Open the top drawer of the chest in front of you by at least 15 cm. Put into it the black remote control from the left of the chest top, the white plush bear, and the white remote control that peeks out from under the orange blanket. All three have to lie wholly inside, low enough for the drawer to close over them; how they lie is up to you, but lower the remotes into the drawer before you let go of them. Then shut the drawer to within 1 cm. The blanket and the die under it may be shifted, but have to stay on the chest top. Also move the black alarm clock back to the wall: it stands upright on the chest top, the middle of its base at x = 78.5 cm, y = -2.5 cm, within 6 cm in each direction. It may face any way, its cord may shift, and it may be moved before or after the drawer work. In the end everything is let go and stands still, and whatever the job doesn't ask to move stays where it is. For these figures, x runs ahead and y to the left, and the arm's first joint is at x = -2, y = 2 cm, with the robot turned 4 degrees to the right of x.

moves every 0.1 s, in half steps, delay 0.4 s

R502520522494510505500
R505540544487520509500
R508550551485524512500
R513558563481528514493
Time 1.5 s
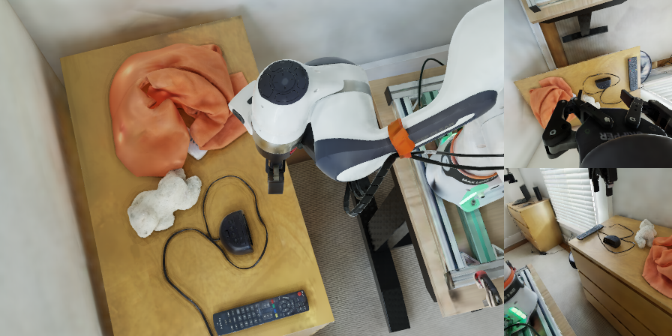C572 R511789344499600499500499400088e626693363

R517558563480530516493
R518548554480528516500
R520550558478528519500
R519550560478528520500
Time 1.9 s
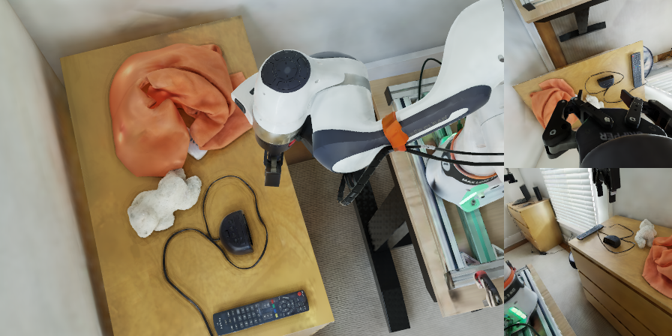C572 R510796351495600495491495401086e627694364

R518546554480526518500
R518548558480526518493
R519550560480528518493
R516546555482524518500
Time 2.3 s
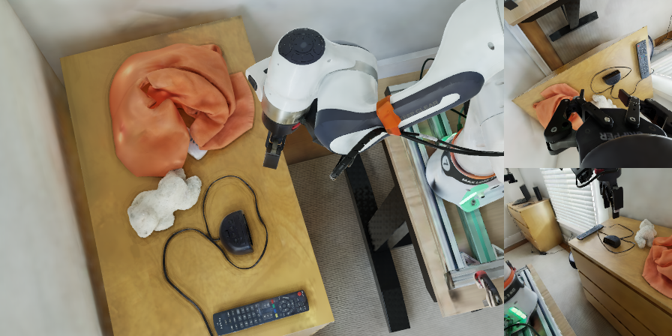C572 R511804359488599488478486403081e628694365

R514550559482526518500
R513554561480528518500
R508552553482526516500
R508556557484526516493
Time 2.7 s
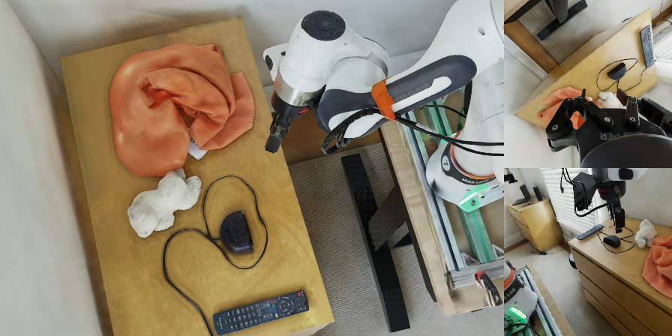C572 R512812368479596481466475409074e629694368

R507560562484528516493
R504556556486524516500
R507560564485526514500
R505560568487528513500
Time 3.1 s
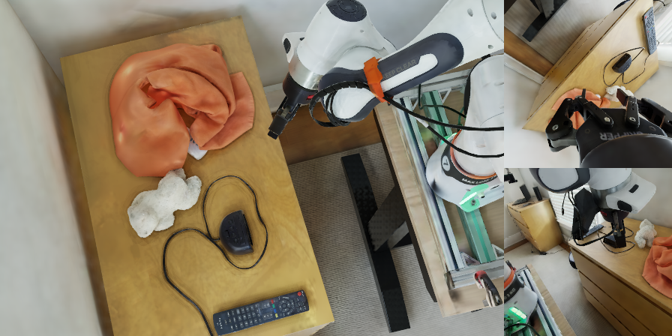C572 R515819377468592476456463418073e627694371

R501552564489524513500
R496554573490526515493
R492556577490528515493
R489550570489524513495
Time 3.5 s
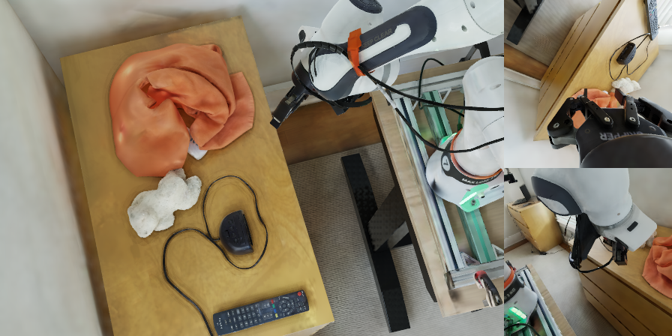C572 R516828385458586471448451430067e621695376

R491554579489524513500
R489558584489526513500
R493556579491524513500
R497564587493526511493e343556445
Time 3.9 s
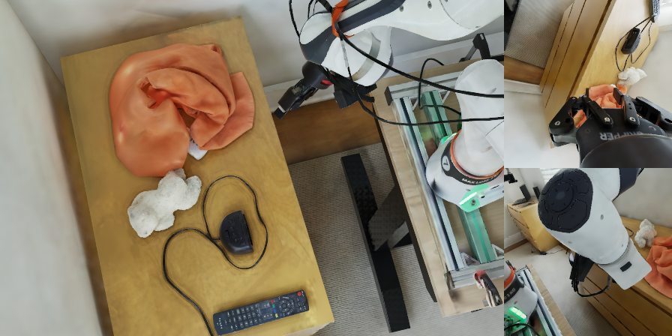C572 R519836393448580471442442443060e611695376

R500568589491526511493e344572469
R499562581491524511500
R501570578489526511500
R498574577485530514500
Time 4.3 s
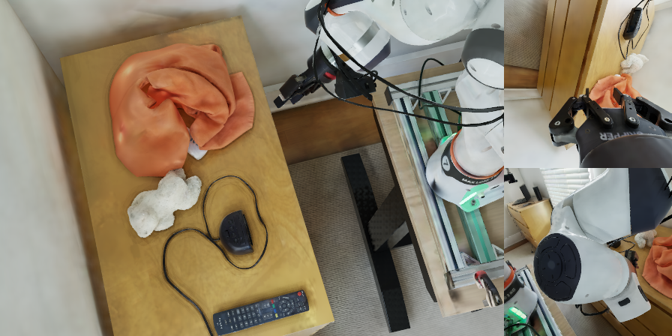C572 R519843402438573471440433457059e594698369

R497566565487526511500
R492576555490518515500
R485578544492512517500
R482576536494510517500
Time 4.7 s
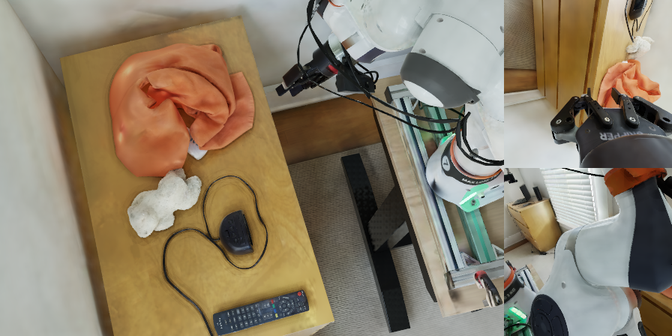C572 R519851412430567476439426471053e576707366

R483572526496506515500
R482562518498502514500
R479550512499500512500
R481538510499500512500
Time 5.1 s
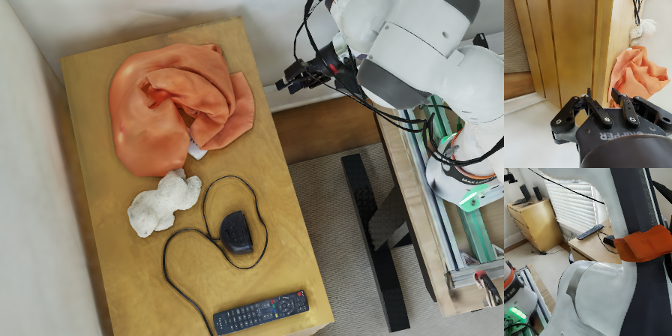C572 R519861419423560479442420482053e563719371

R483530510501502510500
R485522510501502510500
R487520509501502510500
R487518509501502510500
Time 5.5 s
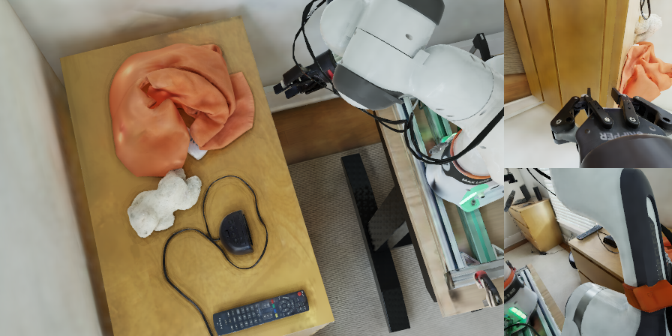C572 R518870420420556478446417485053e555730376

R487518509501502510500
R489514509501502508500
R491508509501502506500
R493504509503502506500
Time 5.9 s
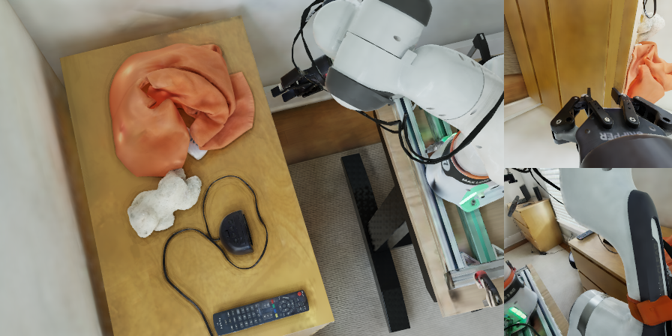C572 R516873420419554477448416486053e552734377

R493500509503504506500
R495498509503504506500
R495498509501504506500
R497498506
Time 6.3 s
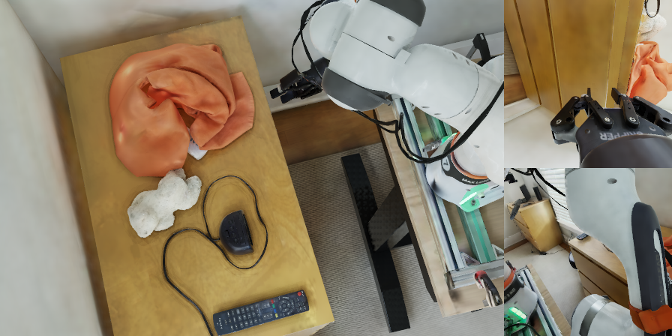C572 R516875420418552477450415486053e551737379

R499498506
R498500504
hold
hold
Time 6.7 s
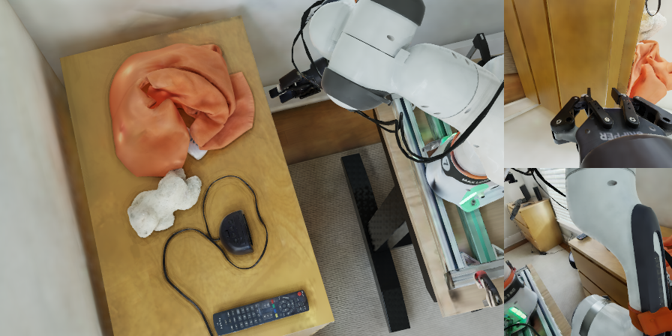C572 R515875420417551478451414486053e551737379

hold
hold
hold
hold
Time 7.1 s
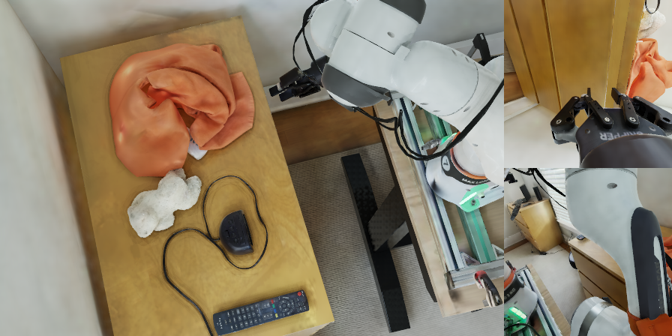C572 R515875421416550479452413487053e551738381

R492510497
R481520494
R473524491
R471524489
R475522493
R479518496
R482516498
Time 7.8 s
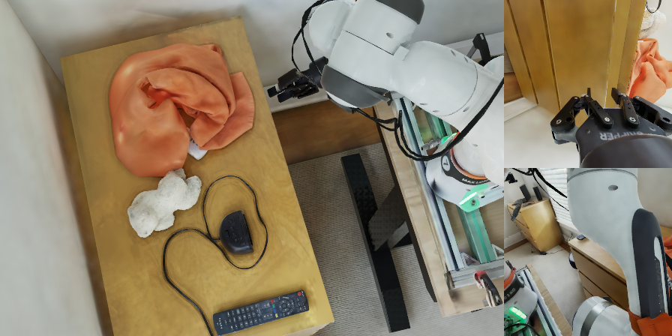C572 R513876420416549479453413487053e550738380

R484516498501500494500
R486516498501500494500
R486518498501500494500
R488520497501500492500
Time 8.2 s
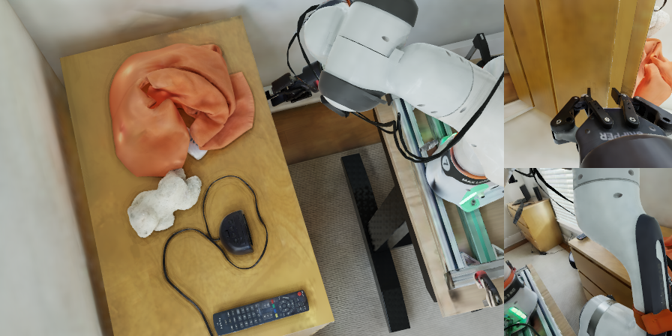C572 R509878419415548478454412487053e549741380

R490524499501502492500
R494528501501502492500
R498532500501502492500
R515534504501502490500
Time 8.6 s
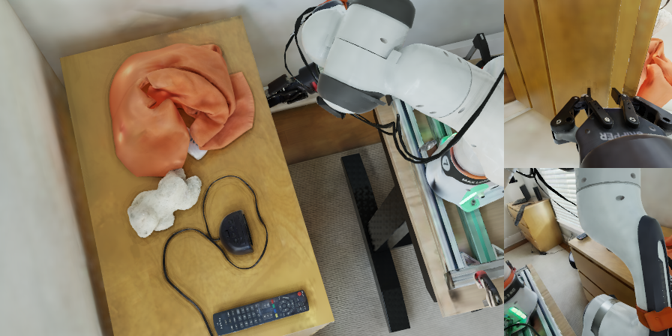C572 R507879418415547478455412486053e548742380

R527538507501500488500
R546540513502500484500
R564542517504500477500
R583540523507500469500
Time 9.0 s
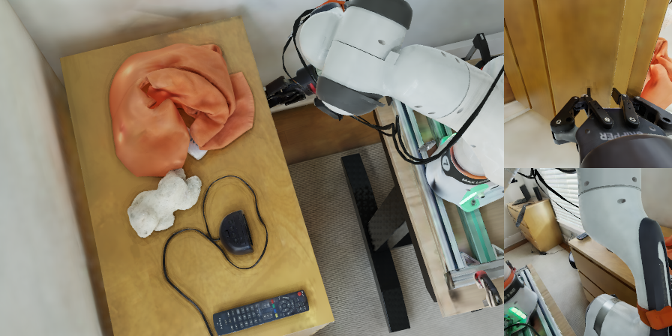C572 R506881418415548478454412486053e548743380

R602540529508500461500
R618538531509502457500
R624536535511502455500e509476489
R626534534511504455500e509474489
R624532533509502455495
R585498523508502459500
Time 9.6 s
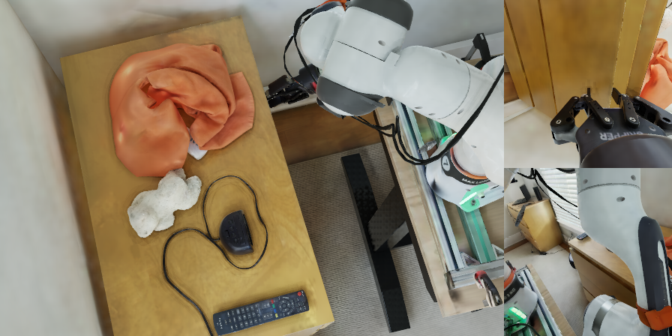C572 R509881419416550478452414485053e548742379

R545464511508502463500
R504468500508502463500
R466468486505502469500
R457482475501500476500
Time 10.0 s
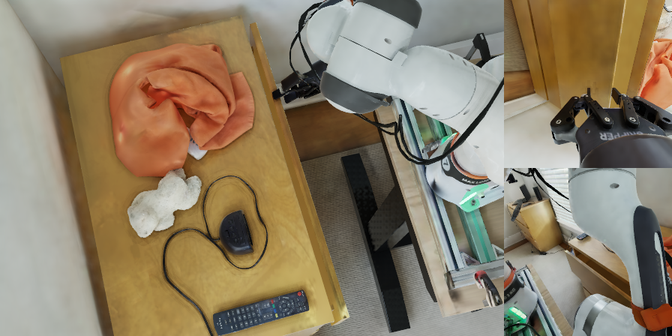C572 R519880422422559480443419482051e550738377

R463498478502500478500
R485518492504500477500
R491532495502500478500
R510534501501500476500
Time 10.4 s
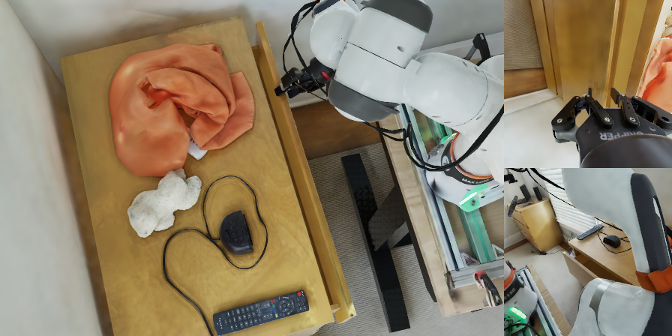C572 R519878423431570483433429480049e552732371

R525534505503500475500
R537524510505500473500
R546512513505500471500
R558500516506500467500e513480487
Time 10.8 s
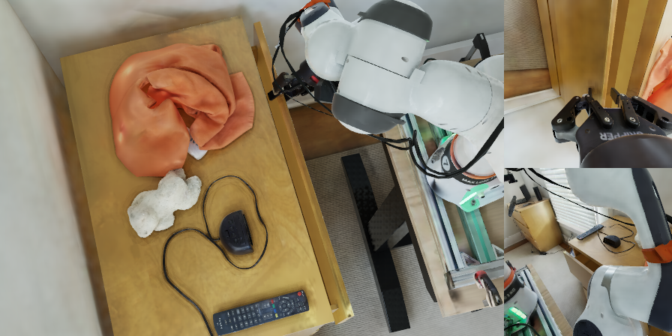C572 R516880421437576485427435478049e552731366

R579496522510500459500e514476484
R606494529511502453500
R626492534512502448500
R618492531511502457500
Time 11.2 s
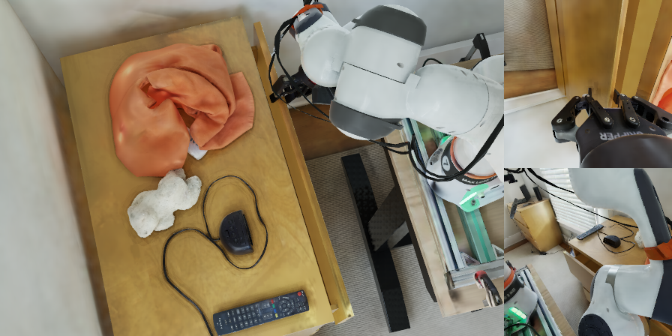C572 R518883421442581486423441477049e551733364

R624490533514504458500
R628488534514504458500
R614488530512504462500
R612486528510502463500
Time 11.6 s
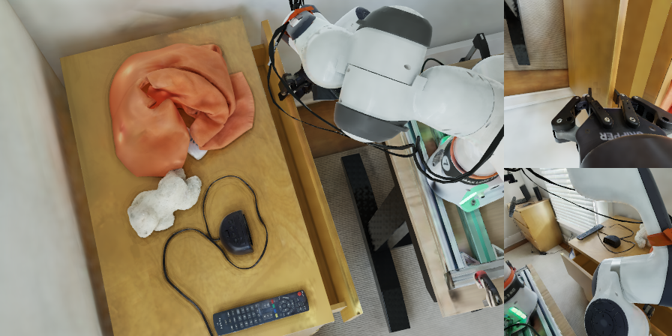C572 R525882424457589488414455475049e552731362

R601484525510502465500
R593484522510502467500
R576484518509502473500
R568486515508502479500
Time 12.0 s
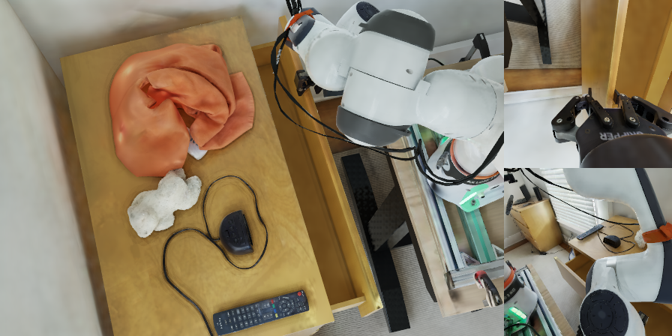C572 R538882427470595493409470473049e553730360

R560486514506502483500
R556486514504500485500
R552486512504500485500
R552486512504500485500
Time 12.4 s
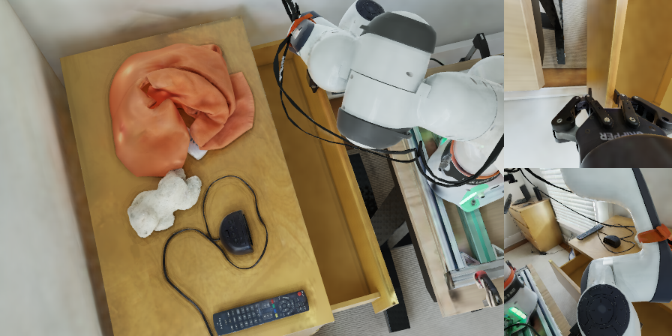C572 R547882430481598495406481473049e553729359

R552486512505502487500
R552488512505502487500
R554486514507500487500
R550488513505500487500
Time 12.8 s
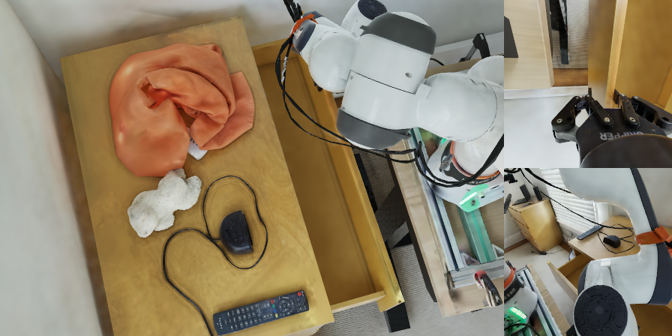C572 R550882431484599496405483473049e553730359

R543488511505500487500
R539488510505500489500
R535488508505500489500
R533488508505498489500
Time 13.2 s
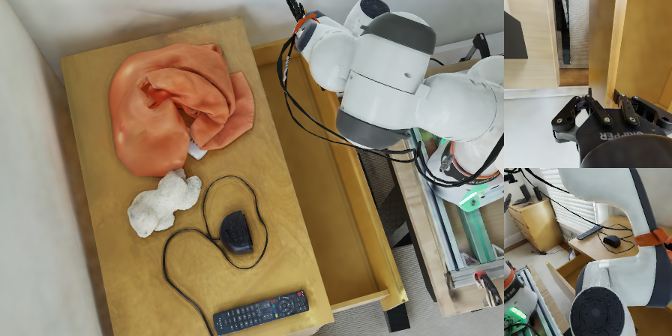C572 R553881431485599496405484474049e553730359

R533488508505498489500e508486501
R531488507505500491500e508486501
R523488506503502494500
R523490506
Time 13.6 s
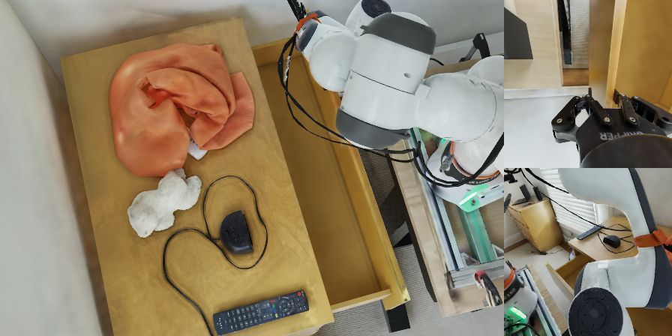C572 R554881432486599497405485474049e553730359

R523490504
R523490504
R523490504
R506478499502502498508
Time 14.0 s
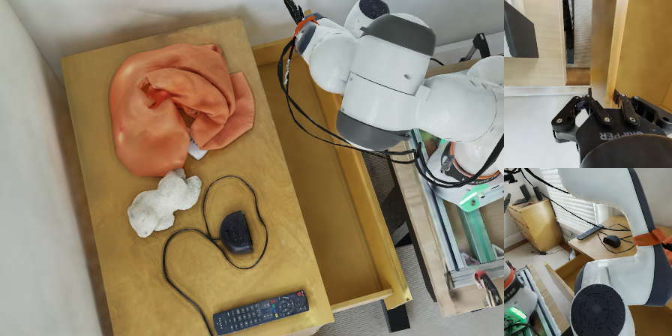C572 R555881432489599498405488472049e553730359

R489466495502502496508
R472428483502506496517
R450394467500510498511
R423384436498520504513
R397390407497526508505
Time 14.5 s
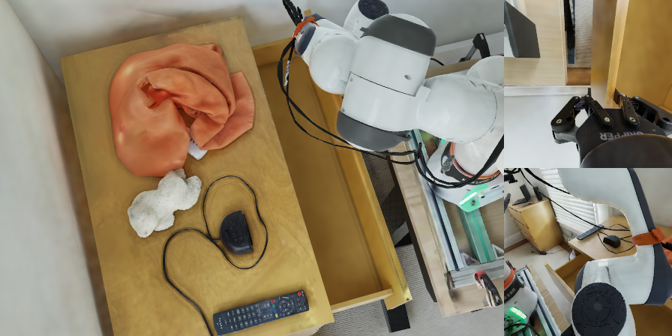C572 R556881432490600498404490472054e554729358

R414424413493522511508
R424442416493520511500e589426488
R434448427493522509500
R430444431493524507500
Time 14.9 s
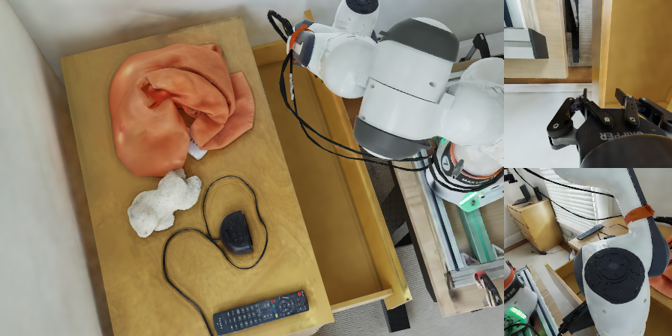C572 R552869431497600502403497477071e560722352

R440454444493518509500
R435456439493518509505
R435454437495520507505
R426448432495522507500
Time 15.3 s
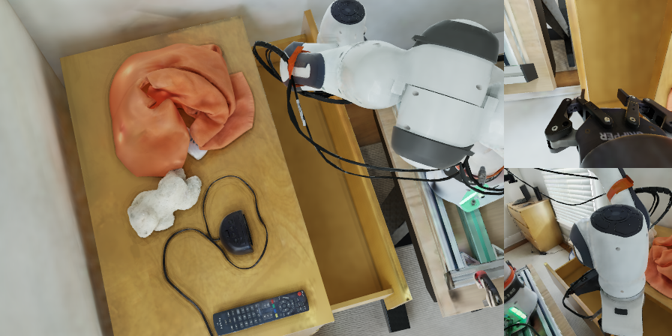C572 R543861421496600502401497487077e571713345

R437460442493516507500
R437464436490518505500
R435464435490520505500
R426458428490522503500e535492474
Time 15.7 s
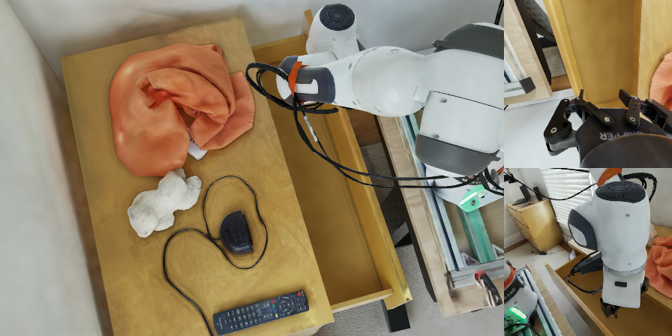C572 R536855414496600503400496496082e578709341

R433464441490516503500e526494481
R427464438490518503506
R423464438490520503506
R412460433492524501500
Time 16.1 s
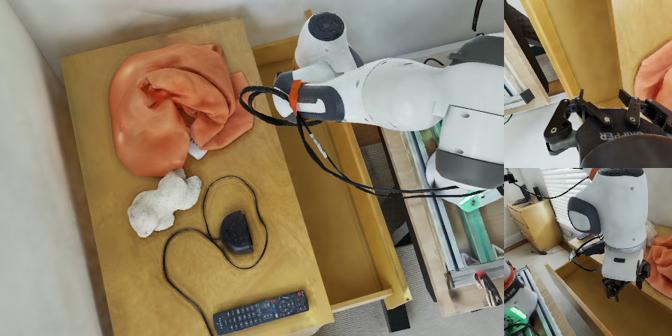C572 R529850407495600504400494505082e583707336

R428468448494518501500
R424470446494518499500
R421472442496522498500
R412470433494526497500
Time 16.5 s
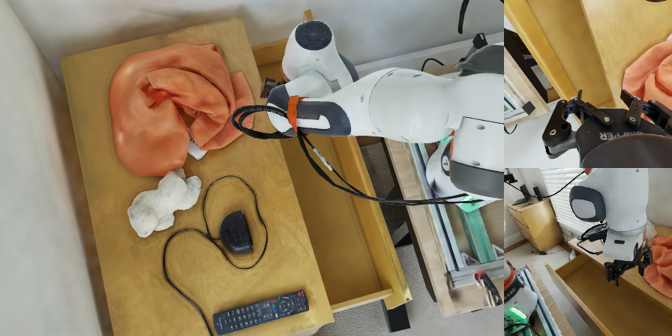C572 R522846399494600503401493515088e587707332

R427476444496518498500
R423480440496518496500
R421484436496520496500
R410482429494524497500
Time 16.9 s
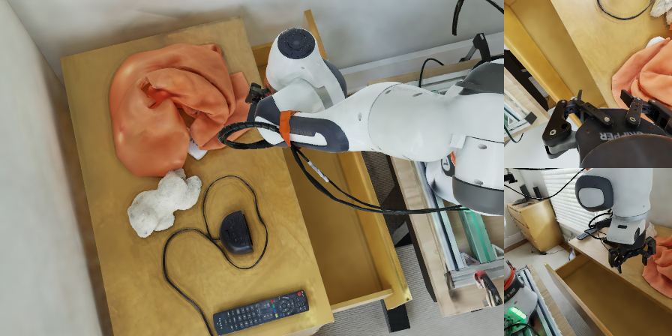C572 R513843393494600503404493525088e587709327

R427486442494518497500e478526480
R425488442495518494500
R421490438493520495500
R410488431493524495500
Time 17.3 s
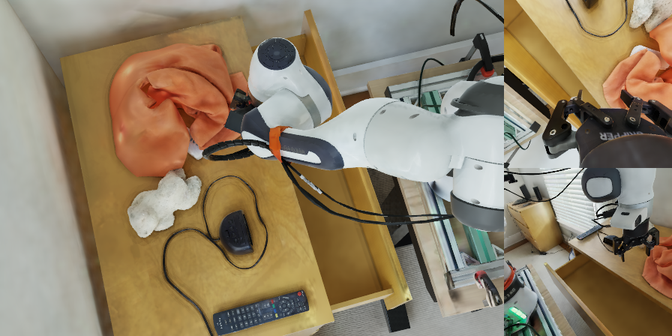C572 R504840386494600504407493536088e586713322

R425490444493518495500
R423492440493518495500
R421492436493520495500
R412492427493524495500
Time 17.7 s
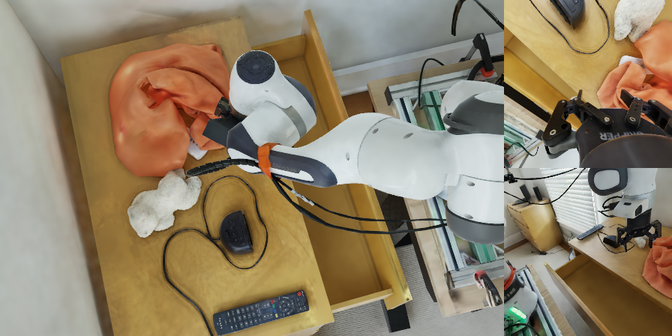C572 R495838380495600504411494545088e585716318

R429494437493516495500e466526500
R427494436493518493500e462530502
R424494432491520493500
R413490423491524493500
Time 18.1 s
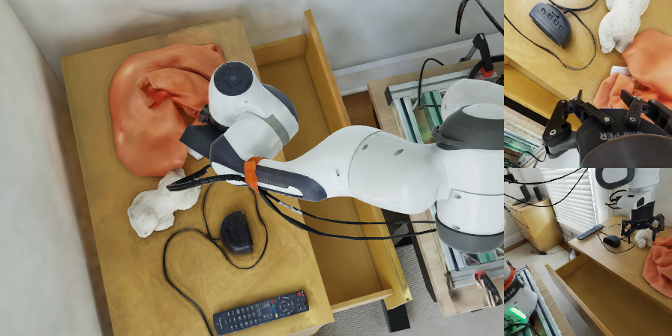C572 R486837373496600504416494554088e582721316

R431492437491516493500
R428494433493518493500
R428496431493520493500
R421496424493522493500
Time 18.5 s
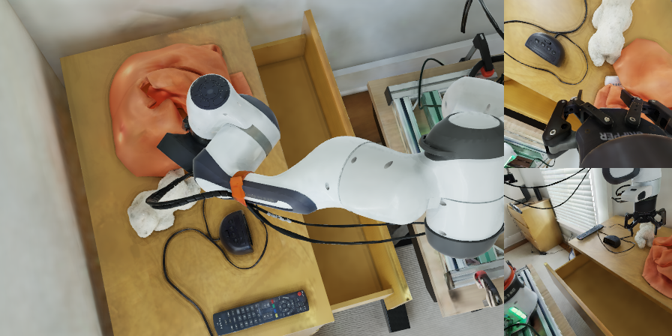C572 R477836367496600504423494563088e578724314

R434498433493516493500
R441500438493514493500
R450502443493512491500
R454502445491512491500
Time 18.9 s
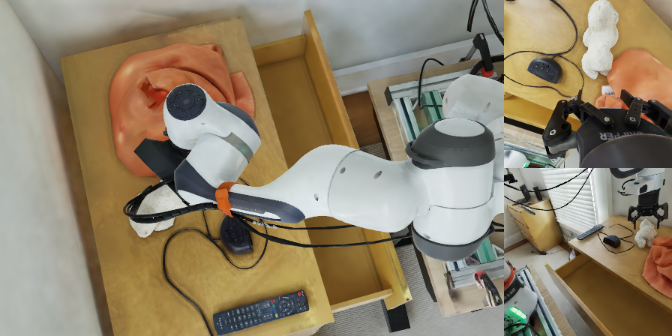C572 R468834361497600504430495571088e574729314

R458502446491510491500
R464502450491508493500
R471504451493506493500
R475504452491504493500
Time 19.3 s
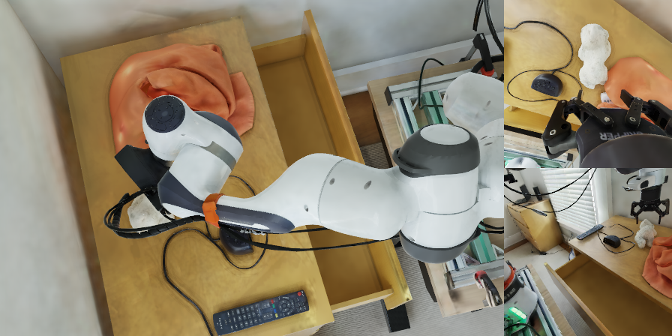C572 R460833356497600504436495577088e570733314

R477504452491504493500e478510519
R479504452491504493500
R481504454491502493500
R485502457491500493500
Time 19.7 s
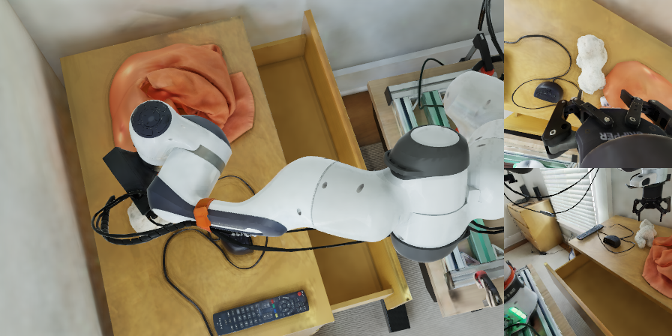C572 R455832353498600504440495580088e568736314

R492504461491500491500
R496504464491500491500
R498506466493498491500
R498506466493498493500
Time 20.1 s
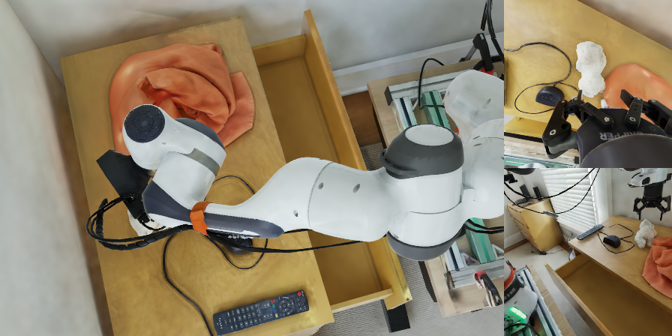C572 R453832351498600504442495581088e566737315

R498506464493498493500
R497504470493498495500
R498502482496498496500
R499502492
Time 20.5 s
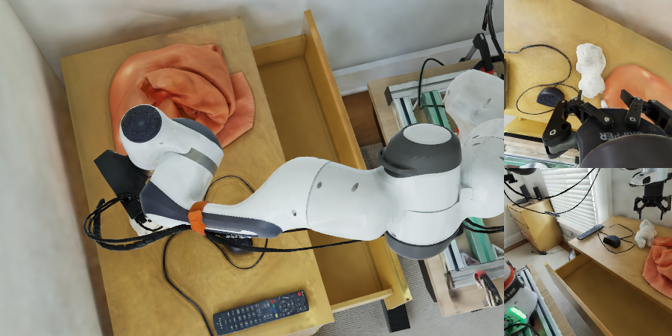C572 R452832351498600504443496582088e565737316

hold
hold
hold
hold
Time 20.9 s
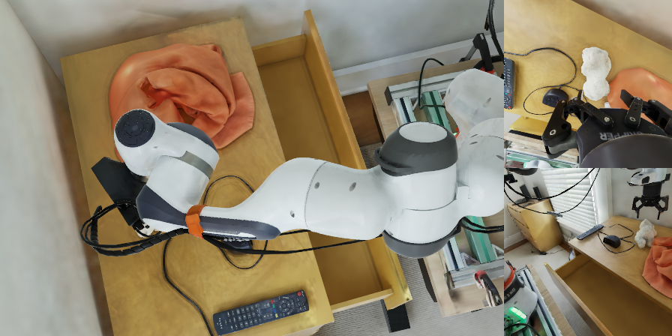C572 R452833347501600501442500581088e565737316

hold
R494530499500496500500
R488558497500490500500
R486566498500488500500
R482576504500490502500
R479574506501492506500
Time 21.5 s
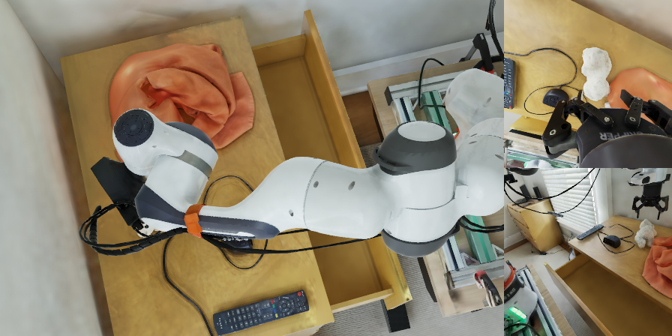C572 R452833346501600501442500581088e564738317

R478566502499494508500
R480546500499496508500
R480538500497496508500
R480530498497498508500
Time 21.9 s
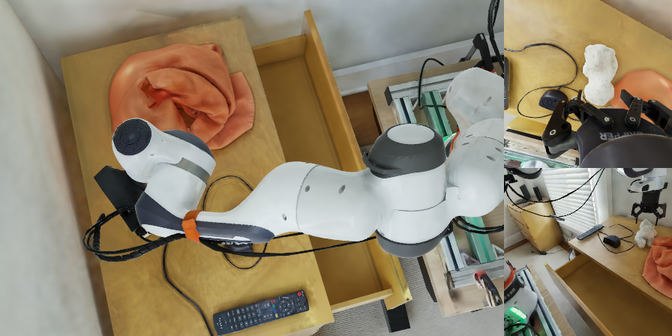C572 R453842346505600501439502579088e562741317

R480530500497498508500
R480528500497498508500
R482526500497498508500
R482526500497498508500
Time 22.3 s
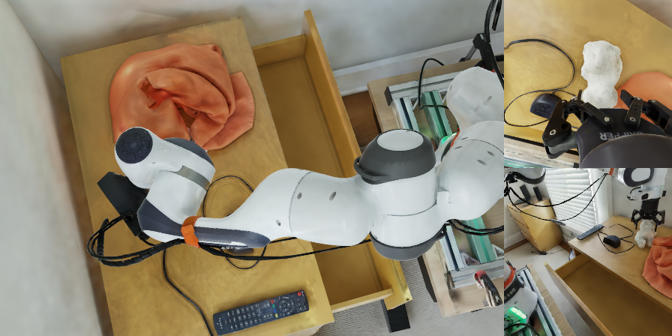C572 R452850346505600502439502579088e560746317

R482524500497496508500
R482524500497496508500
R482520502497496508500
R482514502497498510500
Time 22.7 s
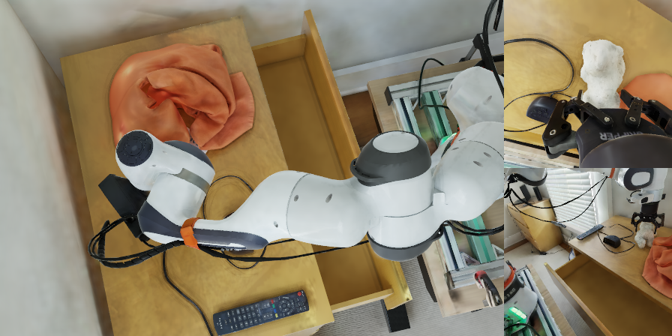C572 R452853346505600502439502579088e559747317

R482508502497498510500e497498506
R482506500497498508500e499496506
R486504500495498509500
R488500501497498506460
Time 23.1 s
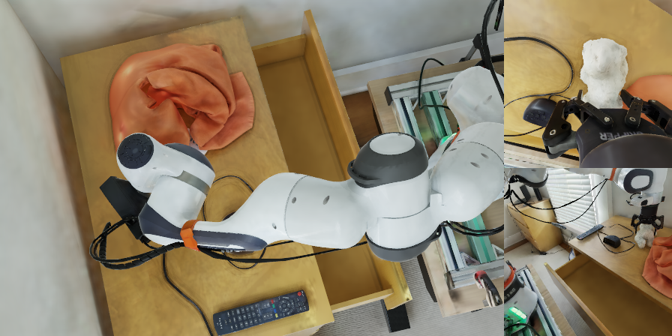C572 R452856346506600502439502579088e558749317

R490498501497498506460
R496496496496498504460
R500498496496498502460
R504500496496500500460
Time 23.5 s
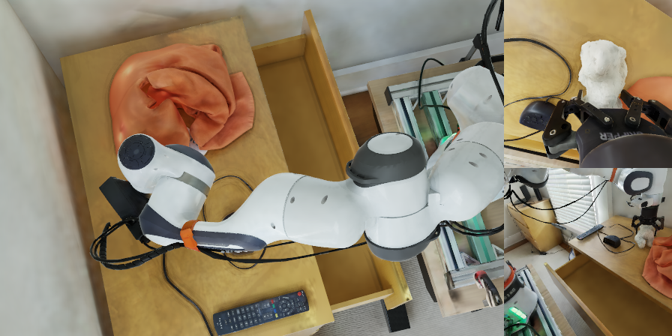C572 R451857346504600502438500579086e558749317

R506500497498500500460
R506498497498500500460
R506498497
R506498499
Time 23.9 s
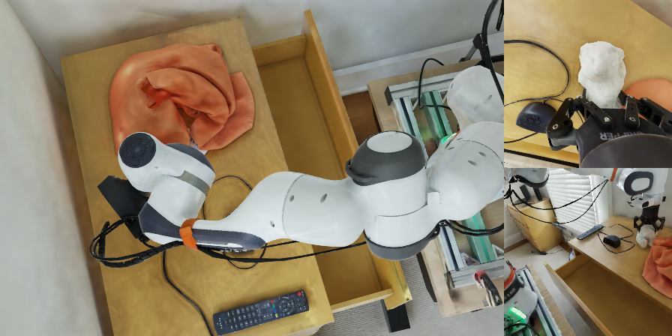C572 R449857346501600502438499578071e558749317

R504500500
hold
hold
hold
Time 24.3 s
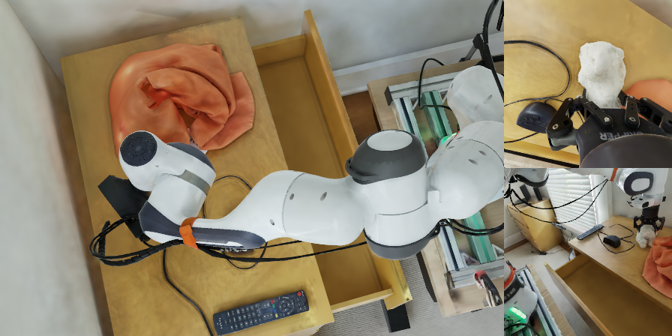C572 R450857346501600501437500578071e558749318

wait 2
R504458485
R509414469
R531388468502494500490
R555376474502490498490
R587408501501480494490
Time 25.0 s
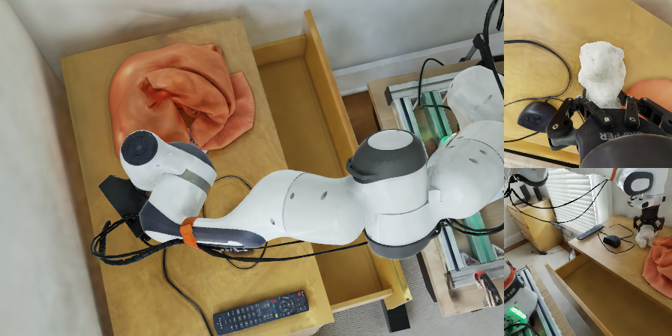C572 R450857346501600500437501578071e558747317

R605446525501474492490
R613476544501468492490
R583488543503476494490e542436514
R579490544504476498490e542436518
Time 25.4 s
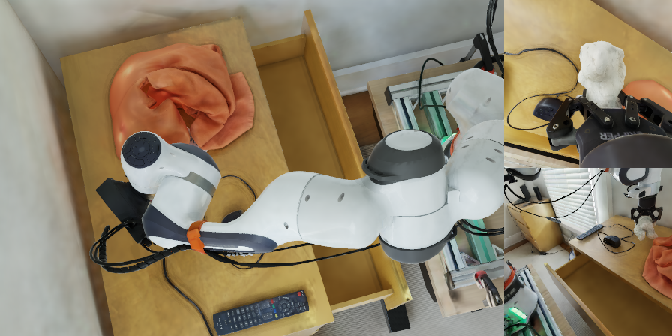C572 R451844341498600500434498575071e564741315

R577486542504472500490
R585484541502468500490
R566480531502476500490
R568476535502474500490
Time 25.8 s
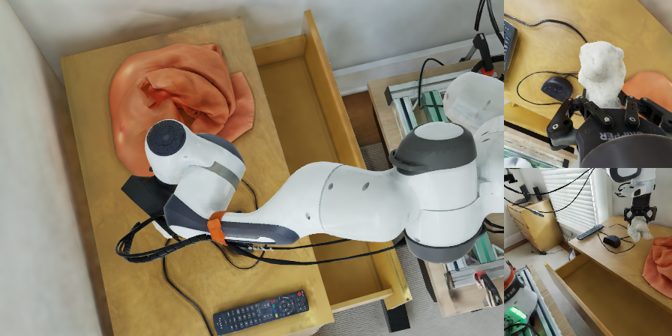C572 R465841345501600500425501566071e572731314

R569474539502472502490
R578474548502468502490
R558474538502476502490
R560474538500476502490
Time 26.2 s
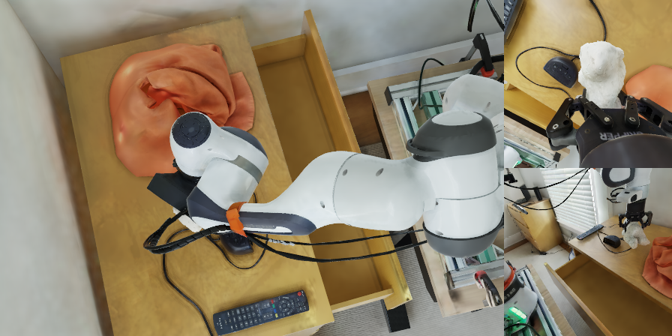C572 R476843349502600500417501555071e577724316

R563474539500472502490e544436556
R571474547500468502490e551430565
R552472537498476502490
R554472534496476504490
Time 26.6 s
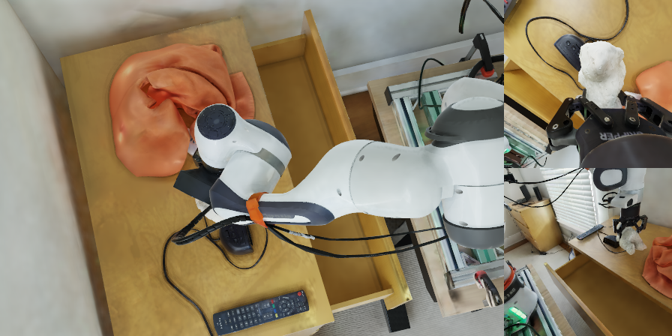C572 R487843354502600501410501544071e583718318

R556472536496474504490
R565472543498470504490
R546474535498476504490
R548476535496476504490
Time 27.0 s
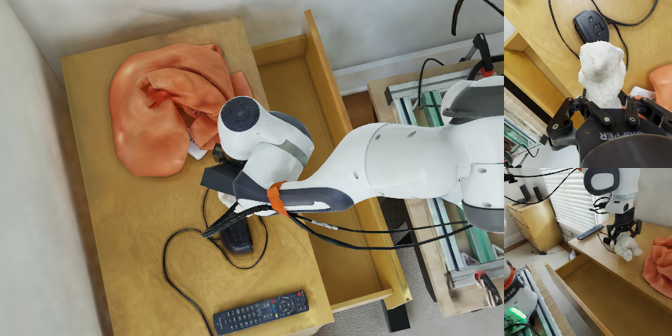C572 R498844359503600502405502531071e588711323

R548478537497474506490
R557478546499470506490
R536480536499478506490
R538480536499476506490
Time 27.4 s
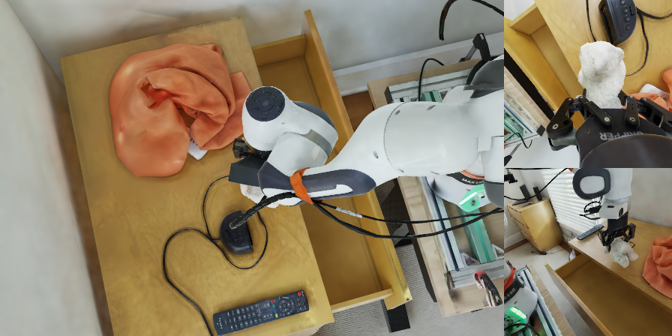C572 R509843363503600502402503517071e594705329

R537480542499474506490
R544476552501470508490
R523476544501480508490
R523478546501478510490
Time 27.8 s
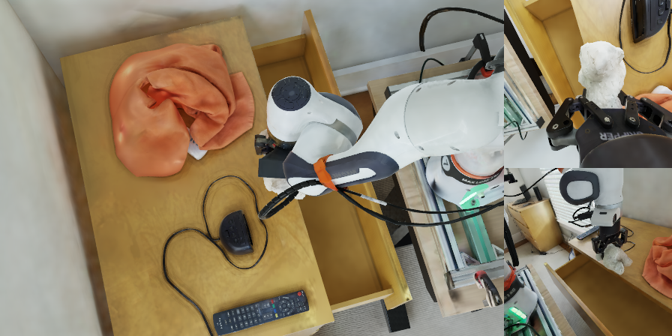C572 R521844367503600501400503503071e601701335

R523478548503474512490
R524478552503472512490
R511502549505480513490
R497524545505488513490
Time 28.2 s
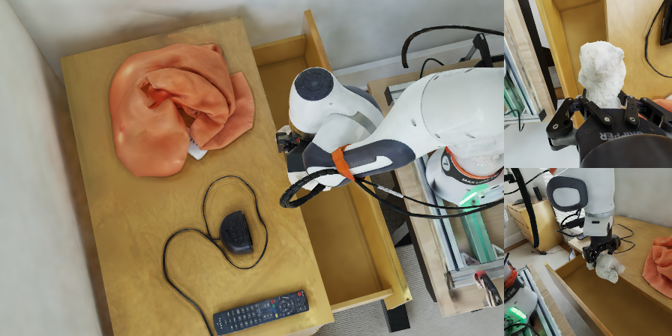C572 R533845371505600500401505489071e606698337

R482538536505494513490
R468556524501498512490e420492652
R454566519497502512490e384514603
R441576514495506513490e361538553
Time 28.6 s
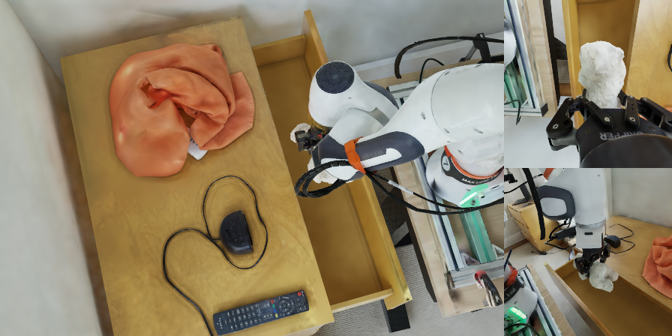C572 R544848376506600500403505475071e608698339

R435558513496508515490e382538525
R437576517497508512490e358560493
R445600516499506510490e333582480
R458626517499506506490e311602478
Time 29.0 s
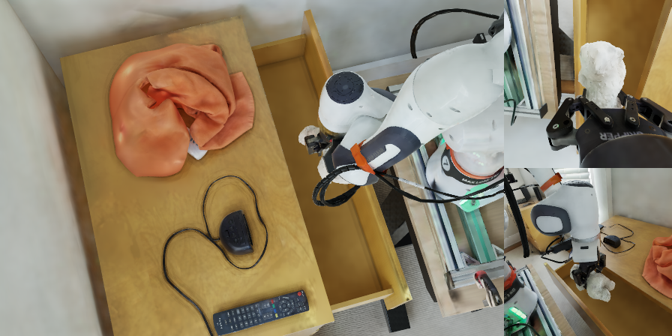C572 R548857378506600503405506470071e600697348

R470622517500506502490e325598479
R481644512500506498490e309618487
R489662507497506494490e304634493
R490642505497506494490e335618500
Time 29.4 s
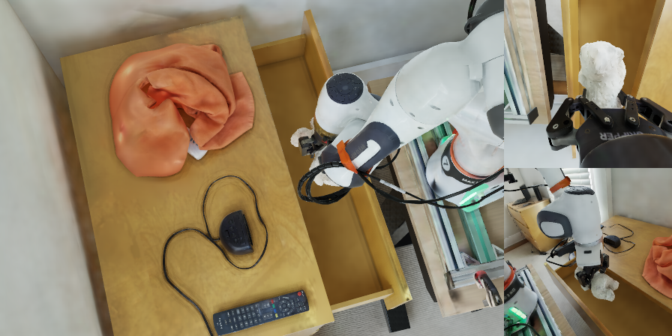C572 R543860378500600501404500471071e592699351

R485642508497506494490e349624500
R477604515502504496490
R468600518
R464600518
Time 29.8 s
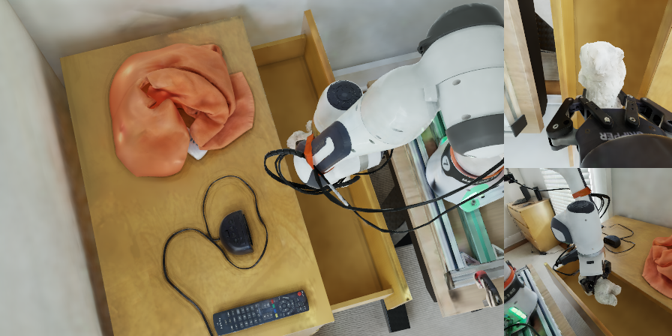C572 R543871378498600501404498471071e578707348

R462610516
R466594518
R466594518
R468588518
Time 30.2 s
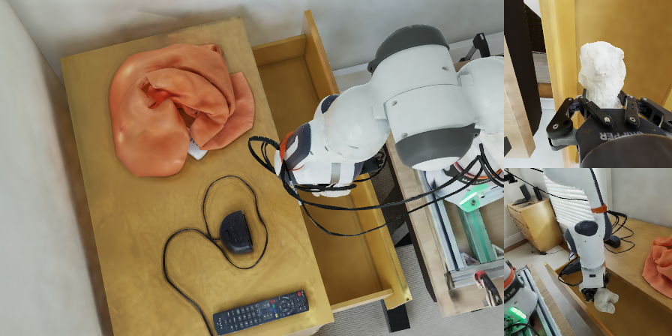C572 R544885377501600501404501471071e563720347

R466582516498506504490
R468576518498504504490
R468562520
R468554522
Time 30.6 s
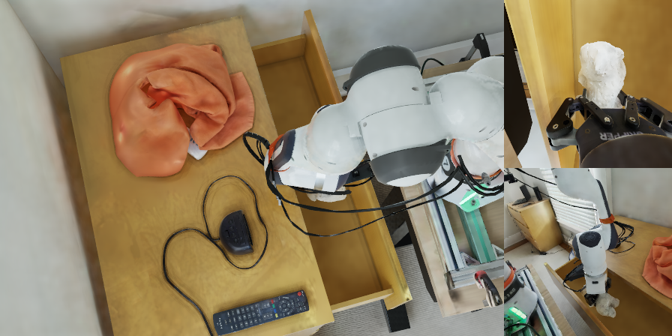C572 R544895377502600502404502471071e555730344

R468546524500504504490
R468542522501504506490
R470542521501504506490
R472542521501504506490
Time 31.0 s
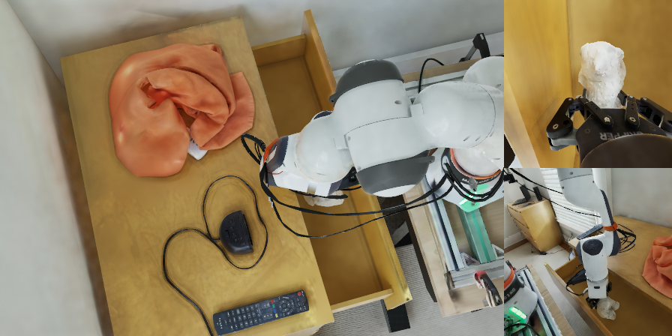C572 R543903376502600501404503471071e551737342

R474542523500504504490
R474538523
R472532523500504504490
R472528521499504506490
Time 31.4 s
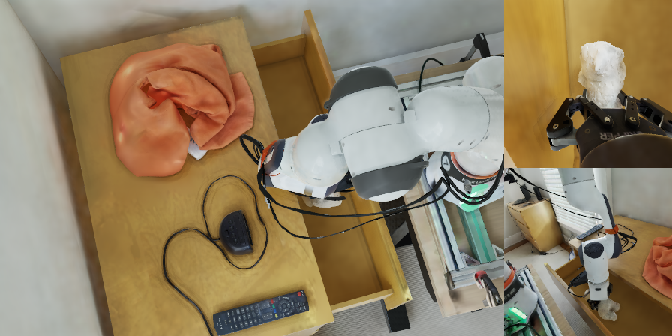C572 R542906376502600501404502471071e550741341

R474524521499504506490
R474520521499504506490
R474520523500504504518
R474518523500504504518
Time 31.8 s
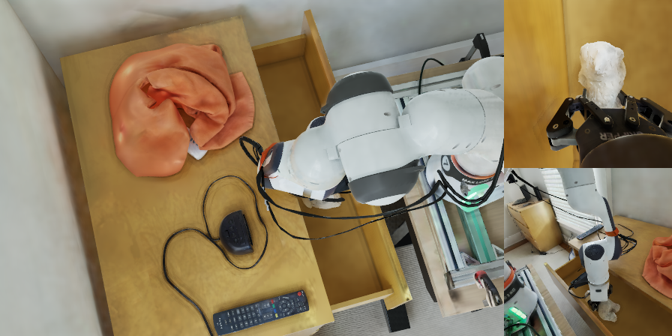C572 R542909376503600502404503471071e549743341

R480518520500504504518
R487514513500504502511
R497510506
R500504500
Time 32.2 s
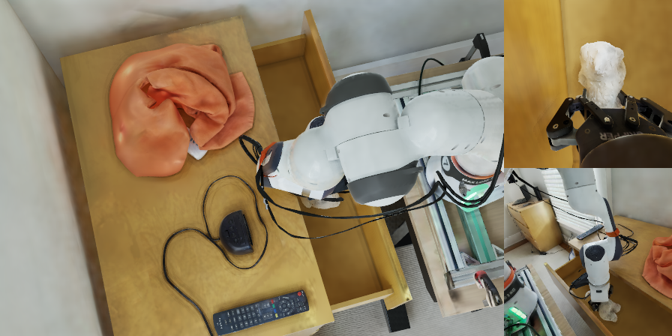C572 R541910377502600501404502472074e548744340

R502500496
R501498494
R502496496
R502496498
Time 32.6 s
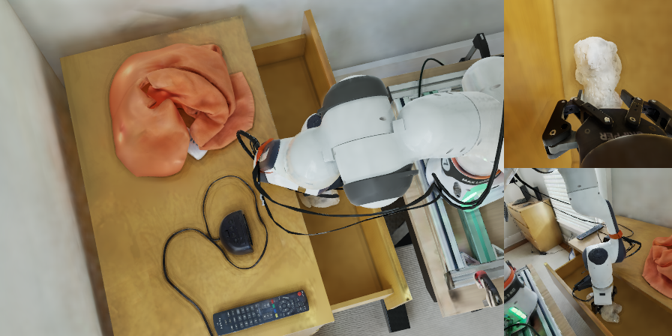C572 R539912380500600502404501473088e547747340

R502496498
R502496500
R502496500
R502496500
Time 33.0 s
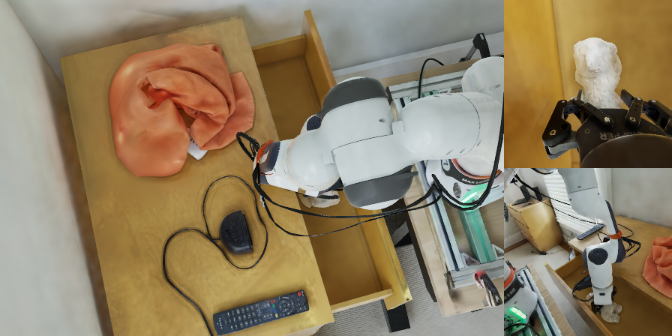C572 R539912379500600502404501473088e547747340

R502496500
R502496500
R502496500
R502496500
R502496500
R500496500
R500496498
R500496498
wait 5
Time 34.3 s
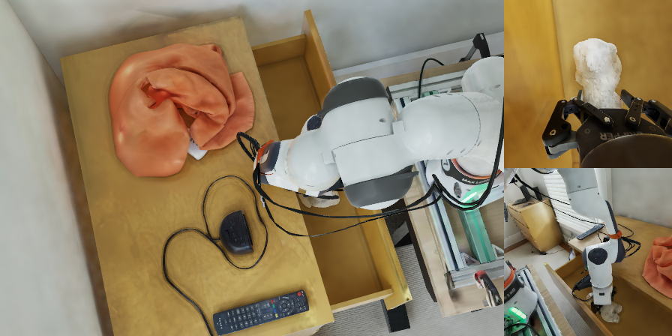C572 R539912379500600502404501473088e548747340

hold
R502454502
R506408503
R508366503
R506336499
R505322493
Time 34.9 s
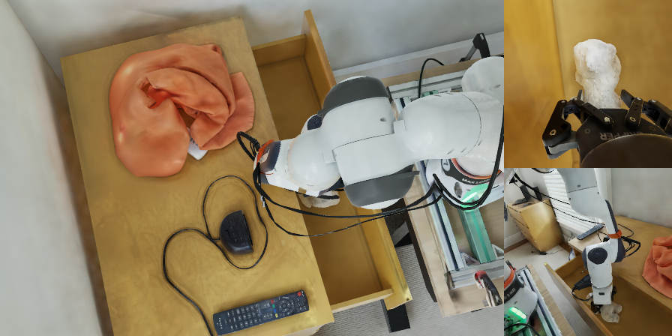C572 R539911379500600502404501474088e548745340

R507318491
R507318487
R506320483
R503324472e718356543
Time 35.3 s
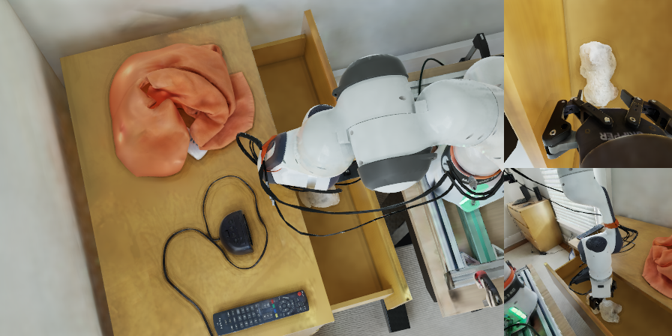C572 R539893381502600503404503473088e557729345

R497328452492504501500e749372648
R504372443490504499500e703404647
R492398426490506497500e662432641
R479412418490506497500e628452623
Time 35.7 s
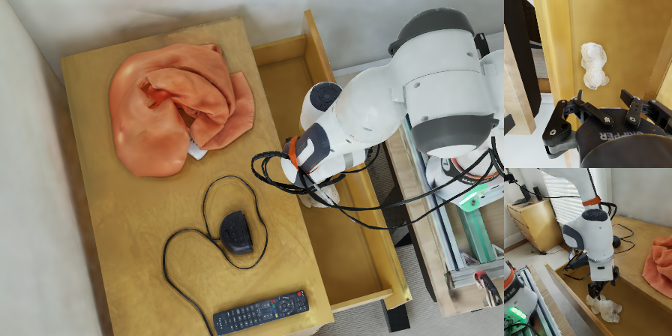C572 R537873384500600505404502472088e573711351

R462424408492508497500e597468596
R467442419494508497500e566480573
R457460420494506497500
R444474432498506496500
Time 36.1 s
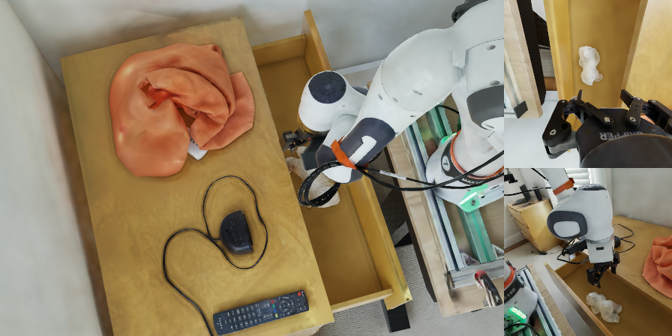C572 R534859380499600505404500471088e591699357

R429480439502504496500
R438486463506504495500
R432488465510500497500
R427490462510500497500
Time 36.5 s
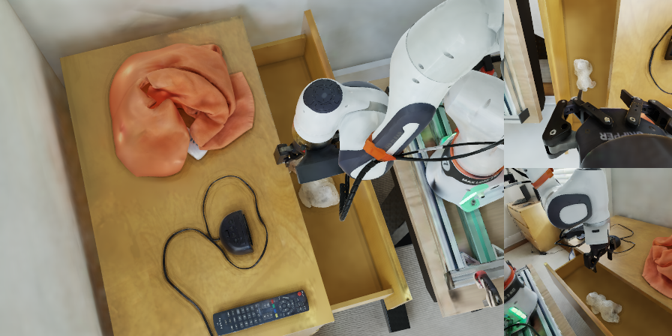C572 R530851367498600500404498474088e601696365

R420488450508498497500
R432490463508498495500
R429492459508498495500
R427492456508498495500
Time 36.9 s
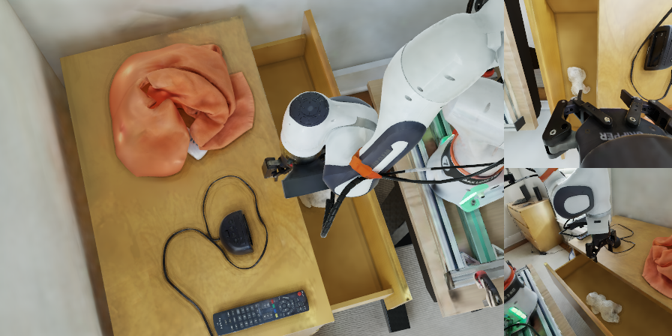C572 R523849358498600498403498477088e599697359

R419490444506498497500
R433494459506498497500
R431494455506500495500
R430496451506500495500
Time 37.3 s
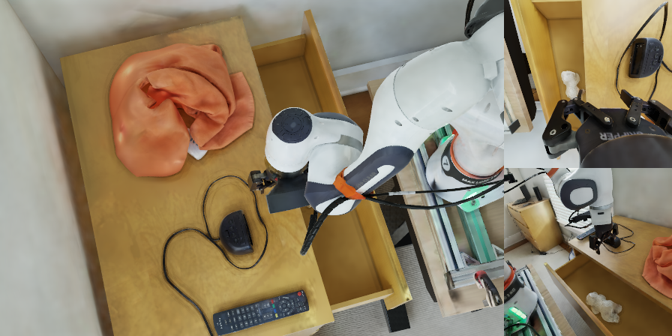C572 R516847350499600499403498477088e596698350

R423494444506502495500
R433496453506502497500
R439498456506502495500
R446502462506502495500
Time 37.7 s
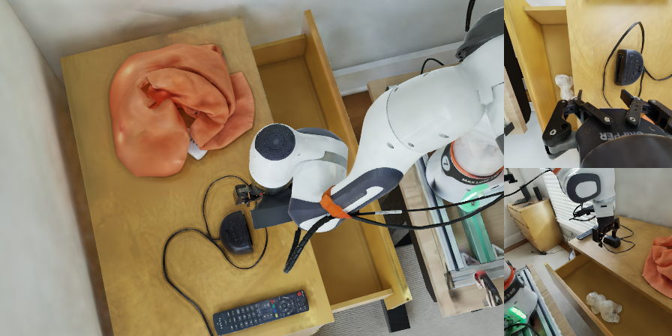C572 R508846342498600499403498476088e593701343

R450502463504502496500
R454502467
R461502470
R467502473504504496500
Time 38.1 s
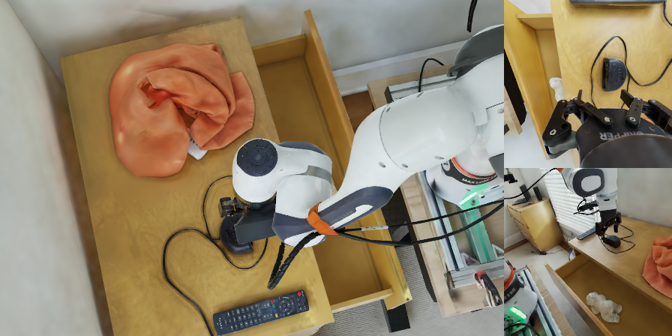C572 R500844335498600500403498476088e591703338

R471504475504504496500
R473504477
R473504477
R473504477
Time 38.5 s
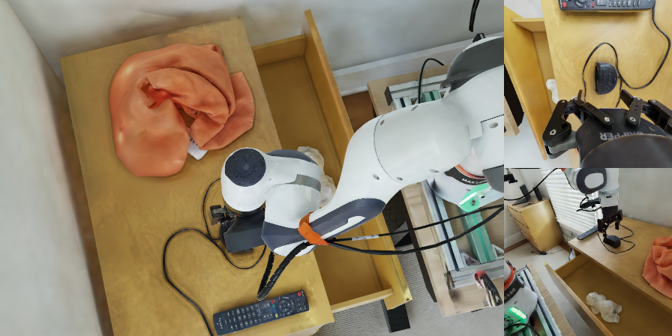C572 R495843331498600500403499476088e589705334

R478504480
R480506484
R485506488
R487508489
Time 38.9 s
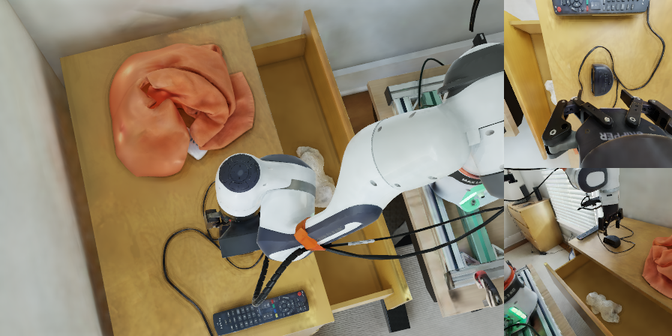C572 R493843329499600500403499477088e588706333

R489506489
R489506489
R489506491
R491506495
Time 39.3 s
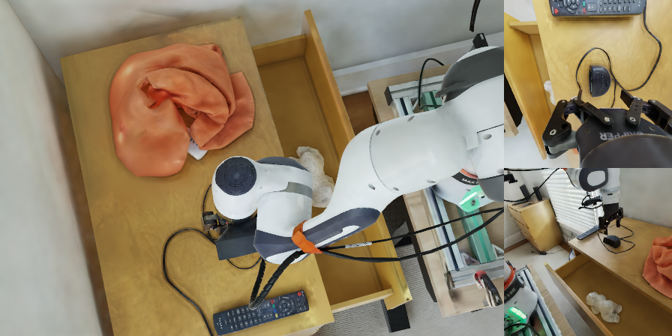C572 R492843328499600501403499477088e587707331

R496504498
hold
hold
R502496500
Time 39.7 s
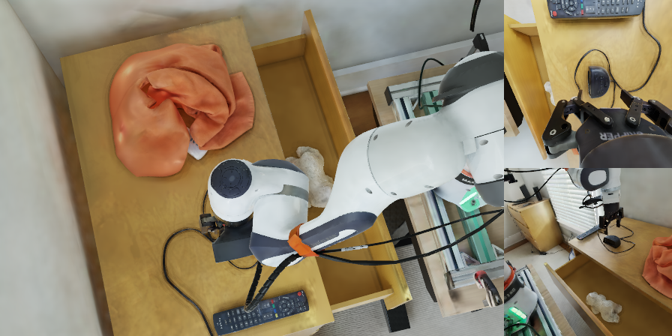C572 R491843327500600501403500478088e586708330

R502496500
R502496500
R504496500
R504496500
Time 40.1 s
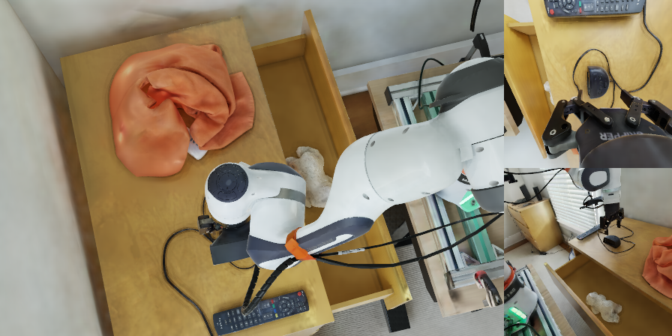C572 R490844327500600502402501478088e586709329

R504496498
R504496500
R504496500
R504496500
R504498500
R504500500
R504500502
R504502502
R504502502
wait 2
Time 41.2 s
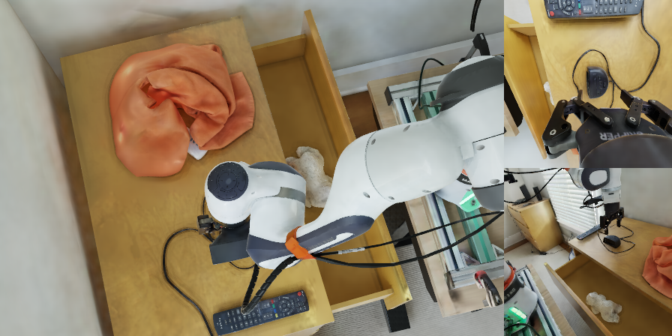C572 R490844327500600501402501478088e586709329

hold
hold
hold
R498526498500494502500
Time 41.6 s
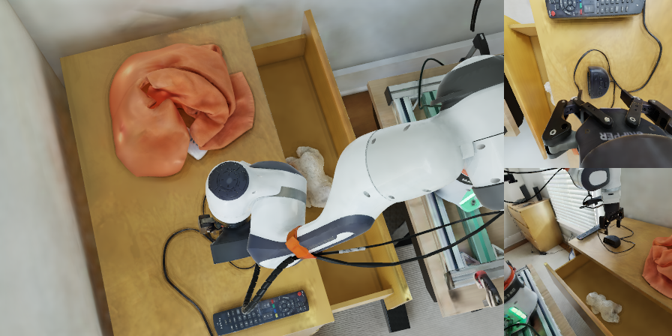C572 R491844327501600501402501478088e586709329

R498548496500492502500
R497564494500490502500
R490564501502490504500
R485562508504492504500
R483558510504496504500
R481550508504496504500
R479544506503498506500
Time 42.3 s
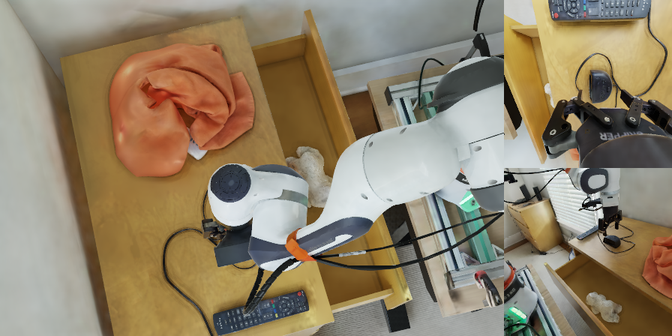C572 R493848325502600500403502476088e585710329

R476540505503498506500
R476538505503498506500
R476536505502498504500
R477538507502496504500
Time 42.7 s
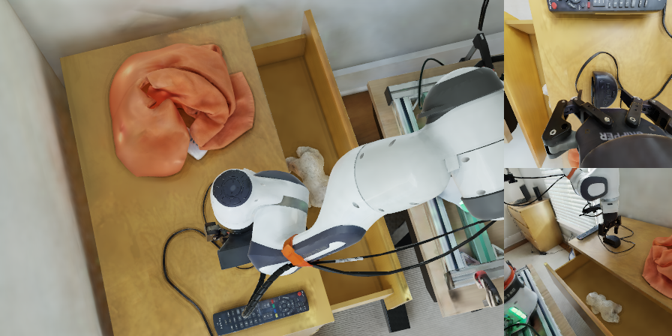C572 R494854325502600500403502474088e582713326

R475534507504496504500
R475528507505498506500
R477524507505498506500
R478520504503498506500
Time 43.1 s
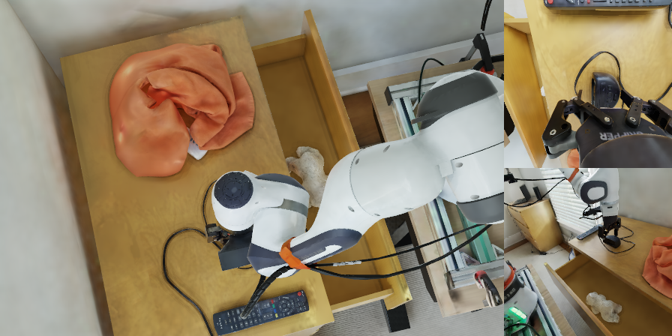C572 R494857325502600500403502474088e580714325

R478518504
R478518504502498504460
R483516506502498504460
R487514505502498502460
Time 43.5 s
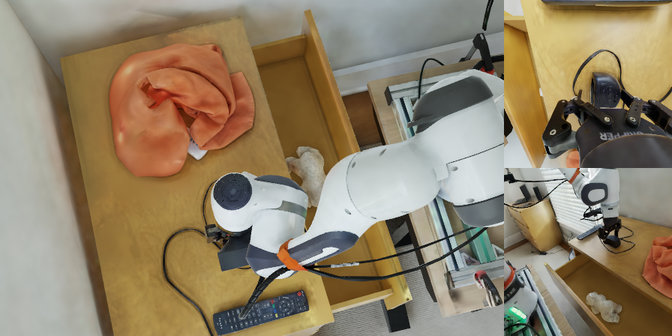C572 R493858325502600500403502474088e579715325

R494508503502498500460
R500504500500500500460
R500504500500500500460
R500504500500500500460
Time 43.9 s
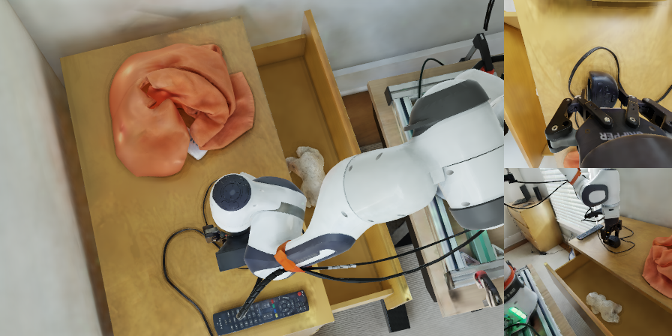C572 R491860326500600501404500474071e578717324

R500504500
R500504500
R500504500
R500504500
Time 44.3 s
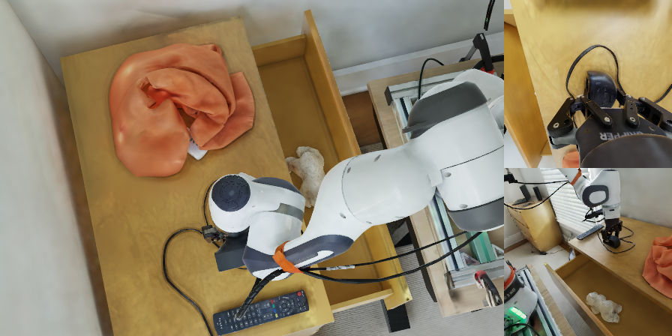C572 R491860326500600501404500473067e578717323

R500504500
R500504500
R500504500
R500504500
R500504500
R500504500
R500504500
R500504500
R492464501
R484424500
R455422497
R437426495
R431442491
R421462495501502494490
R414478501505502493490
R412490502507502493490
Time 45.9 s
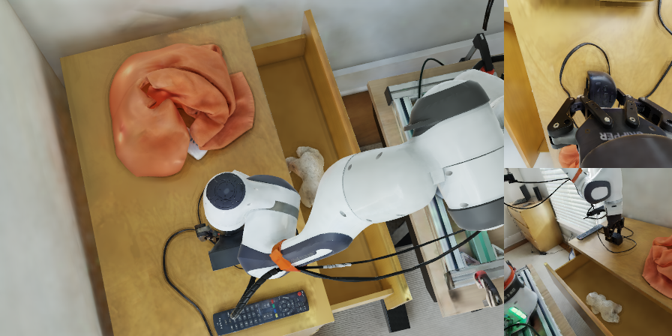C572 R485855326498600501404498472067e578717324

R407496498507502493490
R405496496507502493490
R405494494505504493490
R401490495506504495490
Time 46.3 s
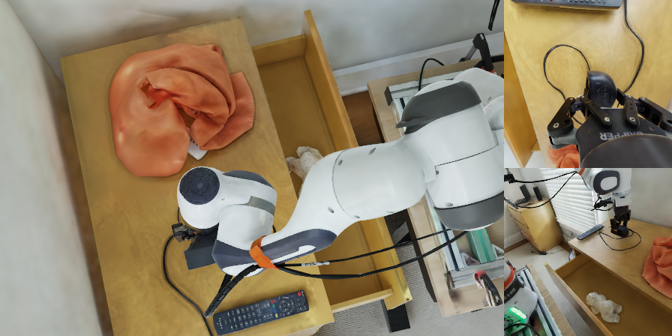C572 R473850324497600498404497472067e574720324

R399488495506504495490
R401486495506504495490
R401486493506504495490
R399488493506504495490
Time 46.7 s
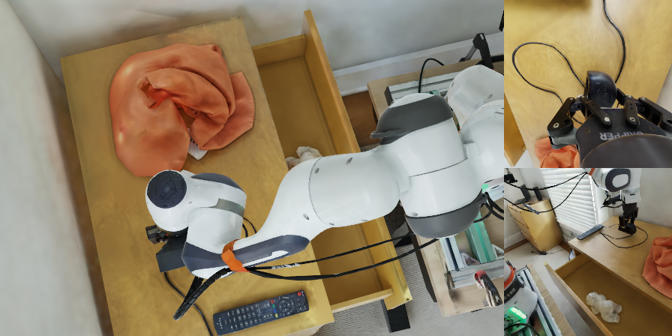C572 R460851323498600499404498472067e566729323

R401488495506504495490
R429488498508502495490
R441500498508502495490
R454510499510504495490
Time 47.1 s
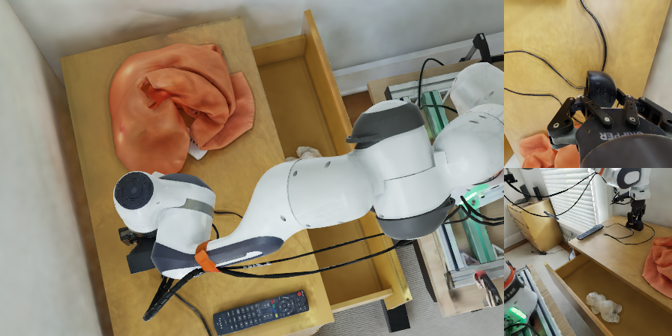C572 R446851322498600498404498472067e557739325

R459514496510504497490
R468510499510504497490
R478508500508504497490
R488504501508504497490
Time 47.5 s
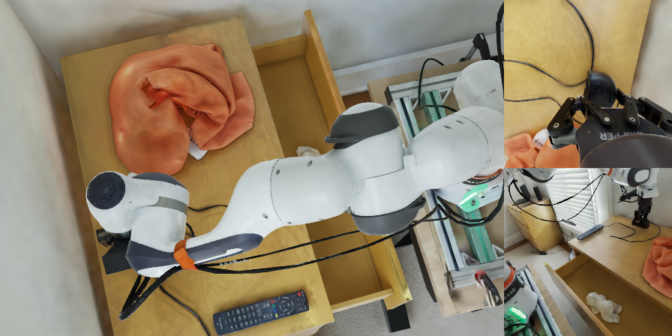C572 R435853321499600497404498472067e550750329

R496500502508504497490
R500498502508504495490
R502496502508504495490
R504496502508504497490
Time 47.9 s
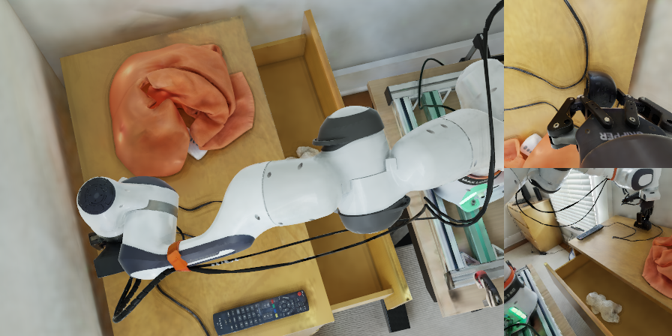C572 R430858321499600498404498472067e547759332

R504502502508504497490
R506500501508504497490
R506500501508504497490
R506500501508504497490
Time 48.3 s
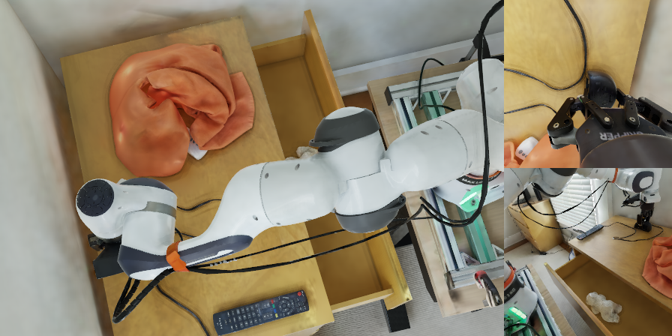C572 R429860321499600498404498472067e546762333

R506500501508504497490
R506500501508504497522
R506500501508502497522
R506500501506502497522
R504496504504500498514
R502490502502500498506
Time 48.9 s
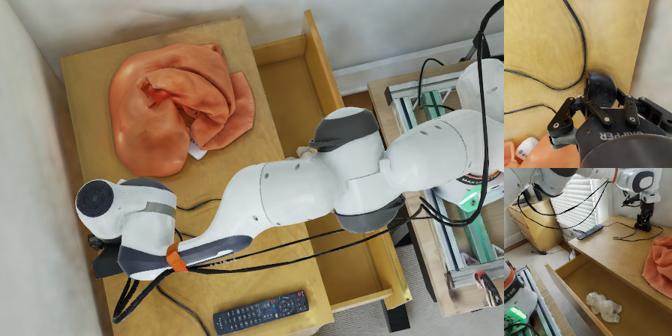C572 R429860321499600499404499472067e546763333

R500486502
R498488502
R498492504
R501496506
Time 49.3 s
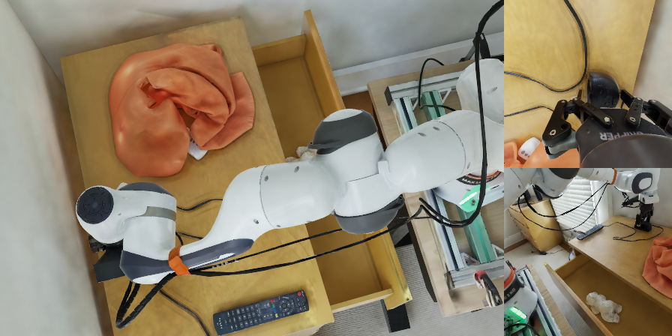C572 R430862321500600501404500473088e545764333

R502498504
hold
hold
hold
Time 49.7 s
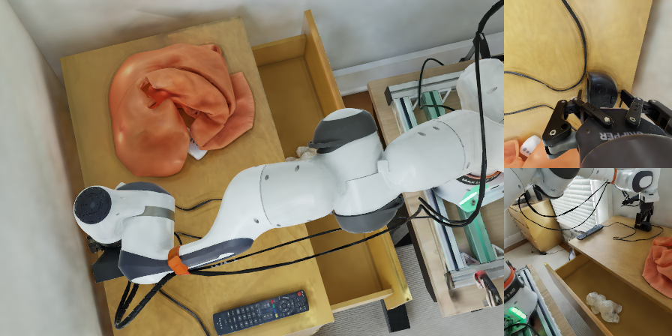C572 R430860321500600501404501473088e545764333

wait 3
R502454500
R504410500
R521394490500488500500
R542396479498478500500
R571428468498466498500
R594462462498456496500
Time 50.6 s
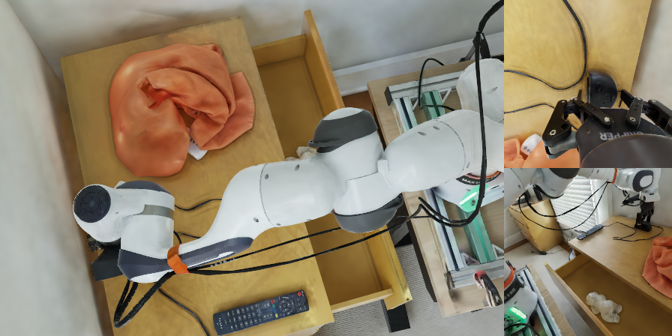C572 R429859321500600502404501473088e546763333

R602484459500450498500
R604494458498448502500
R604496458498446502500
R604492460496446502500
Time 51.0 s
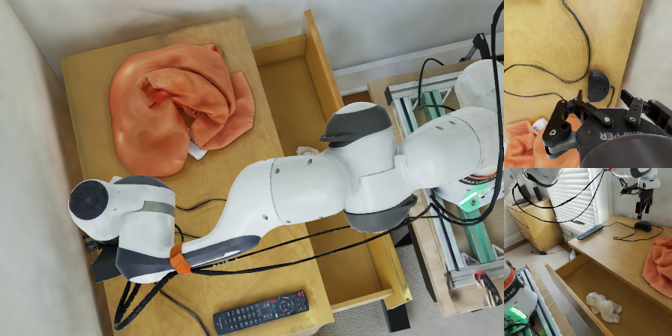C572 R433844318500600502407501463088e550752330

R602488461496444502500
R600484459494444505500
R598482457494444505500
R598482455494446505500
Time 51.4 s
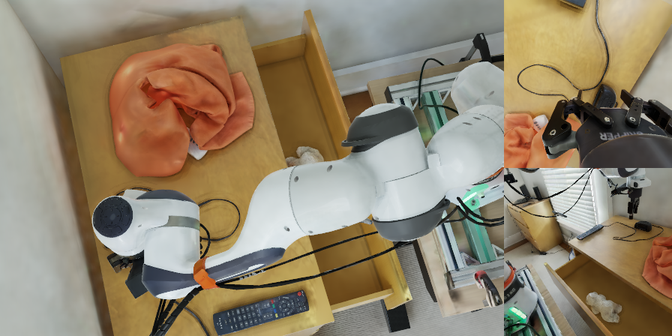C572 R446843311502600503419503441088e558739325

R596482455494446505500
R594480456495446507500
R590480458495444507500
R590480458495444507500
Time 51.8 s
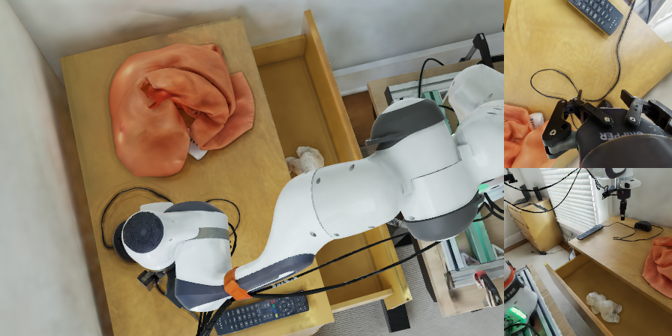C572 R460842305502600503438504422088e566729323

R588480458495444507500
R586478456495446507500
R584478457493446507500
R584478457493446507500
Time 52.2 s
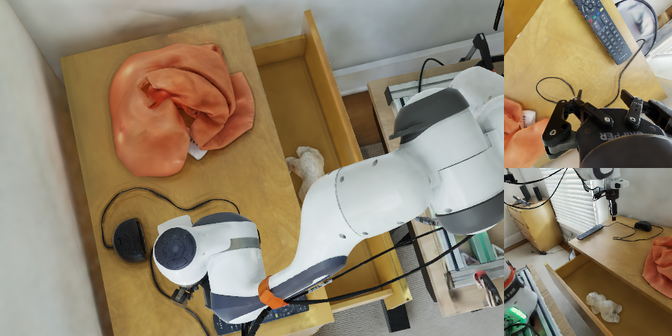C572 R475840297502600503464504407088e575719324

R576478460493448507500
R567478465495454507500
R553480470495460509500
R530482481495472509500
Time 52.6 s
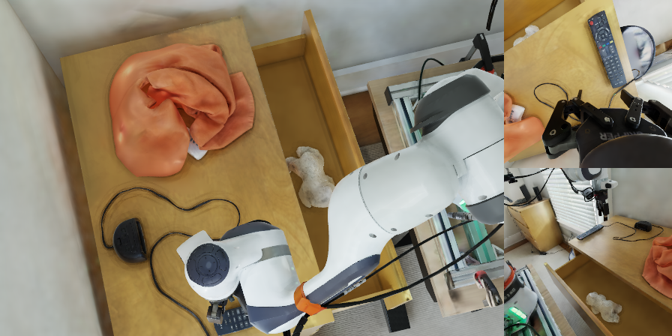C572 R487839291503600503487503401088e582713325

R522486483493478509500
R514486484493480509500
R512488485495482509500
R510488483495484509500
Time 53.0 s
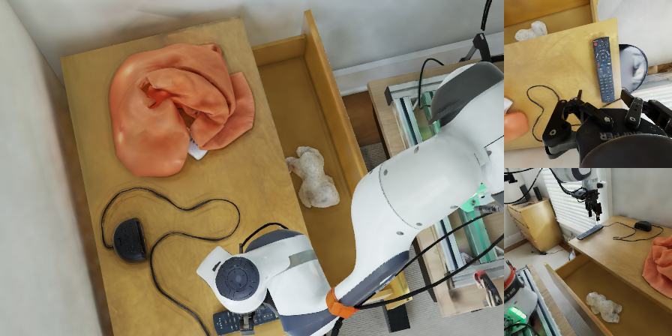C572 R499837286503600503509503400088e587709328

R508486483495486507500
R506488483495486507500
R504486485495486509500
R504488485495486509500
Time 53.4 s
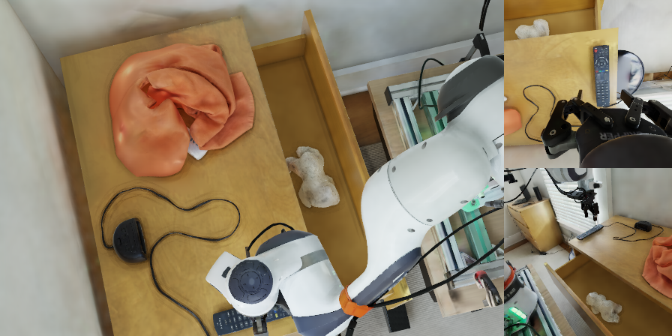C572 R503837285502600503518502402088e589707330

R500488486495490509500
R495488489493492509500
R489488491493496509500
R485490492495496509500
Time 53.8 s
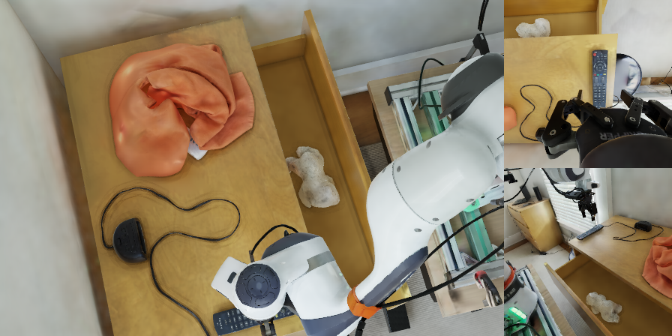C572 R506837283503600503523502403088e590706330

R485490492495498507500
R485490492495498507500
R487492493495498507500
R494494497
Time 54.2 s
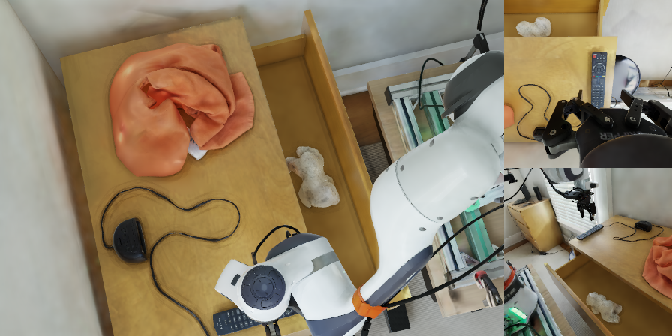C572 R507836283502600503526502403088e591705331

hold
hold
hold
hold
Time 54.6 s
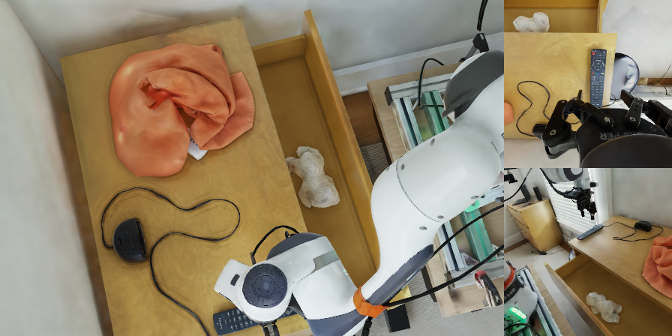C572 R506835282500600501527501404088e591705331

hold
hold
hold
hold
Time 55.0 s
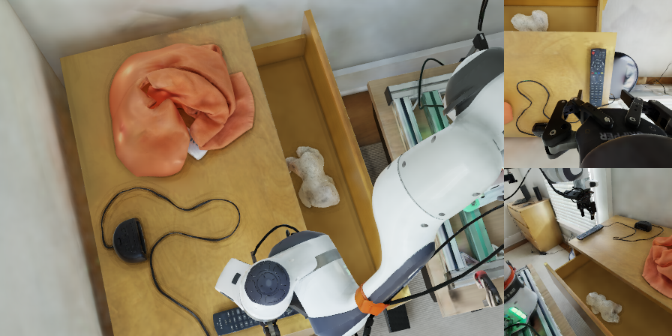C572 R506835282499600500527500404088e592705332

R498532498500500500494
R498562498500500500494
R498574496502500500495
R497590494502502498493
R495592490500504498493
R493586489
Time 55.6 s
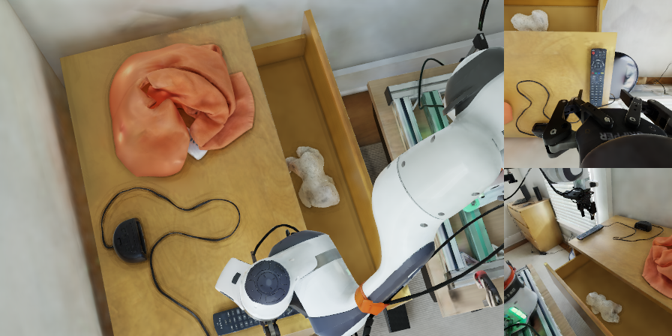C572 R506836282499600500527500404084e591705332

R491570489
R491558489
R489548487
R489542487
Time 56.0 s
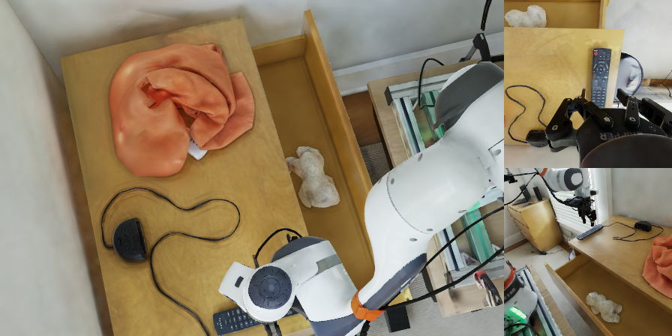C572 R507846283498600501528502404075e588708328

R487538487
R487536487
R486534485
R486534485
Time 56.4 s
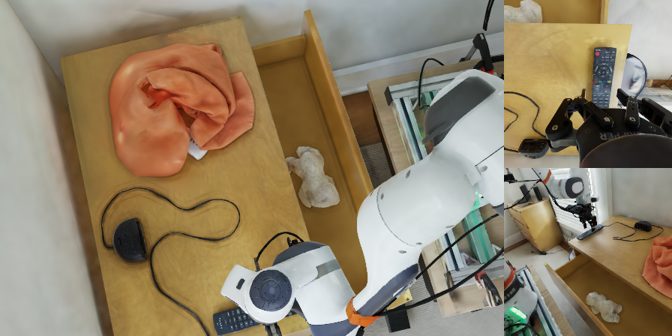C572 R507854283498600502528502404075e585712324

R488534485
R489530487
R489524487
R487518487
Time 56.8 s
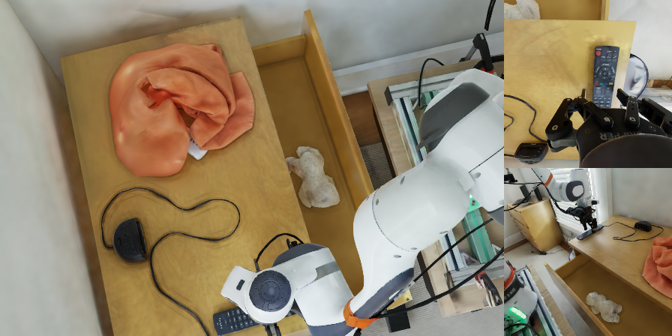C572 R507857283498600501528502404075e584714323

R487514487
R489514487
R491512491498502498460
R493512495500502498460
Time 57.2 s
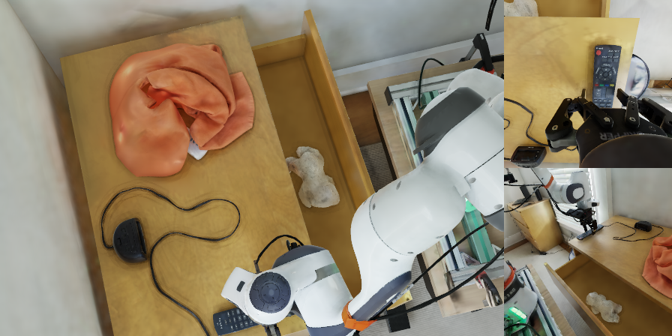C572 R507860283498600502528502404075e583715322

R496506498500500500460
R500502500500500500460
R502498500500500500460
R504496502500500500460
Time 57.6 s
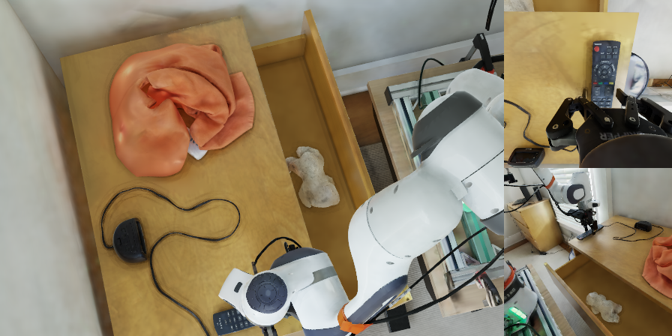C572 R506861281499600500527501404067e582716321

R504496502500500500460
R502496502500500500460
R502496502
R504496502
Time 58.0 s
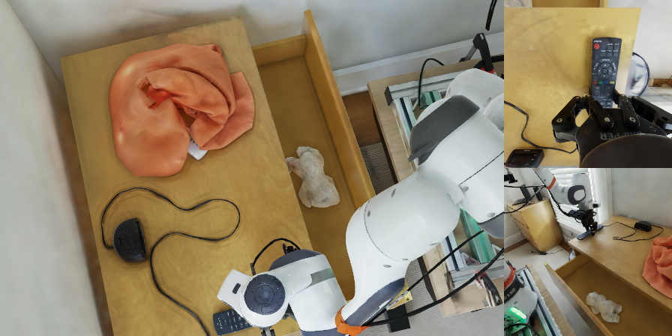C572 R505862281499600500526501404048e581717320

R502496502
R502496502
R504496502
R504496502
R504496502
R504496502
R502496502
R502496502
R502496502
R502496500
R502498500
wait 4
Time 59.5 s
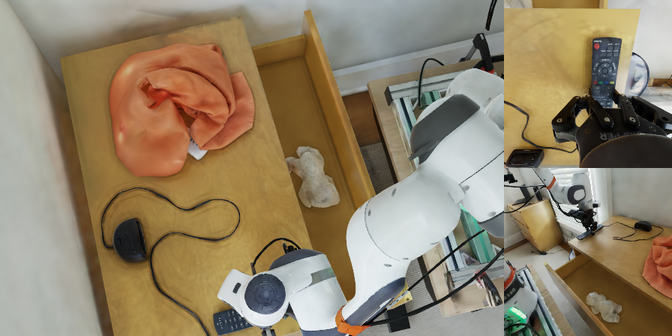C572 R506861281499600500526500404048e582717320

R507462505500502500490
R511424513500506500490
R527422527500522500490
R543434542502538498490
R558460556502548498490
R565484565504554498490
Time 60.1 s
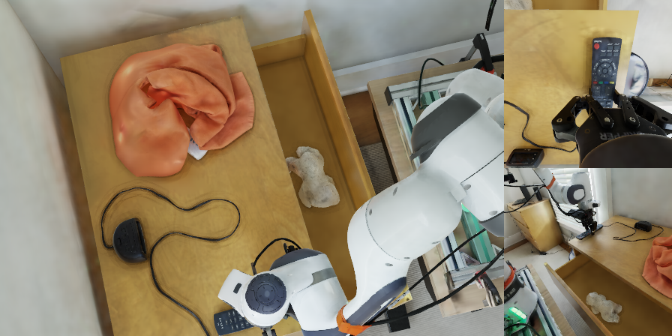C572 R506860281499600500526500404048e583716321

R568494569504556498490
R561496566504556502490
R557494562502558504490
R555492560502558504490
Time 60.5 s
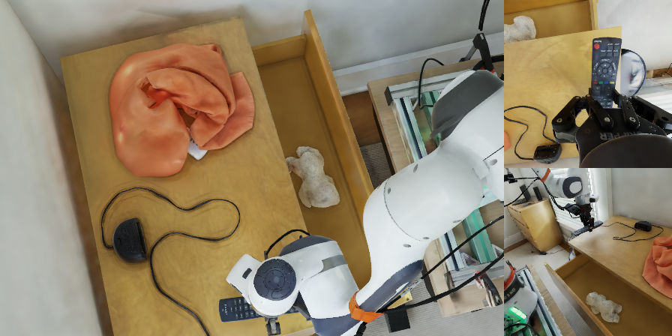C572 R511851285499600499510499400048e588709326

R555490558501558506490
R555490558501556506490
R555488558499556506490
R554488556498558504490
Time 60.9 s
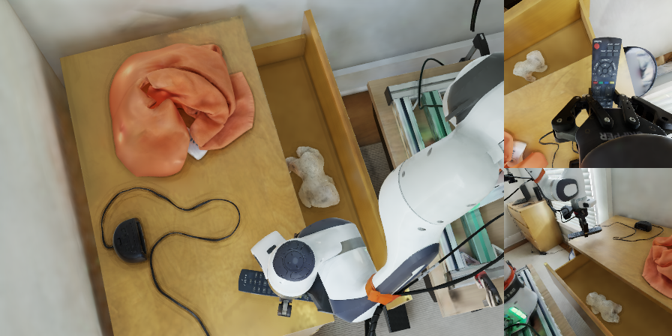C572 R521852295501600501482501402048e593705331

R552486555498558504490
R552486553498558504490
R550486553497558506490
R550486551497558506490
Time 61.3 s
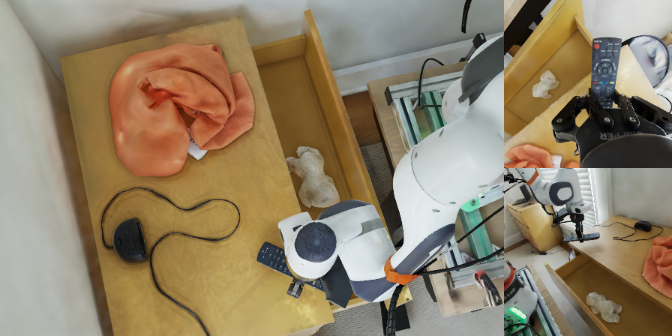C572 R530853304501600502455502411048e597701337

R552484549495558507490
R551484547494560505490
R547486545494560505490
R543486548492560505490
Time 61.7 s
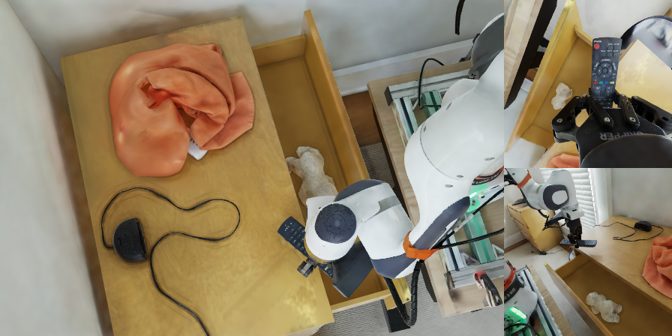C572 R539853313502600504432504427048e601698345

R535500544495558507490
R531514541495554507490
R515544527495538507490
R502568516497524506490
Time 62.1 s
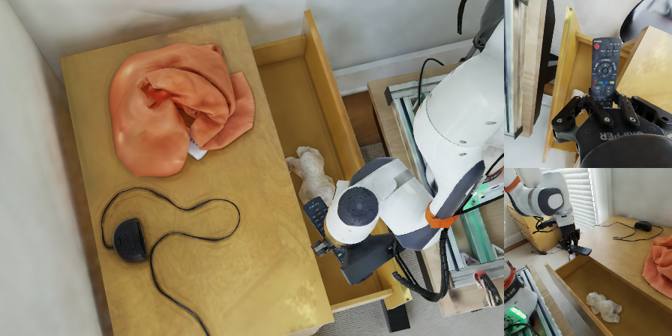C572 R549853322502600504415504448048e603696356

R487590513501512506490e418546334
R477584515507504507490e416548342
R476604519509500505490e374570357
R480622516508500503490e331592390
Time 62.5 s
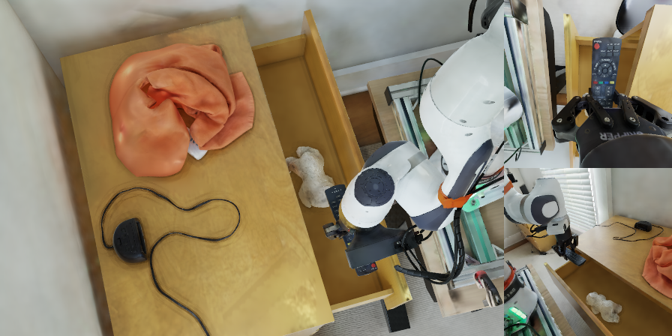C572 R556855327503600500405503469048e604695360

R483636510506500499490e297612426
R486622500e312604456
R489628491e307620479
R486628483
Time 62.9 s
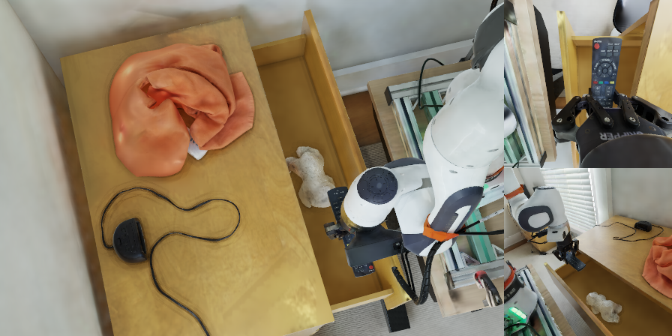C572 R556862328500600499404499473048e599698347

R484628480
R486604479
R484606480
R480608478
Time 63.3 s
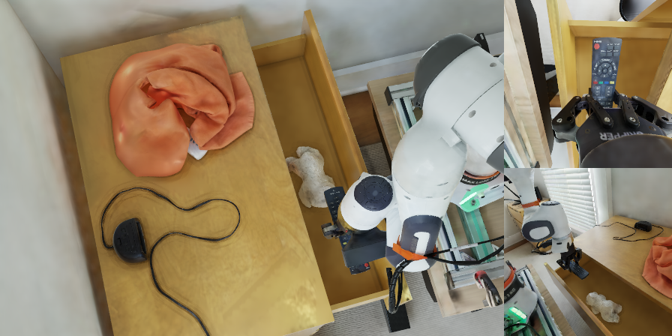C572 R556875331499600502404500472048e580708340

R475614477
R478596480
R480596486
R479590490
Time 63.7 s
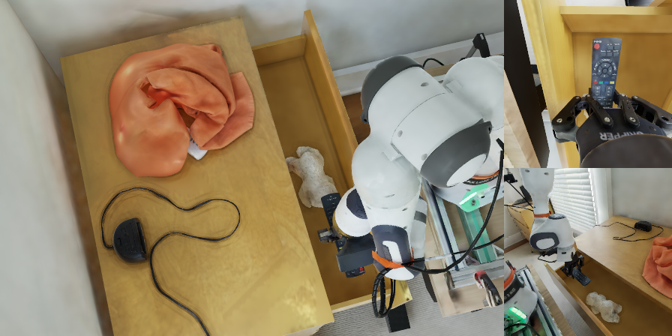C572 R556888331501600503404501473048e563723339

R479586492
R481580494
R483566496
R485558496e475562495
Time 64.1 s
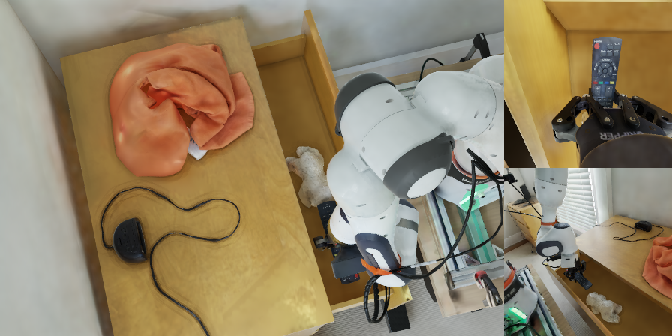C572 R554899329501600502404502473048e554735338

R487550495e481552494
R487544495
R491542495
R493540493
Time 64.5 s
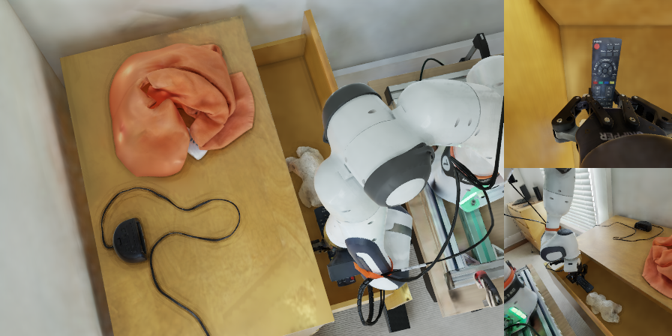C572 R553907328501600502404502473048e549744338

R493542493
R495540492
R495534492
R495528494
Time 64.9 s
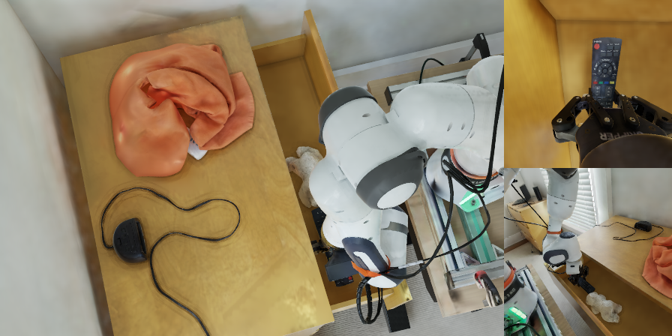C572 R552911329501600501404502472048e548747338

R495524494
R495520494
R496518496500502502516
R498512498500502502516
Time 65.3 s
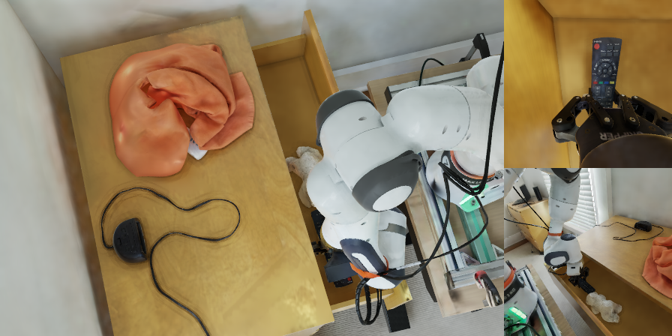C572 R552914328501600501404502472048e547750338

R500508498500502502516
R500502500500500500509
hold
hold
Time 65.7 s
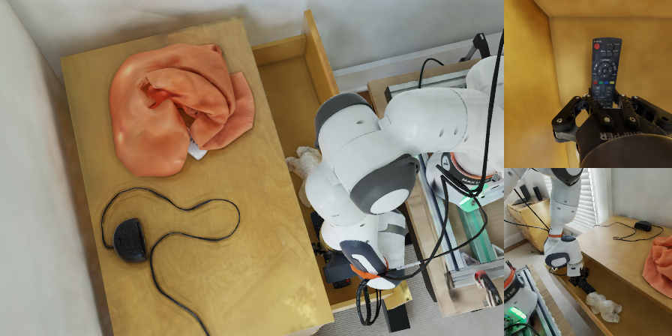C572 R551916328501600501404501473051e546752337

hold
hold
hold
hold
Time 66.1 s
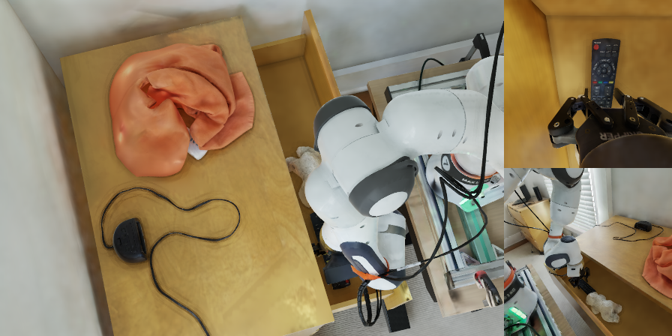C572 R551917328500600501404500473064e546753337

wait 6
R506452501
R510408503
R516366502
R520336502
R525322503
R523360504
R523360506
R519358504506500499500
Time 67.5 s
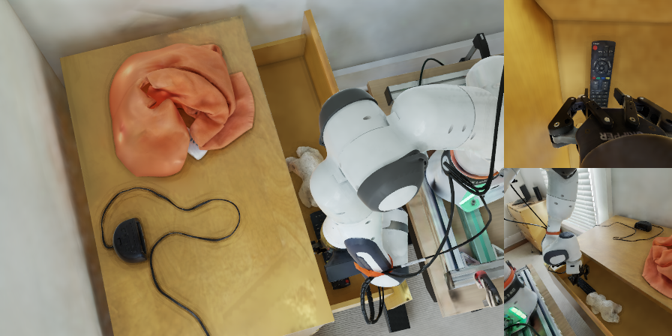C572 R551908328500600501404500472063e550744338

R514346502510498497500
R504330496518488496500
R504360483512490497500e724384492
R506348479517484492500e705390568
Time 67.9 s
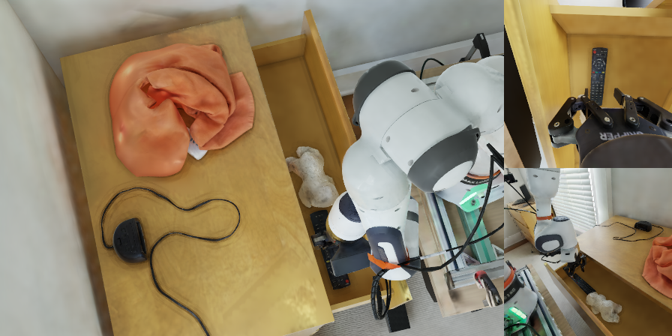C572 R553889329501600501404501471063e564723338

R495346487527478487500e638402660
R482338498534472482500e571422750
R486358504532476484500e541438747
R462370524540472484500e533452669
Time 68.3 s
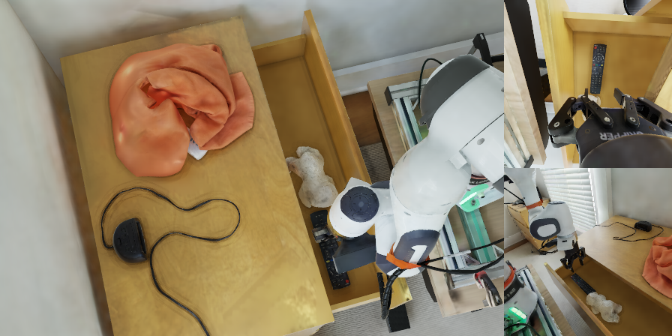C572 R552874331501600508405504468063e586707332

R434386543547470485500e547474547
R403410553547468489495e543504451
R379432549545468491495e534530374
R381450533540468496500e530538354
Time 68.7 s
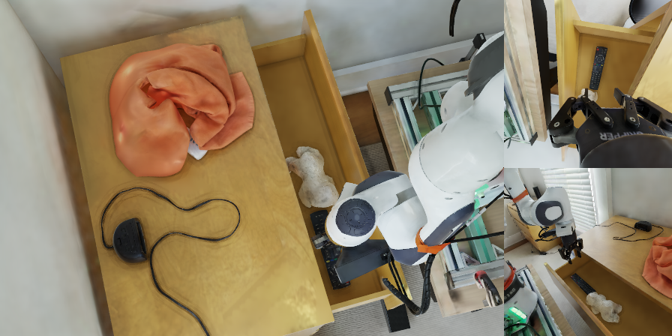C572 R551862327506599516410512459063e599700338

R370462526540468500500
R374474526540468498500
R399484519532474497500
R399488519532474495500
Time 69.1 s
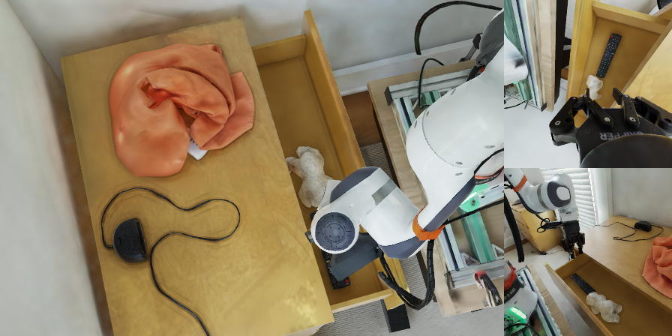C572 R546852335513593533418529451058e602698344

R397490519531474491500
R413492512523478491500
R405492514527476491494
R399492517529472489494
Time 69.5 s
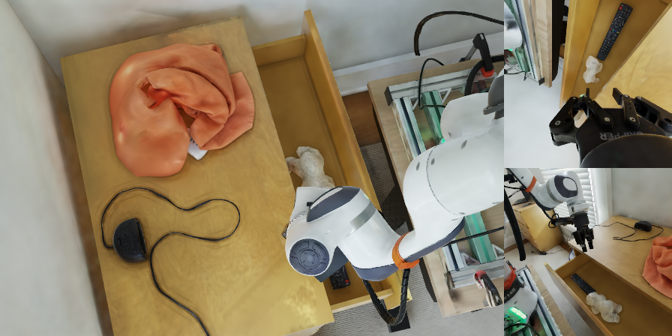C572 R532847340509586551426540446058e604703327

R413496510525476491500
R405496514527474491500
R399494517531470489500
R413496512527474489500
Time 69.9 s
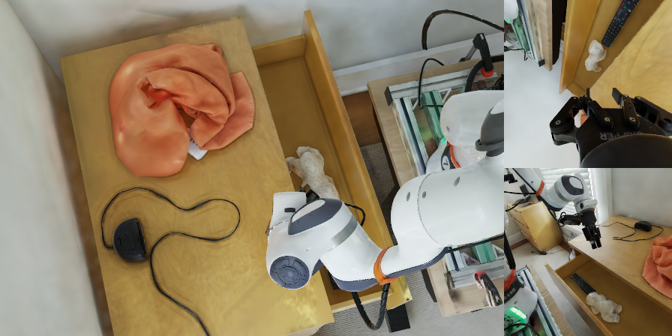C572 R522845344507578562434551444054e602710316

R407498512529472489500
R401498515531470487500
R415502509525474487500
R409504512529472487494
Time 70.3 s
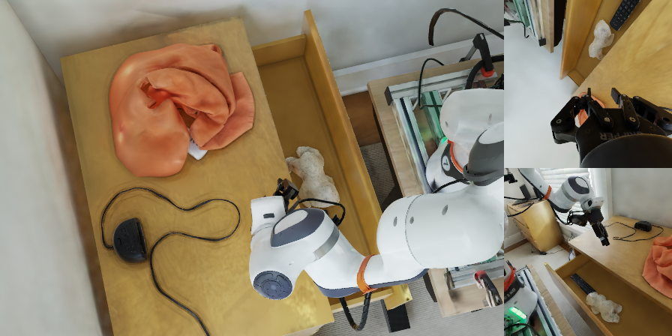C572 R511843349503569573443561445052e598717309

R403506515532470484494
R420508507525476487500
R417518513523478487500
R417524517521480488500
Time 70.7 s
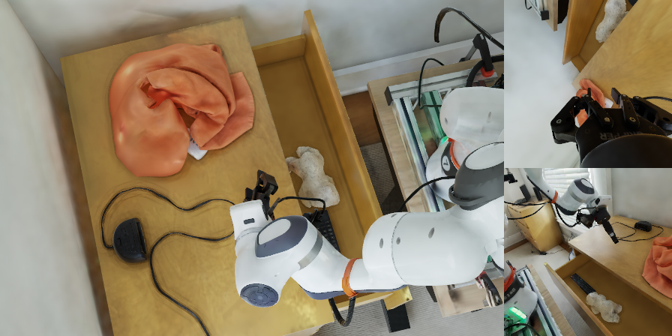C572 R501841353498558581452571448051e594725303

R423526514517482490500
R429536516511486493500
R437544511505488493500e448548502
R443548508499490494500e450540505
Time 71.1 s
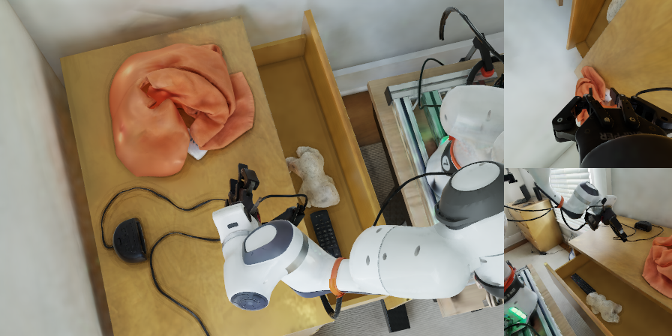C572 R491839357492548587461579453046e590733299

R448550504497492494500
R452548499496492496500
R457546495496490496500
R461546492494490497500
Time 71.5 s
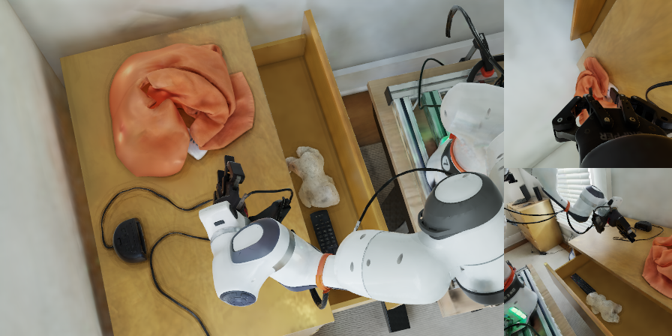C572 R484840362490541591464583458046e586739298

R465544492493490495500
R465544492493490495500
R465544492493492495500
R469542489494492497500
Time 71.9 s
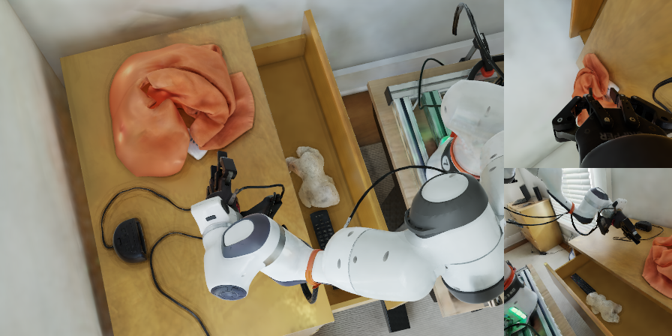C572 R481842366490541591464584459046e582742299

R472542485494492497500
R476540483494490497500
R478540480494490497500
R480538480493492495500
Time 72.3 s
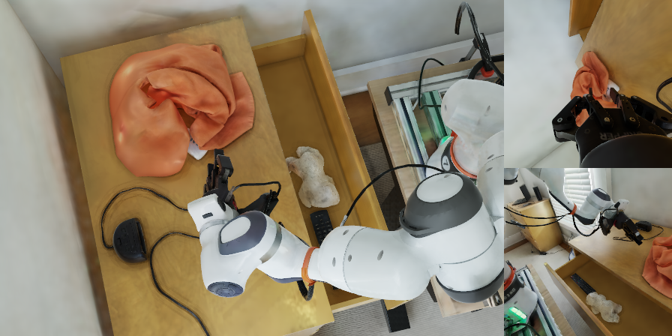C572 R479843367490541591464584459046e580743299

R480536482493492495500
R482532486496494496500
R487522491
R494512497
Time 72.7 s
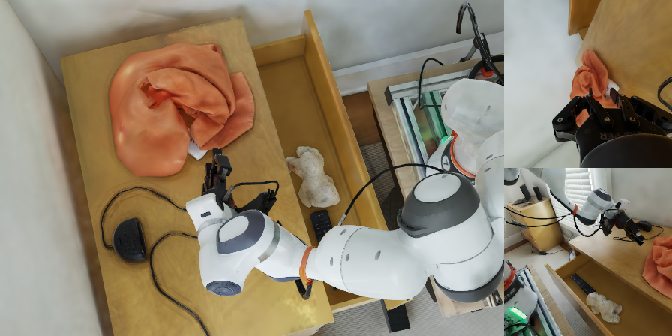C572 R478844367489541591465584458046e579744299

R498504498
hold
R504498500
R504498500
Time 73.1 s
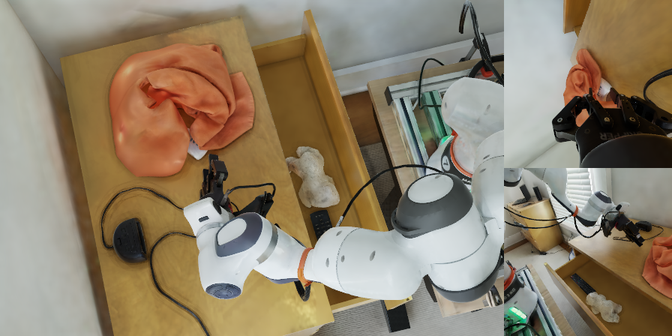C572 R476848365487543589467583456046e578745299

R504498500
R504498500
R504498500
R504498500
R504498500
R504498500
R504498500
R504498500
R504496500
R504496502
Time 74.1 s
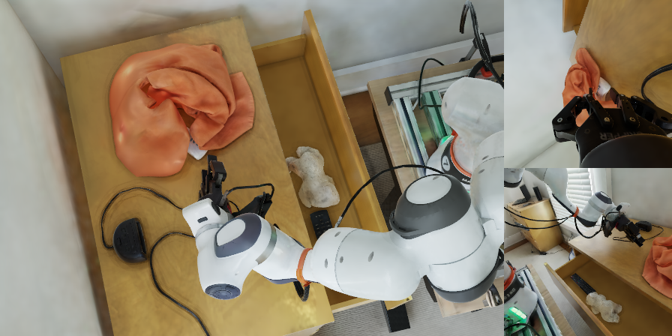C572 R475848365487543589468583455046e577746299

R504496502
R504496502
R491502525500502500500
R481506546500506500500
R479508549
R476510555
R471512549
R474512535
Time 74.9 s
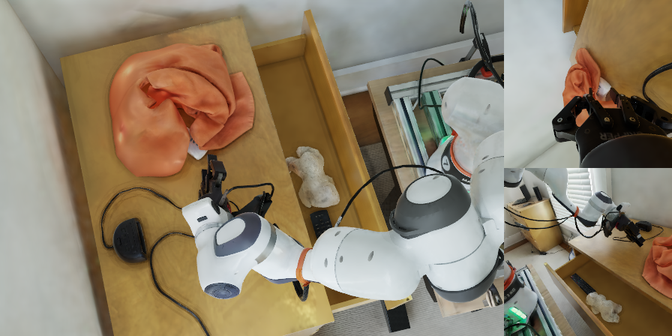C572 R475848366488543589467583455046e577746300

R475512531
R477510527
R477510527
R478510522
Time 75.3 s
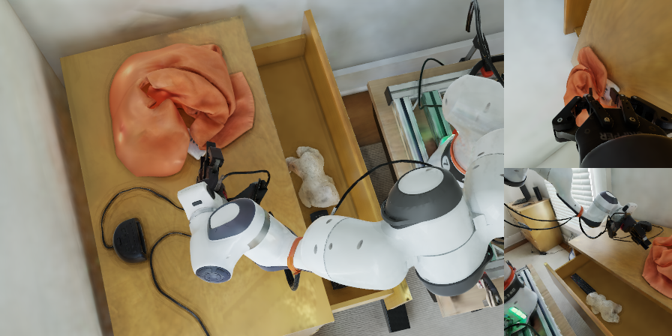C572 R474848374492544589466583456046e573746302

R480508522
R481508524504496500500
R481506526504496500500
R481506530504496502500
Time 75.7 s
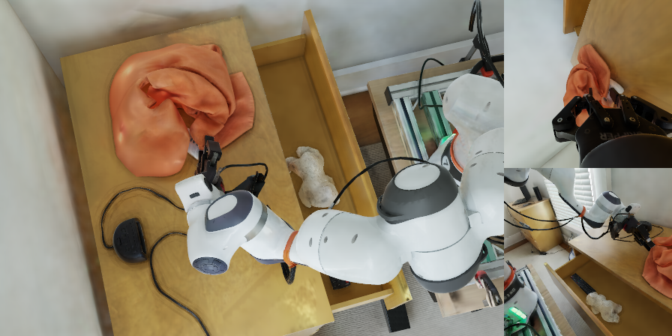C572 R473849377492545589466583455046e572746304

R481506526504496502500
R480506520504494502500
R481508514504494502500
R483506510506494501460
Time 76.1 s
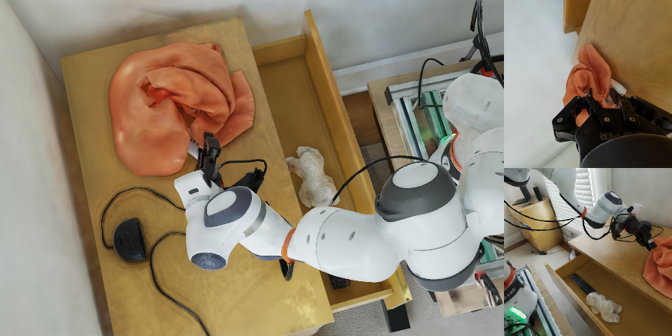C572 R473849379493545589466583455046e571746304

R485506510506494501460
R485506510506494501460
R485504510506496501467
R487500507504496502469
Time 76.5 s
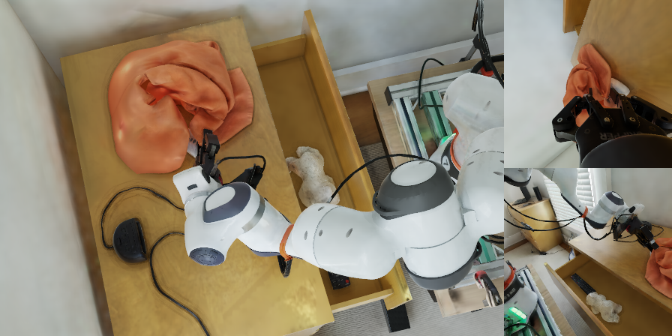C572 R472849381493545589466582455044e570747305

R488498503502498502469
R492498501502498502469
R494498499
R496500496
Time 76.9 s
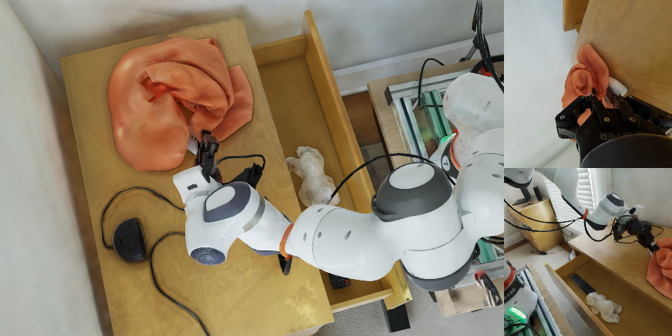C572 R471850382492544589466583456031e570748304

R498500496
hold
hold
hold
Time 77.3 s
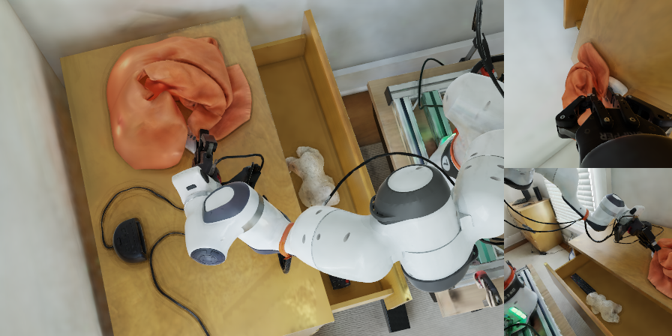C572 R470850383491543590467584457031e569749304

hold
hold
R502476498
R502450498
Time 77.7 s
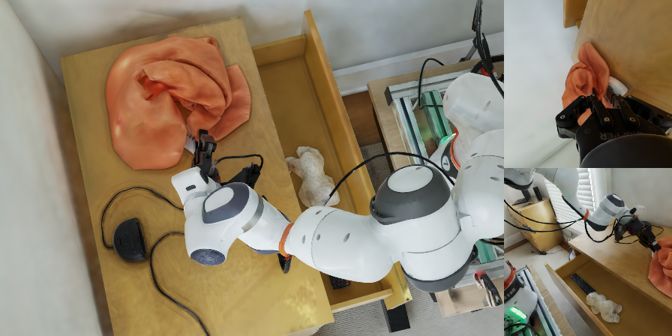C572 R470849382490542590467584457030e569750304

R484438504498498500490
R471436509498494498490
R451452515498488496490
R434472521497484494490
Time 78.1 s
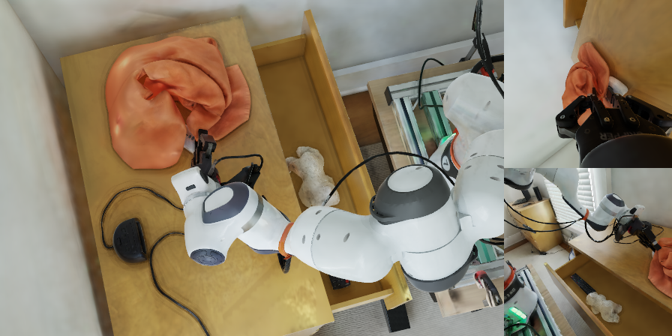C572 R470849383490542590466584457030e569749304

R422490527497482492490
R423498531499482492478
R438502525501486492484
R448508520501486492490
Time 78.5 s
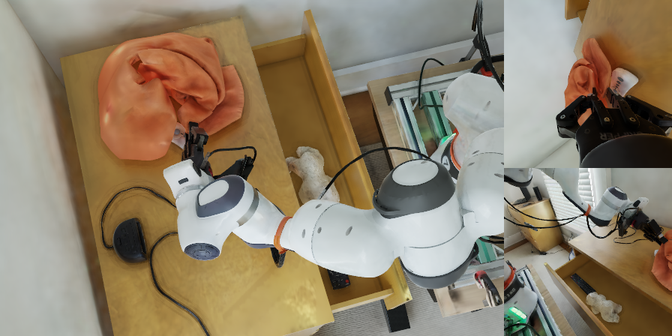C572 R464841384486542590465583456026e569747306

R455514513503488490500
R461516510503488490500
R467516510503490490500
R473516507503490490500
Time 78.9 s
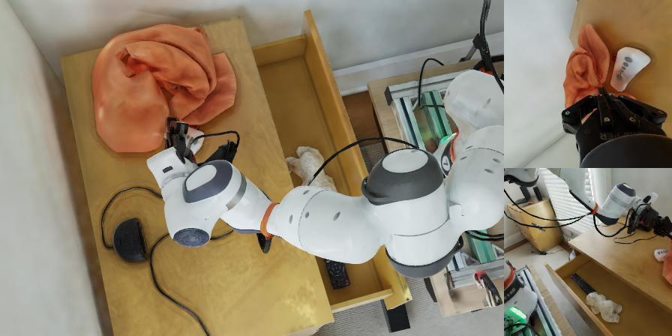C572 R453839388479543588467581452002e564748310

R482520504503492490500
R490526501501494490500
R496530500501496490500
R498532500501496492500
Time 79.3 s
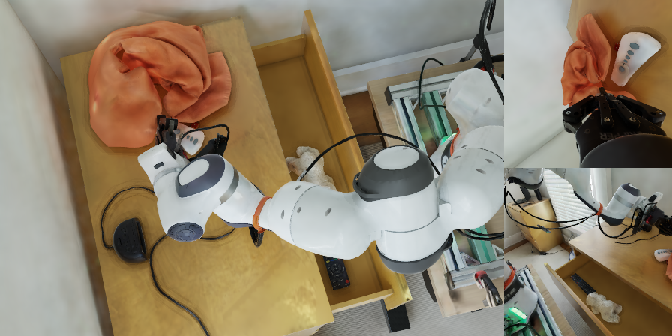C572 R447839390475543587470582451000e561750312

R500530500501498492500
R502524500501498492500
R502520500501498492500
R504516500501500492540
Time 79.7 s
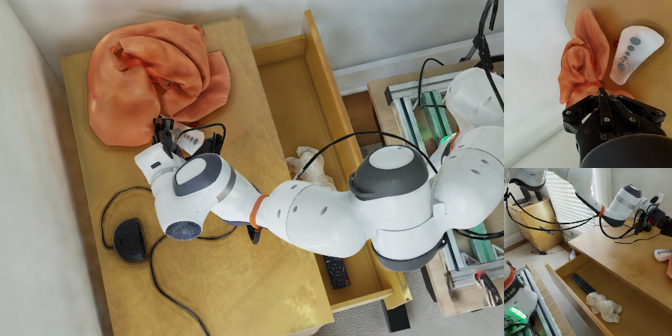C572 R445841391474543587471582451000e560752313

R504514500501500492540
R504514500501500492540
R506512501501500492536
R506510501501500494528
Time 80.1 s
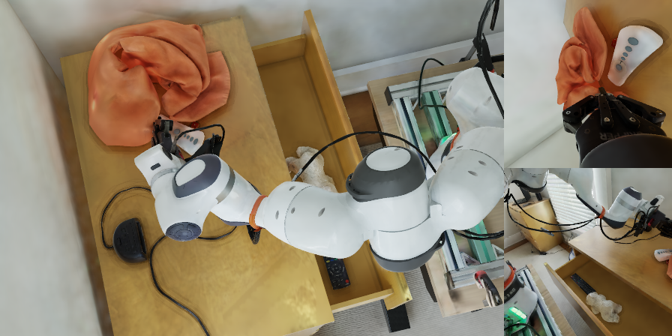C572 R444842391474543587472582451002e559753313

R506506501501500494520
R506502501500502496511
R504500500
R504498500
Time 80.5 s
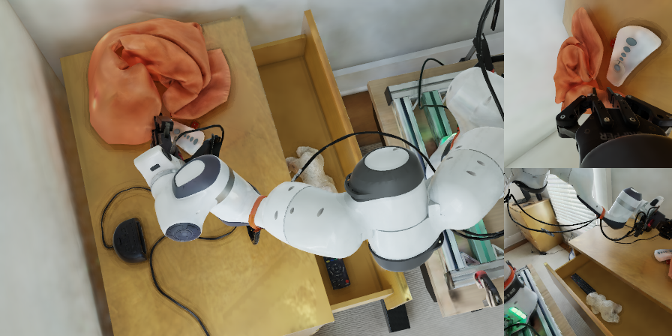C572 R444844391474543586473583451033e559754313

R504498498
R504500498
R504500498
hold
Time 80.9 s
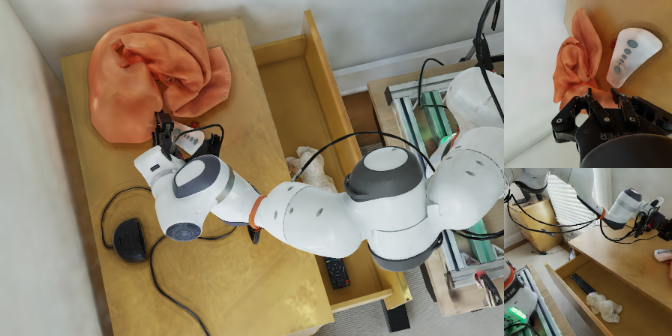C572 R444844391474543587475584451049e559754313

hold
hold
hold
hold
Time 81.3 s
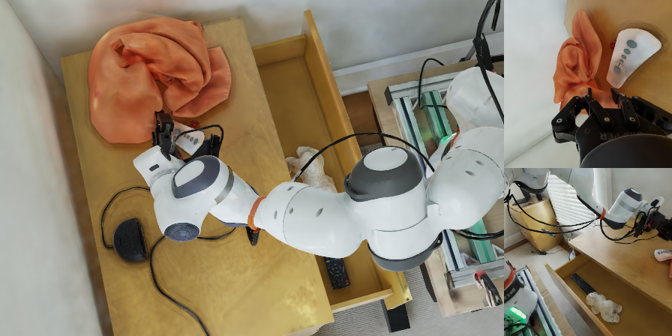C572 R444844391475543587474583451049e559754313

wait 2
R513494472
R522490443
R534484420
R539484429484502502505
R541488451470506501505
R544492481456510501508
R542492501448512500505
R539494506442510500508
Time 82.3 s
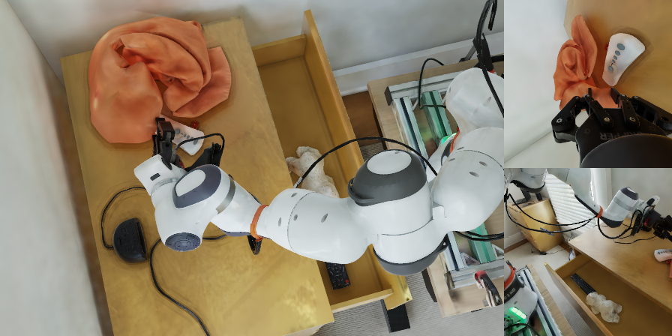C572 R446843382475544586475583450050e561751312

R539498504440510501505
R540500502440508503508
R542502497440508503505
R544502495440508503508
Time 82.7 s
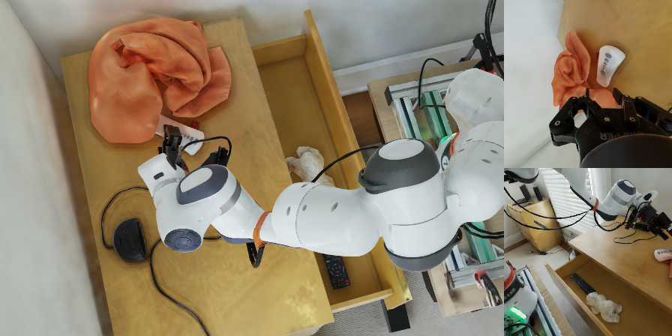C572 R450842380480557580471574439059e563743314

R544502495440508503505
R542500497442508504508
R542500499444508504505
R542500499448508506508
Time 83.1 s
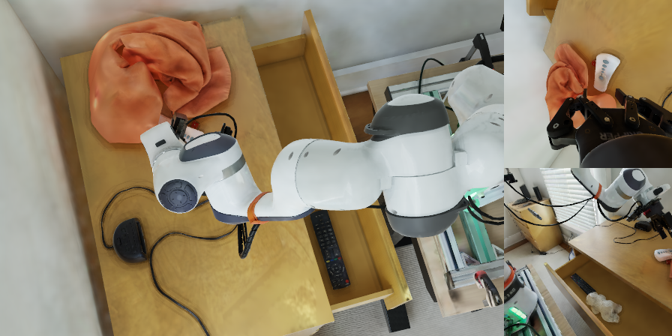C572 R454841381485577562467555423069e563730326

R540502502454508505505
R536504502462508504500
R534506502464508504505
R535510504466508504505
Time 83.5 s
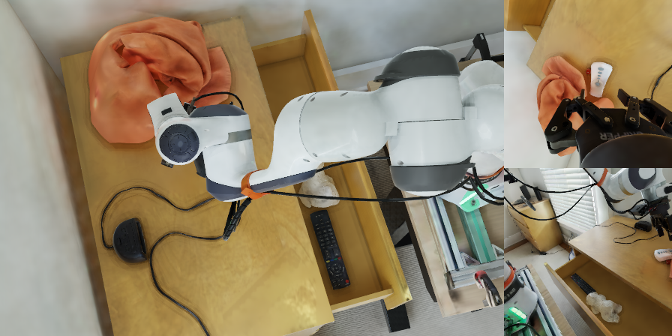C572 R458841381488591539462532413079e565720340

R535512506466508504500
R531514511478506502500
R527514511488506501500
R525516507
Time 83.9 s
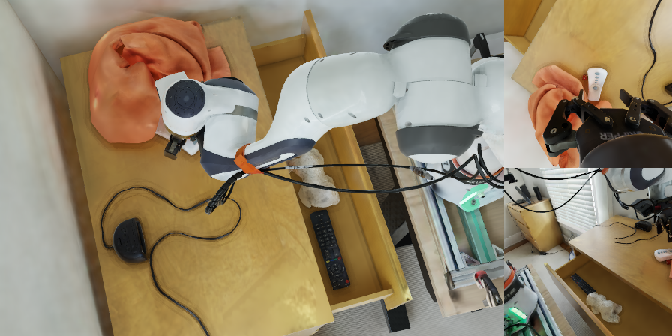C572 R461839380488598518459512410086e567715350

R523518504
R521520506
R521520510
R517516512
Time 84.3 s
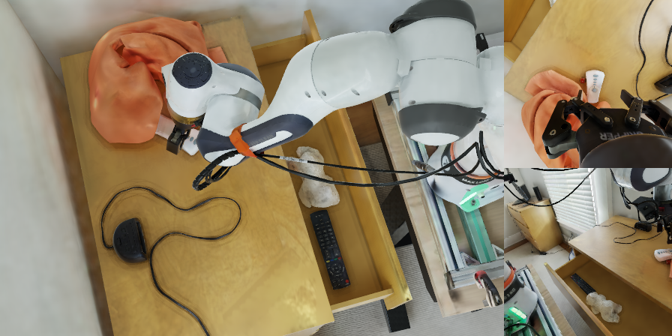C572 R463838381487599507457501410088e569712355

R509510511
R503504510
R499500506
R496496504
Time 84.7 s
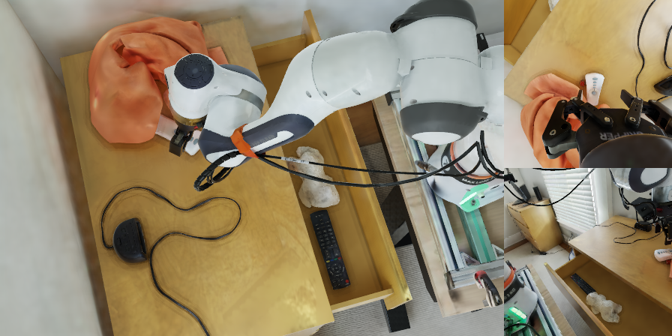C572 R465840380488599506457500410088e569712355

R496496500
hold
hold
hold
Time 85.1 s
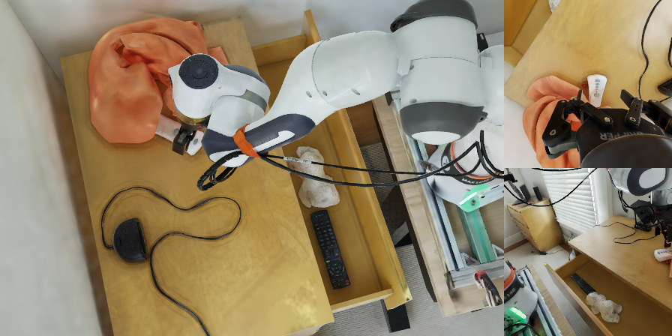C572 R466841381487599507456500410088e569712356

hold
hold
hold
hold
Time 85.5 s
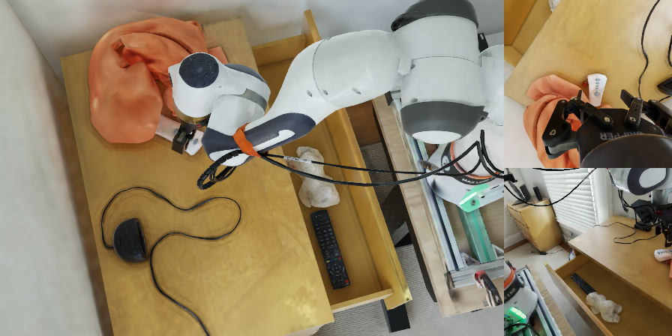C572 R465840382487599507456500410088e569712356

hold
hold
hold
R498532504502504500492
R496558504502506500492
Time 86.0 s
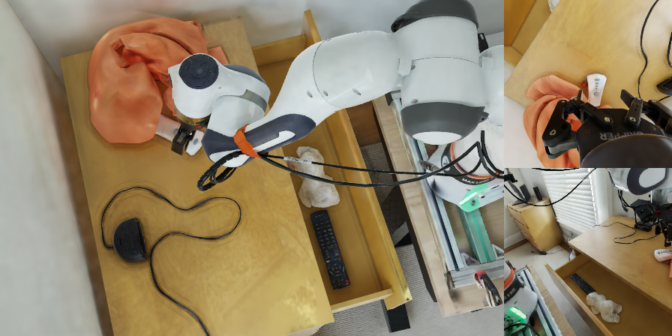C572 R465840381487599507456500410088e569712355

R496578504502508500495
R492576505500508500500
R490570501500506500500
R484558500
R480546500
R480540500
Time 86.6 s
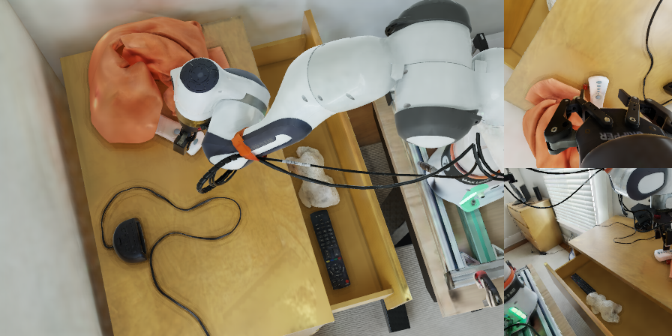C572 R466846382488599508453501412080e567714355

R480534502
R482532502
R482530502
R482530500
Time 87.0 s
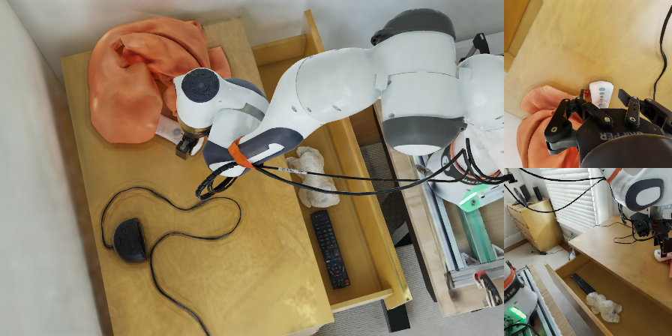C572 R467854382489599509451502413080e563718353

R482530500
R482526500
R484520500
R484514500
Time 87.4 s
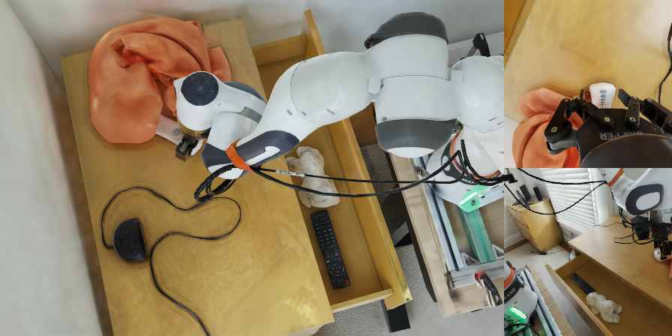C572 R466857383489599509451502413080e561720353

R486512500
R486510500
R488510499496500502460
R490510501498500502460
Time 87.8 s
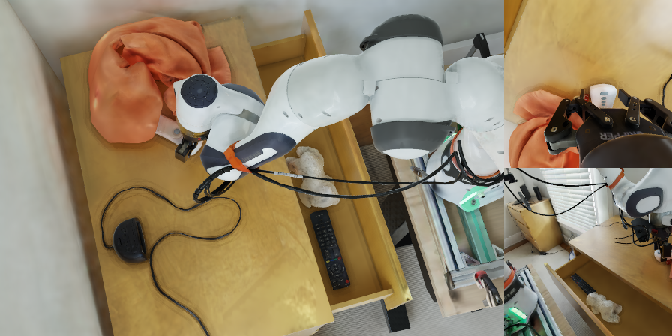C572 R466859383489599509450502413080e560722353

R492508501498498500460
R496504500500498500460
R498502498500498500460
R500502498500498500460
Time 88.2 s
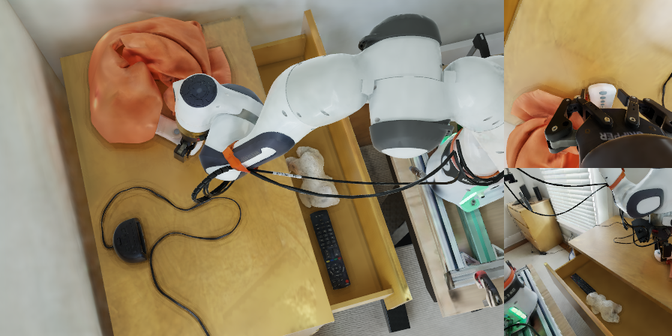C572 R465860383488599508450501413072e559722354

R500502498500500500460
hold
hold
hold
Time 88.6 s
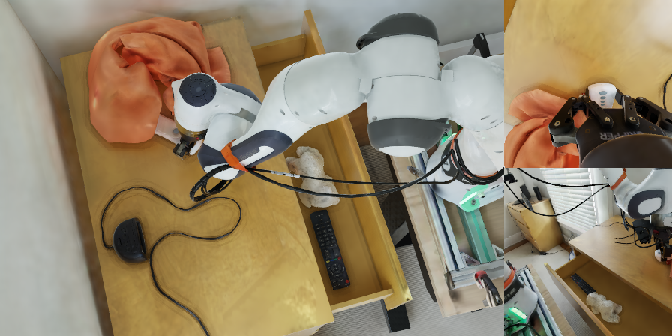C572 R464860383487599508450501413061e558723355

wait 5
R526500483
R553498468
R559496465
R585494452
R607490444
R603490453
R613474464499504494490
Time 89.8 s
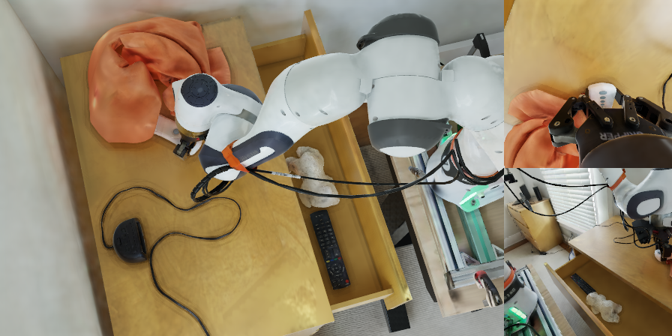C572 R464860382486599508451500413061e559722354

R500500500500500500490
hold
R490500505
R495500507
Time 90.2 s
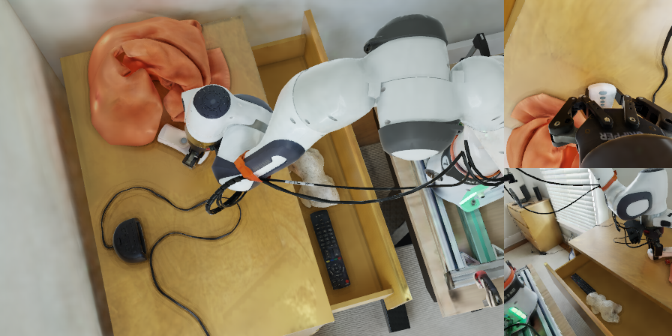C572 R469860377485599508452500412061e561720352

R499500506
R501500506
R501500506
R502500504
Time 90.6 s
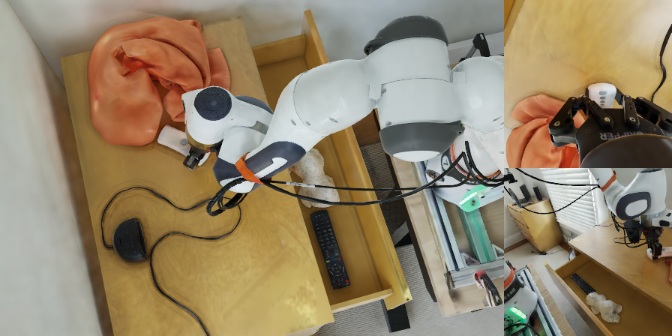C572 R469860376485598508452500412061e562720352

R502500504
R502500504
R530478495
R555458486
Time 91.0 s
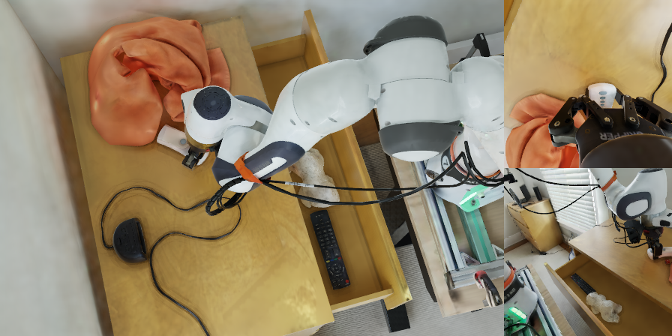C572 R468860376484598508452500412061e562720352

R585448483
R608440478
R618434477
R601440481
R601446501500508502490
R601450519500516502490
R600456531500522504490
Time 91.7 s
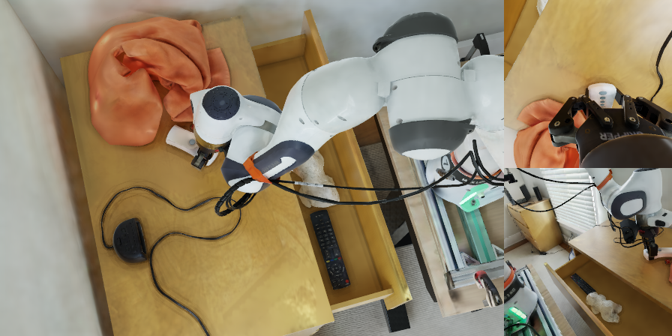C572 R476858375486599508452500412061e565716351

R595460544500528504490
R590466553498532504490
R583470559498534502490
R563474539498526502490
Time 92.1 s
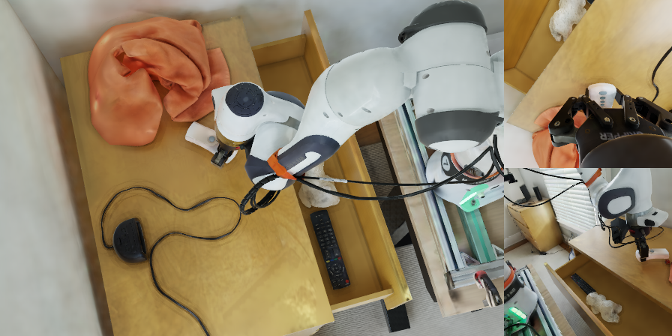C572 R487854377487599509449501414061e573709352

R559476540498526504490
R559478542498528504490
R566478551498532504490
R556478538496526504490
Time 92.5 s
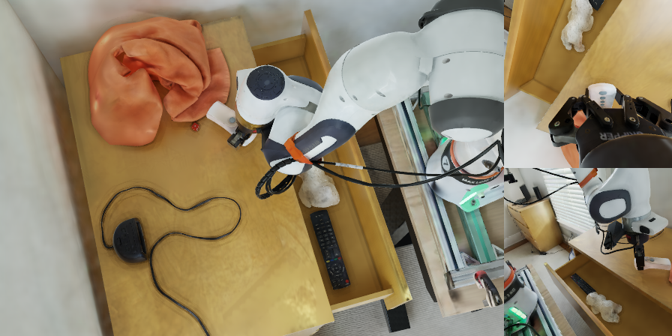C572 R499852389489599512435502424061e579706355

R556478538496526504490
R557478542496530504490
R564480551496534504490
R552480537496526504490
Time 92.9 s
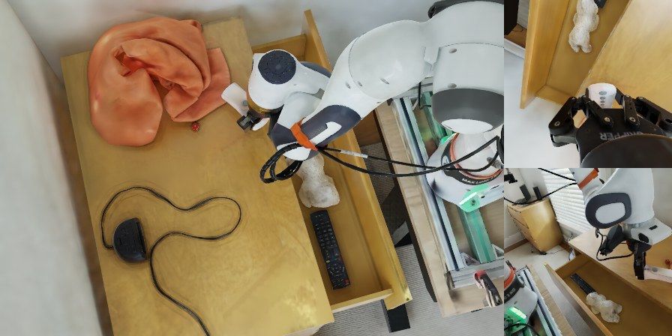C572 R505852397491599513426502432061e580704357

R552482539496526504490
R555482542496530504490
R560482554496534504490
R550482539496526504490
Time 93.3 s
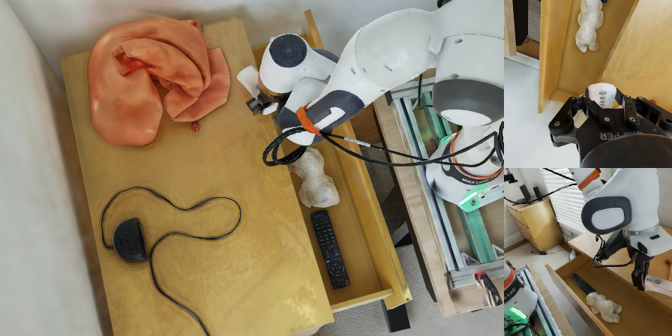C572 R512852406493599515417503444061e582703359

R550494539494528505490
R550504539494532505490
R548510535494532505490
R537536522496524504490
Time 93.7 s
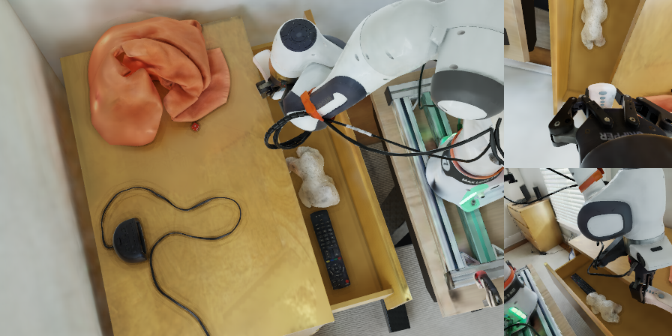C572 R519851416496599516410503456061e583703361

R521562510498514504490
R514586500
R510572501
R504576504
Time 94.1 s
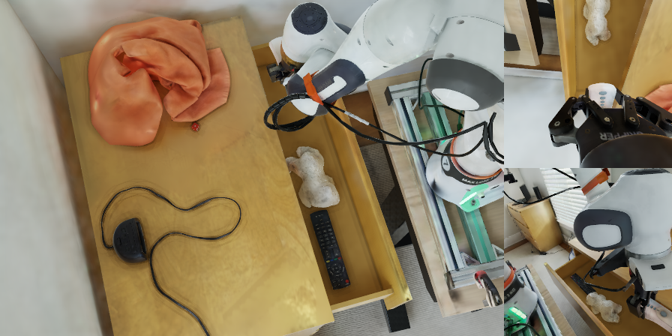C572 R526853424498599515405502470061e582703365

R494576505
R490582505
R491564507
R493568509
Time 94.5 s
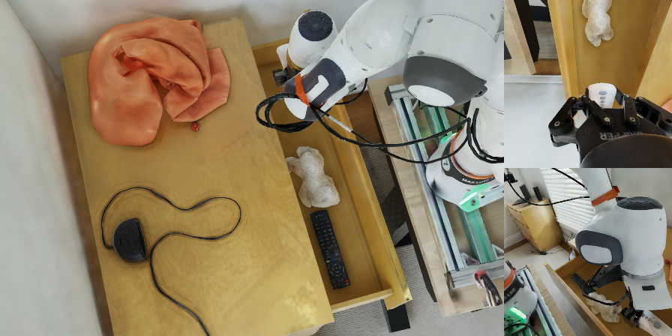C572 R529864424498599514403502474061e574709369

R491572507
R489580505
R491564507
R489570507
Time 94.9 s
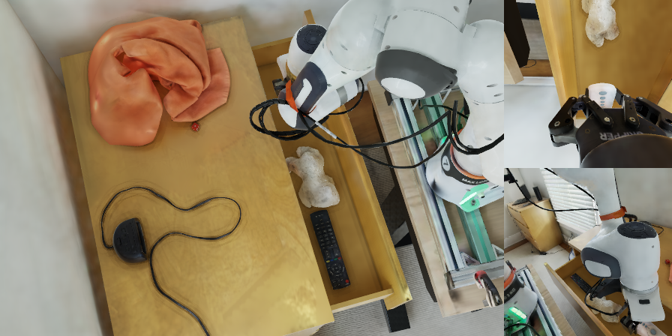C572 R530876424498599514403502474061e566717376

R483572506
R478580504
R478564504
R481564506
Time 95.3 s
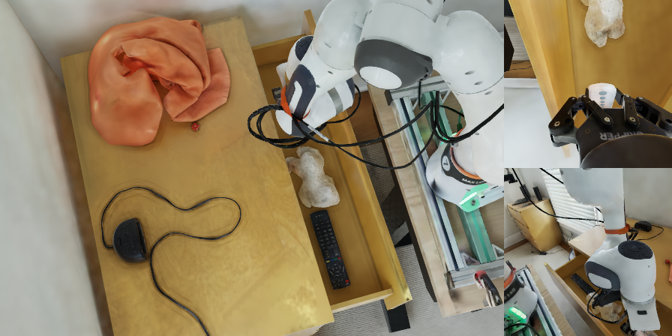C572 R530888424498599513403502474061e560726383

R481558506
R481550506
R481544508
R483530508
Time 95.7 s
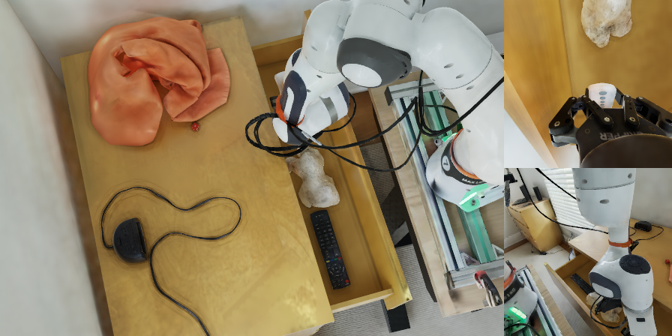C572 R529900423498599513403502475061e554736389

R483522508
R485516508
R487510505
R487508505
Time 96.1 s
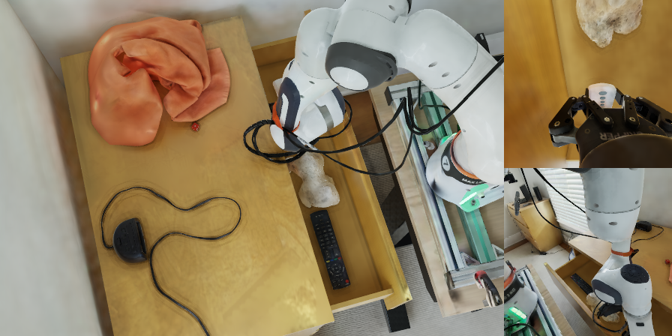C572 R528909423499599513403502475061e551745391

R489508505
R489508505
R489506505
R489500505
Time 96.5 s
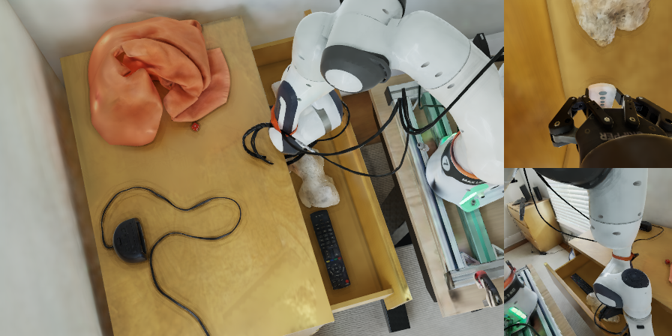C572 R527913423498599513403502475061e550749392

R489496505
R490496505
R490496505
R492496505502498502514
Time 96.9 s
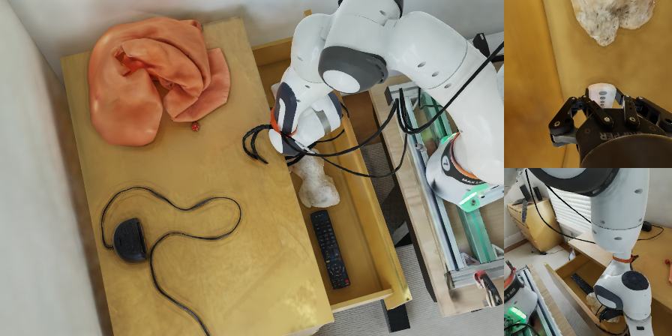C572 R527915423498599513403502474061e549751393

R498498502502498502510
R500498500500500500510
R504498500
R504498500
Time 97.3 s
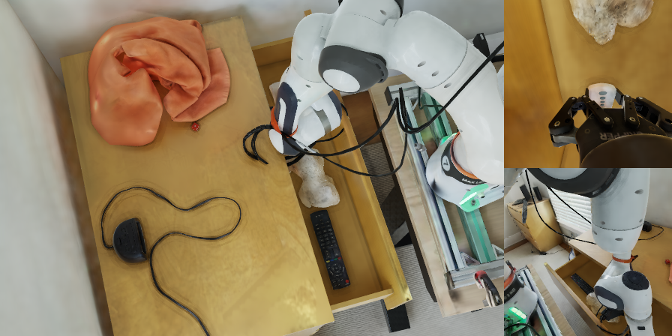C572 R526915423497599514404501474061e549752393

R504496500
R504496500
R504496500
R504496500
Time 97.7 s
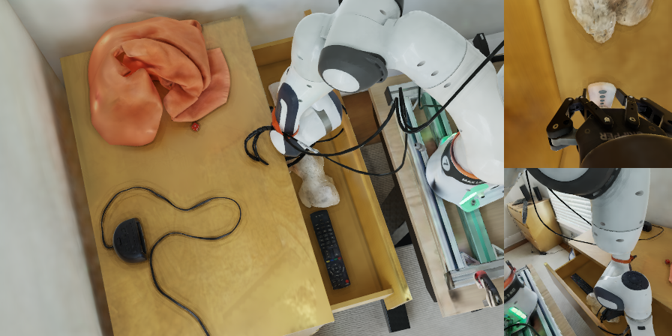C572 R525916424496599514404500474070e549752394

R504496500
R504496498
R502496498
R502496498
R502496498
R500496498
R500496498
R500496498
R500496498
R500496498
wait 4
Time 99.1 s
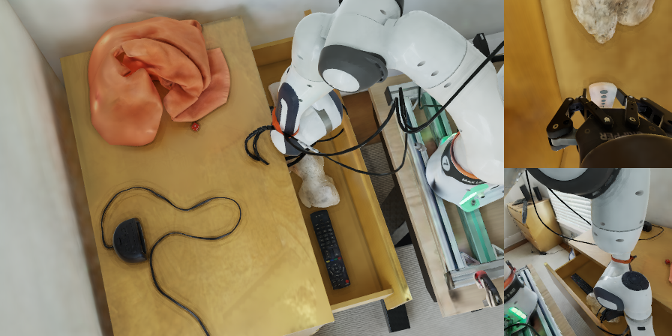C572 R525915424497599514404501474070e549752394

hold
hold
R508454503496498498500
R517408504490498497500
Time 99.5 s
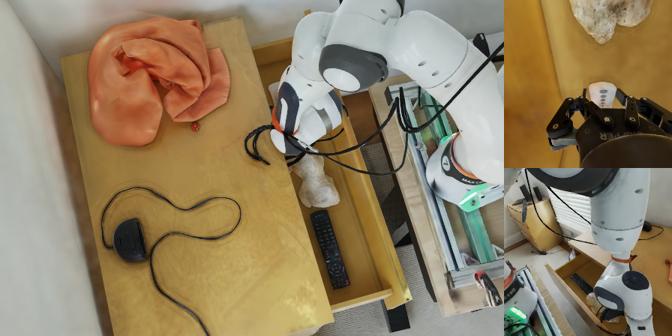C572 R526915423497599514404501474070e550750394

R519364506487484495482
R519334504485468496482
R520320500485456496468
R524318497487448495477
R536330498488444497469
R544344501490442497478
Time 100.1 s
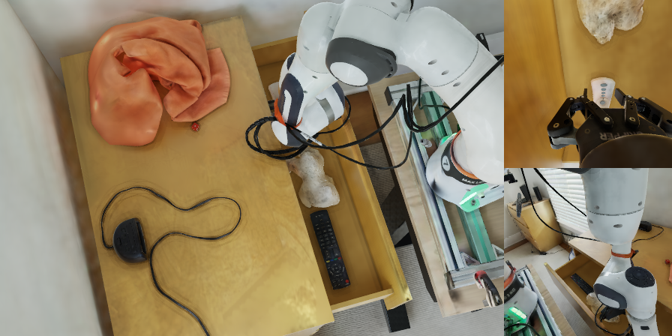C572 R527906425499599510405502470063e554741392

R563384509494442501481
R578418518498444504491
R564454517501458506500
R569478521503460506495
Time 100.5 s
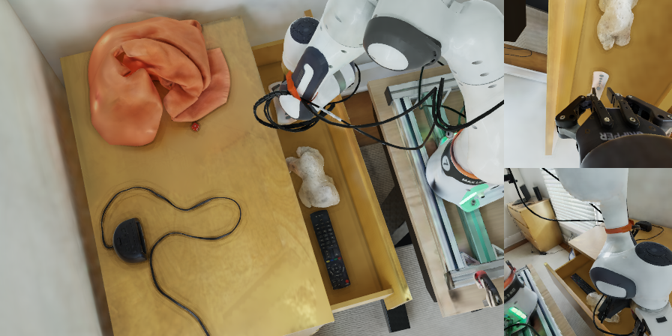C572 R529882425500600503414502449027e567720388

R565488523505458508494
R557494528507458509500
R562494533507458511495
R567492539509456513495
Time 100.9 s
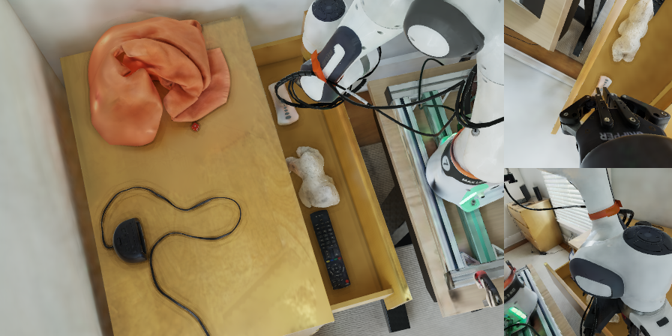C572 R541870427500600500428501430012e581709387

R556490538509458513500
R548504537511454513500
R536518534511450513500
R513538527514446515500
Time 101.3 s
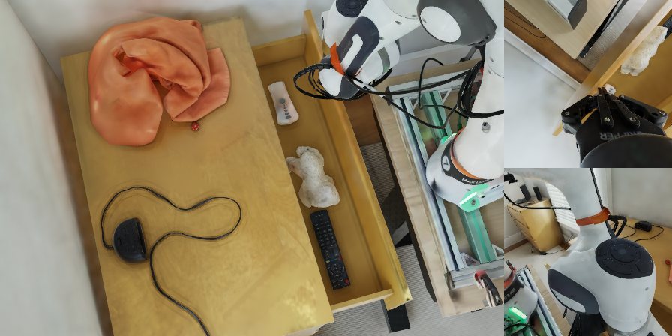C572 R553870428499600500442499418004e587707391

R494558523514444515498
R469552515511450513498
R453540511511458513498
R439524513511464513498
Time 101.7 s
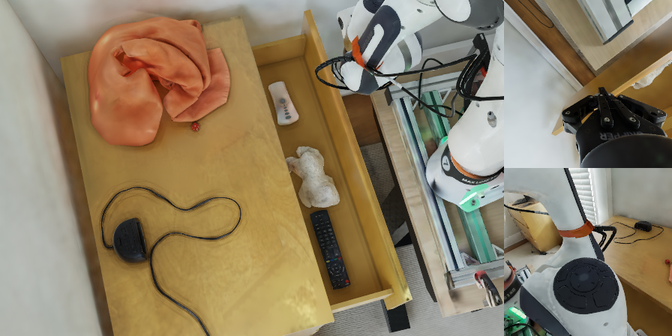C572 R564871431496600501461499408002e594707397

R431512518511466513498
R419506515513466513498
R407504510514464515498
R392506504514470517498
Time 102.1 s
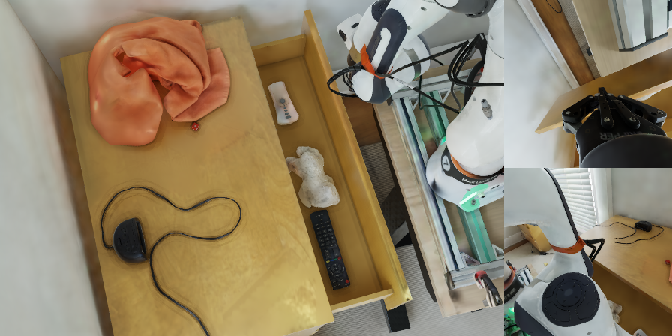C572 R564877430492600502483501402002e593711404

R500500500500500500498
R500500500500500500498
R506500503
R499496510
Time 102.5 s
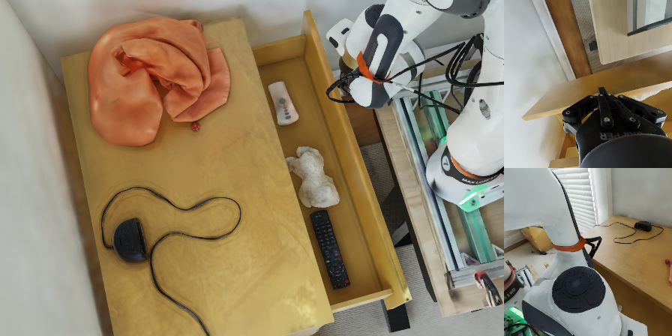C572 R559877428489599503496503400002e591712405

R490494515
R486494518
R486494520
R486494520
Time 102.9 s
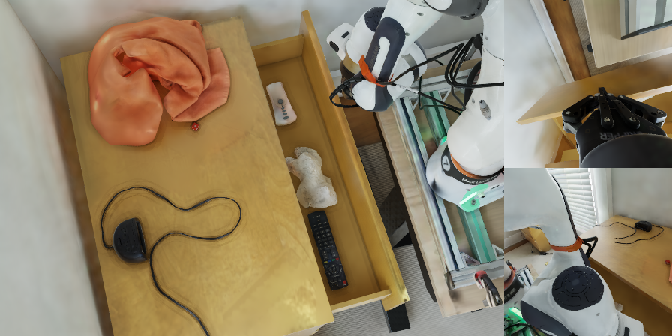C572 R560878426491600501497501400002e590713405

R480494518505500506498
R476494517507498505498
R469496509507496507498
R462498502509494509498
R449500495511490511498
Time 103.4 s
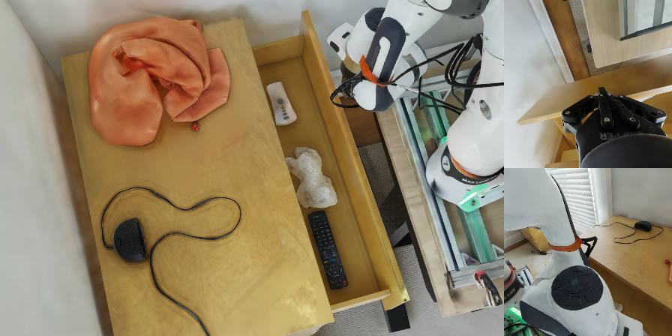C572 R560878426490600502497501400002e590712405

R441502490511490513498
R418502483512486519498
R399504477512486521498
R384504472513484523498
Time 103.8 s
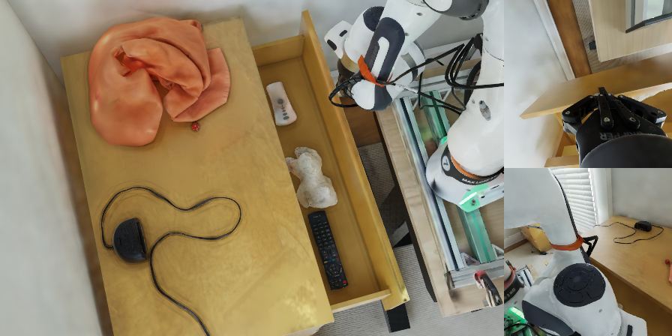C572 R557877427489599504498503400002e590712404

R372506470513484523498
R391508474508488519498
R387510474508488519498
R387510474508490519498
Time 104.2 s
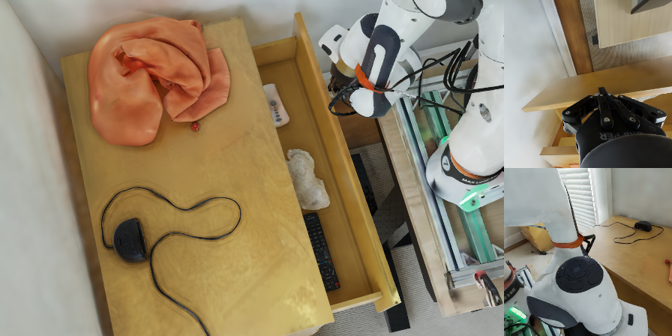C572 R551876426484598507503508400002e586714403

R405512478508492517498
R399512477508492517498
R397514475508490517498
R409514480508492515498
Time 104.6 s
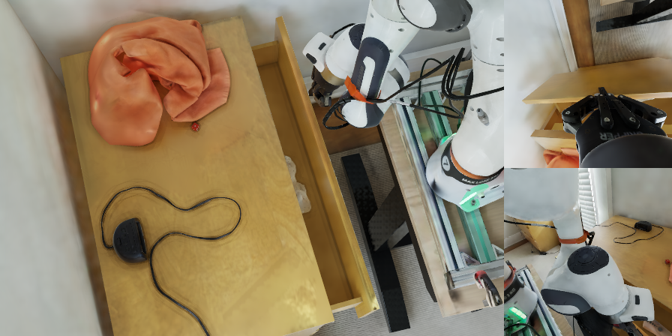C572 R538875422476597510510512401002e580716401

R411516479508494515498
R420516483507496513498
R428518484505498513498
R442518488505498510498e464536504
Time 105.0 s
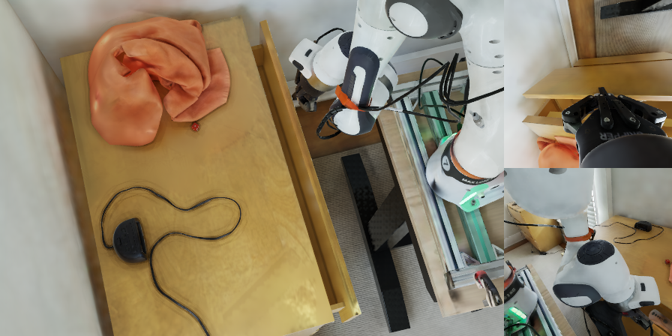C572 R527875419470595511514516402002e576718399

R451518489505500508498
R457518493505500506498
R459516492505500506498
R465516494505498506498
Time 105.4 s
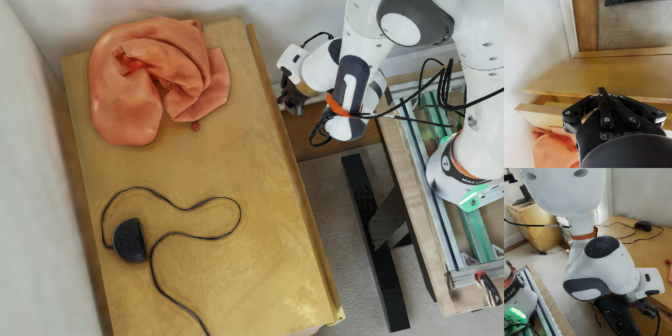C572 R518875416465593511517518403002e572720397

R465516494
R463516494
R461516492
R461516492
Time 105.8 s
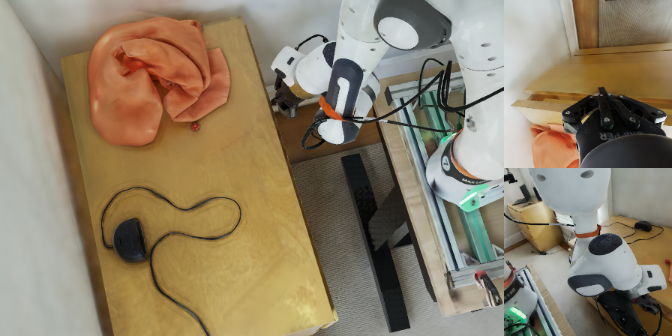C572 R515875415464593512516519403002e570721396

R465516494
R469516495
R474516497
R477516496
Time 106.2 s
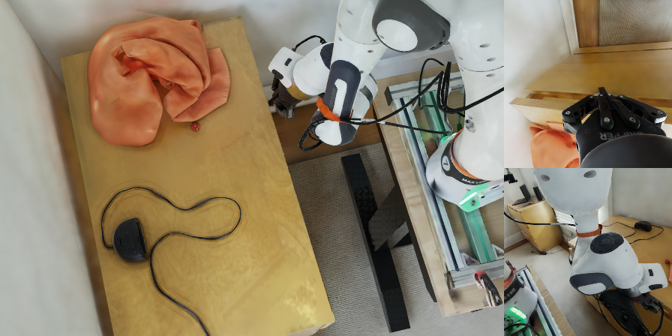C572 R513875415464592512516519403002e569722396

R480516498
R481516496
R484516498
R488516497
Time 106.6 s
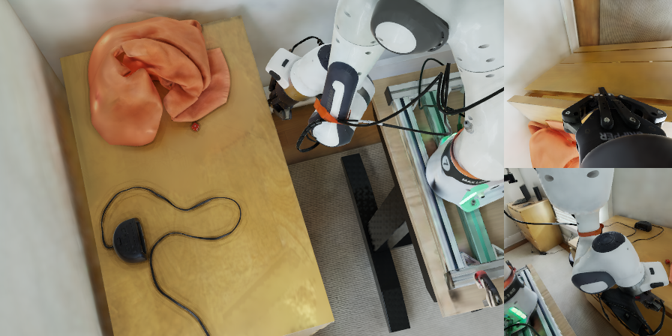C572 R511875414463592512516519403002e569722395

R488514497
R488514497
R488510497
R488504497
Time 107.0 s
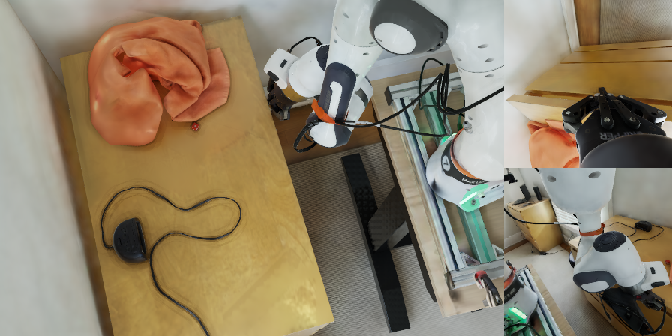C572 R510875414463592513516520403002e568723395

R488500497
R488498497
R488496497
R488496497
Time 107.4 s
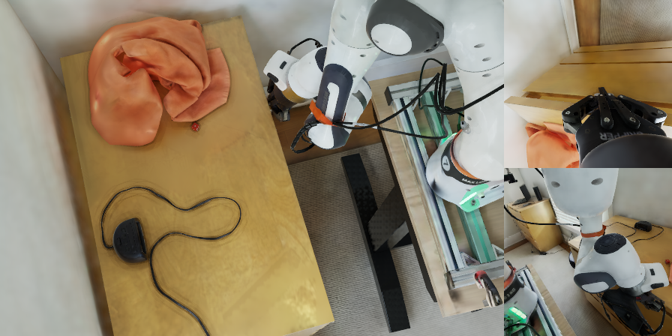C572 R510877414464592513516520403002e567724396

R515486504500500502514
R541476512
R554474512500500500500
R561460507497498494512
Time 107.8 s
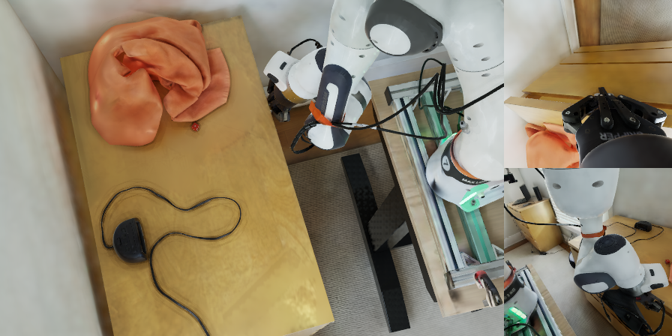C572 R510878414464592513516520403002e567724396

R561446503495498489510
R556428498494498485527
R555420492492498481520
R555414490492498481540
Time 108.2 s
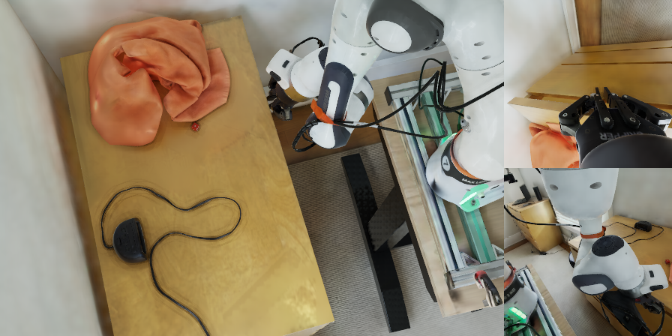C572 R512877416463592514515521403018e568723397

R559412490492498479531
R563416491494500479540
R565418491494502479535
R561438491496502482526
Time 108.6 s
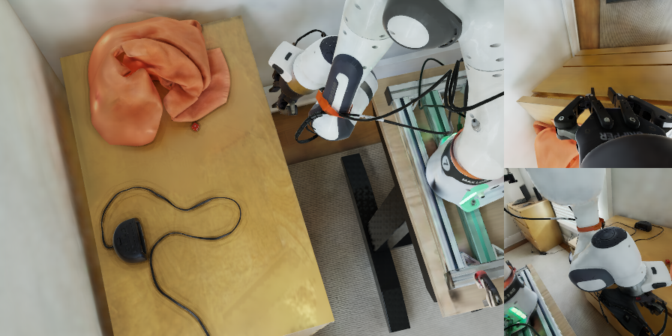C572 R514870417467594512517518403041e574717394

R556458494496504486518
R552478496497504490509
R548490497497504492500
R544496497497504492500
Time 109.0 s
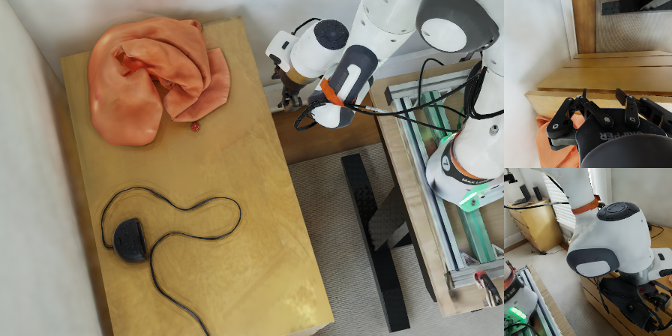C572 R517860416473596509520514403075e583707388

R540496498497504492500
R532492499499502494500
R522490500
R512492499
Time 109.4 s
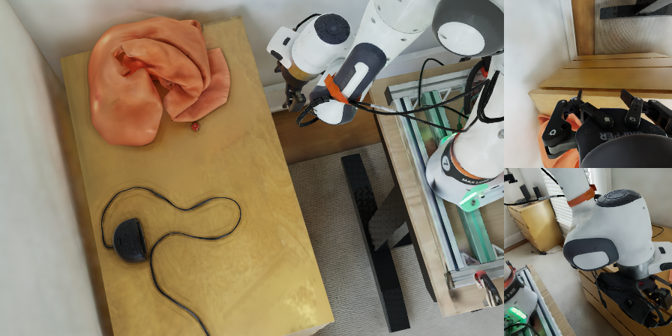C572 R519857415475597508520513403088e588704385

R504496500
hold
R496502502
R496504502
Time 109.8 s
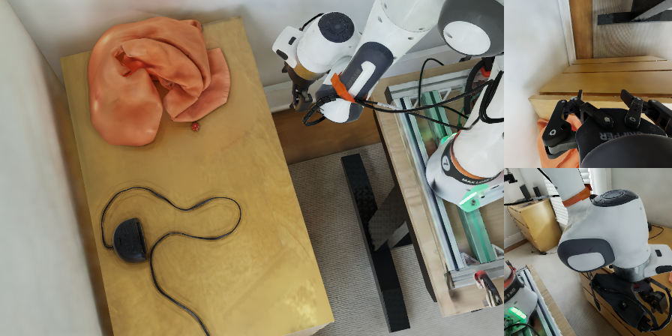C572 R523856415478597508519512403088e590703384

R496504502
R496504502
R496504502
R496504502
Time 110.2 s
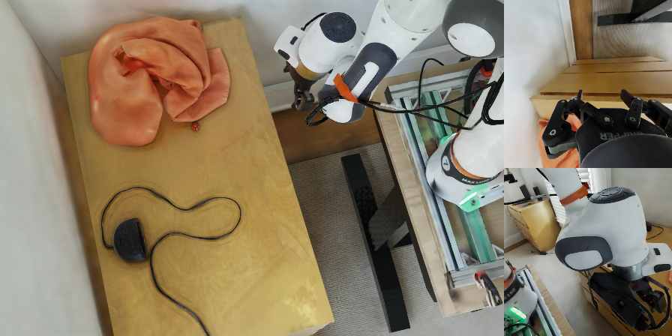C572 R524856415479597508519512403088e591702383

R496504502
R496504502
R496504502
R496504500
R496504500
R496504500
R496502500
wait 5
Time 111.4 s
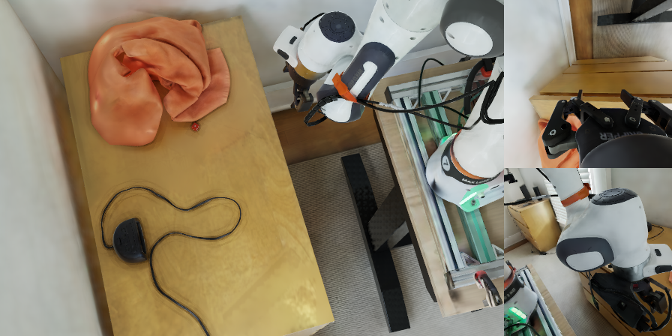C572 R523856415479597508519512403088e590702384

hold
hold
hold
hold
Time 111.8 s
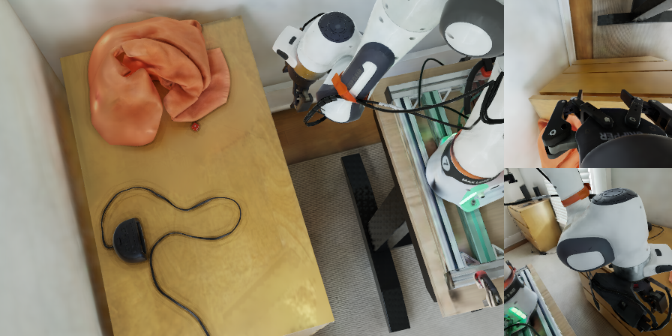C572 R523856415479597508519512403088e590703384

hold
hold
hold
hold
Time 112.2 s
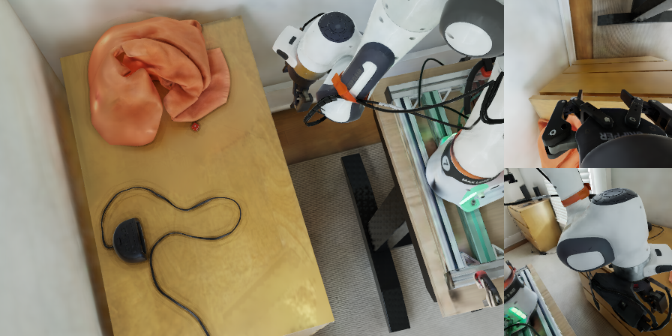C572 R523856415479597508519512403088e590703384

hold
hold
hold
hold
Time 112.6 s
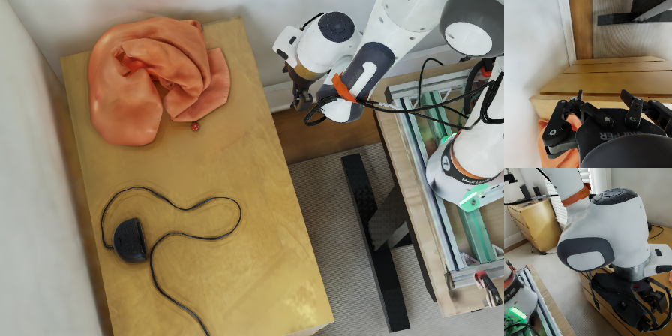C572 R523856415479597508519512403088e590703384

done
